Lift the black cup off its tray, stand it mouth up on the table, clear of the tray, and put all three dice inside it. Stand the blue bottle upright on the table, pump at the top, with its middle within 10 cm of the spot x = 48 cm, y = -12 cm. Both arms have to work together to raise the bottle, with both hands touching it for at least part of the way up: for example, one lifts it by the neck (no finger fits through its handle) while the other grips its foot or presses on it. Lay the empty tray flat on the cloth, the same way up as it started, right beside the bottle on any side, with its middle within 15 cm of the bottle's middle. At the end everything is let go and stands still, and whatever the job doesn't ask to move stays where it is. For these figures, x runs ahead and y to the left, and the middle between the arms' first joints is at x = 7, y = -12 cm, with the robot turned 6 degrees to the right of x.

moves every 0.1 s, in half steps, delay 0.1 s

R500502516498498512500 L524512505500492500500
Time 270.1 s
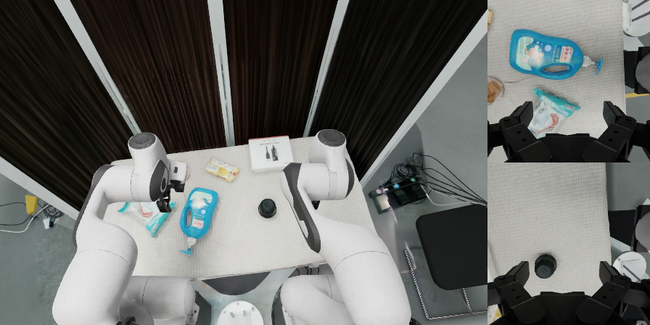C559 R555737357499600498500498400085e558652240 L435739355500600496498496400085e433652240

R500502530499498524500 L549526510500482500500
R499506556497496542500 L586546519500470500500
R500510577495494556500 L614564525500460500500
R502514593492492563500 L630580527498454500500
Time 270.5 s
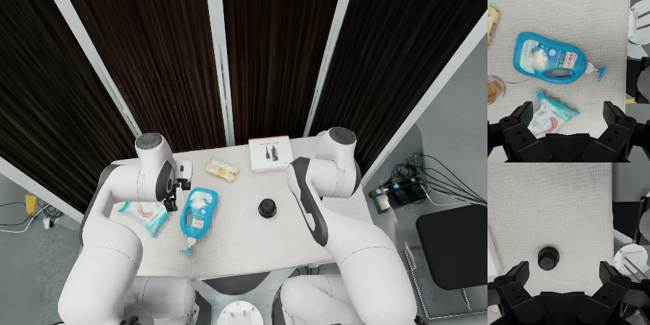C559 R555737360487599499501499400085e560651243 L442741357500600497507497400085e434651241

R503516603489492565500 L636586528498452500500
R502518607489492567500 L636588528498450500500
R500518605487490567500 L635586530498450500500
R501516603487488567500 L635584530498450500500
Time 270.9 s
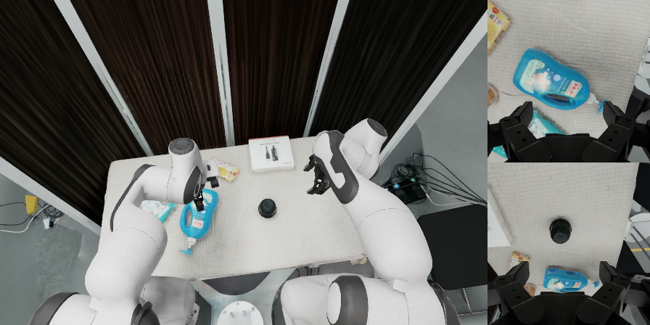C559 R555738373454589498503499400085e565646261 L461751361500600499530499405085e437648251

R503514603489486565500 L639580534496450497500
R502514605491486565500 L642578537496448497500
R504514605491486565500 L644578539497448496500
R506518606491486565500 L644580539497448496500
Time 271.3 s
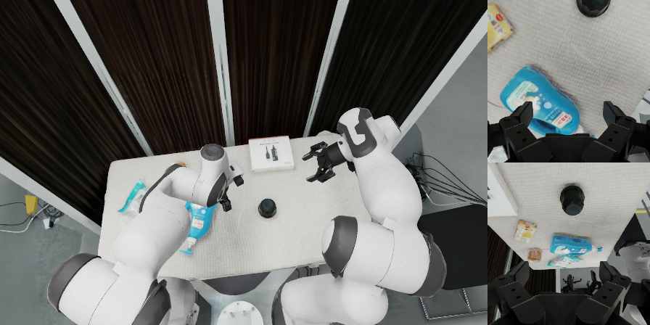C559 R554738386426567493507497400085e566646287 L480762364499600500553501415085e441645265

R509520604492486563500 L638582542496448497500
R512522590495488556500 L635584544496448499500
R514520576496488548500 L635584546496448499500
R512514550498490532500 L637584546494450497500
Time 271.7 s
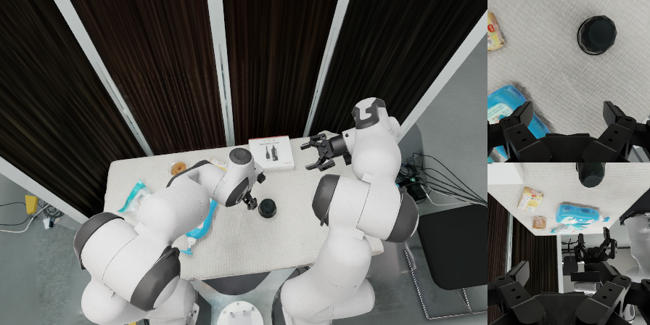C559 R554739399409541489510497401085e566654312 L499771368499600501573502431085e444646283

R508506529498490518500 L637586544495450495500
R504498515501492510500 L624578538495456495500
R501490506501494506500 L611572533496462497500
R501488504501496506500 L574552524496476499500
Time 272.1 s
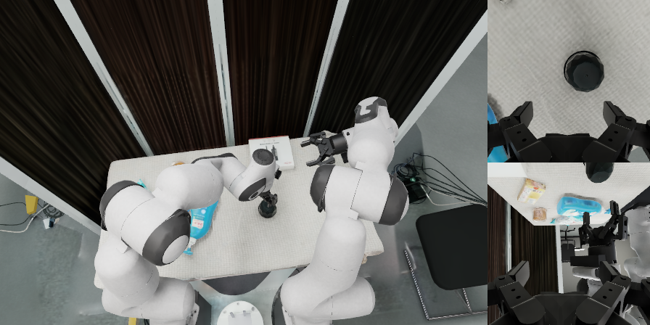C559 R555741403407533486513497401085e567660323 L517781373500600501587501450085e447651303

R502492500501496506500 L544536520498486500500
R502498500499498506500 L518520514500492500500
L506512513
R500506502 L503508508
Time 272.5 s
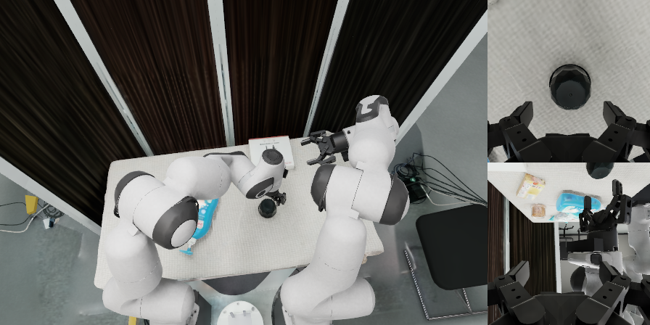C559 R555739403406532485515497401085e568660323 L524785375501600499590499457085e450655311

R500506502 L503508504
L506510503
L504508501
L504508501
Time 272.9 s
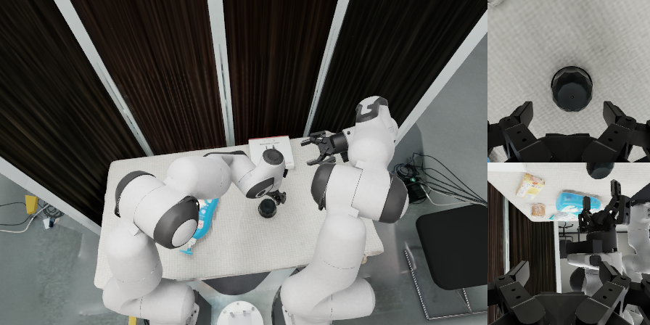C559 R555741404406530485515497401085e568661325 L524785376500600500591500458085e450655312

R500496500 L502504502
hold
hold
hold
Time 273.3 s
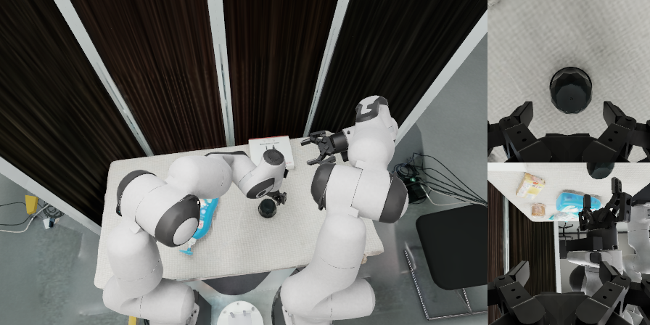C559 R555740404406531485515497401085e568661325 L524786376500600500591500458085e451656313

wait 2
L503520494
L505540493
L505560491
L504572488
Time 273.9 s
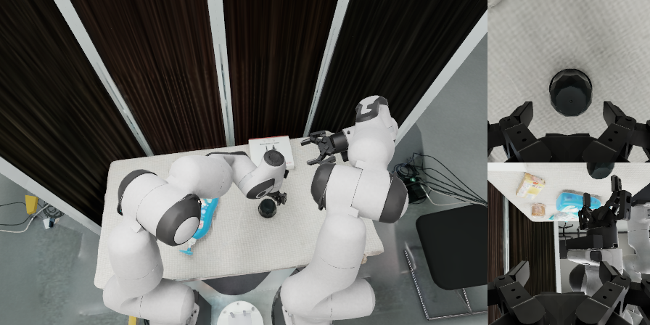C559 R555740404406531485515497401085e568661325 L525788376500600501591500458085e451657314

L501570490
L501562494
L498552498
L500542500
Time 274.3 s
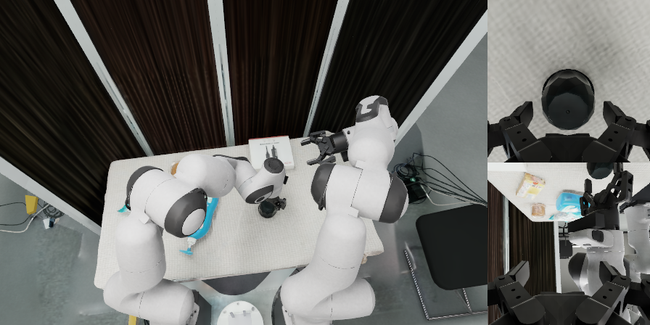C559 R555740404406531485515497401085e568661325 L525798375500600500590500457085e454661319

L502538502
L504536503
L504526503
L504516503
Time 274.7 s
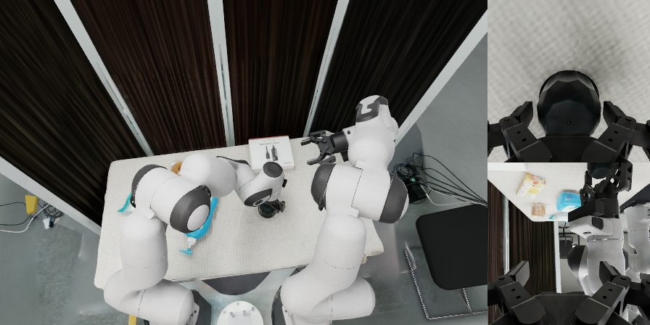C559 R555740404406531485515498401085e568661324 L524804375500600500590500457085e455664322

L503506504
L503500504
L501498504
hold
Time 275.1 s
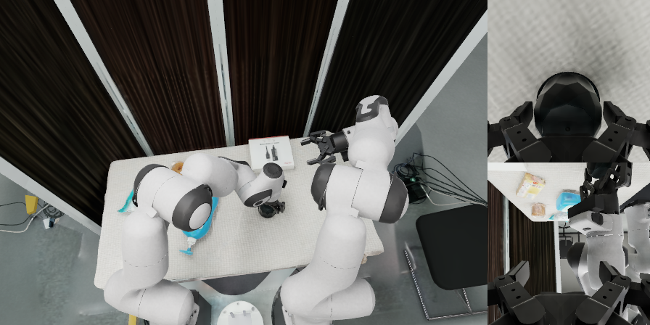C559 R555740404406531485515497401085e568661324 L525806375500600500591500458085e456665323

hold
hold
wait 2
L500500500498500500460
L500500500498500500460
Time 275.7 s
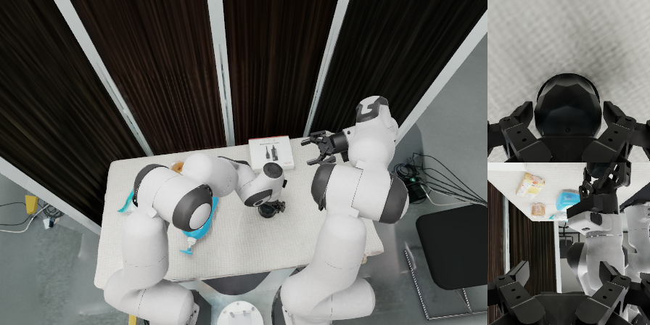C559 R555740404406530485515497401085e568661324 L525806375500600500591500458083e456665323

L500500500498500500460
L500500500498500500460
L498502498498500500460
L500502498498500500460
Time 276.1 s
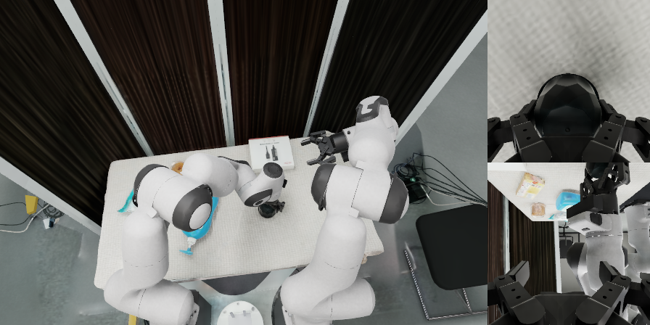C559 R555740404406530485515497401085e568661324 L525805375500600500591500458070e456665323

L500502498498500500460
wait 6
L498490498
L498478498
L498462498
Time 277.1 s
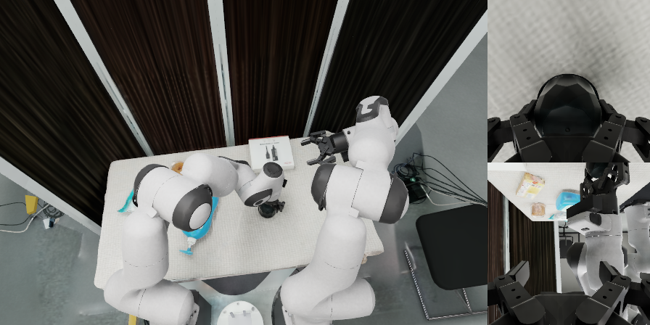C559 R555740404406530485515497401085e568661324 L525805375501600500591499458070e456665323

L498446498
L496408499
L492374501
L483342506499504492490
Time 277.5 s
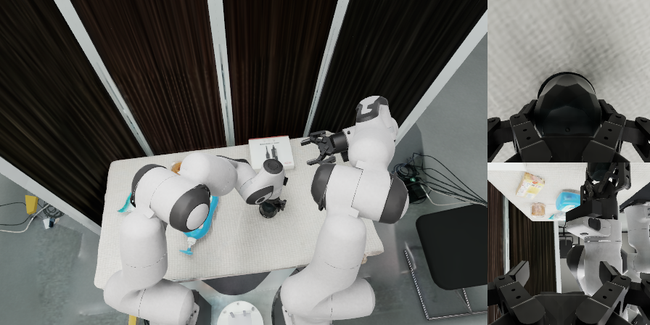C559 R555740404406530485515497401085e568661324 L527801375502600497591497459070e454663321

L474326511496504481490
L459340521488502466490
L444366525482502455490
L436400524479502447490
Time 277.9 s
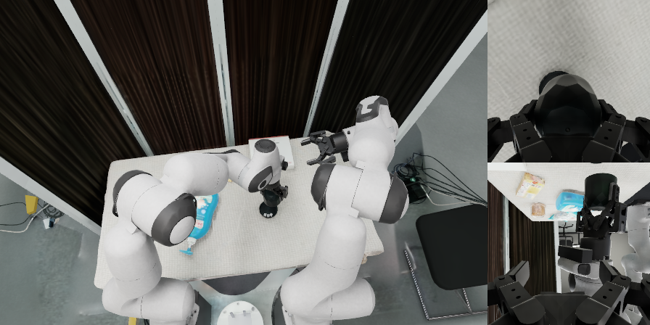C559 R555740404406530485515497401085e568661324 L528778379517598490589481460070e448655312

L439424522475502442490
L445438519476502440490
L453440518474504440490
R479500493501510504500 L463434521474504438490
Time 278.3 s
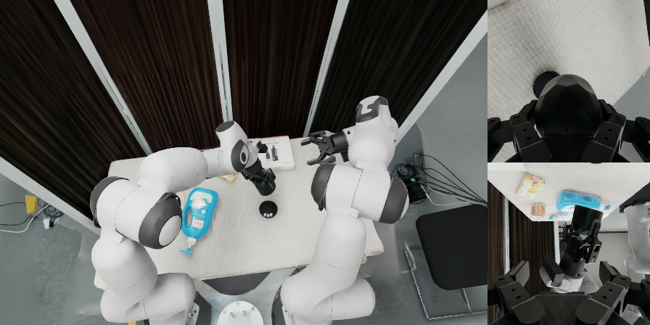C559 R555740404406530485515497401085e568661324 L520766384547585477578448466070e440652309

R457500486503518508500 L472430529474504436490
R423498474506534519500 L475430533472502436490
R396492462507546525500 L475434535470502434490
R379488452508554529500 L473438537470502434490
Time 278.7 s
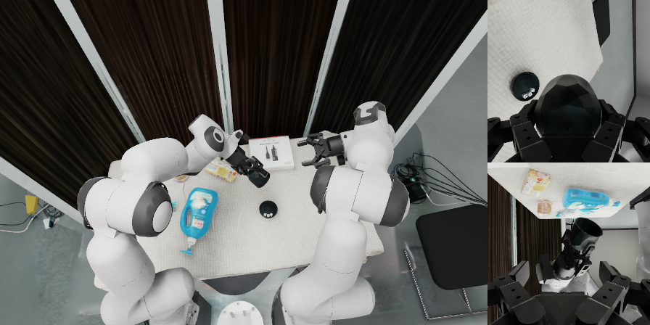C559 R549741404404527494506498400085e566658320 L514755388572561467556421475070e432654313

R371486441510558532500 L473440539469504431490
R371482437510560532500 L473442539468504433490
R375482437510558530500 L473442539468504433490
R396482444509550523500 L477450533473504442490
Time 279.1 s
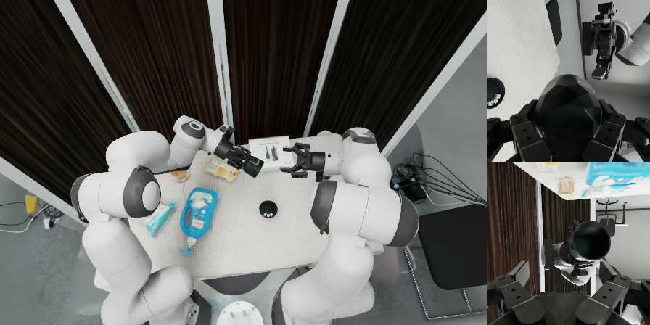C559 R531741399403511523477500403085e563650305 L510745394587528460525404489070e422662323

R417482453508542519500 L482458528476504450490
R454482470507526511500 L492474515484504470490
R482482486505516505500 L499484506490504485490
R500482500506508501500 L504490497497504494490
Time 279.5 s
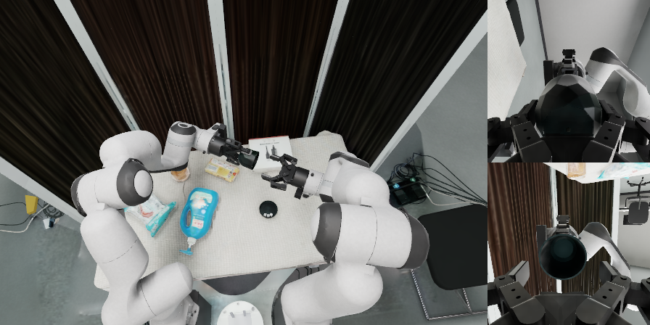C559 R518741392408502540460498408085e562646293 L506740399591502459502400500070e414671332

R507484509506506501500 L505490491
R505486511506504501500 L506492487
R505490511504504501500 L504494486
R503492508 L504498488
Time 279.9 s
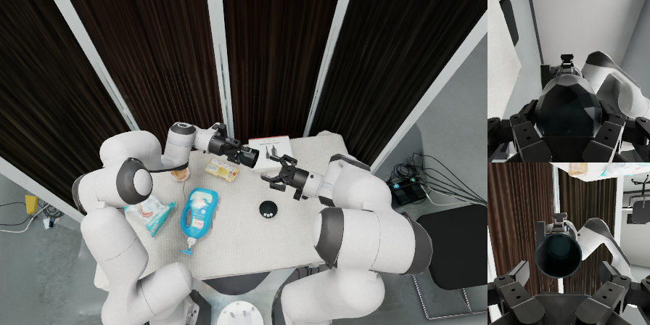C559 R518740391409501542458499409085e563646290 L506739400591499458499400500070e414672333

R503494506 L501500490
R501496504 L501502492
L501502492
L501504494
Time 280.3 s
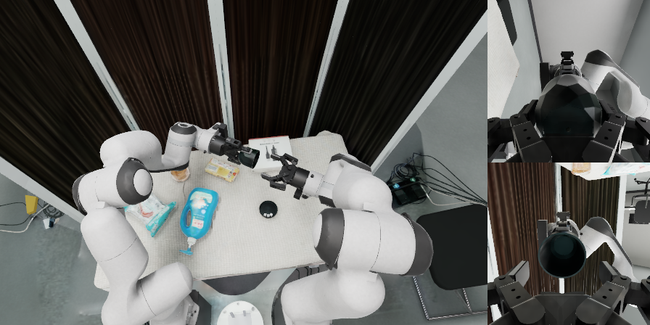C559 R518739392410500543457500410085e563646290 L507739399591498458498400500070e414672333

L499504494
L499504494
L497504496
L497504496
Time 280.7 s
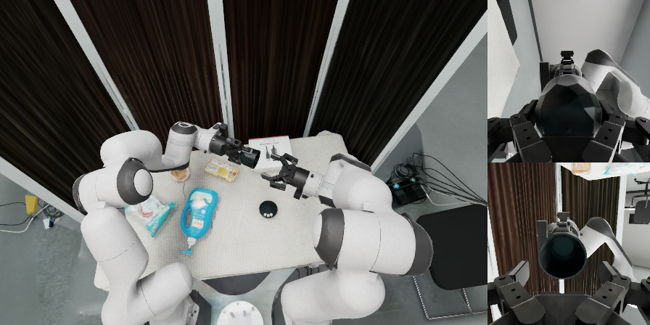C559 R518739392410500543457500410085e563645290 L507738399590498457498400500070e414672333

L497506496
L498506498
L498504498
hold
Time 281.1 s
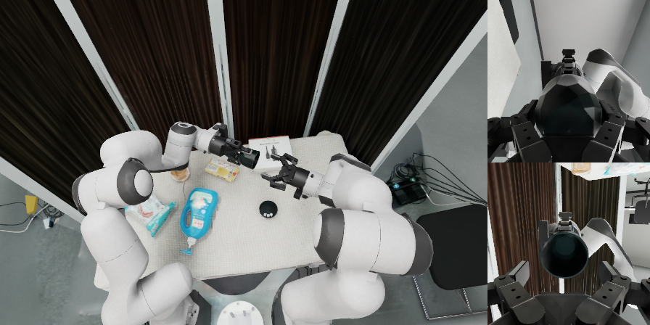C559 R518739392410500543457500410085e563645290 L507739398590499457500400501070e414671332

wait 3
R483502508
R464502515
R451502522
R442504525
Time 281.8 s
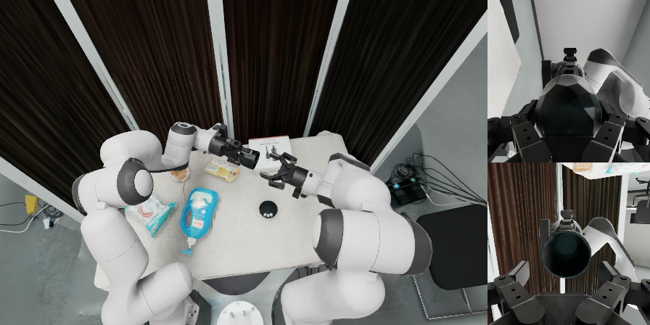C559 R516738393410500544456500410085e562646290 L507739398590500457500400501070e414671332

R442508525
R446510525
R452512524
R454512524
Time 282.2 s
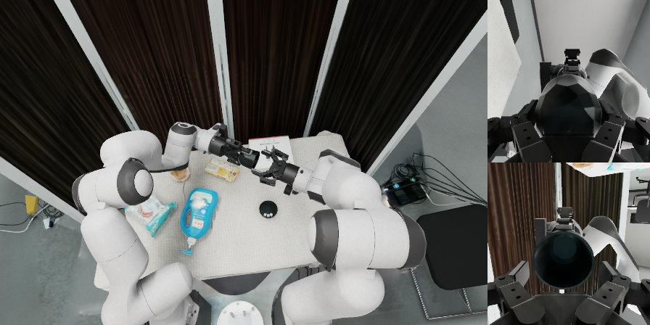C559 R508738396410500544456500410085e560646292 L507739398590500457500400501070e414671332

R467512518
R480512514
R491510509
R495510505
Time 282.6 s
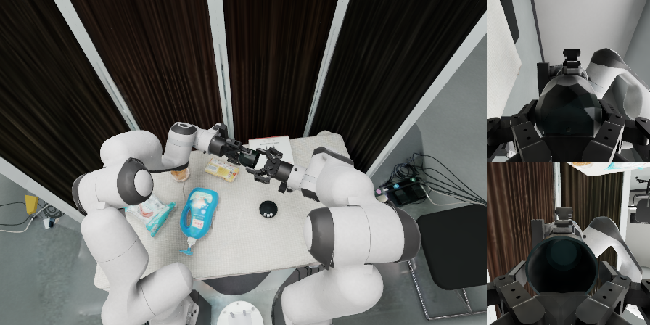C559 R504738398410500543457499410085e559646294 L507739398590500457500400501070e414671332

R497508504
R496508503
R496508503
R497506504
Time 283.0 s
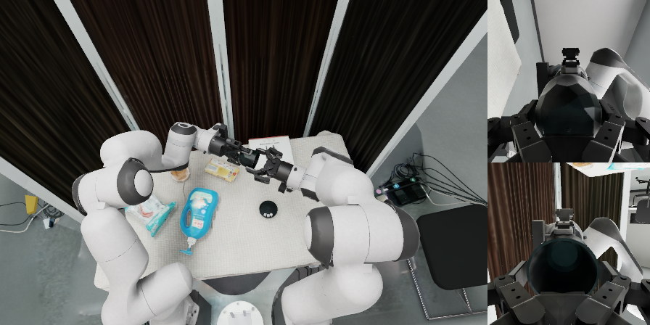C559 R504738399410500543457499410085e558646294 L507739398590500457500400501070e414671332

R498504502
hold
hold
R504498501
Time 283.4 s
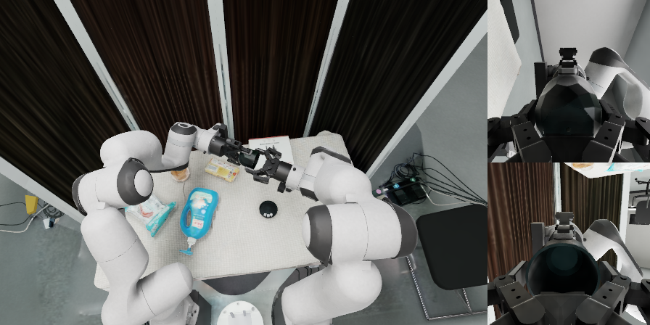C559 R503739399410501543457500410085e558647295 L507739398590500457500400501070e414671332

R502498500
R502498498
hold
hold
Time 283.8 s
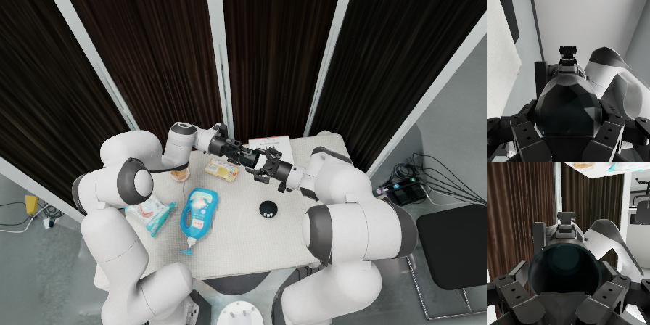C559 R504739399410501543457500410085e558647295 L507739398590500457500400501070e414671332

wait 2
R498498498502500500460
R498498498502500500460
R498498498500500500460
R500498498500500500460
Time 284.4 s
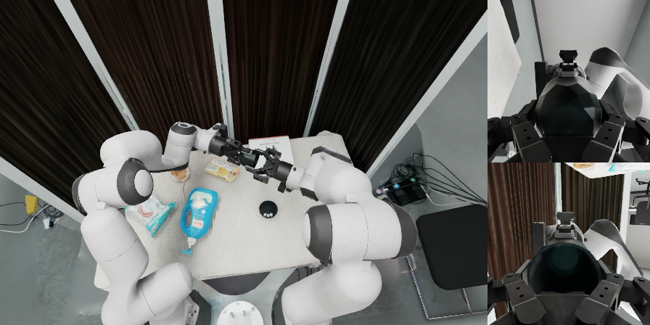C559 R503739399410501543457500410073e558647295 L507739398590500457500400501070e414671332

R500498498500500500460
R500498498500500500460
R500498498500500500460
hold
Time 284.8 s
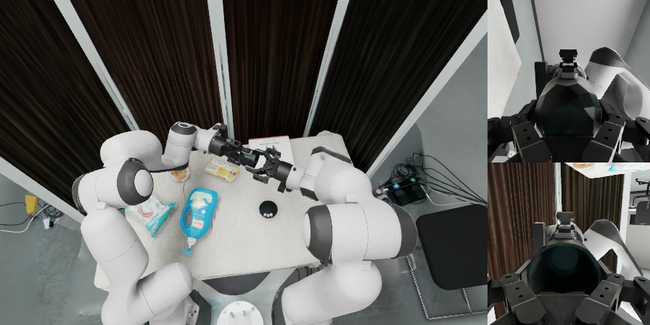C559 R503739399410501543457500410072e558647295 L507739398590500457500400501070e414671332

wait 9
L500500502500500500515
L500500502500500500515
L500500502500500500515
L500500502500500500509
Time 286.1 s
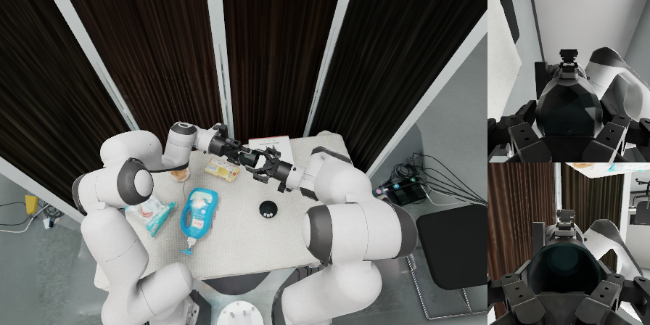C559 R503739399410500543457500410072e558646295 L507739398590500457500400500080e414671332

hold
R502504498
R502504500
R502504502
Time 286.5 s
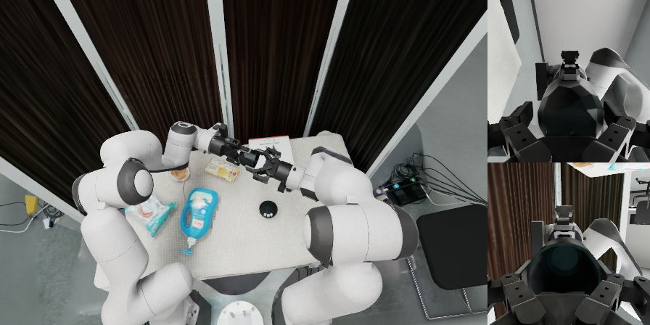C559 R503739399410500543457500410072e558646295 L507739398590500457500400500085e414671332

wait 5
R521502491 L476502511
R543502479 L453502522
R571516467493500489490 L432504527502502518500
R590526457486502480490 L420504526502504533500
R590544459476506467490 L427504515503506551500
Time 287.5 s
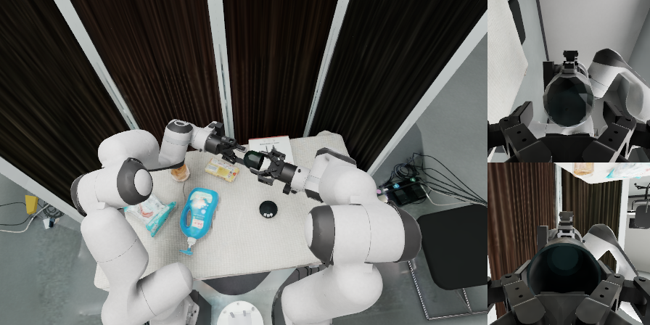C559 R510742397410505543457501410072e560646293 L501741401591505458505400498085e414671332

R580554462469508456490 L441500504506506563500
R565558464466508449490 L457498492507506571500
R557562465465506445490 L469500490510504578500
R553566467463506445490 L477504487512502580500
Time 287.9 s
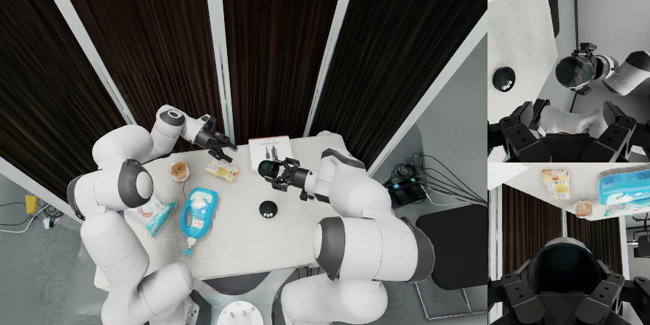C559 R524753393417533544453497412072e562645285 L491743403584532455533406495085e416667328

R553570469463508443490 L478508485512502580500
R555574469463508443490 L476512485512500580500
R556576469463508443490 L470516482510500580500
R558578469463508443490 L466522479510498578500
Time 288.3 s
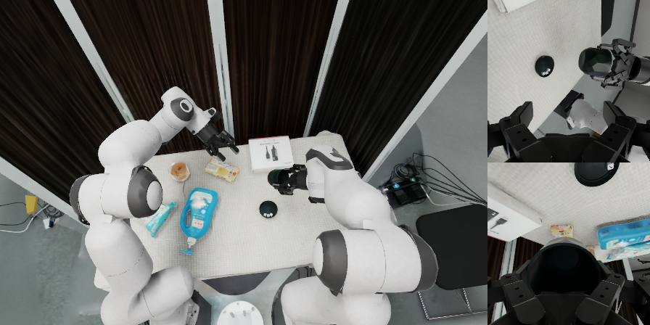C559 R533764389434565537448496415072e561644281 L487745403562565456567427487085e425659321

R558580471463508443490 L463524477510498578500
R560584474461508442490 L460530469512498576500
R562588474461510442490 L455534460512498576500
R564594476461510442490 L444548438513498572500
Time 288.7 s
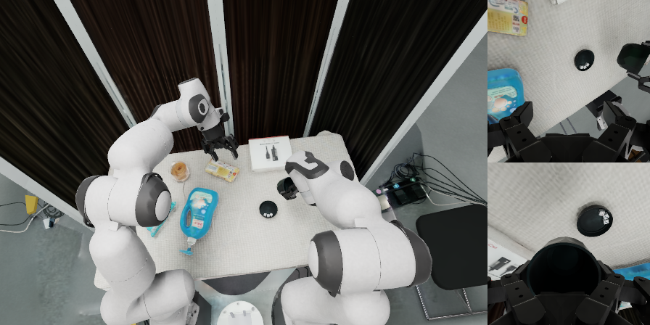C559 R543775384459588525444497417072e559644282 L482748401531586460589459482085e431655316

R564596476461510442490 L434560417511498568500
R559602480463510445490 L425574393510496550500
R555608483466510449490 L422582375506496531500
R535606494478508465490 L415588364506496519500
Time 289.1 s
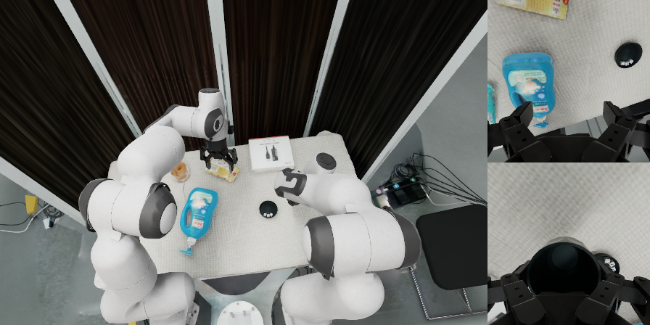C559 R554787379488599507441499420072e557646291 L475756392503593464597488479085e436652309

R517602506486506482490 L410588357504496513500
R506586513493504493490 L410586355505498511500
R502570516 L414584354505498509500
R500546516 L418582354505498507500
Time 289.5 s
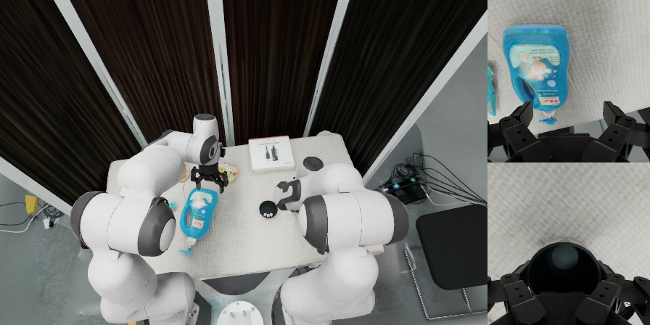C559 R557800377500600500438500421072e557649303 L464770375497593464598495480085e437648299

R498528516 L420582356505498505500
R498516514 L422580359506498503500
R498510512 L423580361506496503500
R499508510 L433568378504496501500
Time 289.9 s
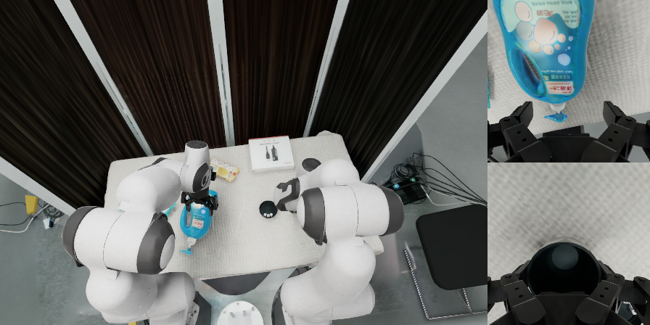C559 R557803378500600500438500421072e557651308 L453783357493593464598499479085e438646290

R499508510 L443556396
R499508508 L463534431
R499508506 L477516457504496499500
R499506504 L489504476504496499500
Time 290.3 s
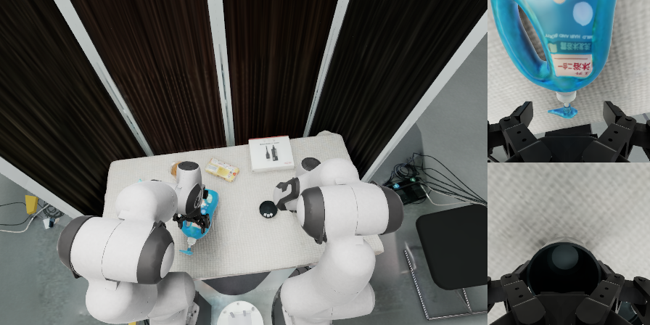C559 R557804379500600500438500421072e557651308 L446791344492593464598500479085e439645285

R500504502 L494498485504496499500
L496498487
L496500485
R500504498 L496502485
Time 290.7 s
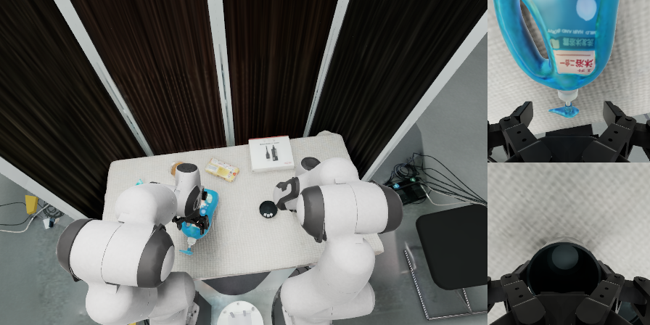C559 R557804379500600500438500422072e557651309 L445791343492594466598501479085e439645284

R500504498 L495502489
R500504498 L497502494
hold
hold
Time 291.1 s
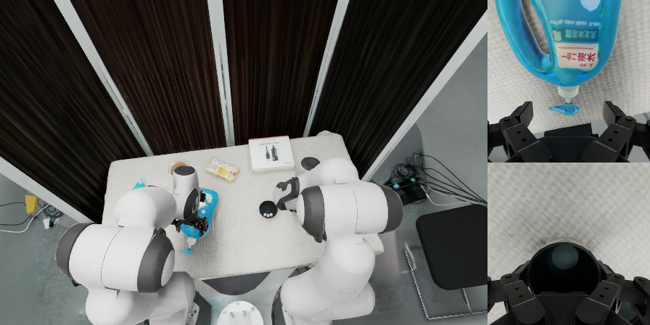C559 R557804379500600500438500422072e557651309 L444791341493594466598500480085e439645282

L504500503
L504500503
hold
hold
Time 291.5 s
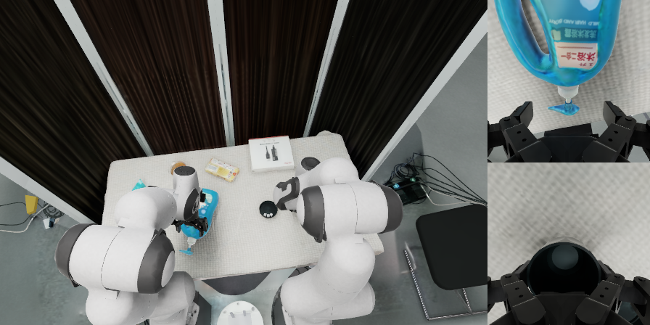C559 R557804379500600500438500422072e557651309 L444791341493594466598500480085e439645281

hold
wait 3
R500502498500500500514
R500500500500500500513
R500500500500500500513
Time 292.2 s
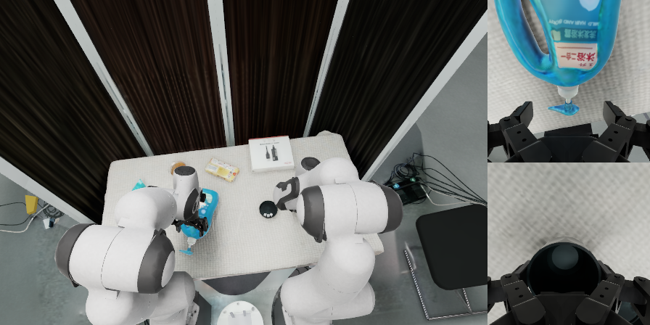C559 R557804379500600500438500422075e557651309 L444791341493594467598500480085e439645281

R500498500500500500508
R500476502
R499456504
R499428504
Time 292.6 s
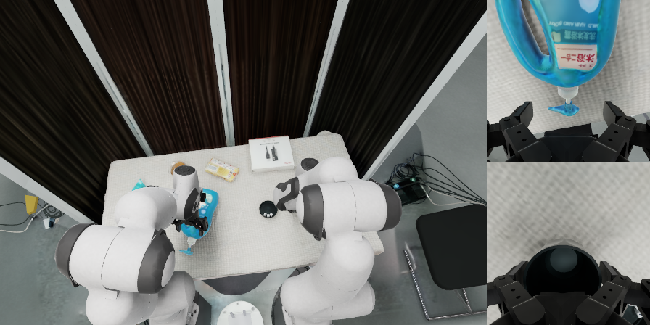C559 R557805379500600499438499422085e557652310 L444791342493594467598500480085e439645281

R498406498
R458410480
R420422465
R382448448
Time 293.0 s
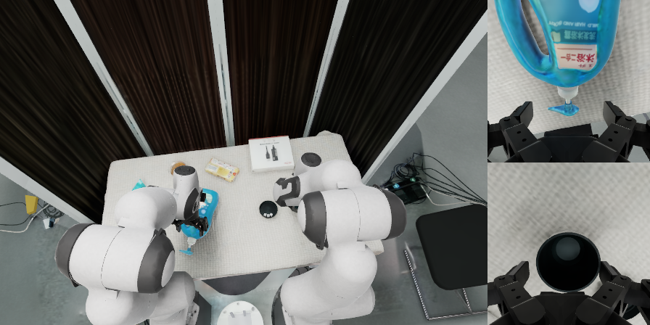C559 R555797381500600501438501422085e557649304 L444791342493594467598500480085e439645281

R359472433
R360494429
R370506431
R412522448
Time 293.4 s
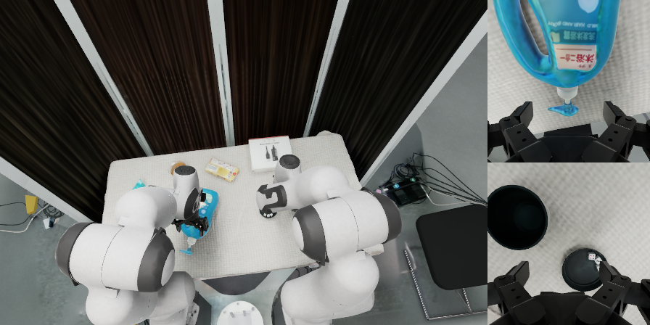C559 R534795376500600500438500421085e553648300 L445792342493594466598500480085e439645282

R448536465
R483532480
R500522488
R505508493
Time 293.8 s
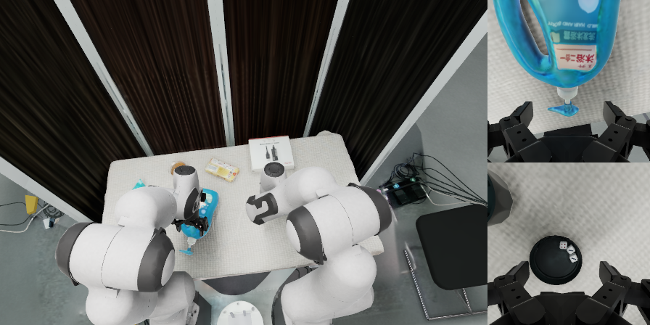C559 R524800371500600499438499421085e550649302 L445792342493594466598500480085e439645282

R506496497
R506490499
R506488499
R504490497
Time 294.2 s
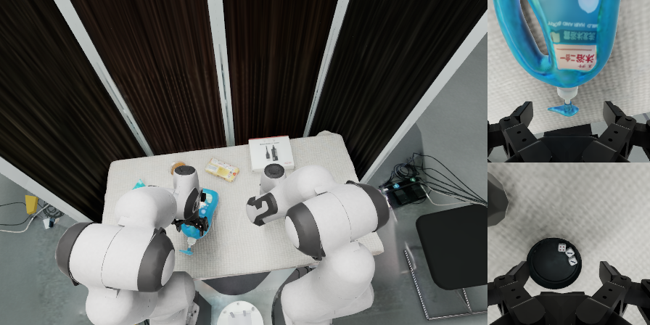C559 R525801371500600499438499422085e550649304 L445792342493594466598500480085e439645282

R503490494
R501492492
R501494492
R501498492
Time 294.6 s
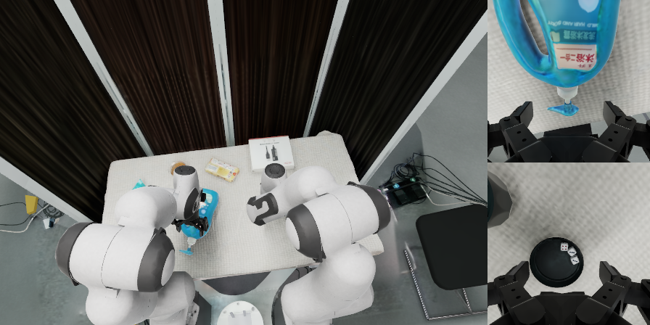C559 R525800371500600500438500422085e550649303 L445792342493594466598500480085e439645282

R501500494
hold
hold
hold
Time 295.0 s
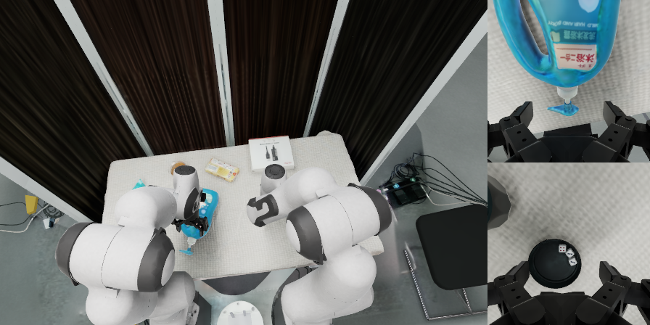C559 R525800370500600500438500421085e550649302 L445791342493594466598500480085e439645282

hold
R500504502500496500460
R499508504500492500460
R497512506500486500460
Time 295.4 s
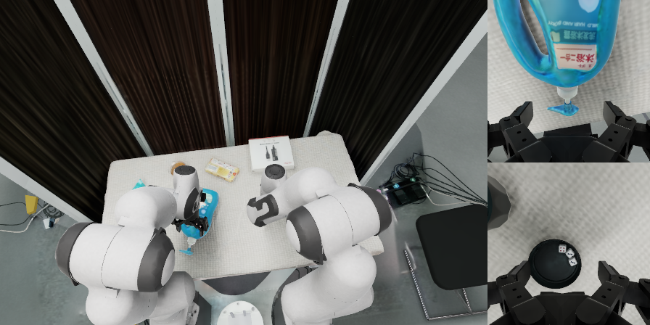C559 R525800370500600500438500421078e550649302 L445791342493594466598500480085e439645282

R497516508500482500460
R497522510500478500460
R496524514500476500465
R494524515500478502474
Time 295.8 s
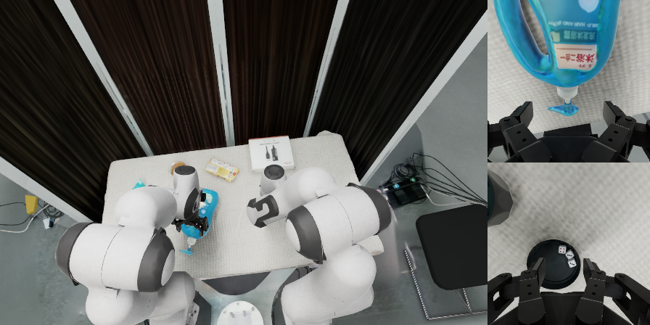C559 R525801370501600500444500417042e550649302 L445791342493594466598500480085e439645282

R493522519500480502482
R493524521502484502491
R495528522502490502500
R495526520502492502500
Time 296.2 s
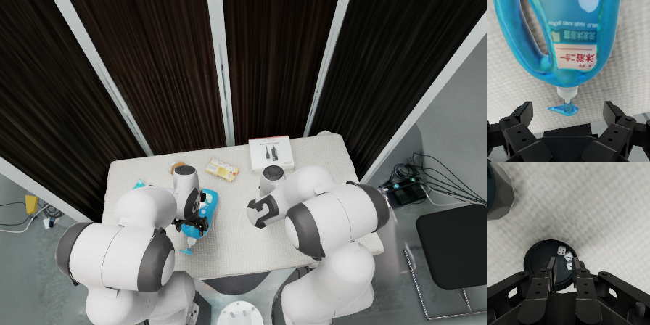C559 R525802369501600499450500413020e549650304 L445791342493594466598500480085e439645282

R498522518502494502500
R495516520
R495512520
R495512520
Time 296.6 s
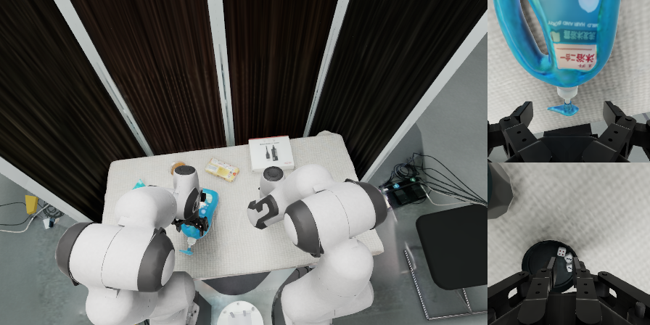C559 R525804369501600499451500413020e549650306 L445791342493594466598500480085e439645282

R495512520
R498512516
R499510510
R501506506
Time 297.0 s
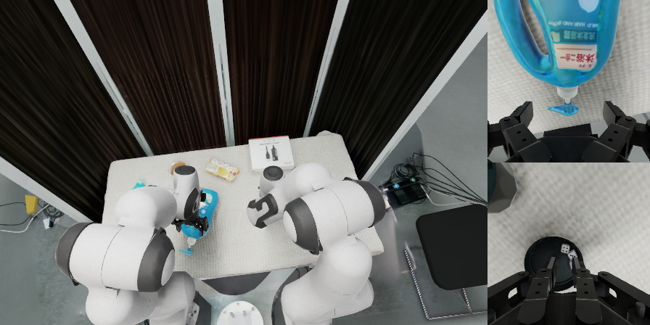C559 R524805371501600500452501412020e549651307 L445791342493594466598500480085e439645282

hold
hold
R502496498
R500496498
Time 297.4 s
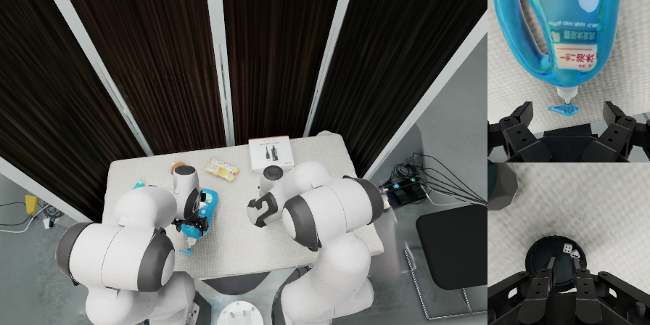C559 R525806372500600500453500412020e549652309 L445791342493594466598500480085e439645282

R500496498
R498496498
R498496498
R498496498
R498496498
R498496498
R498502498
R500510498
R501518496
R501526496
R502526500
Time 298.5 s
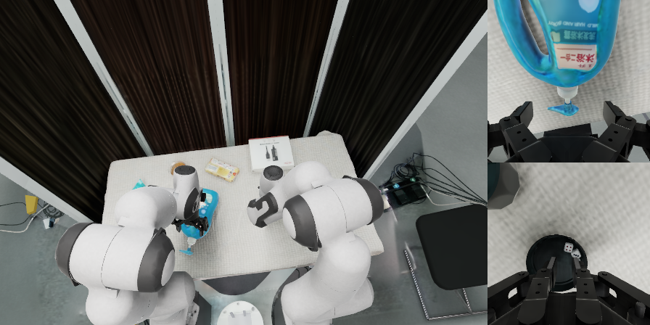C559 R524806372500600501454501411020e549652309 L445791342493594466598500480085e439645282

R503522506
R506518515
R507514525
R506512531
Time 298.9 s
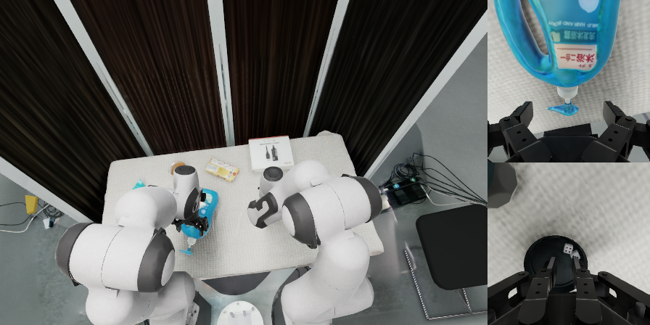C559 R524807373500600501454501411020e549653311 L445791342493594466598500480085e439645282

R506514533
R504514531
R505516527
R504512517
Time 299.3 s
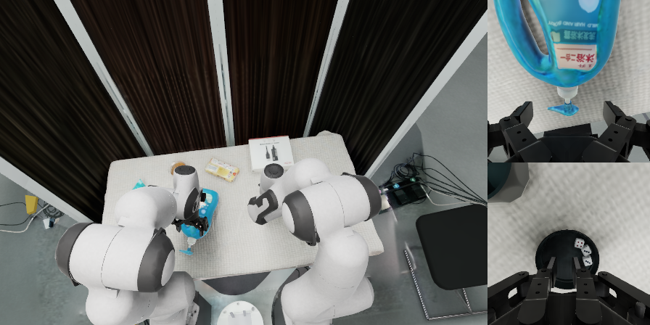C559 R524807377500600502453502412020e549653312 L445791342493594466598500480085e439645282

R505506511494500497500
R505498505494500497500
R506492503494500497500
R498478498494500497500
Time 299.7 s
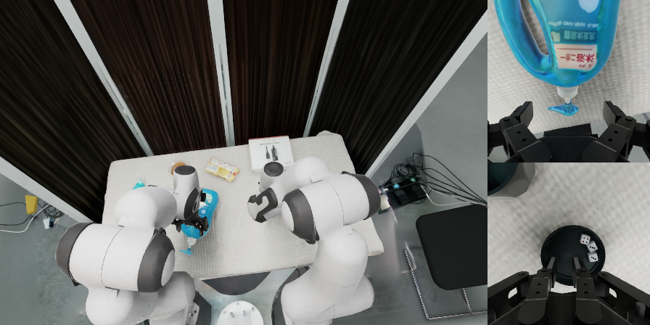C559 R524807379499600503452502412020e549654313 L445791342493594466598500480085e439645282

R491462495494500497500
R463460487494500497500
R438464480
R442488478494502499500
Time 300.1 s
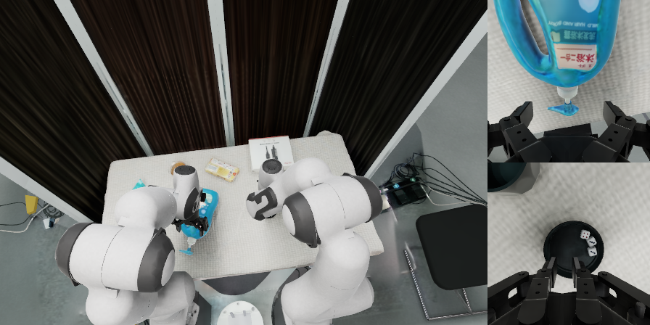C559 R522803379500600502454502411020e549653311 L445791342493594466598500480085e439645282

R454512480494504499500
R478520485494506499500
R491520489494506499500
R497516494494506499500
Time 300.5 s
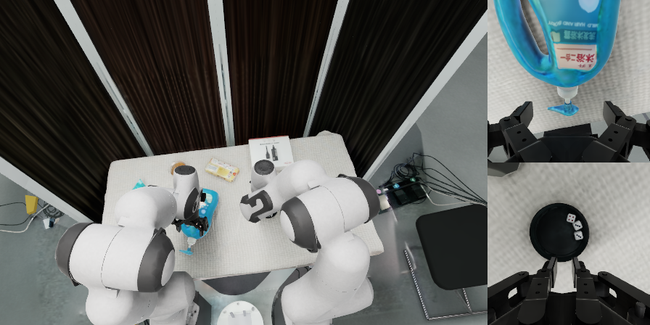C559 R516802377500600502455502411020e547652309 L445791342493594466598500480085e439645282

R497514496494506499500
R496512497496506499500
R496510497496506499500
R496510499496504499500
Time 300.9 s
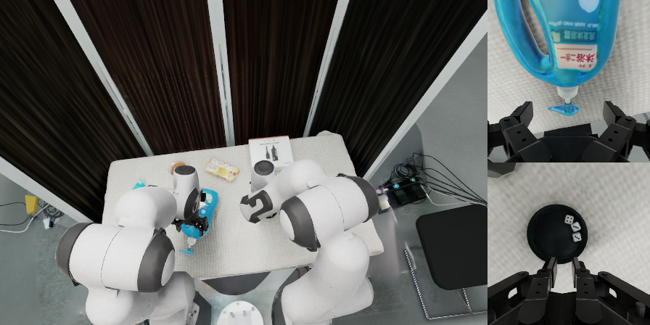C559 R516803377500600501454501411020e547652310 L445791342493594466598500480085e439645282

R496506499
R496504501
hold
hold
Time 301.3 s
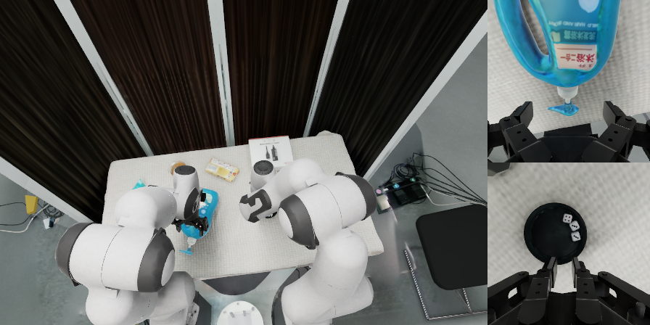C559 R516804377500600500453500412020e547653311 L444791342493594466598500480085e439645282

hold
R502498498
R502498498
hold
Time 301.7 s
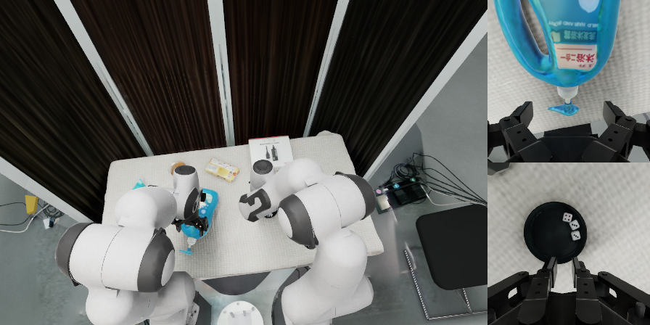C559 R515804377500600500453500412020e546653311 L444791342493594466598500480085e439645282

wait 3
R504496497500488500500
R507496495500474500500
R509494493500458500500
R511494493500446500500
R513494490500436500500
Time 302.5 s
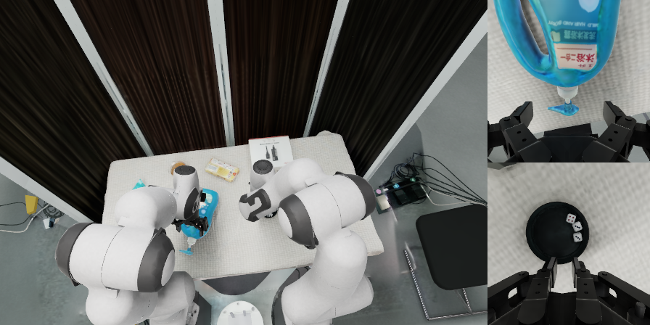C559 R516804377500600499463500407020e546653311 L444791342493594466598500480085e439645282

R518494488502430500500
R520494486502424500500
R522494485502420500500
R522494485502414500500
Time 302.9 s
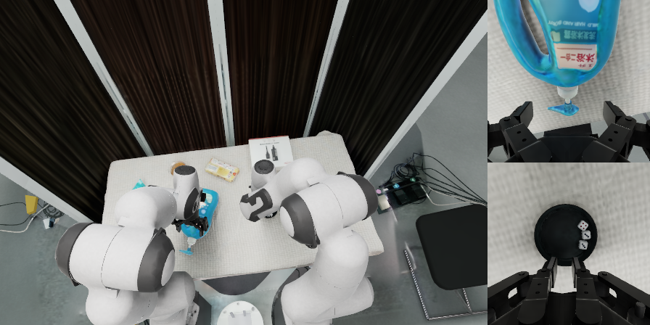C559 R517805376500600499496499400020e548653311 L444791342493594466598500480085e439645282

R522492485502412500500
R522492485504408501500
R522492483504408501500
R522492483504408501500
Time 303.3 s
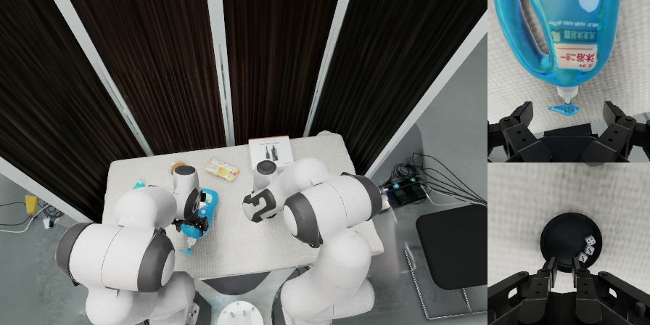C559 R519805375500600498538498407020e549653311 L444791342493594466598500480085e439645282

R520492483504408501500
R520494484504410501500
R520494484504412501500
R520494486504416501500
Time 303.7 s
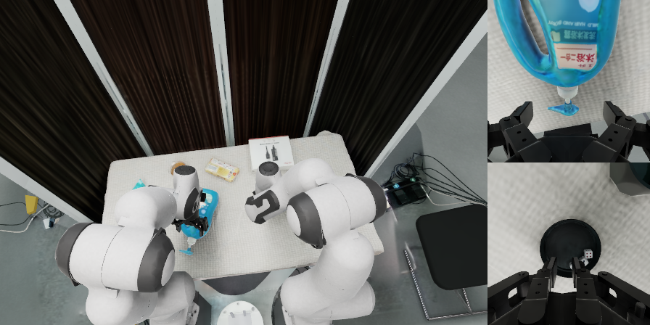C559 R521804373500600498574498433020e551652310 L444791342493594466598500480085e439645282

R518494486506418501500
R518494486506424501500
R516494488506428503500
R513494490506436503500
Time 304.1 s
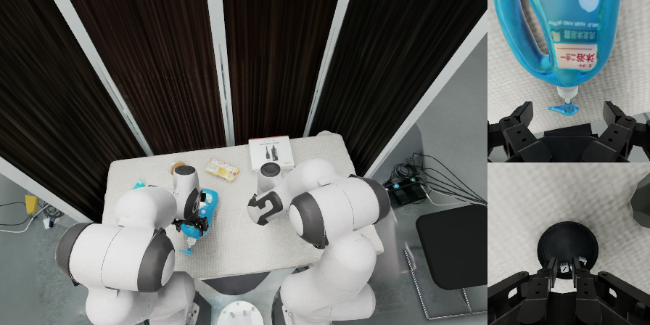C559 R522805372501600498594499465020e553652310 L444791342493594466598500480085e439645282

R513494492506442503500
R511500493506460503500
R507506493506474501500
R505506495506486501500
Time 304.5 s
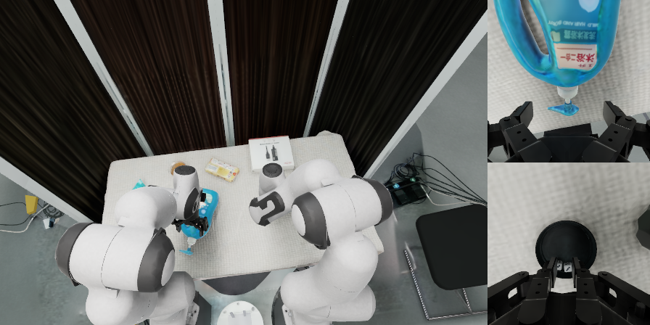C559 R524804371501600497599499489020e554652309 L444791342493594466598500480085e439645282

R503504496506490503500
R502504498506494503500
R502504498506494503500
R502504498506494503500
R502504498506494503500
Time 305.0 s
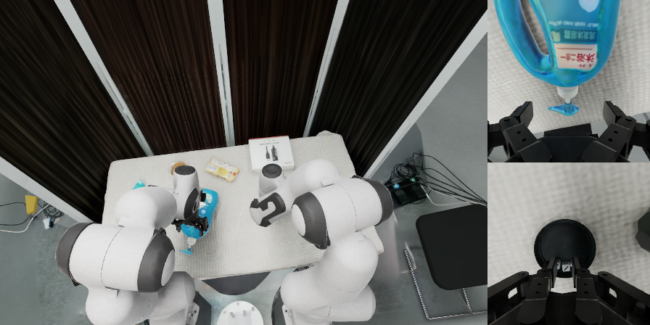C559 R524805371501600498600499492020e554652309 L444791342493594466598500480085e439645282

R502504498506496503500
hold
hold
hold
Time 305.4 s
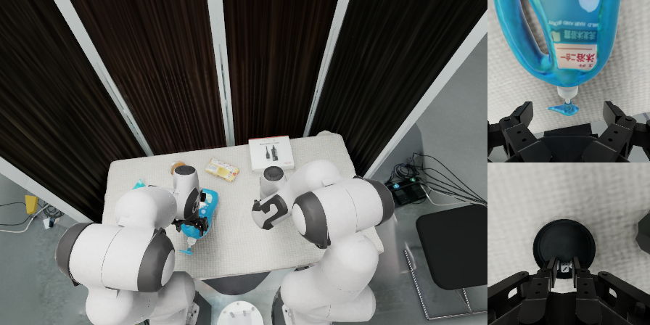C559 R525805370500600500600500494020e554652309 L444791342493594466598500480085e439645282

hold
hold
hold
hold
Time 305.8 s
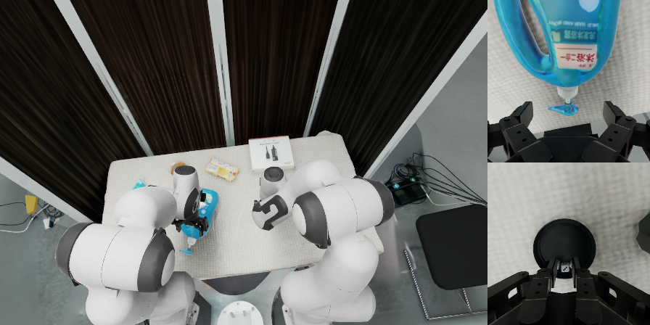C559 R524805370500600501600500494020e554652309 L444791342493594466598500480085e439645282

hold
R500506500
R500512500
R500522500
R500530500
R503526506
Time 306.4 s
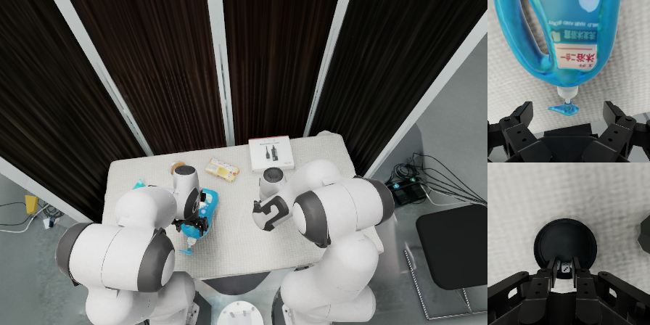C559 R524806370500600501600500495020e555652310 L444791342493594466598500480085e439645282

R502520512
R501514522
R502514531
R502514534
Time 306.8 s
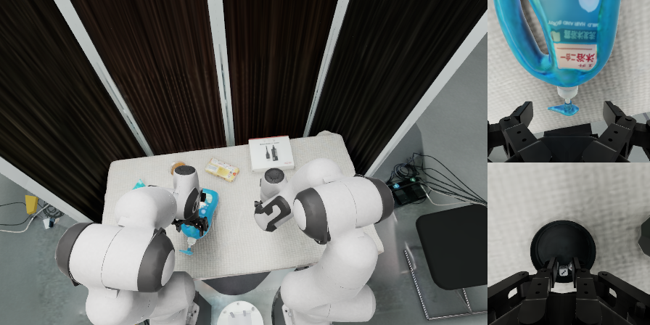C559 R525807371500600502600500495020e555653312 L444791342493594466598500480085e439645282

R501514536
R502514533
R502514529
R503510521494500497500
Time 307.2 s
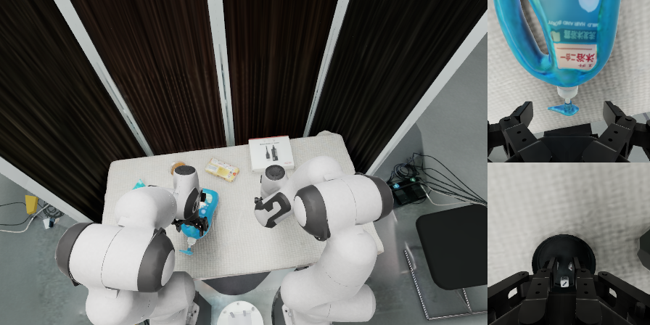C559 R525807375499600503600501494020e556654314 L444791342493594466598500480085e439645282

R504504513494500497500
R505498509492498497500
R503490504492498497500
R502476498494500497500
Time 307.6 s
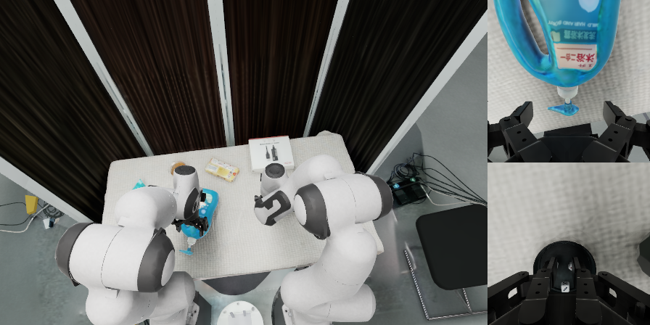C559 R525807377499600503600501494020e556654314 L444791342493594466598500480085e439645282

R501462490
R500458466
R500460441497500496500
R504482440497500496500
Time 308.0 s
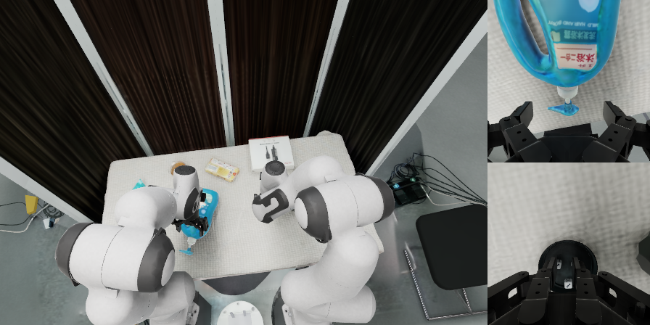C559 R523804377498600502600502494020e556653312 L444791342493594466598500480085e439645282

R509504449497498496500
R512508467
R508506485
R505502495
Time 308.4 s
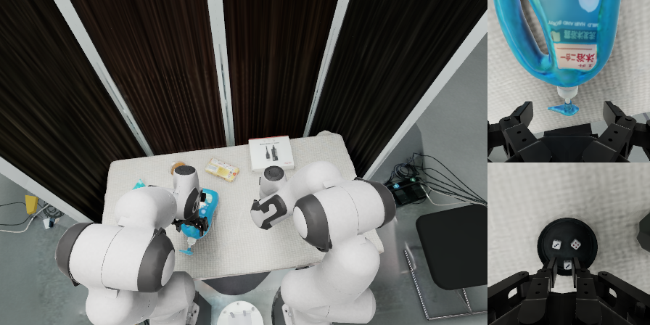C559 R524804370499600500600501495020e554651308 L444791342493594466598500480085e439645282

R504500499
R504500499
R504500499
R504500499
hold
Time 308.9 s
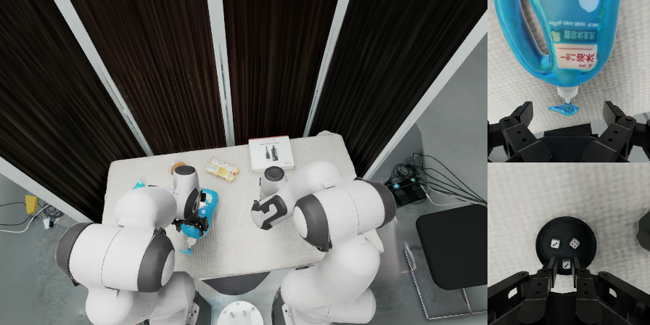C559 R524804370499600500600501495020e554651308 L444791342493594466598500480085e439645282

hold
hold
hold
hold
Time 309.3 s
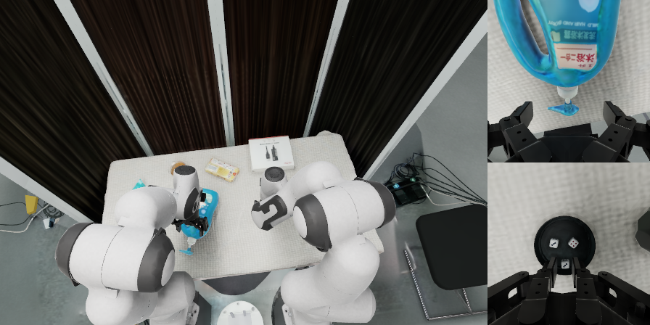C559 R524804370499600500600501495020e554651308 L444791342493594466598500480085e439645282

hold
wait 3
R501500496
R501506496
R501512496
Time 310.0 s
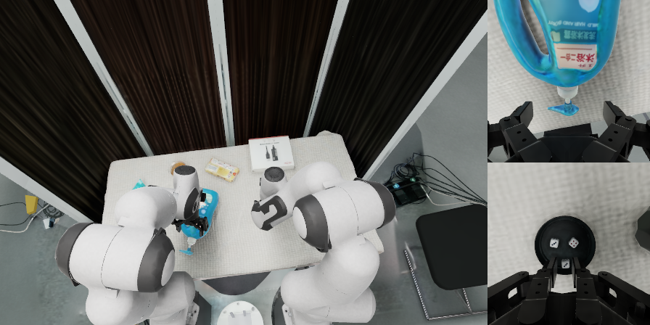C559 R524804369499600501600501494020e554651307 L444791342493594466598500480085e439645282

R500512498
R498510500
R496508501
R496508501
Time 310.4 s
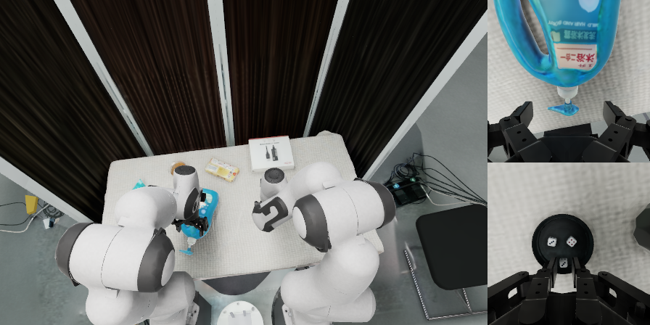C559 R525804369500600501600500494020e554651308 L444791342493594466598500480085e439645282

R496508501
R496508501
R496508501
R496508501
R496506501
R496504503
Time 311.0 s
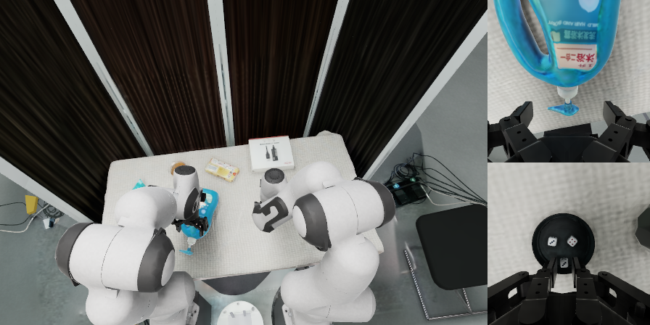C559 R525805369500600501600500494020e554651308 L444791342493594466598500480085e439645282

R497502506
R497500506
R499498506
R499498504
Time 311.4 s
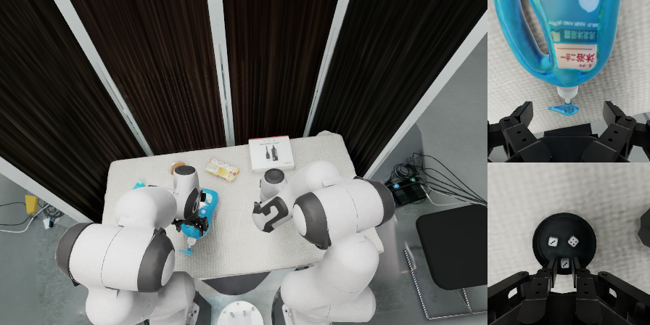C559 R524806369499600501600501494020e554651309 L444791342493594466598500480085e439645282

hold
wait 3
R500508498
R500514498
R500520500
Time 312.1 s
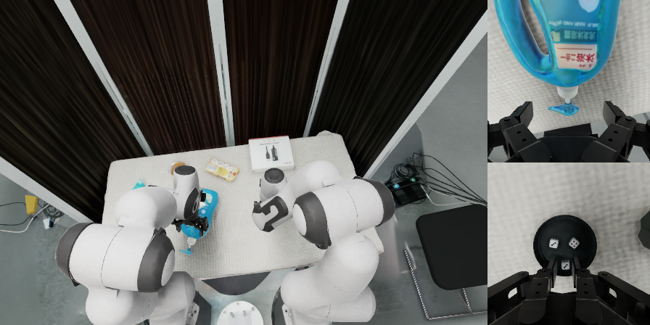C559 R524806369500600501600501495020e554652309 L444791342493594466598500480085e439645282

R500522500
R498516502
R496510503
R496504503
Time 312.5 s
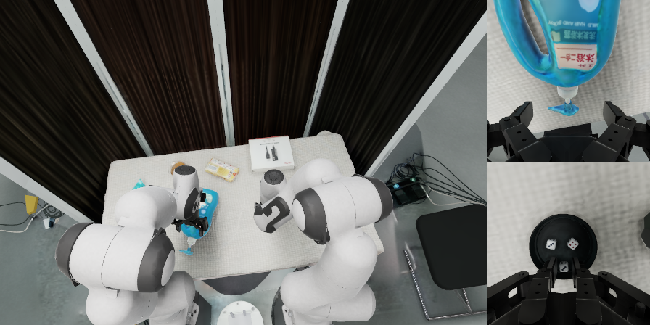C559 R525808369500600500600500495020e555653312 L444791342493594466598500480085e439645282

R496500503
R497500504
R497500504
hold
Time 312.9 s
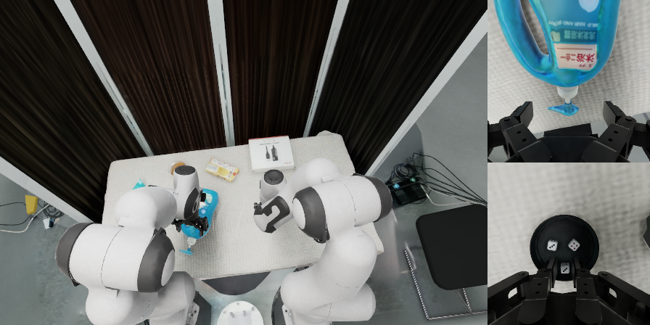C559 R524809369500600500600500494020e555653313 L444791342493594466598500480085e439645282

hold
hold
hold
R500500500500500500480
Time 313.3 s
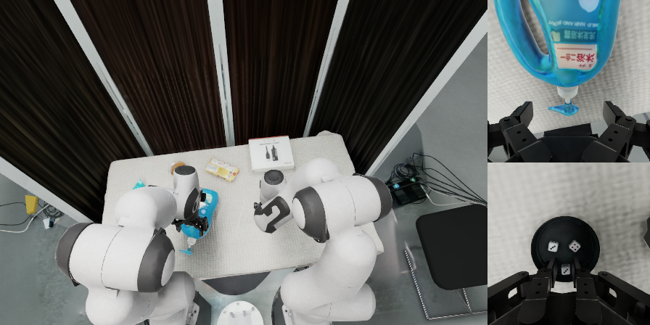C559 R524809369499600501600501494020e555653313 L444791342493594466598500480085e439645282

R500500500498500500480
R500500500500500500483
R500500500498500500490
R500500498498500500490
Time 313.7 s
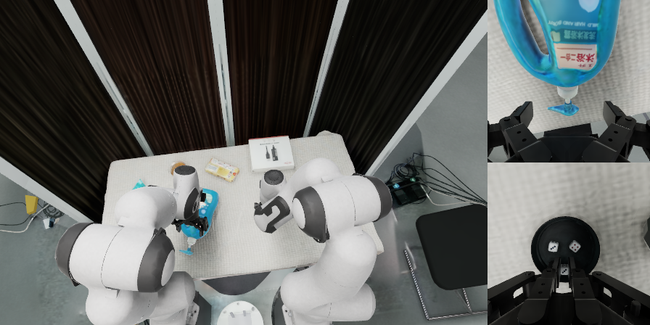C559 R524809369499600501600501494010e555653313 L444791342493594466598500480085e439645282

R500500498498500500490
hold
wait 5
R500488498
R502478498
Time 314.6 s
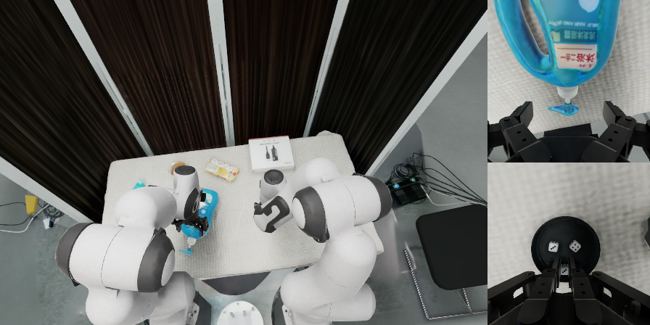C559 R524809369499600500600501494010e555653313 L444791342493594466598500480085e439645282

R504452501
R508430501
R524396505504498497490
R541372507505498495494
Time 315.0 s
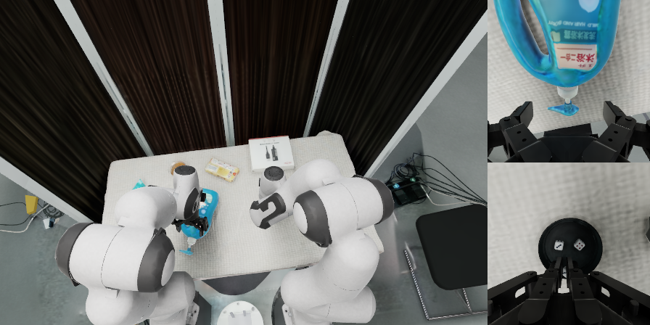C559 R522805369497600498600503493004e554651308 L444791342493594466598500480085e439645282

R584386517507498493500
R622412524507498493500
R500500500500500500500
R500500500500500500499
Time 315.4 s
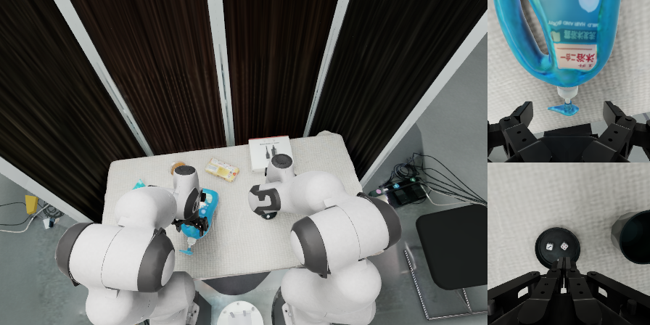C559 R530790374498600499600502493002e552646294 L444791342493594466598500480085e439645282

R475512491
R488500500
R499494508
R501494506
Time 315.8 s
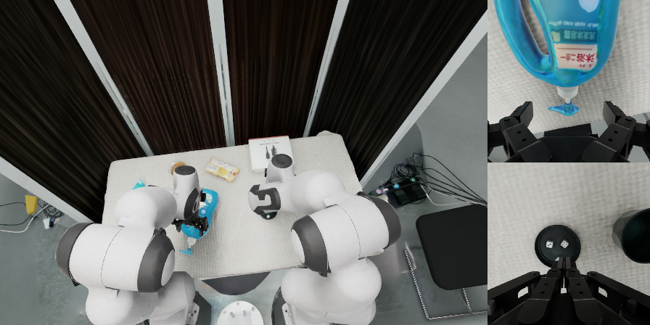C559 R528791372497600497600503495002e552647295 L444791342493594466598500480085e439645282

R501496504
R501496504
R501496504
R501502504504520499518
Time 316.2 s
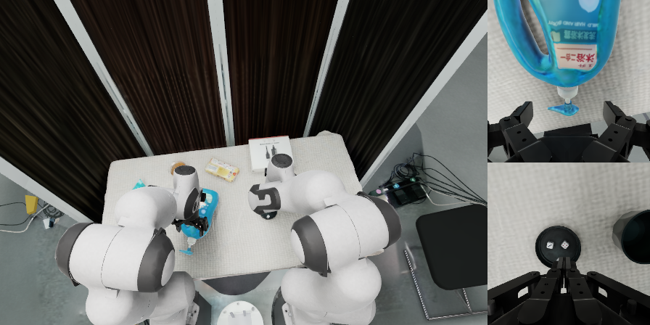C559 R528791373497600497600503494002e552647295 L444791342493594466598500480085e439645282

R501508504504536499518
R501518504504560497516
R501530504503576496508
R502538502503588496500
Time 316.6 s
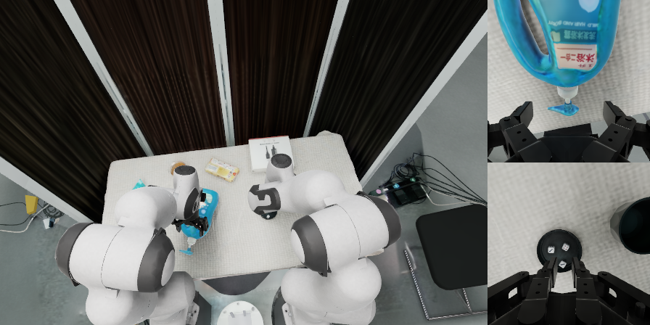C559 R528791374498600499596502473020e552647296 L444791342493594466598500480085e439645282

R502544502503594496500
R502546502502594498500
R500546502502590498500
R500550502502568498500
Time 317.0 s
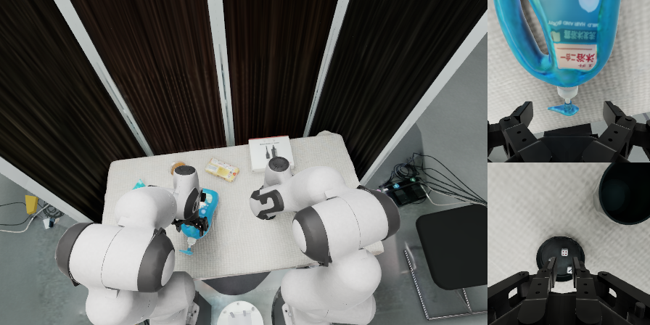C559 R528796374500600500573500432020e553648301 L444791342493594466598500480085e439645282

R497554504502548498500
R497542504502526500500
R497530506502514502500
R497516508
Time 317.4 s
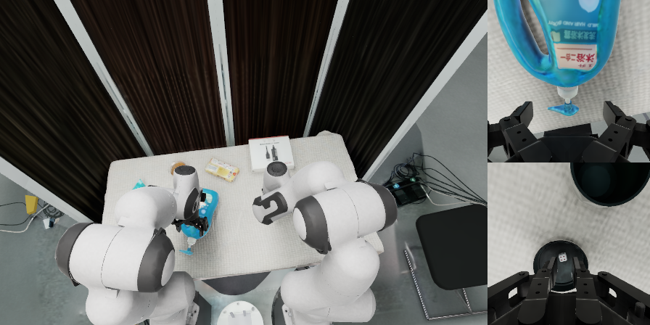C559 R528802374501600501553500415020e554650306 L444791342493594466598500480085e439645282

R499508508
R499504508
R499504506
R499506504
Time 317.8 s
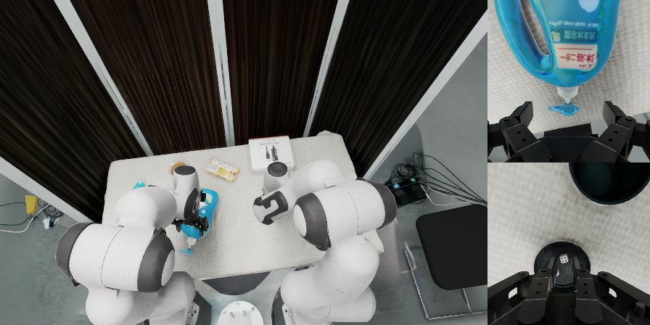C559 R528803374501600501551501414020e555651308 L444791342493594466598500480085e439645282

R500506502
R500504500
hold
hold
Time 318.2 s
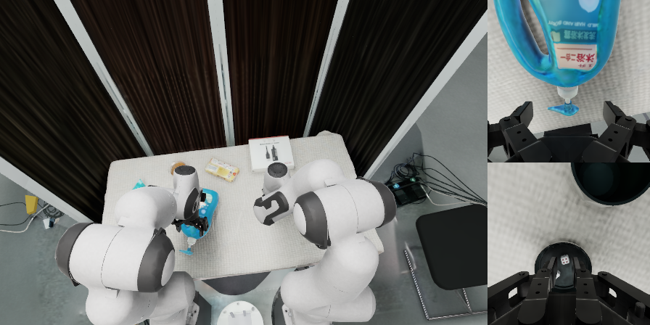C559 R528804375500600502552501414020e555651309 L444791342493594466598500480085e439645282

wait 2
R498506500498498500500
R496516497
R496522497
R498528498
R498526500
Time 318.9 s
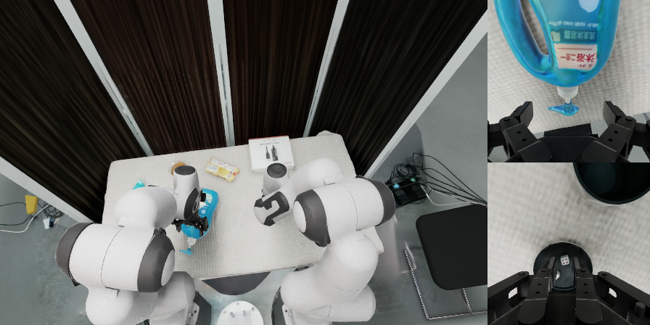C559 R528805374501600501553501415020e555652311 L444791342493594466598500480085e439645282

R498524502
R498516502
R498508502
hold
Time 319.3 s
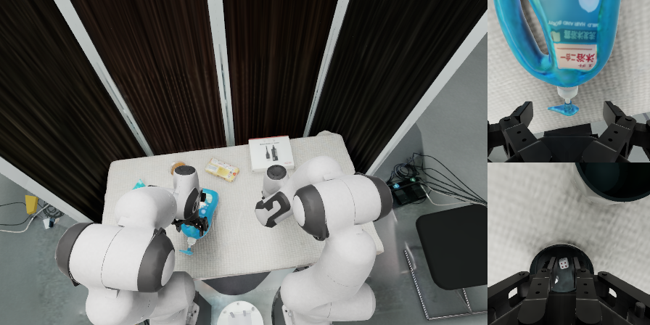C559 R528808374501600501553500415020e555654314 L444791342493594466598500480085e439645282

hold
hold
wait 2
R500500500498502500481
R500500500498502500481
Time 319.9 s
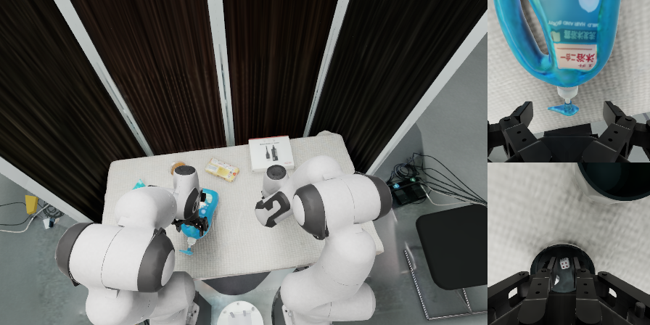C559 R527809374500600501552500415018e555654314 L444791342493594466598500480085e439645282

R500500500498500500484
R500500498498500500489
R500500498498500500489
R502500498498500500489
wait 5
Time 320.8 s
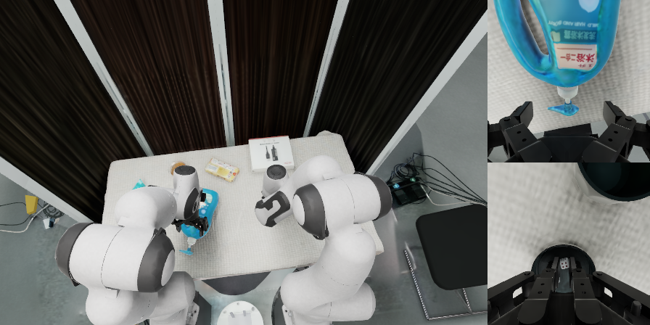C559 R527809375500600501552500414012e555654314 L444791342493594466598500480085e439645282

hold
R500490498
R498480498
R500458500
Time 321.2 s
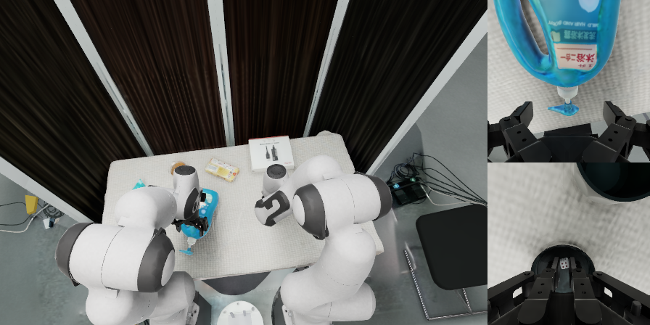C559 R527808375500600500552500414012e555654314 L444791342493594466598500480085e439645282

R502436500
R516402502
R528376504
R570386507504498497490
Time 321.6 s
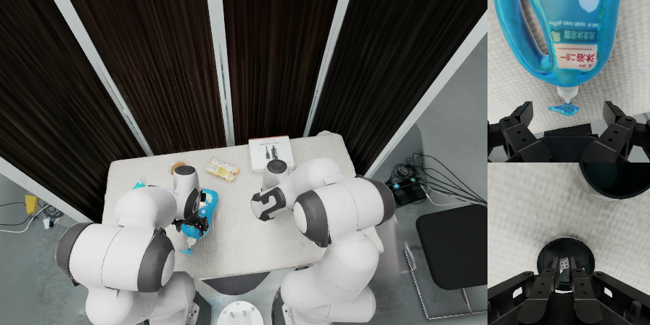C559 R526802375498600498551499414012e555651308 L444791342493594466598500480085e439645282

R606406510507498495490
R638442510505500495490
R655472506
R643506503
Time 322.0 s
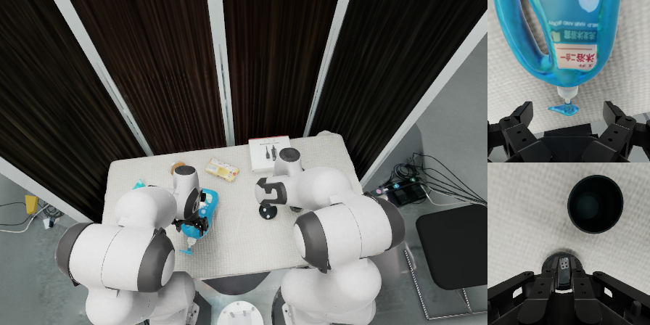C559 R539789379499600499552500415012e554647296 L444791342493594466598500480085e439645282

R623530500
R577552498
R538568499
R512572502504496499490
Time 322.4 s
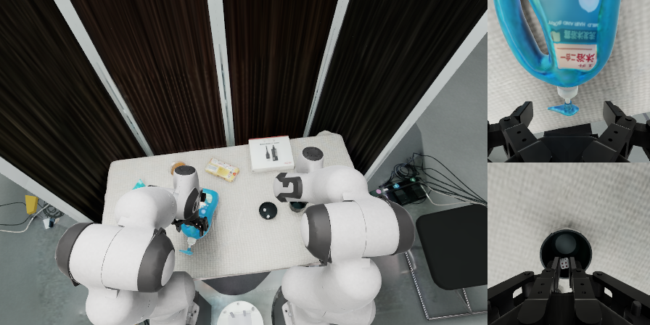C559 R556791379499600498551498414012e558647298 L444791342493594466598500480085e439645282

R502570502506498499490
R502548502506500499490
R503528504506502497490
R503510506506502497490
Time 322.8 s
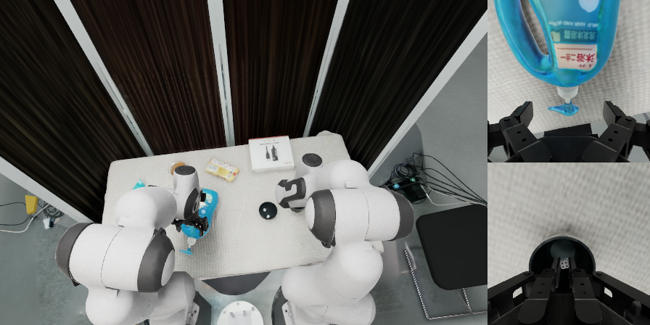C559 R556801378499600497553498415012e561650306 L444791342493594466598500480085e439645282

R505500509508502497490
R503498510508502497490
R503498510506502497490
R503500504504502497490
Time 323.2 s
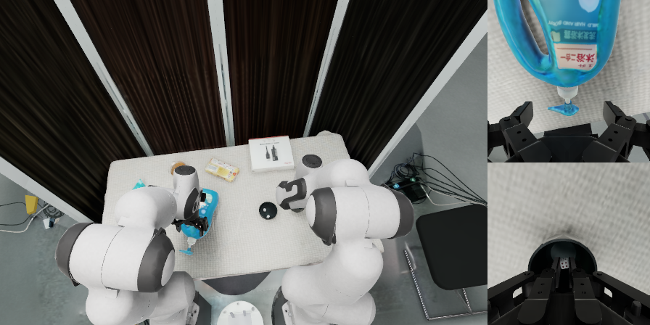C559 R557801379499600498552499415012e562650307 L444791342493594466598500480085e439645282

hold
hold
R501502496
R501502494
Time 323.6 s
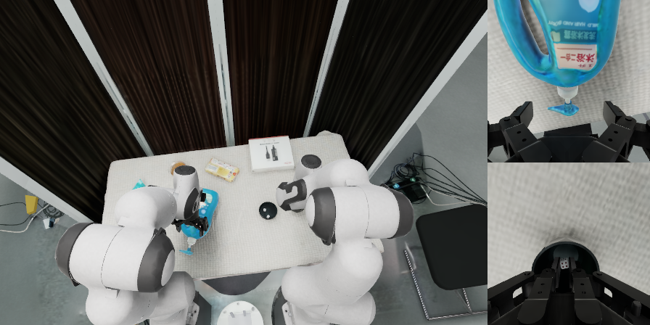C559 R557801380500600500552499414012e562650307 L444791342493594466598500480085e439645282

R501500496
hold
hold
hold
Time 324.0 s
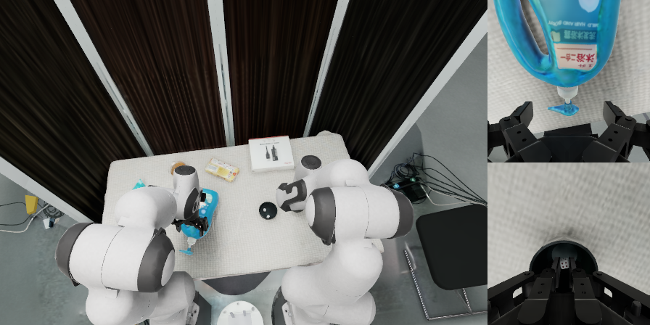C559 R557802379500600500552499414012e562650307 L444791342493594466598500480085e439645282

hold
R500498500500500500514
R500498500500500500509
R500480500500500500509
R500462500
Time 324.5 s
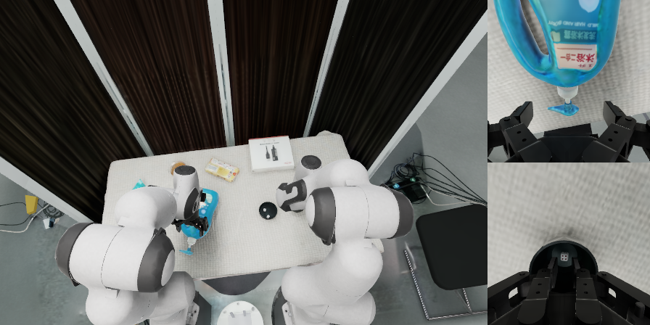C559 R557802379500600500552499414020e562650306 L444791342493594466598500480085e439645282

R492430499500504500500
R483402494500508500500
R440412484498532500500
R398432475498556500500
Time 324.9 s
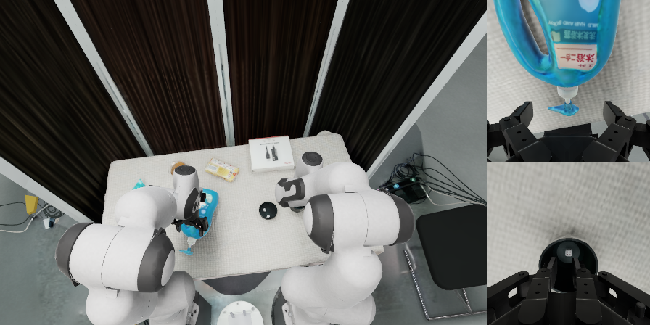C559 R556794381500600501547501412020e559648301 L444791342493594466598500480085e439645282

R363462466496576501500
R348484458496586501500
R350504458494588501500
R358516463494590501500
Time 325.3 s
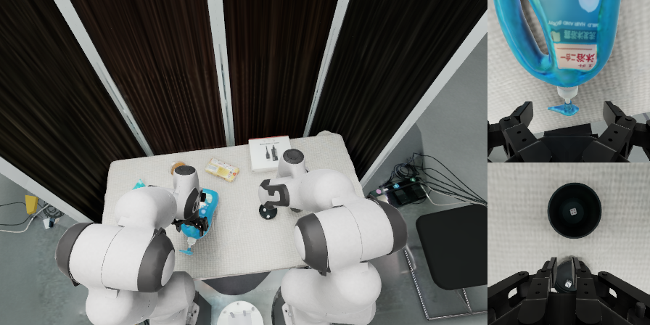C559 R537788379501600502513502401020e553646294 L444791342493594466598500480085e439645282

R401552473494568501500
R437586486496546501500
R470596498496526503500
R487598504495514505500
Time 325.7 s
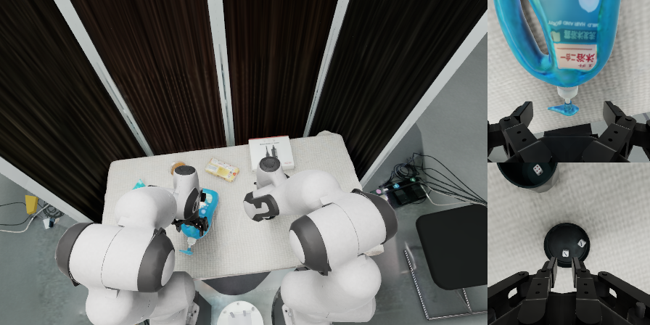C559 R522793374503600502481503402020e551648298 L444791342493594466598500480085e439645282

R493570507493508505500
R492540513496504503500
R490516517
R489504519
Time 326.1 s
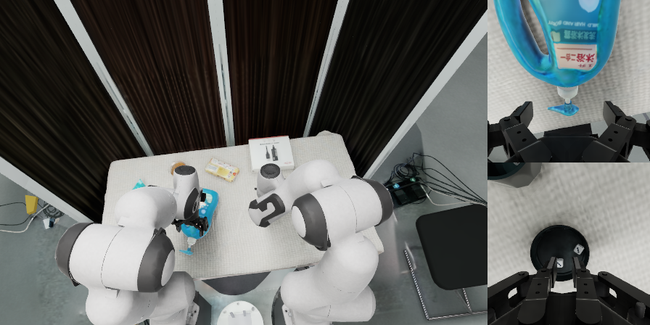C559 R522804372501600500477500403020e554651309 L444791342493594466598500480085e439645282

R490500515
R492502511
R495504509
R499504506
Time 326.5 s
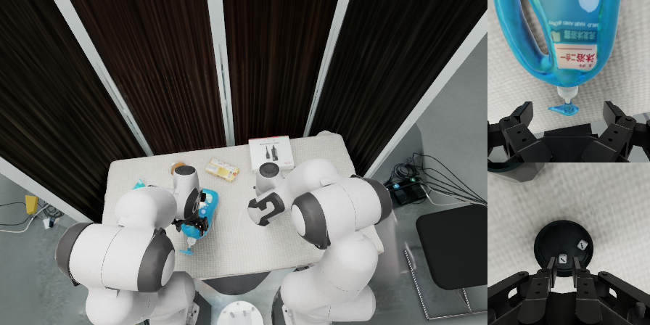C559 R521803374500600501476501403020e554652310 L444791342493594466598500480085e439645282

R502504502
hold
hold
hold
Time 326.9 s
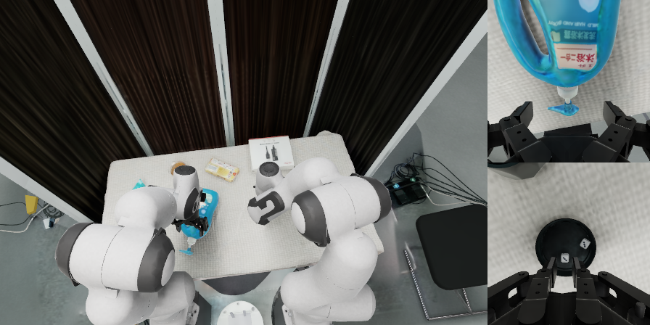C559 R520804375500600500476500403020e554652311 L444791342493594466598500480085e439645282

hold
hold
hold
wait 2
R502504500
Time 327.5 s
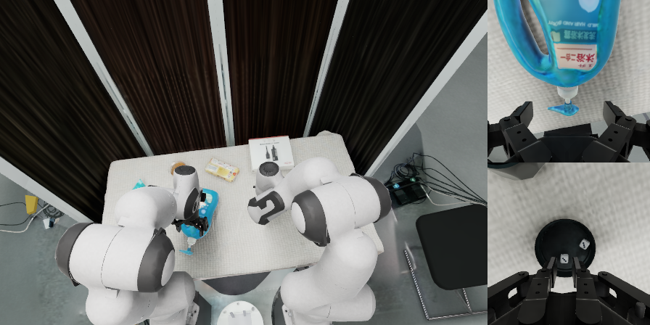C559 R521804375500600500476500403020e554652311 L444791342493594466598500480085e439645282

R502512502
R502520502
R500526502
R494528501
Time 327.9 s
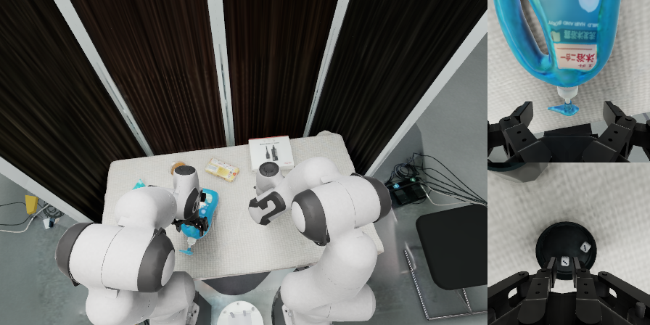C559 R522805375501600500477500403020e554653312 L444791342493594466598500480085e439645282

R492526503
R490520503
R489514505503502504500
R487510506503502504500
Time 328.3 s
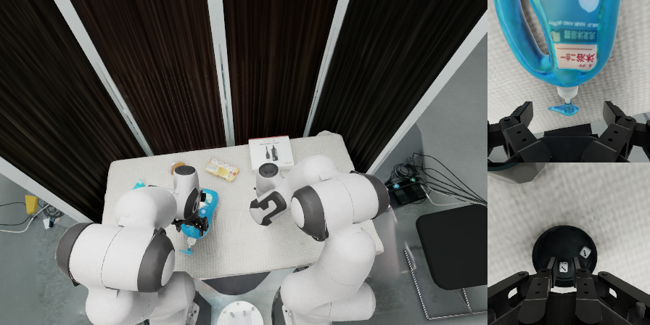C559 R522808374503600498477499403020e554654314 L444791342493594466598500480085e439645282

R489506507503502504500
R489506507503502504500
R489506505503504504500
R490506503
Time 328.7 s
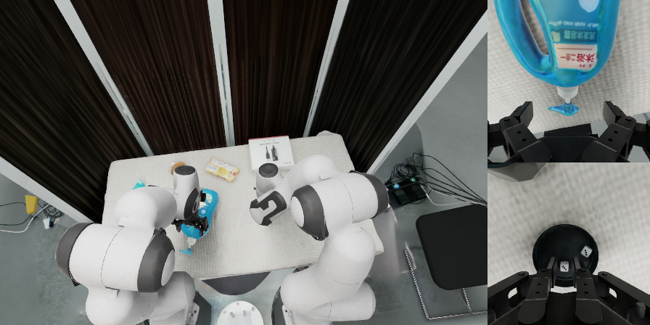C559 R522808375502600499477499403020e554654315 L444791342493594466598500480085e439645282

R494506501
R496504499
hold
hold
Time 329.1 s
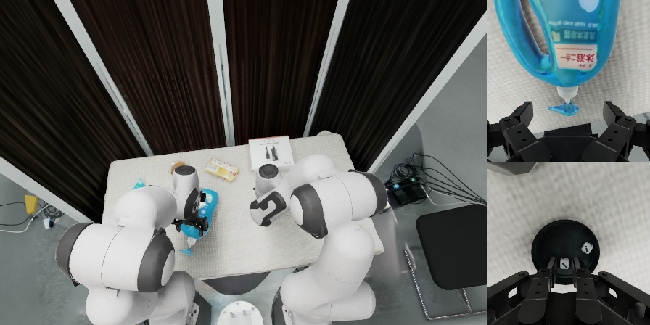C559 R521809375500600500476500403020e554655316 L444791342493594466598500480085e439645282

hold
hold
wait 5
R502498500500500500480
R502498500500500500480
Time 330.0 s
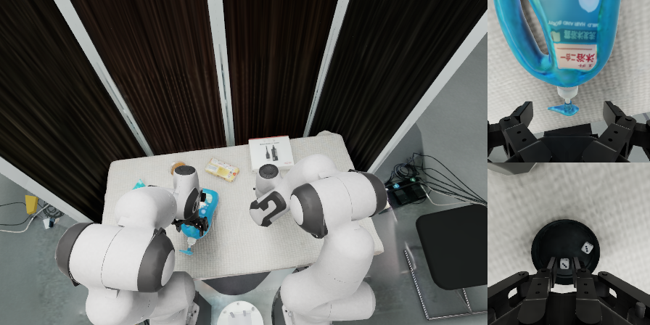C559 R521809375500600500476500403019e554655316 L444791342493594466598500480085e439645282

R502498500500500500483
R502498500500500500490
R502498500500500500490
R502498500500500500490
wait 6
R502488498
R500476498
R501450496
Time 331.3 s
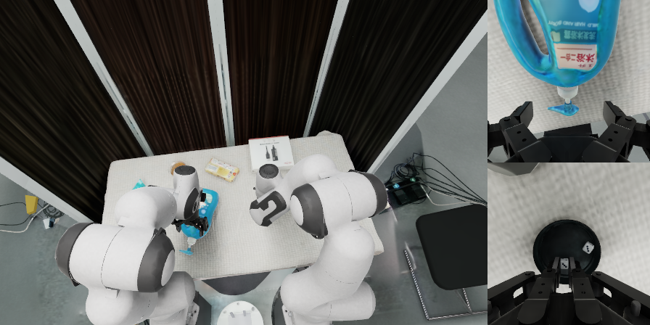C559 R521808375500600500475500403010e554654315 L444791342493594466598500480085e439645282

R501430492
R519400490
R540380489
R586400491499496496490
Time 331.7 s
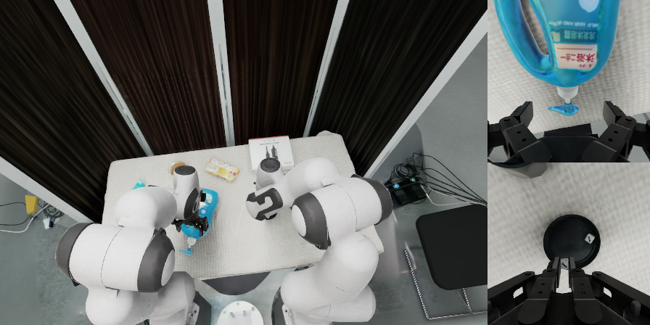C559 R521799378498600500474500403010e554651308 L444791342493594466598500480085e439645282

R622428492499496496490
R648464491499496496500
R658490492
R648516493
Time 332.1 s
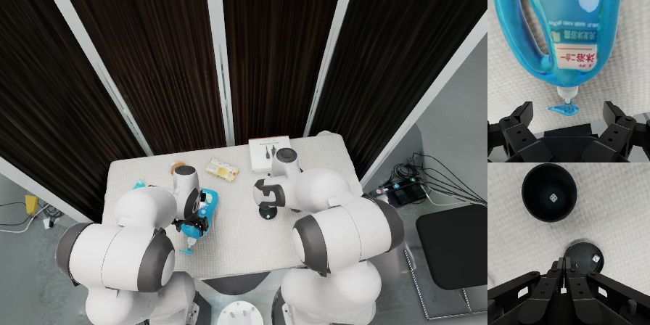C559 R537787380500600502475502403001e553646294 L444791342493594466598500480085e439645282

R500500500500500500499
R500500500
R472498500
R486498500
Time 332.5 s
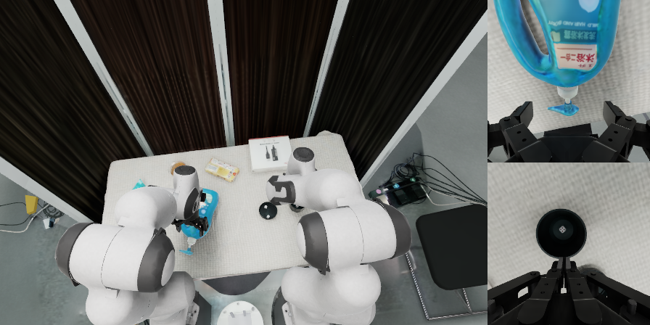C559 R548787380501600502475502403001e555646293 L444791342493594466598500480085e439645282

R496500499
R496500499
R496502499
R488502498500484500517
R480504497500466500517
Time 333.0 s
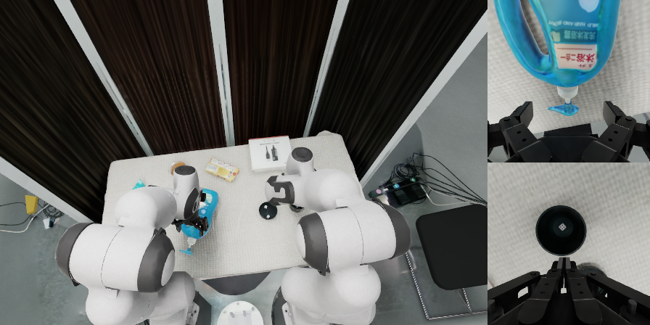C559 R547787380501600502475502403002e554646293 L444791342493594466598500480085e439645282

R468506496498440500515
R458508495498420500506
R452508494498406500500
R448510493498400500500
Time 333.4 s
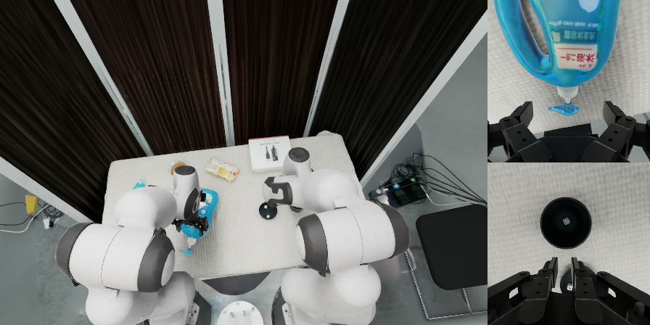C559 R544787380501600502503502400018e554646293 L444791342493594466598500480085e439645282

R448512495498396500500
R448514495498396500500
R448518495498394500500
R448520497496394499500
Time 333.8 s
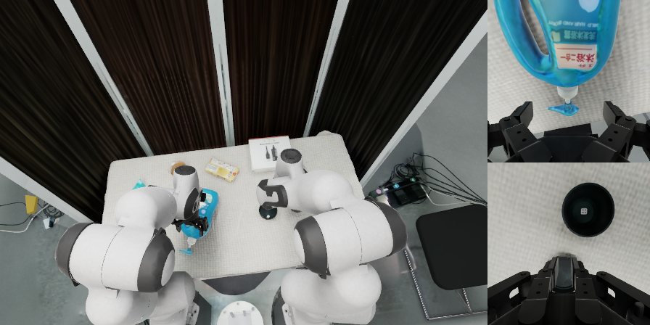C559 R537787379501600502552501415018e553646293 L444791342493594466598500480085e439645282

R448524499496394499500
R447526501496394501500
R447530501498394502500
R447536503498394502500
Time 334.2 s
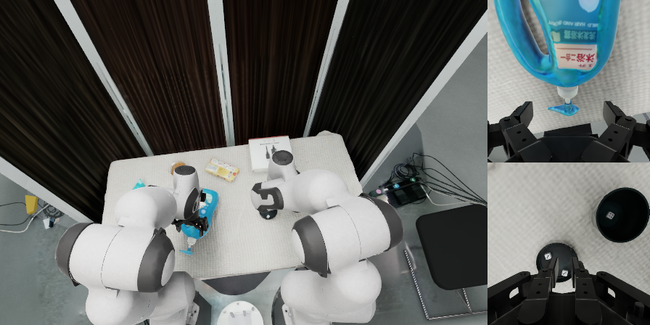C559 R531789377501600501588500452018e552647295 L444791342493594466598500480085e439645282

R449556501498398502500
R449574501498402502500
R459582503496428501500
R467586504496452503500
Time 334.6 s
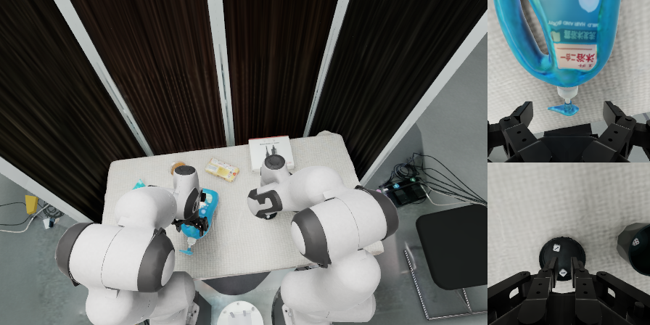C559 R525795376501600502600499500018e552648301 L444791342493594466598500480085e439645282

R479564507496474503500
R487544510497484504500
R490524513498490502500
R492514513500492502500
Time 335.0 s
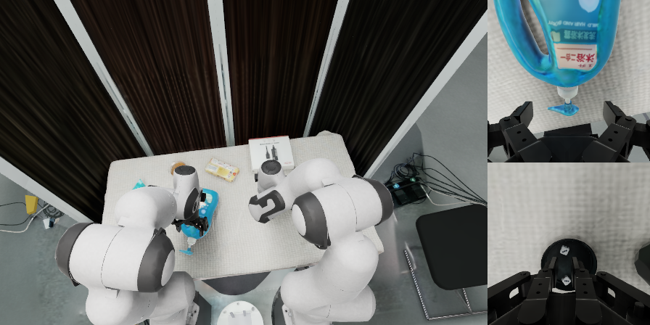C559 R522803375500600500599500513018e554652310 L444791342493594466598500480085e439645282

R492508511
R493508507
R495510505
R496510503
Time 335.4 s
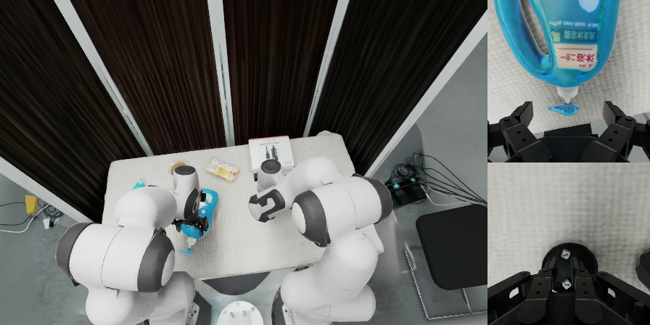C559 R522803377500600501599500516018e554652311 L444791342493594466598500480085e439645282

R498508502
hold
hold
hold
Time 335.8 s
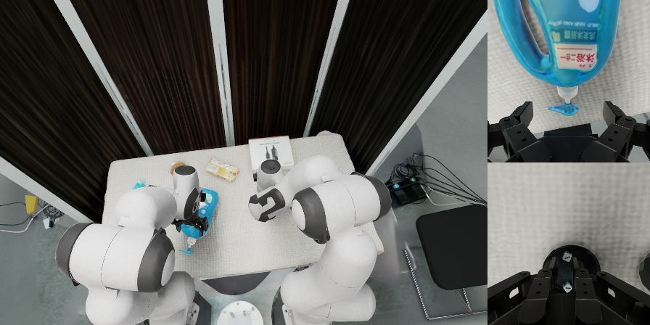C559 R521804377499600500599501517018e554653313 L444791342493594466598500480085e439645282

R502496500
R502496500
R502496498
R502496498
R502496498
R502496498
R502496498
R504494497
R509494495500502498500
R509500495
R509508495
R507508493
R505508493
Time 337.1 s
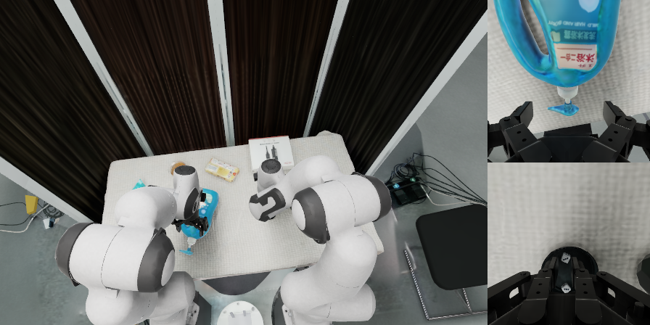C559 R522804378499600501599500517018e554653312 L444791342493594466598500480085e439645282

R501508492
R499508490
R499508490
R499506492
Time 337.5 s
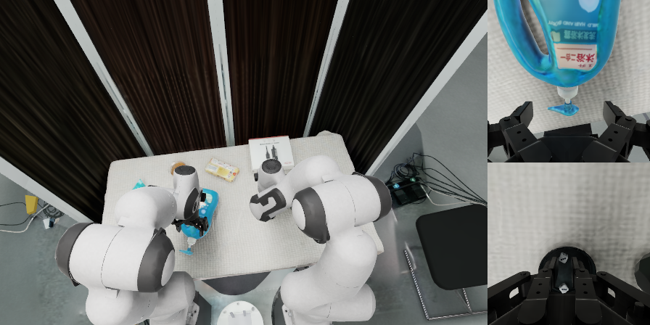C559 R523804377500600501599500517018e554653313 L444791342493594466598500480085e439645282

R499506496
R498504498
hold
hold
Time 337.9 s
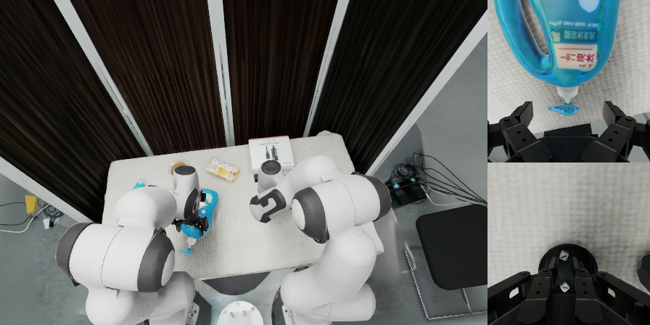C559 R523805376500600500599500516018e554653313 L444791342493594466598500480085e439645282

hold
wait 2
R499506504
R497514506
R497520506
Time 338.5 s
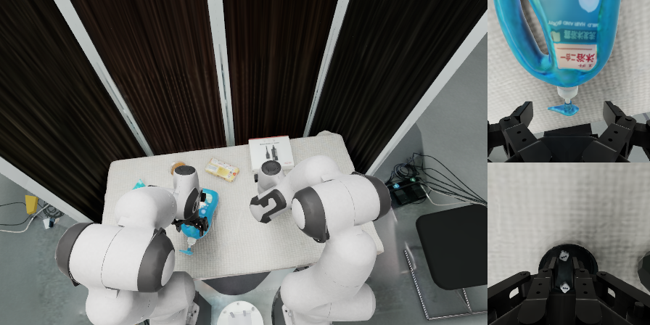C559 R523805376500600500599500516018e554653313 L444791342493594466598500480085e439645282

R497522506
R497518506
R497510508
R497504510
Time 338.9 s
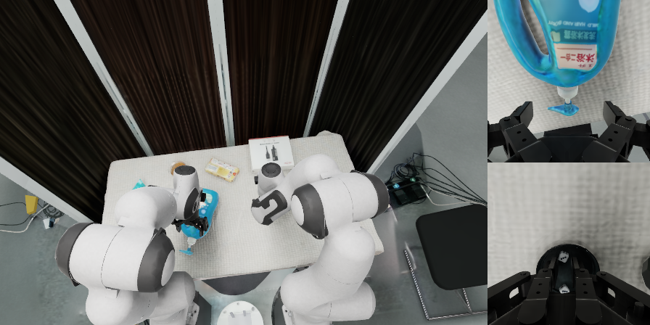C559 R523808376500600500599500516018e554655315 L444791342493594466598500480085e439645282

R496500512
R496498512
R496498512
R497500510
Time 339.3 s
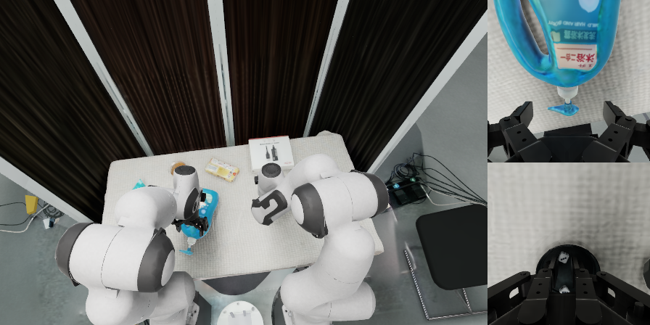C559 R523808376500600500599500516018e554655316 L444791342493594466598500480085e439645282

R497502506
hold
hold
hold
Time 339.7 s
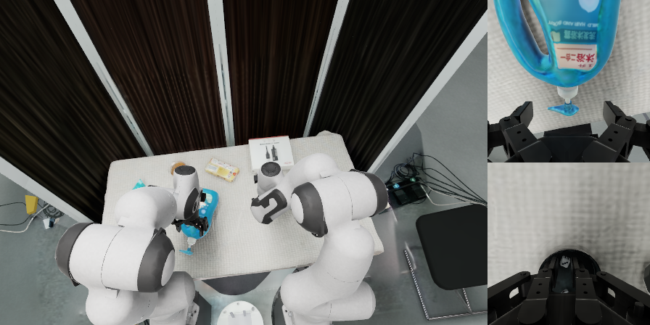C559 R522809377499600501599500516018e554655316 L444791342493594466598500480085e439645282

hold
hold
hold
hold
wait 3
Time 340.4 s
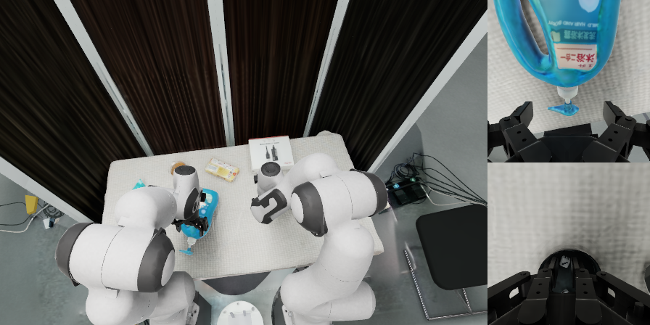C559 R522809377500600500599500516018e554655317 L444791342493594466598500480085e439645282

R502498500500500498482
R502498500500500498482
R502498500500500500485
R500498500500500500488
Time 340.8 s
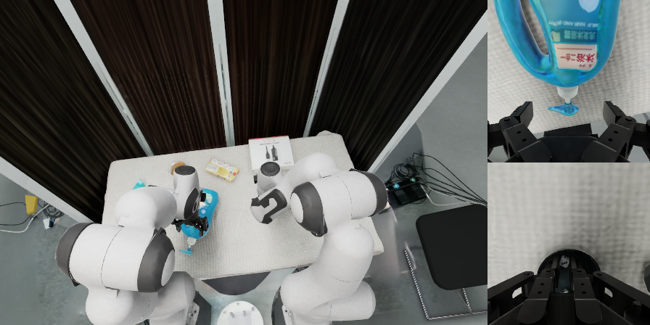C559 R522809377500600500599500516012e554655317 L444791342493594466598500480085e439645282

R502498500500500500488
R502498500500500500488
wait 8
R500488498
R500478498
R498454498
R497432496
R513402496
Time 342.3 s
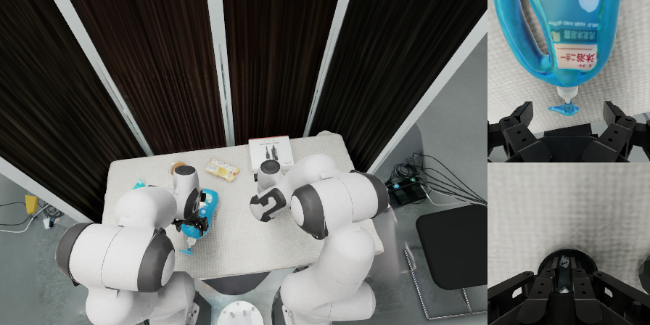C559 R522806378500600500599500515012e554654313 L444791342493594466598500480085e439645282

R529380494
R575400494
R616426493
R645464489
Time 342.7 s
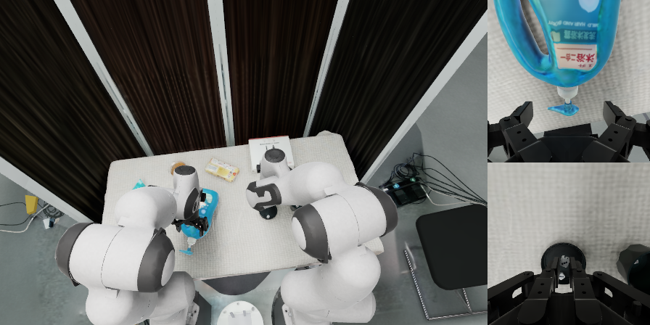C559 R526791380500600500599501515012e553648301 L444791342493594466598500480085e439645282

R657490488
R647516489
R630532491
R581556495
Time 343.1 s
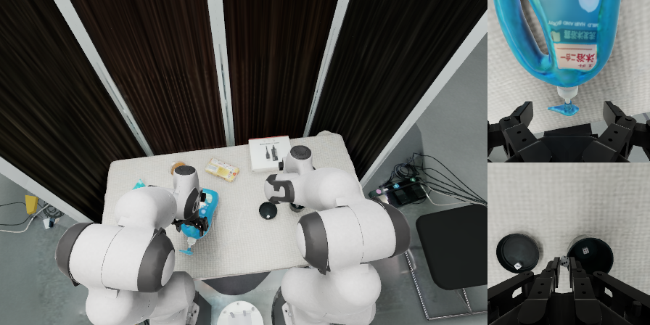C559 R549787379501600500599499515012e555646294 L444791342493594466598500480085e439645282

R540576499
R508586501502494500490
R494586501
R491566505
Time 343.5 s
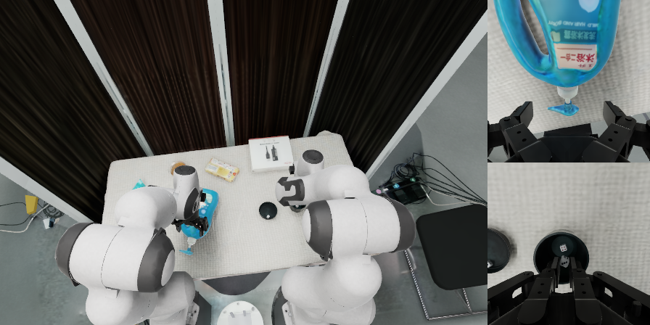C559 R558794378501600498599499516012e559648299 L444791342493594466598500480085e439645282

R493542507
R494524511
R494512513506502503490
R496510514506502501490
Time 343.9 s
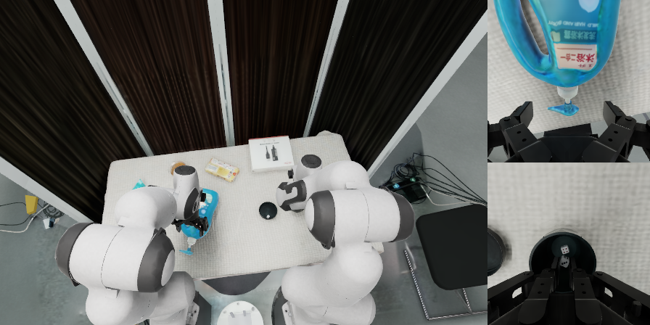C559 R558800377501600497599500517012e561650305 L444791342493594466598500480085e439645282

R496510514506502501490
R497510510
R495510505
R498508502
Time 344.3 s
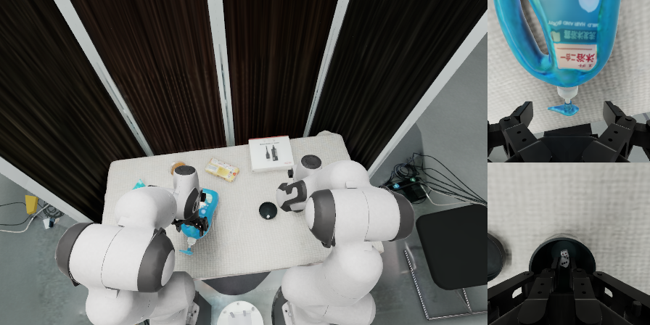C559 R557800379501600500599499516012e561650305 L444791342493594466598500480085e439645282

R498504502
hold
hold
hold
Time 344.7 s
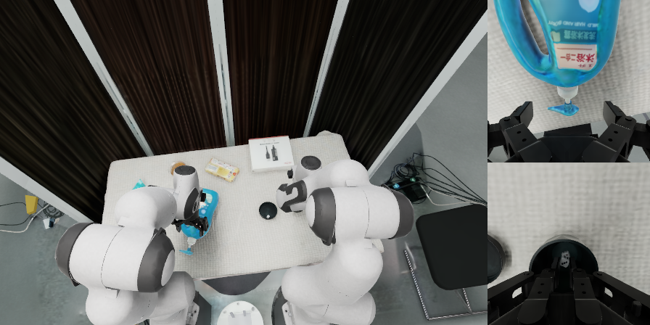C559 R557802379500600500599500516012e562650307 L444791342493594466598500480085e439645282

hold
hold
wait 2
R500498498500498500514
R500498498500498500508
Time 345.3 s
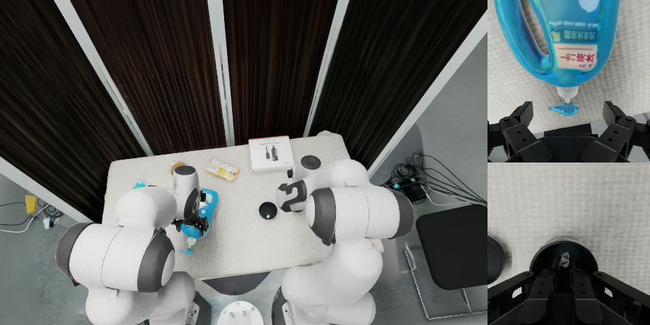C559 R557801379500600500599500516012e562650307 L444791342493594466598500480085e439645282

R500480498500498500508
R500460498
R493428495500504500500
R483402490498508500500
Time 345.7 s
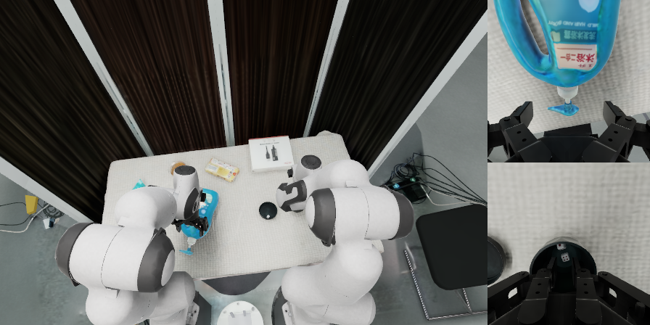C559 R557800380500600501599499515020e561650305 L444791342493594466598500480085e439645282

R439412474498530500500
R401434459498550500500
R368462444498566500500
R356486433496574499500
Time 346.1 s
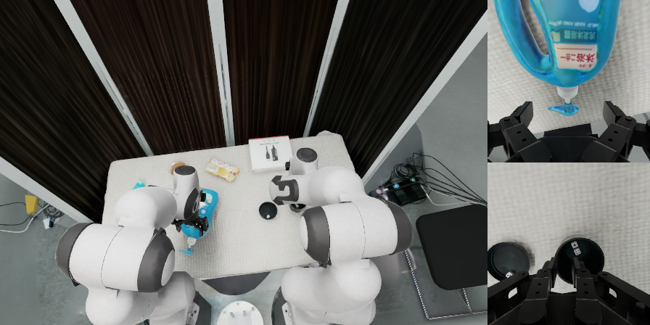C559 R548789380500600502600500499020e556647295 L444791342493594466598500480085e439645282

R360508429496576499500
R370522433496578499500
R412558448498558502500
R450592467498538502500
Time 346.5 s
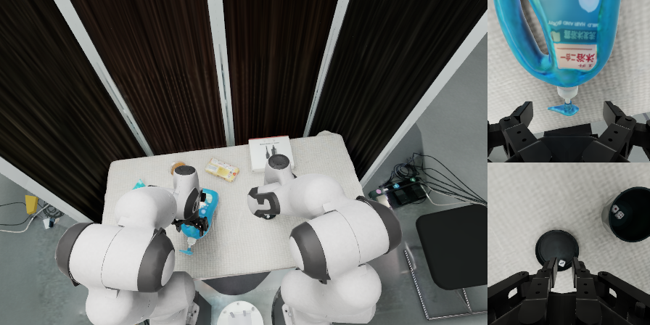C559 R526789372501600501593499463020e551646293 L444791342493594466598500480085e439645282

R484602482498522502500
R497602490495512505500
R499572494495508505500
R496542499497504506500
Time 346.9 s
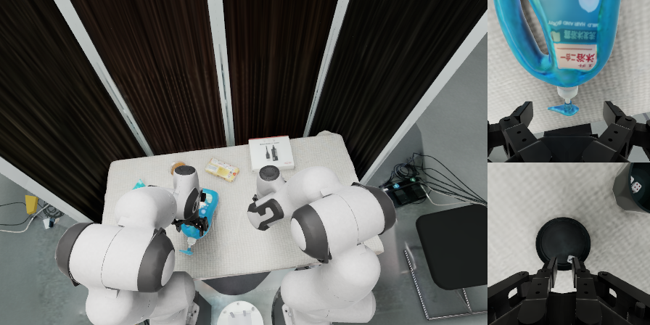C559 R523801368502600501588498453020e553649303 L444791342493594466598500480085e439645282

R491518505
R491504507
R493498507
R496500503
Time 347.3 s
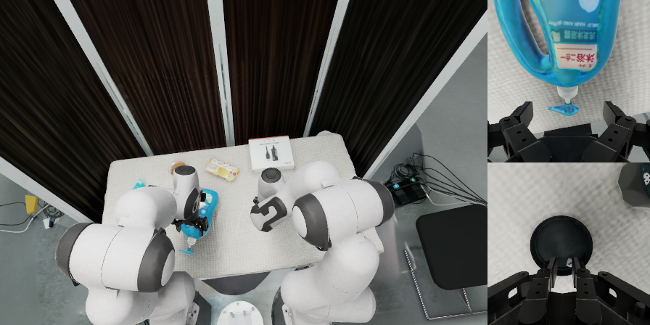C559 R523805368501600500588499452020e554651308 L444791342493594466598500480085e439645282

R498500502
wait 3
R500508500
R500516500
R500524498
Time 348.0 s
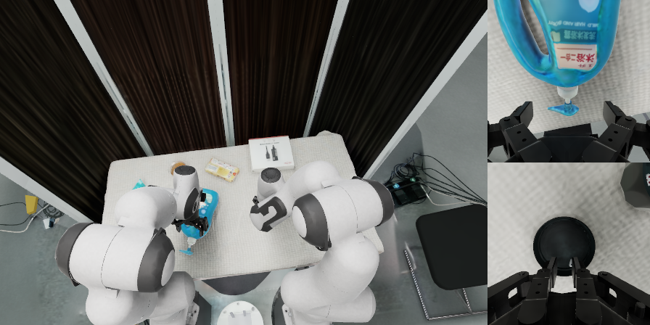C559 R522805369500600500587500451020e554651309 L444791342493594466598500480085e439645282

R498530498
R501524504
R503516508
R506510515
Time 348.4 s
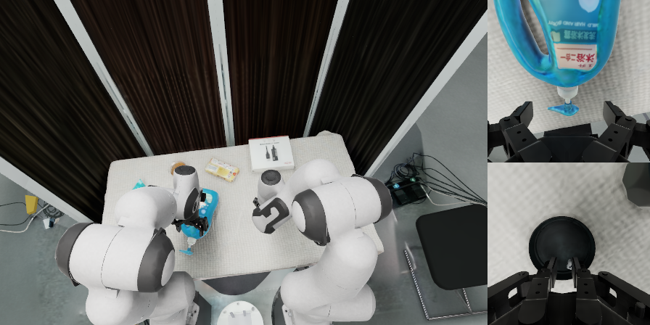C559 R523807369501600501587500451020e554652311 L444791342493594466598500480085e439645282

R512510520
R513512522
R515512522
R516512520
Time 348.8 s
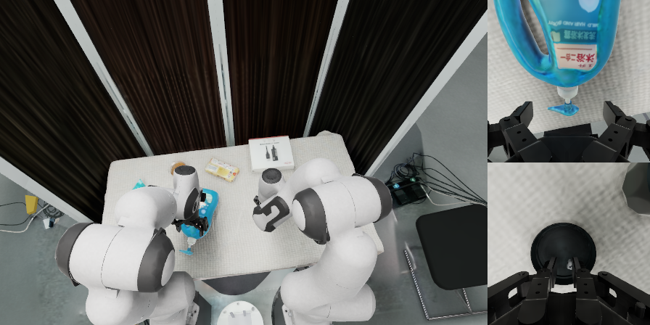C559 R523807371500600501587500450020e554653312 L444791342493594466598500480085e439645282

R516512518
R515506512
R513502508
R512494504
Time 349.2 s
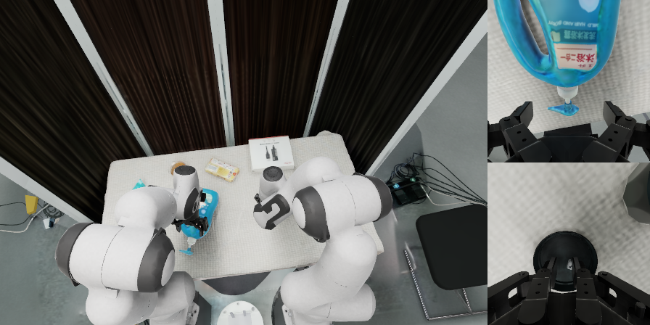C559 R524807373500600502587501450020e555653313 L444791342493594466598500480085e439645282

R508488501
R507472495494504499500
R507458491494510499500
R514456484496522497500
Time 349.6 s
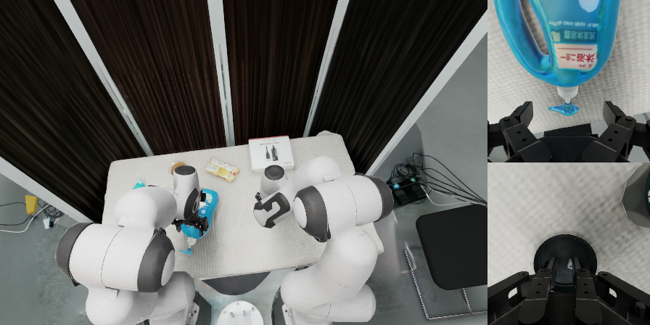C559 R524807374499600501586502448020e555653312 L444791342493594466598500480085e439645282

R521458479497534496500
R523480475497530496500
R520502470497522496500
R516506472497512496500
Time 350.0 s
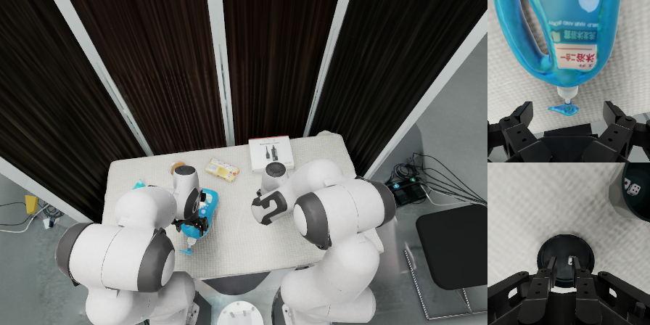C559 R525803374499600501578502437020e555651309 L444791342493594466598500480085e439645282

R513506477496506497500
R510502485
R509500489
R507500491
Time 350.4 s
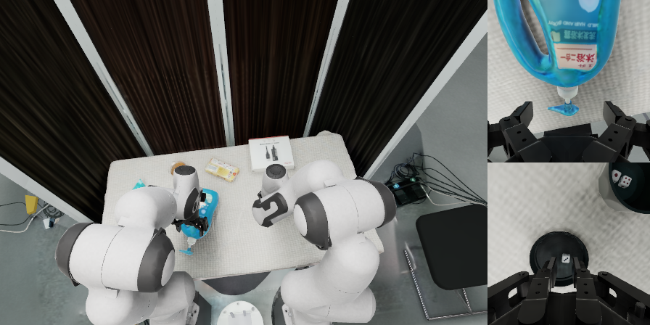C559 R526804372500600500576500435020e555651308 L444791342493594466598500480085e439645282

R507500491
R507498491
R507498493
R507496495
R504496499
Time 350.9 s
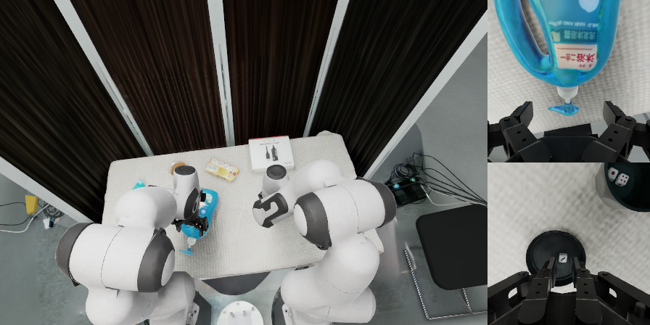C559 R527804371500600500575500434020e555651308 L444791342493594466598500480085e439645282

R502494498
R500494500
R498494498
R498496498
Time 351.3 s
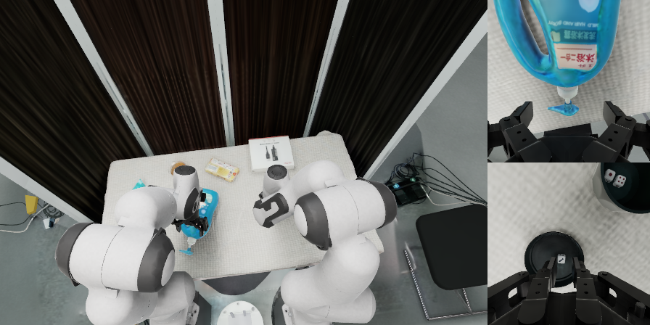C559 R527804371500600500575500434020e555651308 L444791342493594466598500480085e439645282

hold
hold
hold
hold
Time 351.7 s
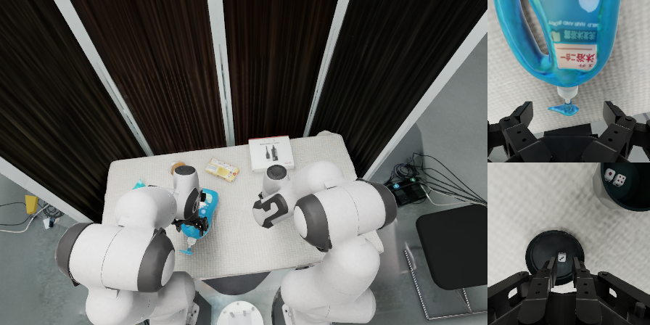C559 R527804371500600500575500434020e555651307 L444791342493594466598500480085e439645282

hold
hold
hold
hold
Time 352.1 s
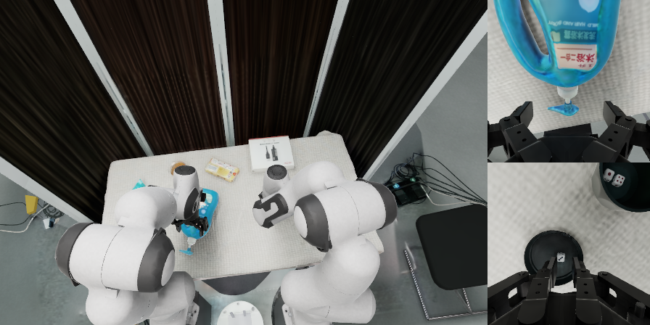C559 R527804371500600500575500434020e555651307 L444791342493594466598500480085e439645282

hold
R497504506500500500505
R495506509500500500505
R495512509
R495520509
R495526509
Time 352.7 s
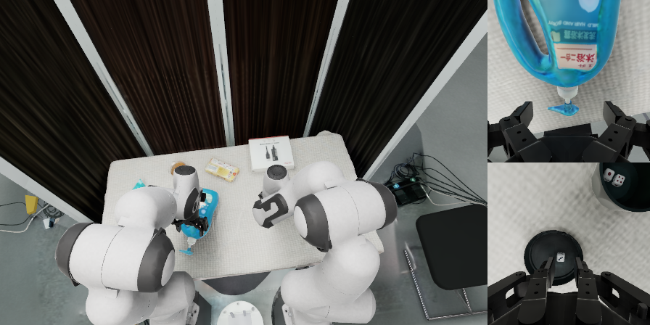C559 R527804371500600500575500434025e555651308 L444791342493594466598500480085e439645282

R495530509
R492532511
R490530515
R488524517
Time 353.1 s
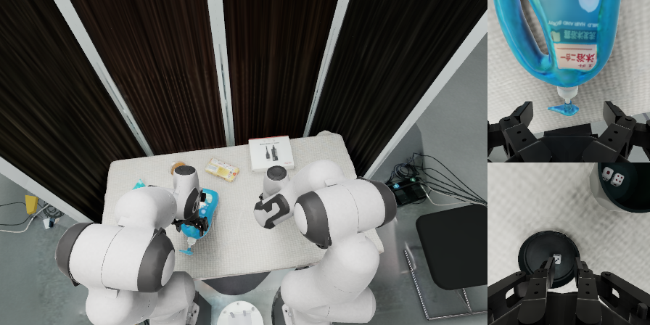C559 R528806370501600498576498435025e555651309 L444791342493594466598500480085e439645282

R486520516
R486516516
R486516514
R486516514
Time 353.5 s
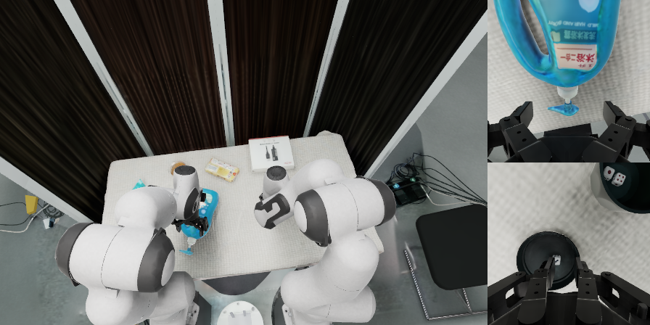C559 R528806370501600498576498435025e555652310 L444791342493594466598500480085e439645282

R486516514
R488516513
R489516509
R491518505
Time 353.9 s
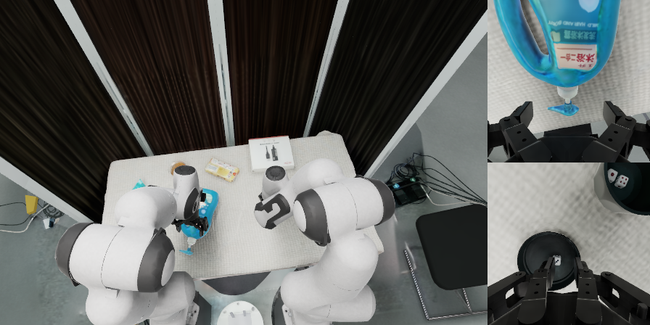C559 R527806371502600500576499435025e555652311 L444791342493594466598500480085e439645282

R492518503
R492516503
R492516503
R492516503
R492516503
R492516503
R492516503
R492516503
R492516503
R496504501
R498492500
R496476501
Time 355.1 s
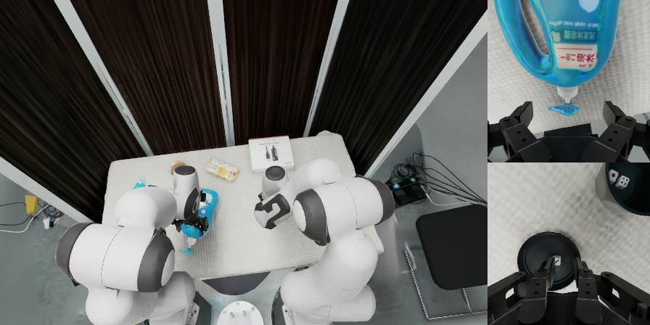C559 R527806372502600500575499434025e555652311 L444791342493594466598500480085e439645282

R494460501
R496470499
R504484499
R511492493
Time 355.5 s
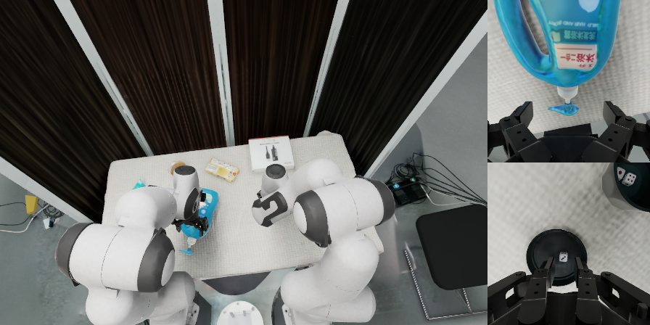C559 R525805373499600501575501433025e555652310 L444791342493594466598500480085e439645282

R511494491
R511494491
R511494491
R511494491
R511494491
R511494491
R511492493
R509492495
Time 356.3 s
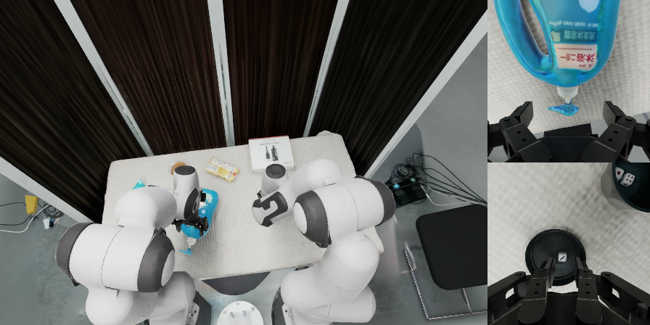C559 R525805373499600500575500434025e555652310 L444791342493594466598500480085e439645282

R504492497
R503492496
R501494496
R501496496
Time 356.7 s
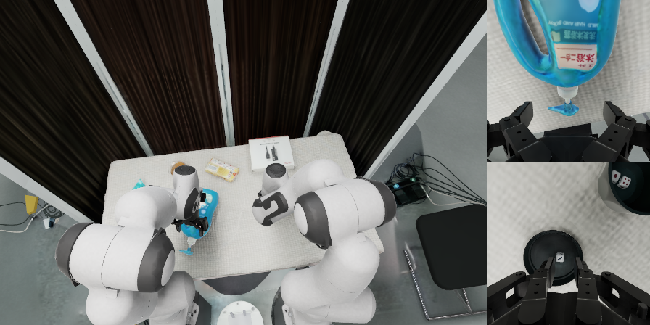C559 R526804372500600500575500434025e555651309 L444791342493594466598500480085e439645282

hold
hold
hold
hold
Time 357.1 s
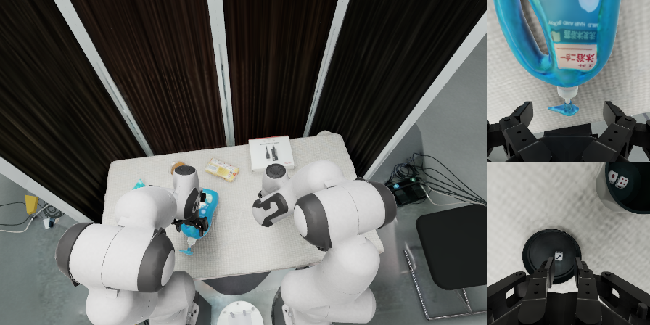C559 R526803372501600500576499435025e555651308 L444791342493594466598500480085e439645282

hold
R495502509500502500495
R492502517500502500495
R492508517
R492514517
R492516513
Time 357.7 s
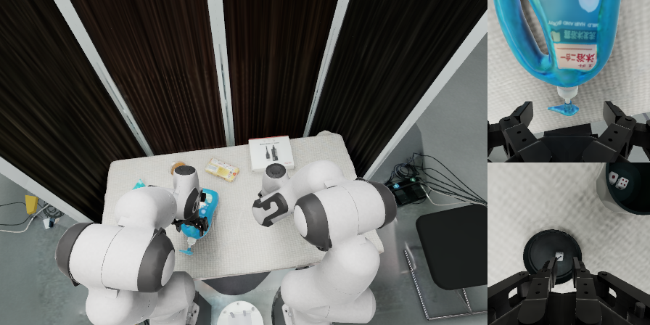C559 R526803372501600500576500435020e555651308 L444791342493594466598500480085e439645282

R492516513
R490514513
R490512515
R490512515
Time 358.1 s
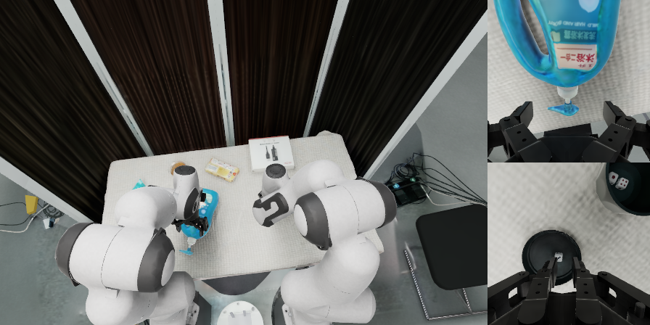C559 R527804372501600500576499435020e555651309 L444791342493594466598500480085e439645282

R490512515
R491512511
R493510507
R495506505
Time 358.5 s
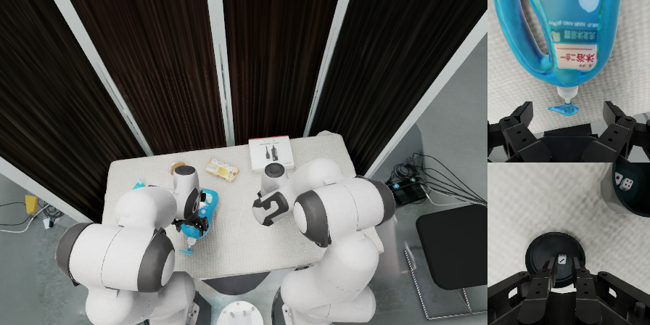C559 R526805373501600500575499434020e555652310 L444791342493594466598500480085e439645282

hold
hold
hold
R500496498
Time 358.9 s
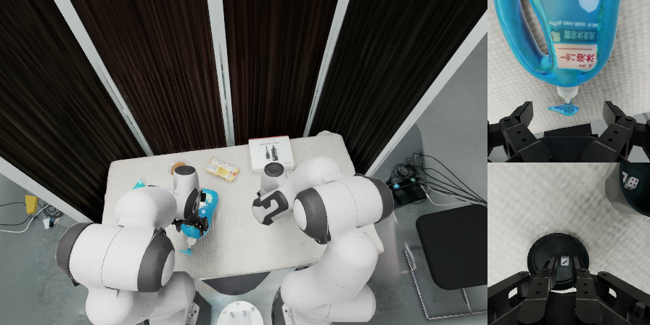C559 R525806374501600499575499434020e555653312 L444791342493594466598500480085e439645282

R500496498
R500496498
R500496498
R502496498
R502496498
R502496498
R502504498
R500512498
R501518496
R501524496
R499522496
R499520496
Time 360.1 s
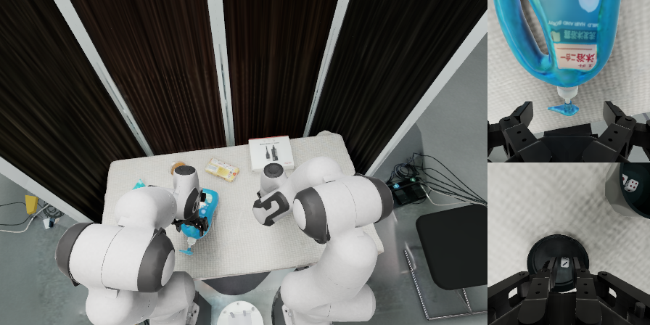C559 R526806374502600500575499434020e555653312 L444791342493594466598500480085e439645282

R499516496
R498514498
R498512498
R498510498
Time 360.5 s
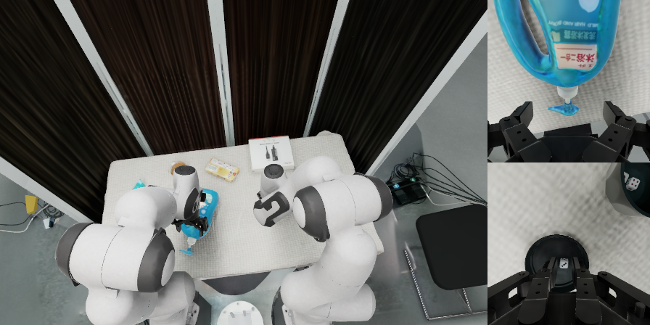C559 R526807374501600500575499434020e555653313 L444791342493594466598500480085e439645282

R498508498
R498504500
hold
hold
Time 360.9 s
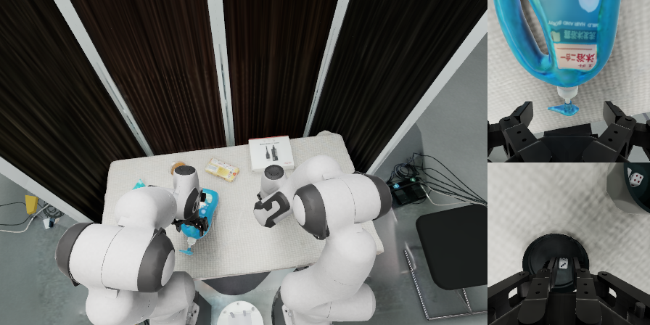C559 R525809374500600500575499434020e555654315 L444791342493594466598500480085e439645282

hold
hold
hold
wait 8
R500500500500500500481
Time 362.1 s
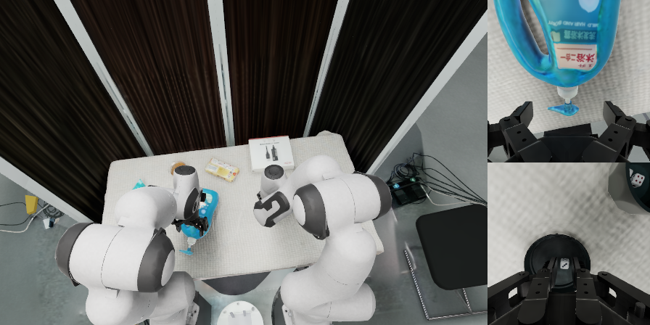C559 R525809374500600500575500434020e555654315 L444791342493594466598500480085e439645282

R500500500500500500481
R500500500500500500483
R500500498500500500490
R500500498500500500490
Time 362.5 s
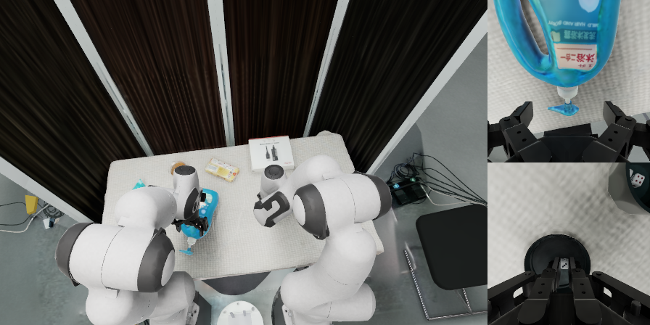C559 R525809374500600500575500434010e555654314 L444791342493594466598500480085e439645282

R500500498500500500490
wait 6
R502490498
R502478498
R500454498
R500434498
R517402496
R533378494
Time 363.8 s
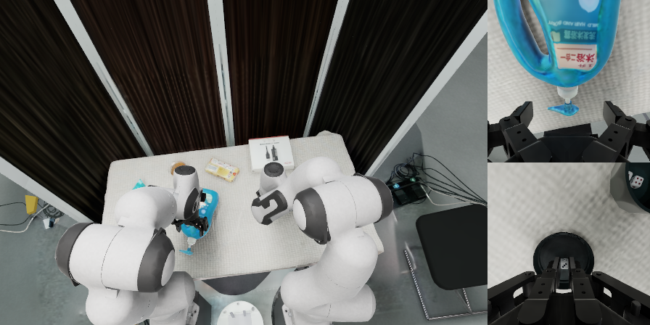C559 R524804375499600501574501433010e555652310 L444791342493594466598500480085e439645282

R577392498
R615416499501496496490
R643452501
R655482500
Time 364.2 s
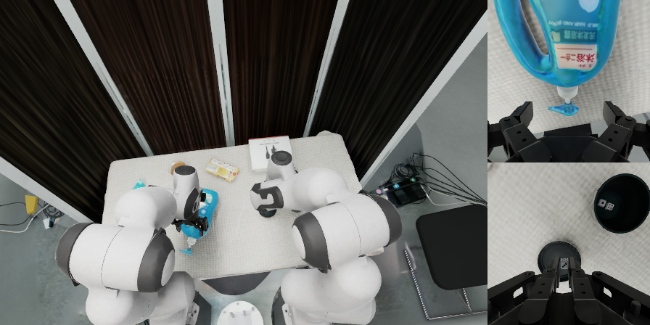C559 R533789378500600502574501433010e553647296 L444791342493594466598500480085e439645282

R641512500494496501490
R623532502494496501490
R575554500494496503490
R536572499496496503490
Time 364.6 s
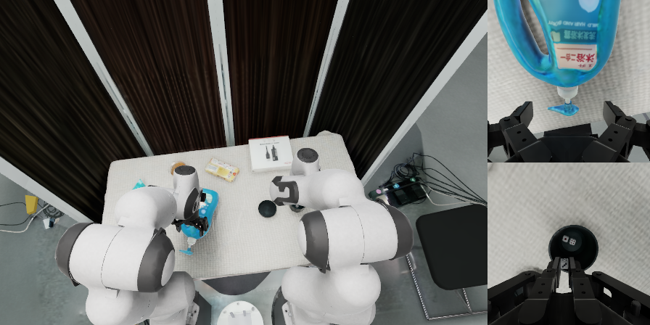C559 R554789379502600501574499432010e556646294 L444791342493594466598500480085e439645282

R508578503497494504490
R495578505
R495556505
R497536508
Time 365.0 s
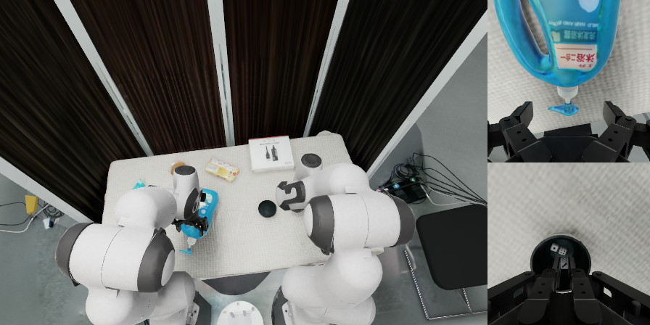C559 R557798378502600500575499434010e560649302 L444791342493594466598500480085e439645282

R498518512
R500506514
R500504514
R500504512
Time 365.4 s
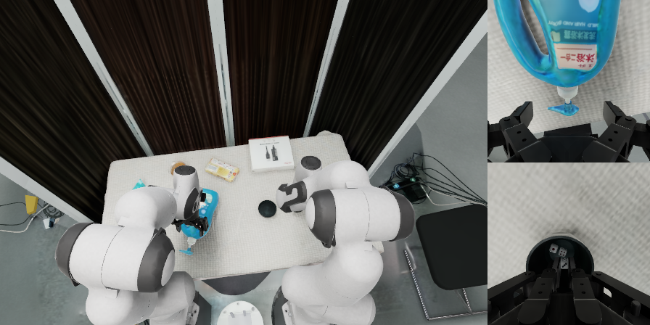C559 R557801378501600499575499434010e562650305 L444791342493594466598500480085e439645282

R499506508
R499506506
R500506502
hold
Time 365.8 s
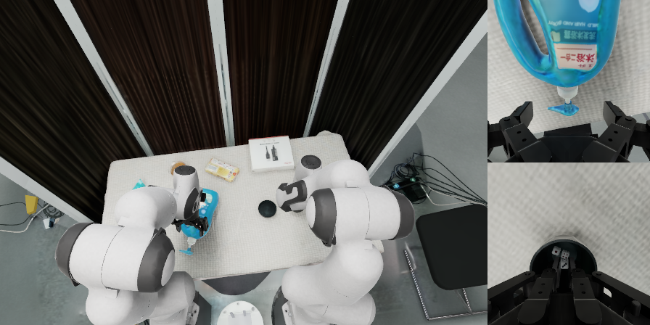C559 R557801379501600500575499434010e562650306 L444791342493594466598500480085e439645282

hold
hold
hold
hold
R502496500500500500514 L500500500500500500475
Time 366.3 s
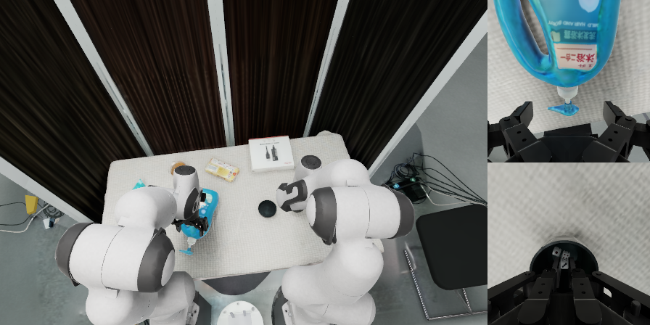C559 R557802379500600500575500434010e562651307 L444791342493594466598500480085e439645282

R502496500500500500510 L500500500500500500475
R500476500500500500510 L499520494500498500479
R500456498 L498538488500498500488
R486424496500504502500 L496554481
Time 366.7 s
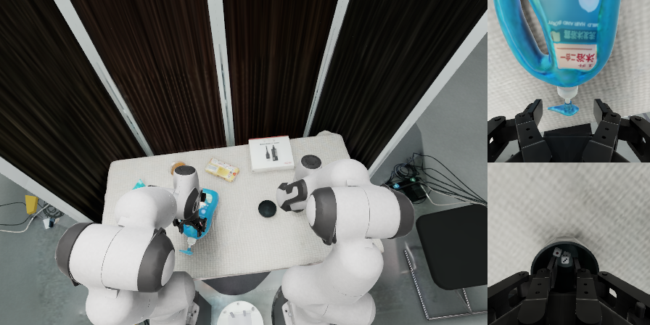C559 R557801380500600500575500434020e562650306 L445792341493594466598500480061e439645282

R471396494495506505500 L495564479
R424406492490514517500 L493566479
R382428493484522526500 L492562483
R348454492481528534500 L494558485
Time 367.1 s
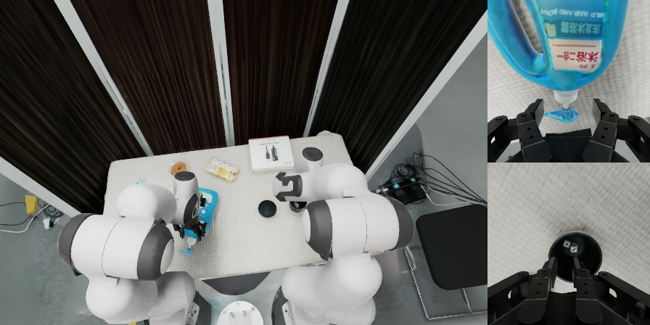C559 R552790382496600499570503429020e558647299 L444798338494594465598499481060e438645288

R332476492479532538500 L494556487
R327484494476536541500 L495544491
R327488498474536541500 L497532496
R326490501474538543500 L496520499
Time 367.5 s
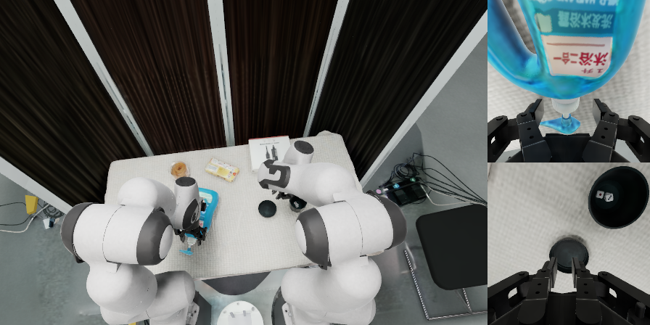C559 R529785382478597494556508418020e554647298 L444804336494593465598499481060e436647294

R324490505474538543500 L496514501
R322490505474538545500 L494510503
R320488505474538545500 L496510501
R320488505474536545500 L496508497
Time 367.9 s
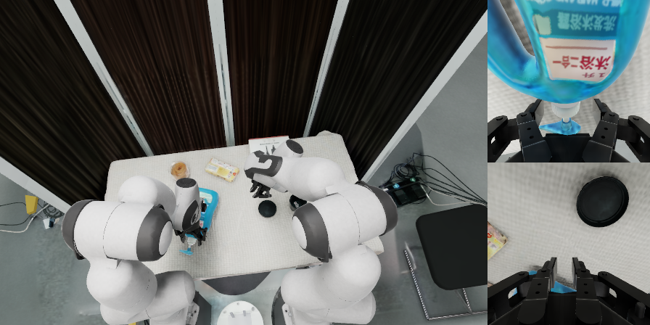C559 R505784383457590492536509407020e553649303 L444805337494594466598500481060e436647296

R320486507474536543500 L498506498
R328496508479534540500
R335506509481532536500
R354528505486524526500
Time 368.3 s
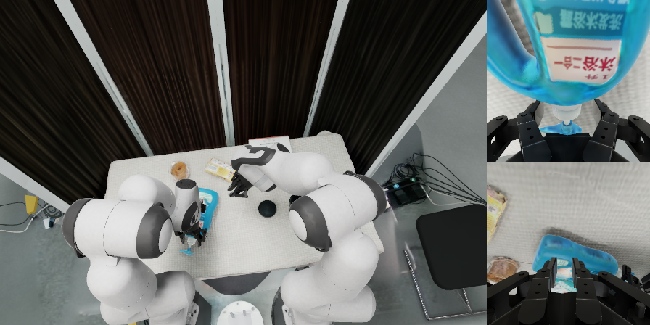C559 R480782383439579492518504402020e551652311 L444806336494594466598500481060e435647297

R369544503489516521500
R391554502494510513500
R407556502497504510500
R437540504499502508500
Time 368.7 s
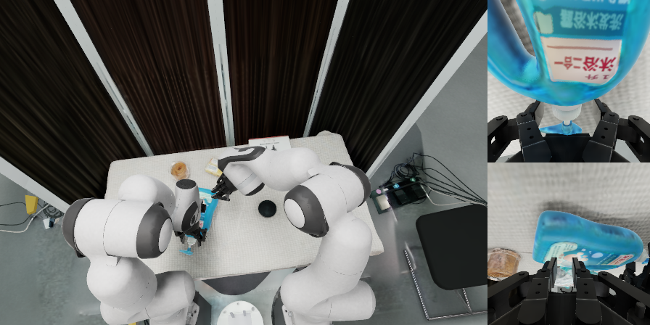C559 R464788383432573494509499400020e549658320 L444806336494594466598500481060e435647297

R457522504501500506500
R473506505501500506500
R481498504503500506500
R484494500503500504500
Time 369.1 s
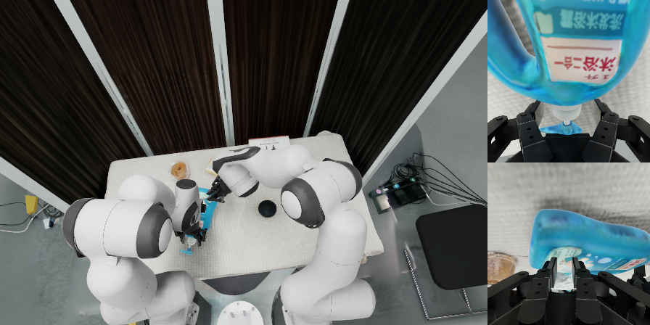C559 R459792384432573493508498400020e548663326 L444806336494594466598500481060e435647297

R486494498
R486496496
R490498497
R494500497
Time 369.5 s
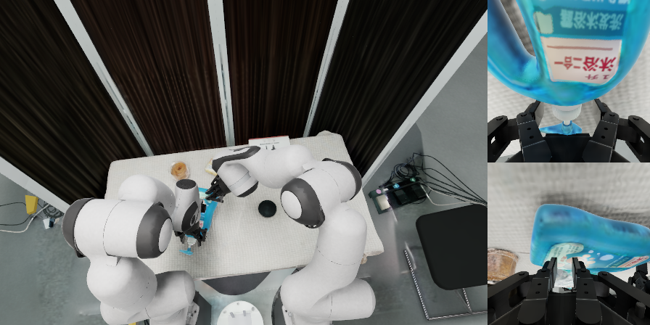C559 R458791384430572494508499400020e548663326 L444806336494594466598500481060e435647297

hold
hold
hold
hold
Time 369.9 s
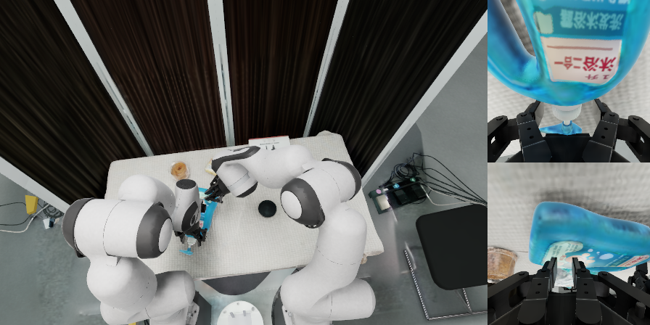C559 R457791383430571494508500400020e548663326 L444806336494594466598500481060e435647297

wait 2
R500508500500500500480 L500498500500500500460
R500518500500500500480 L500498500500500500460
R500524500500500500483 L500498500500500500460
R500528500500500500492 L500500498500500500460
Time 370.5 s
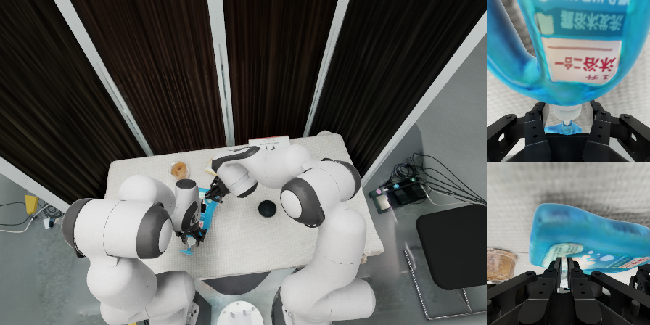C559 R457792383430571494508500400005e548663327 L443806337494594466598500481042e435647297

R498524502 L500500498500500500462
R498518502 L500500498500500500468
R499514504 L500490500500500500468
R499512508 L500478500500500500468
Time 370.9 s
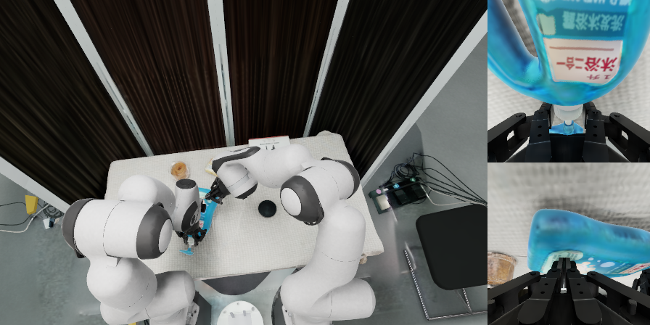C559 R457795383430571494508500400002e548665329 L443806337493594466598500481032e436647296

R500508514 L501454506
R502504518 L503432510
R505502525 L506408519
R508500529 L509392527
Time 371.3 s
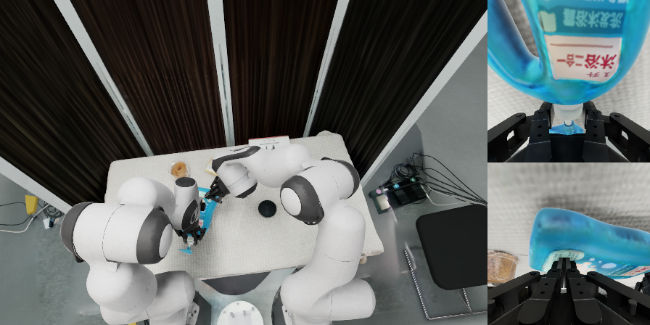C559 R457794385430571495508501400002e548665329 L443803337493594466598500481032e437646293

R512502532 L511384536
R514504532 L514382544
R514508530494498499499 L516386550
R515510526494498499499 L517390555
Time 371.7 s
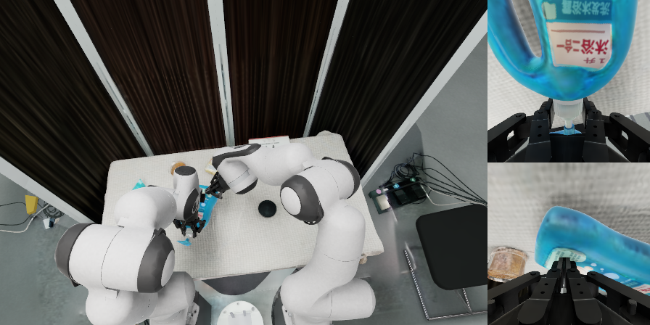C559 R457792390430571497507503400002e548665329 L444790342492594466598502480032e439645281

R513512524492498499499 L518396561
R513514522492498499499 L520402565501496494490
R512514518492496497499 L520410565499496494490
R510516513492496497499 L518418565499496494490
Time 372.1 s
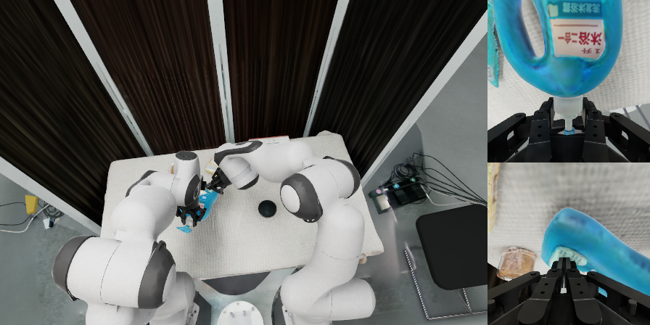C559 R458792395429571498507503400002e548666331 L445777349491594467598503480032e441644275

R509516507492496497499 L515432556499496494490
R508516501492496499499 L514444550499496496490
R507516495492496499499 L509462536
R508514489492496499499 L507474523497496496490
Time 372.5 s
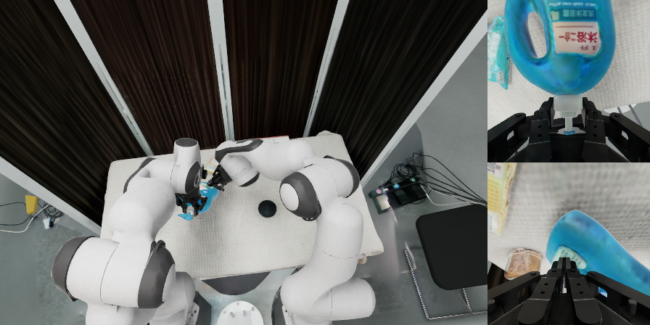C559 R459792398429571498506503400002e548667332 L447769356492594468598502480032e440644275

R506514485492496497499 L504482515496496497490
R506514485492496497499 L502484512
R506514483492496497499 L502484512
R506514485492496497499 L502484512
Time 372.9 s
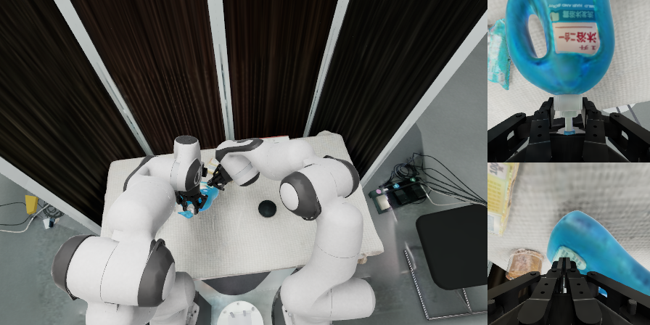C559 R459792399429571498506503400002e548668332 L447768357492594467598501480032e440644276

R506514483492496499499 L502486512
R506512485494496499499 L503488510
R506512485494496499499 L501492506
R504512484 L501496504
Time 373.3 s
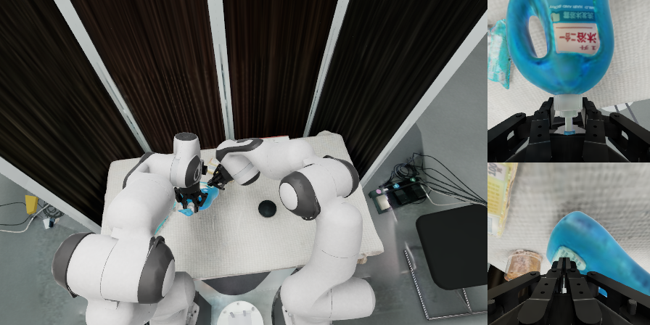C559 R459792399429571496507501400002e548668332 L448767358493594466598501481032e440644277

R504512484
R504512484
R504512484
R504512484
R520492484498498498522
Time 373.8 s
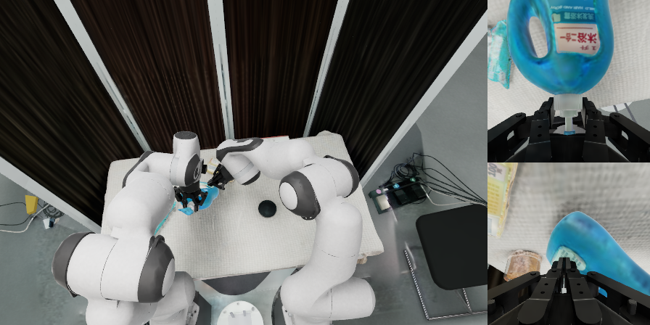C559 R459792399429571495507501400002e548668332 L448766358493594466598500482032e440644277

R536472487498498498522
R571456479503490492520 L503488521494500501490
R603442469506482487512 L507474541488500502490
R627448456515470476500 L512460564479502503490
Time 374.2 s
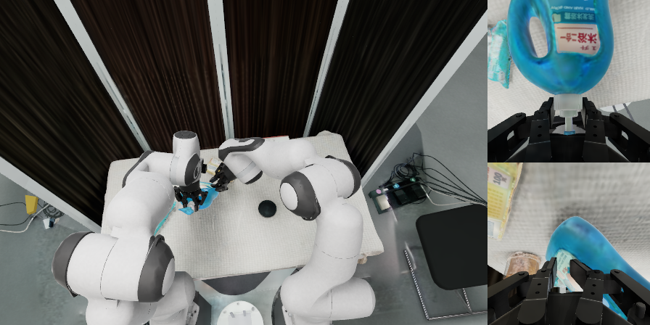C559 R463792398431572492511500401022e549666331 L448766359494594465599500483032e439645279

R637454451522462469500 L513454582471504506490
R639466443527454465500 L514456591465506507490
R635476437529450463500 L516462597461508509490
R635482437531448464500 L520468597456506510490
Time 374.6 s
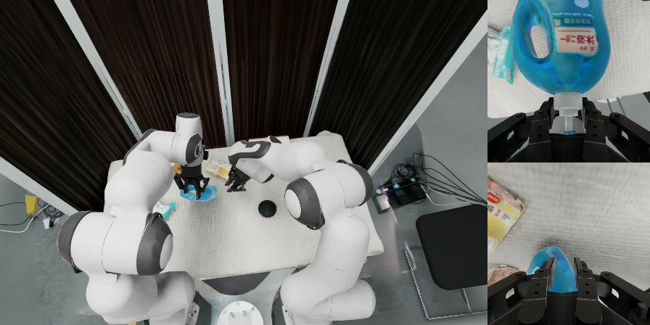C559 R482791392445582486531504405024e551659322 L450758369494589455599499485032e437646292

R635484437531446462500 L522468598454506510490
R635484439533444462500 L533464589452500510490
R633484443533444462500 L542458580450494510490
R634486445535444462500 L561460554457476506490
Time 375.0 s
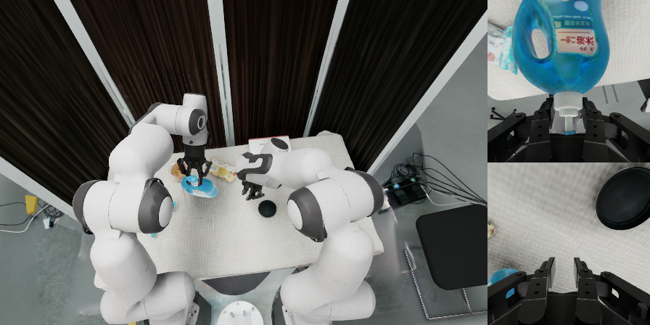C559 R502793383467593482558505419024e552654313 L452753381493577437599499488032e433654314

R636488447539442463500 L574464536463460503490
R632500449539442463500 L584474509474446499490
R628512450537444464500 L586478487480440497490
R591526466529458476500 L585478469486436498490
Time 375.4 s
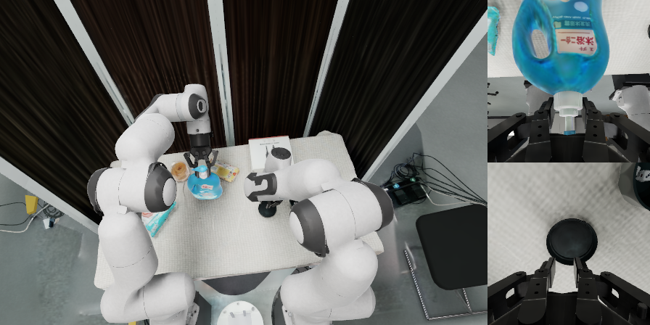C559 R523796374491599489580501440024e552650305 L460751387509567426599499512032e431664327

R555534479524474487500 L586482459490434499490
R523520497517488496500 L583488452494434499490
R505506509514496500500 L580488442496432499490
R496494518512500502500 L567486438496442501490
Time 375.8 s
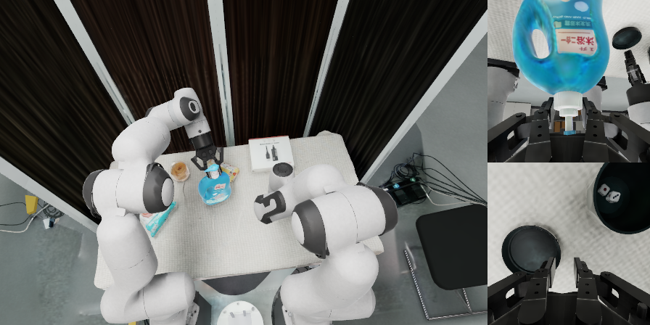C559 R533802368501600495588496453024e553649304 L472751386536562430589499546032e430662325

R493488521512502502500 L556486439498452502490
R493486521510502503500 L538486444500470502490
R491486519510502503500 L524488455500482502490
R494488515508502503500 L515488464500492500490
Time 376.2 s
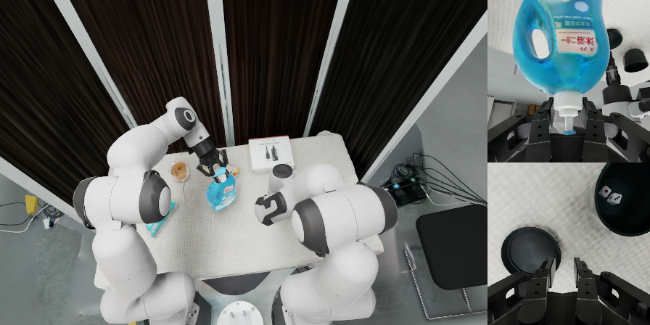C559 R533803369501600497588497453024e553649304 L479751382551561439576500565032e430656317

R497488510506502503500 L512488471
R497490504 L513488476
R500492500 L515488478
R501494496 L513488479
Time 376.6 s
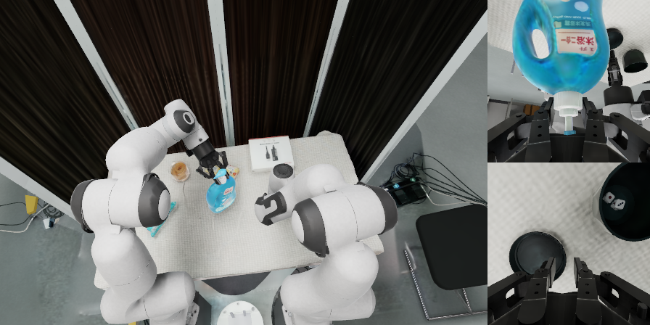C559 R532802371500600500588500453024e553649304 L479751381552561441575501567032e431654314

R501496494 L510492483
R499498494 L507496491
R501500496 L504498497
L504502503
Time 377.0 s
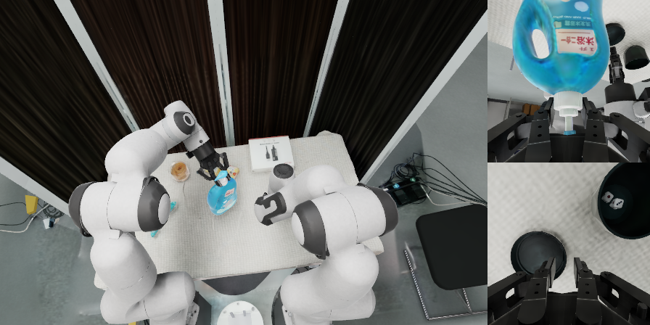C559 R532801371500600500588500452024e553649303 L480749378553561441574500567032e431653311

L501504504
L501504504
L501504504
L501502504
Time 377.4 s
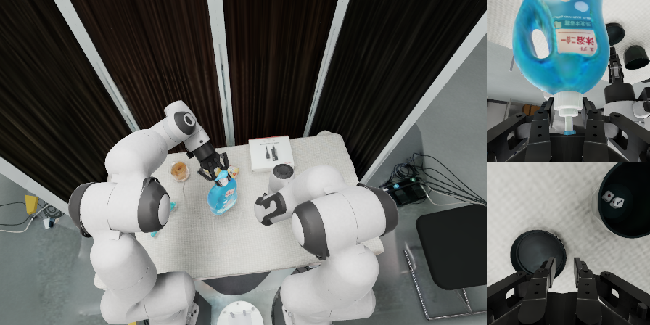C559 R532801371500600500588500452024e553649303 L480749378553561441574500567032e431653311

L499502504
L499502504
L499502504
L499502504
L499502504
L499500504
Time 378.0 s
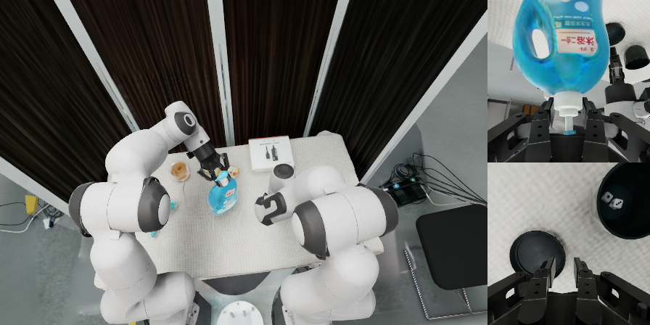C559 R532801371500600500588500453024e553649303 L480749378553561441574500567032e431653311

L499500504
L499498504
L499498504
L499498504
hold
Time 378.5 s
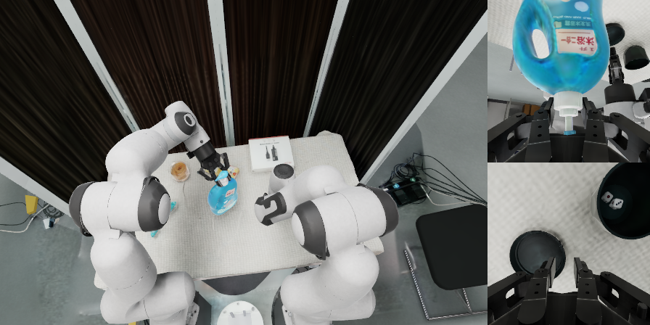C559 R532801371500600500588500453024e553649303 L480750378553561441574500567032e431653312

hold
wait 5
R500514500 L498508498496500497490
R500526500 L498518498493500495490
R500532500 L498524498493500495490
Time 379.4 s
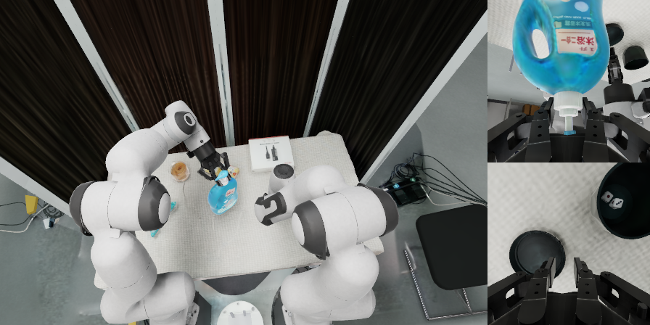C559 R532802370500600500588500453024e553649303 L480750379553561441574500567032e431654312

R499536504 L500526498493500495490
R501536508 L502518498495500495490
R501534510 L502508500
R499524510 L502506498
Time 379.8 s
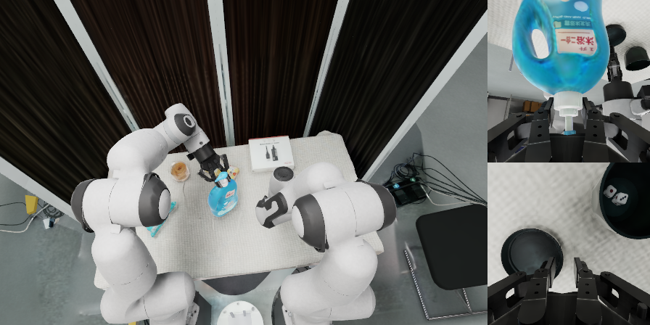C559 R533806369500600499588500453024e554651307 L480753379554559440574501567032e431655315

R496516512 L503506496
R494508511 L503506496
R494504511 L503506496
R495502509 L503506496
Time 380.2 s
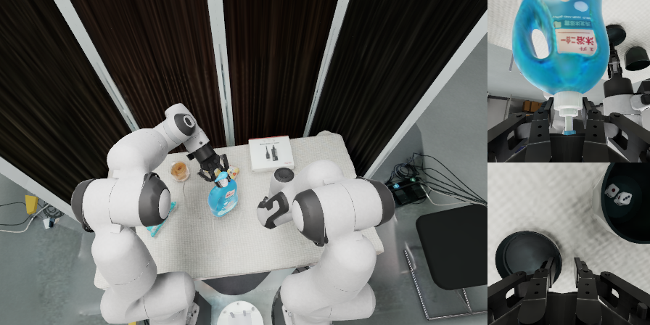C559 R533808369499600498588500453024e554652310 L480753379554558439574500567032e431655315

R495502507 L503506496
R495504505 L502504498
R497504504 L502504498
R500502502 L502504498
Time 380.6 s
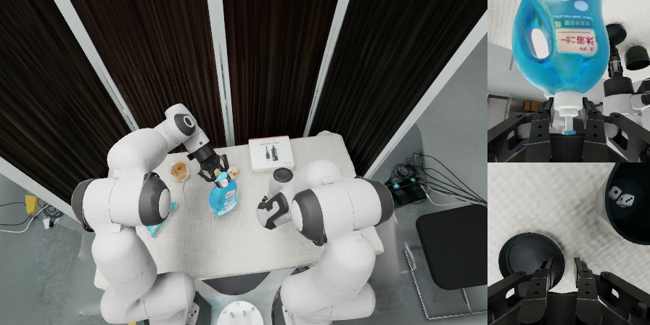C559 R532808370500600500588500453024e554652310 L480753379554558439575500567032e430655315

L502504498
L502504498
L502506498
L500506498
L500506498
L500506498
R500500500500500500476 L500506498500500500538
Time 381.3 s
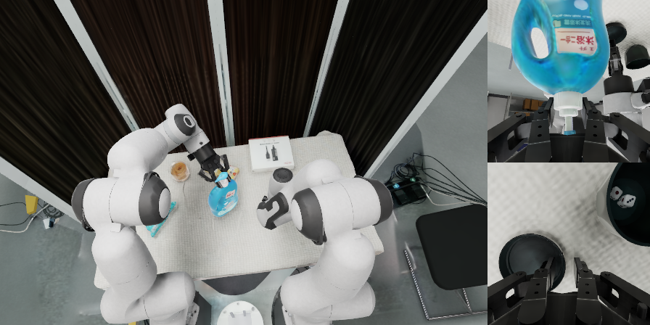C559 R532808371500600500588500452024e554652311 L480753378555557439574500567032e430655316

R500500500500500500476 L500506498500500500538
R500500500500500500479 L500504500500500500538
R500500500500500500487 L496506499502500502530
L492504501501500504521
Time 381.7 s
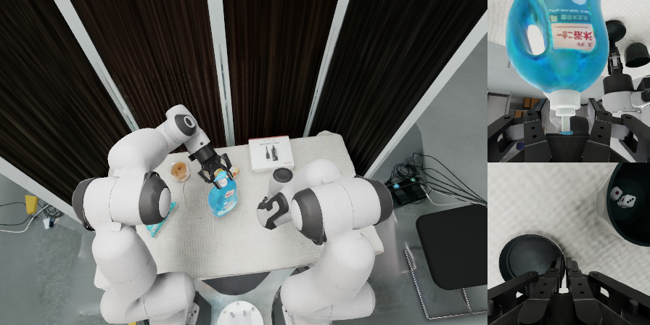C559 R532808371500600500588500452005e554652311 L481753378555556438575500567054e430656316

L492502501503500504512
L492502501
L492502501
L492502501
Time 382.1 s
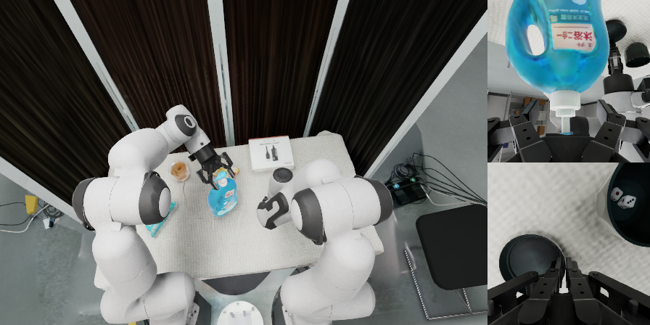C559 R532808371500600500588500452005e554652311 L481753378555556438575500567070e430656316

L492502501
L494502501
L496500499
hold
hold
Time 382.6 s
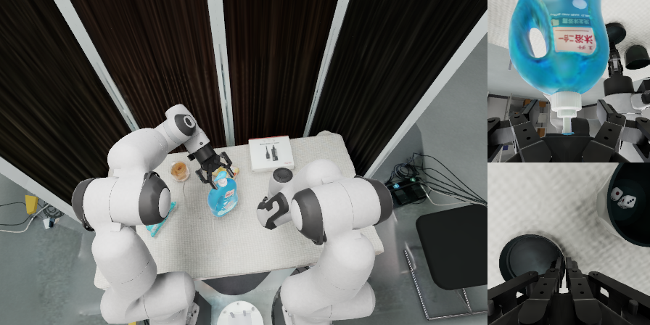C559 R532808371500600500588500452005e554652311 L480753379554557439575500567070e430655316

hold
L501504496
R500490498 L501504496
R500482498
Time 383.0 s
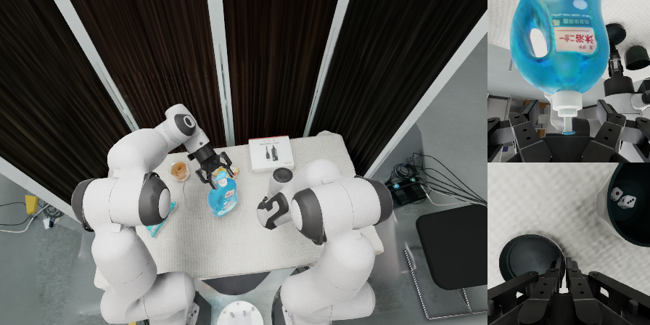C559 R532808371500600500588500452005e554652311 L480753378554558439575500567070e430655315

R489468494 L493490509
R475458489 L483480520
R445460473 L471464535
R419468459 L462452545
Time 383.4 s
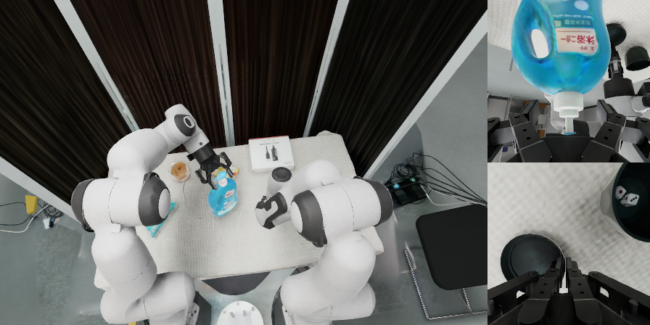C559 R530807371499600501588501452004e553652310 L479753379554559440575500567070e430655315

R400478447 L452430556
R389484437 L445414563494502497500
R399494440 L450420560492502497500
R414500448 L459432555492502497500
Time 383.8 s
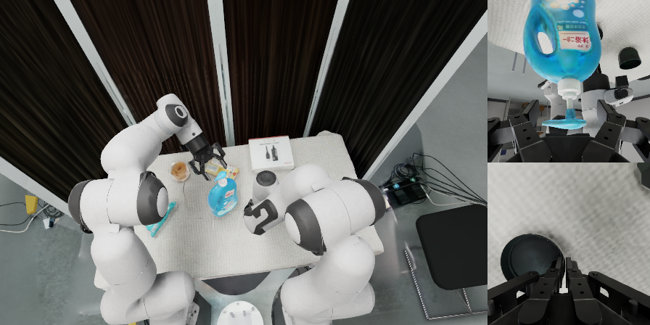C559 R514805365499600501588501453004e549651307 L473744385554560442574499567070e429655315

R450514467 L474460541492502497500
R476526481 L486482526490504497500
R495524493 L494496515490504497500
R501516504 L497500510490504497500
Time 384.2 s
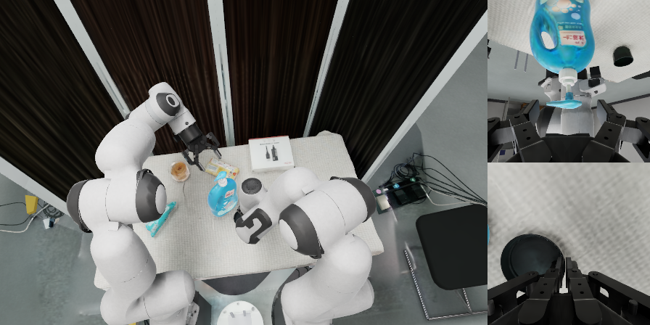C559 R505806359500600500588500453004e546651307 L469738390555561442573498568070e427656316

R501508510 L497498510490504499500
R499504510 L497496508492504499500
R499504508 L498496512494504499500
R499506506 L499496510
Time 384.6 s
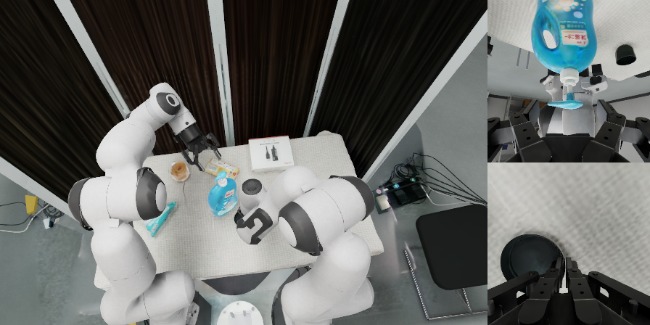C559 R506807359500600500588500453004e545652308 L469738390555558440574500567070e427657319

R497506506 L501496508
R497506504 L501498504
R498504502
R498504500
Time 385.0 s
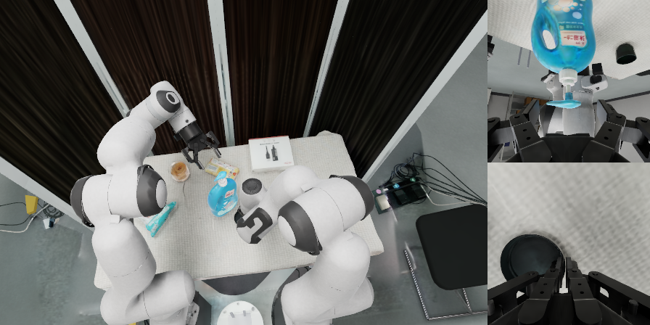C559 R506807360500600500588500452004e545652309 L469738392554557438575501567070e426659321

R498504498 L501498496
R498504498 L501500496
R498504498
R498504498 L499500496
R498502498 L499500496
hold
L499498496
L501498496
L501498496
R498502498500500500520 L501498496
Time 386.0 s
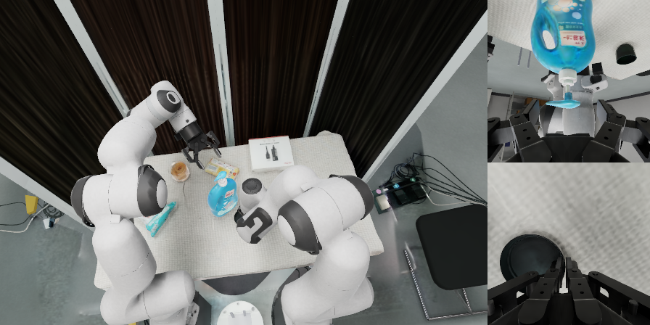C559 R506808360500600500588500452004e545652309 L469738392554557438575501566070e427659321

R498502498500500500520 L501500496
R498502498500500500518 L501500496
R498498502500498500510
R499492504
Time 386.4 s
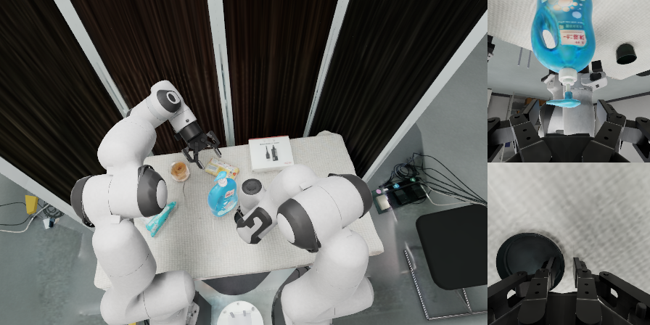C559 R506809359500600499588499452023e545653310 L469737391554558438575501566070e427659321

R499490504
R502490502
R502490500
R502492498
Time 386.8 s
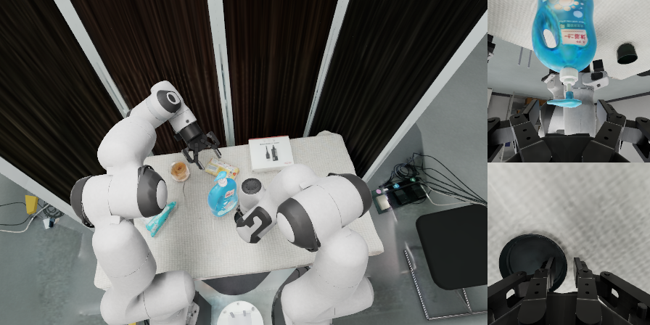C559 R505809360500600499588500452024e545653310 L469738391554558438575501566070e427659320

R502492498
R504494497
R505496495
R505498493
R505498493
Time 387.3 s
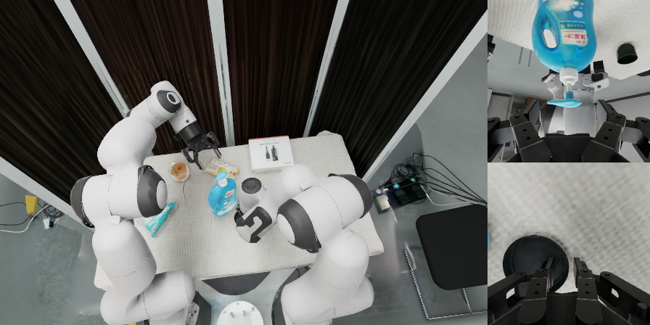C559 R505808361500600500588500453024e545653310 L469738391554558438575501566070e427659320

R505484493
R505468495
R519444513
R533426528
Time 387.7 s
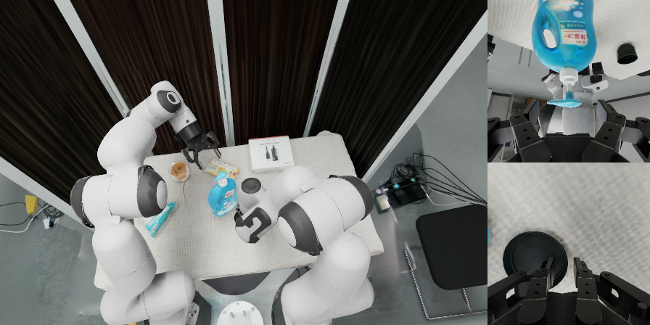C559 R505806360500600500589500454024e546651307 L469738391554558438575501566070e427659320

R543422538
R545426540
R533450528
R516472516
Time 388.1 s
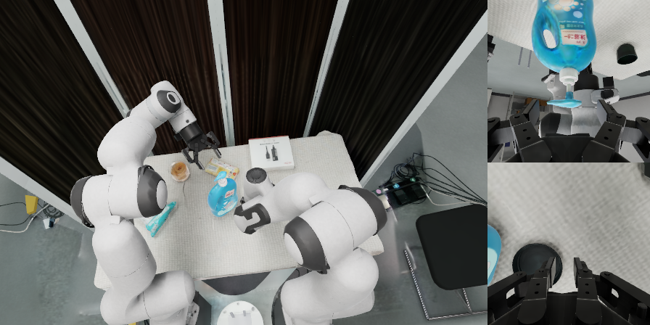C559 R510796365500600500588500453024e548648298 L469738391554558438575501566070e427659320

R503490506
hold
R496504499
R498502502
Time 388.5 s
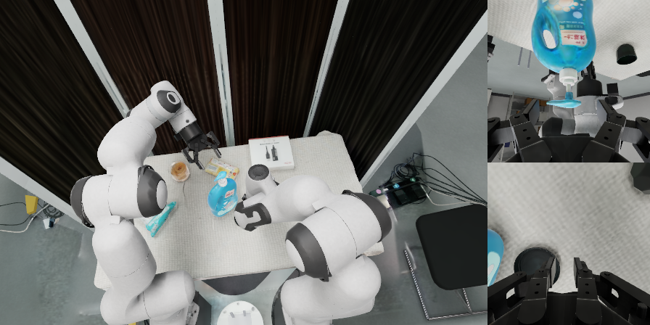C559 R512793366501600501589500454024e548647295 L469738391554558439575501566070e427659320

R497502504
R499502504
R497502506
R497502506
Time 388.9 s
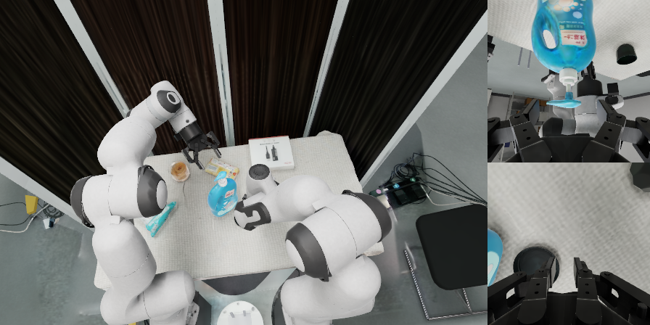C559 R512793366501600500588500453024e548647295 L469738391554558439575501566070e427659320

R496502503
R496502503
R496504501
hold
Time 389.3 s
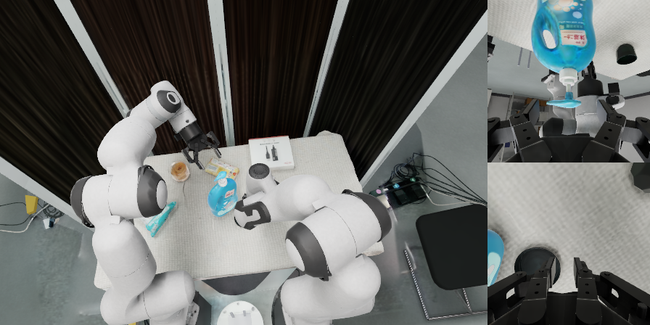C559 R512793366500600500588500453024e548647295 L469738391554558439575501566070e427659320

hold
hold
hold
hold
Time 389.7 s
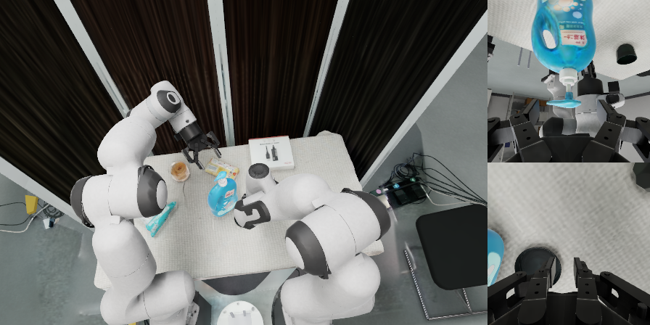C559 R511794366500600499588500453024e548647296 L469738391554558439575501566070e427659320

hold
hold
hold
hold
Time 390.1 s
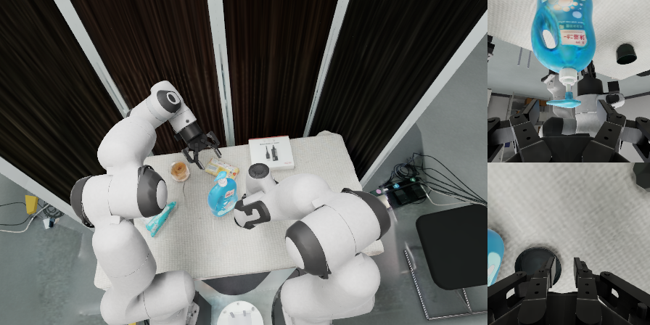C559 R511794366500600499588500453024e548647296 L469738391554558439575501566070e427659320

hold
hold
hold
hold
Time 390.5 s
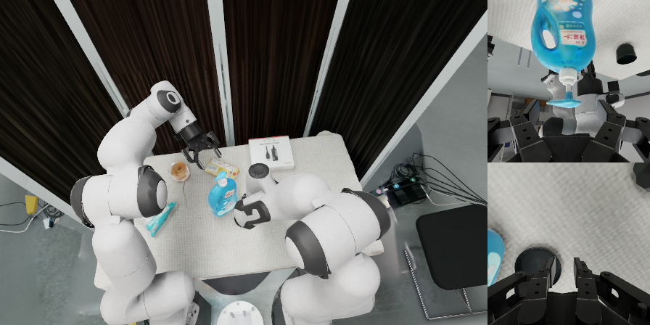C559 R511794366500600499588500453024e548647296 L469738391554558439575501566070e427659320

hold
hold
hold
hold
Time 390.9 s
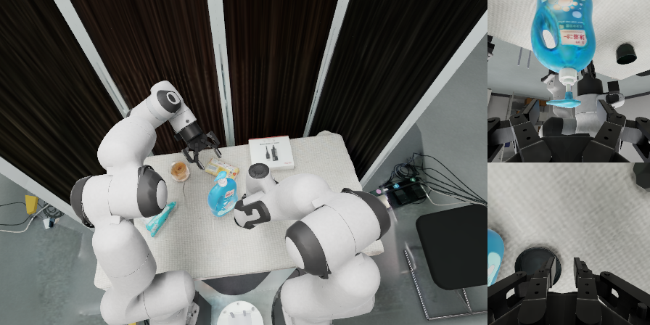C559 R511794366500600499588500453024e548647296 L469738391554558439575501566070e427659320

done
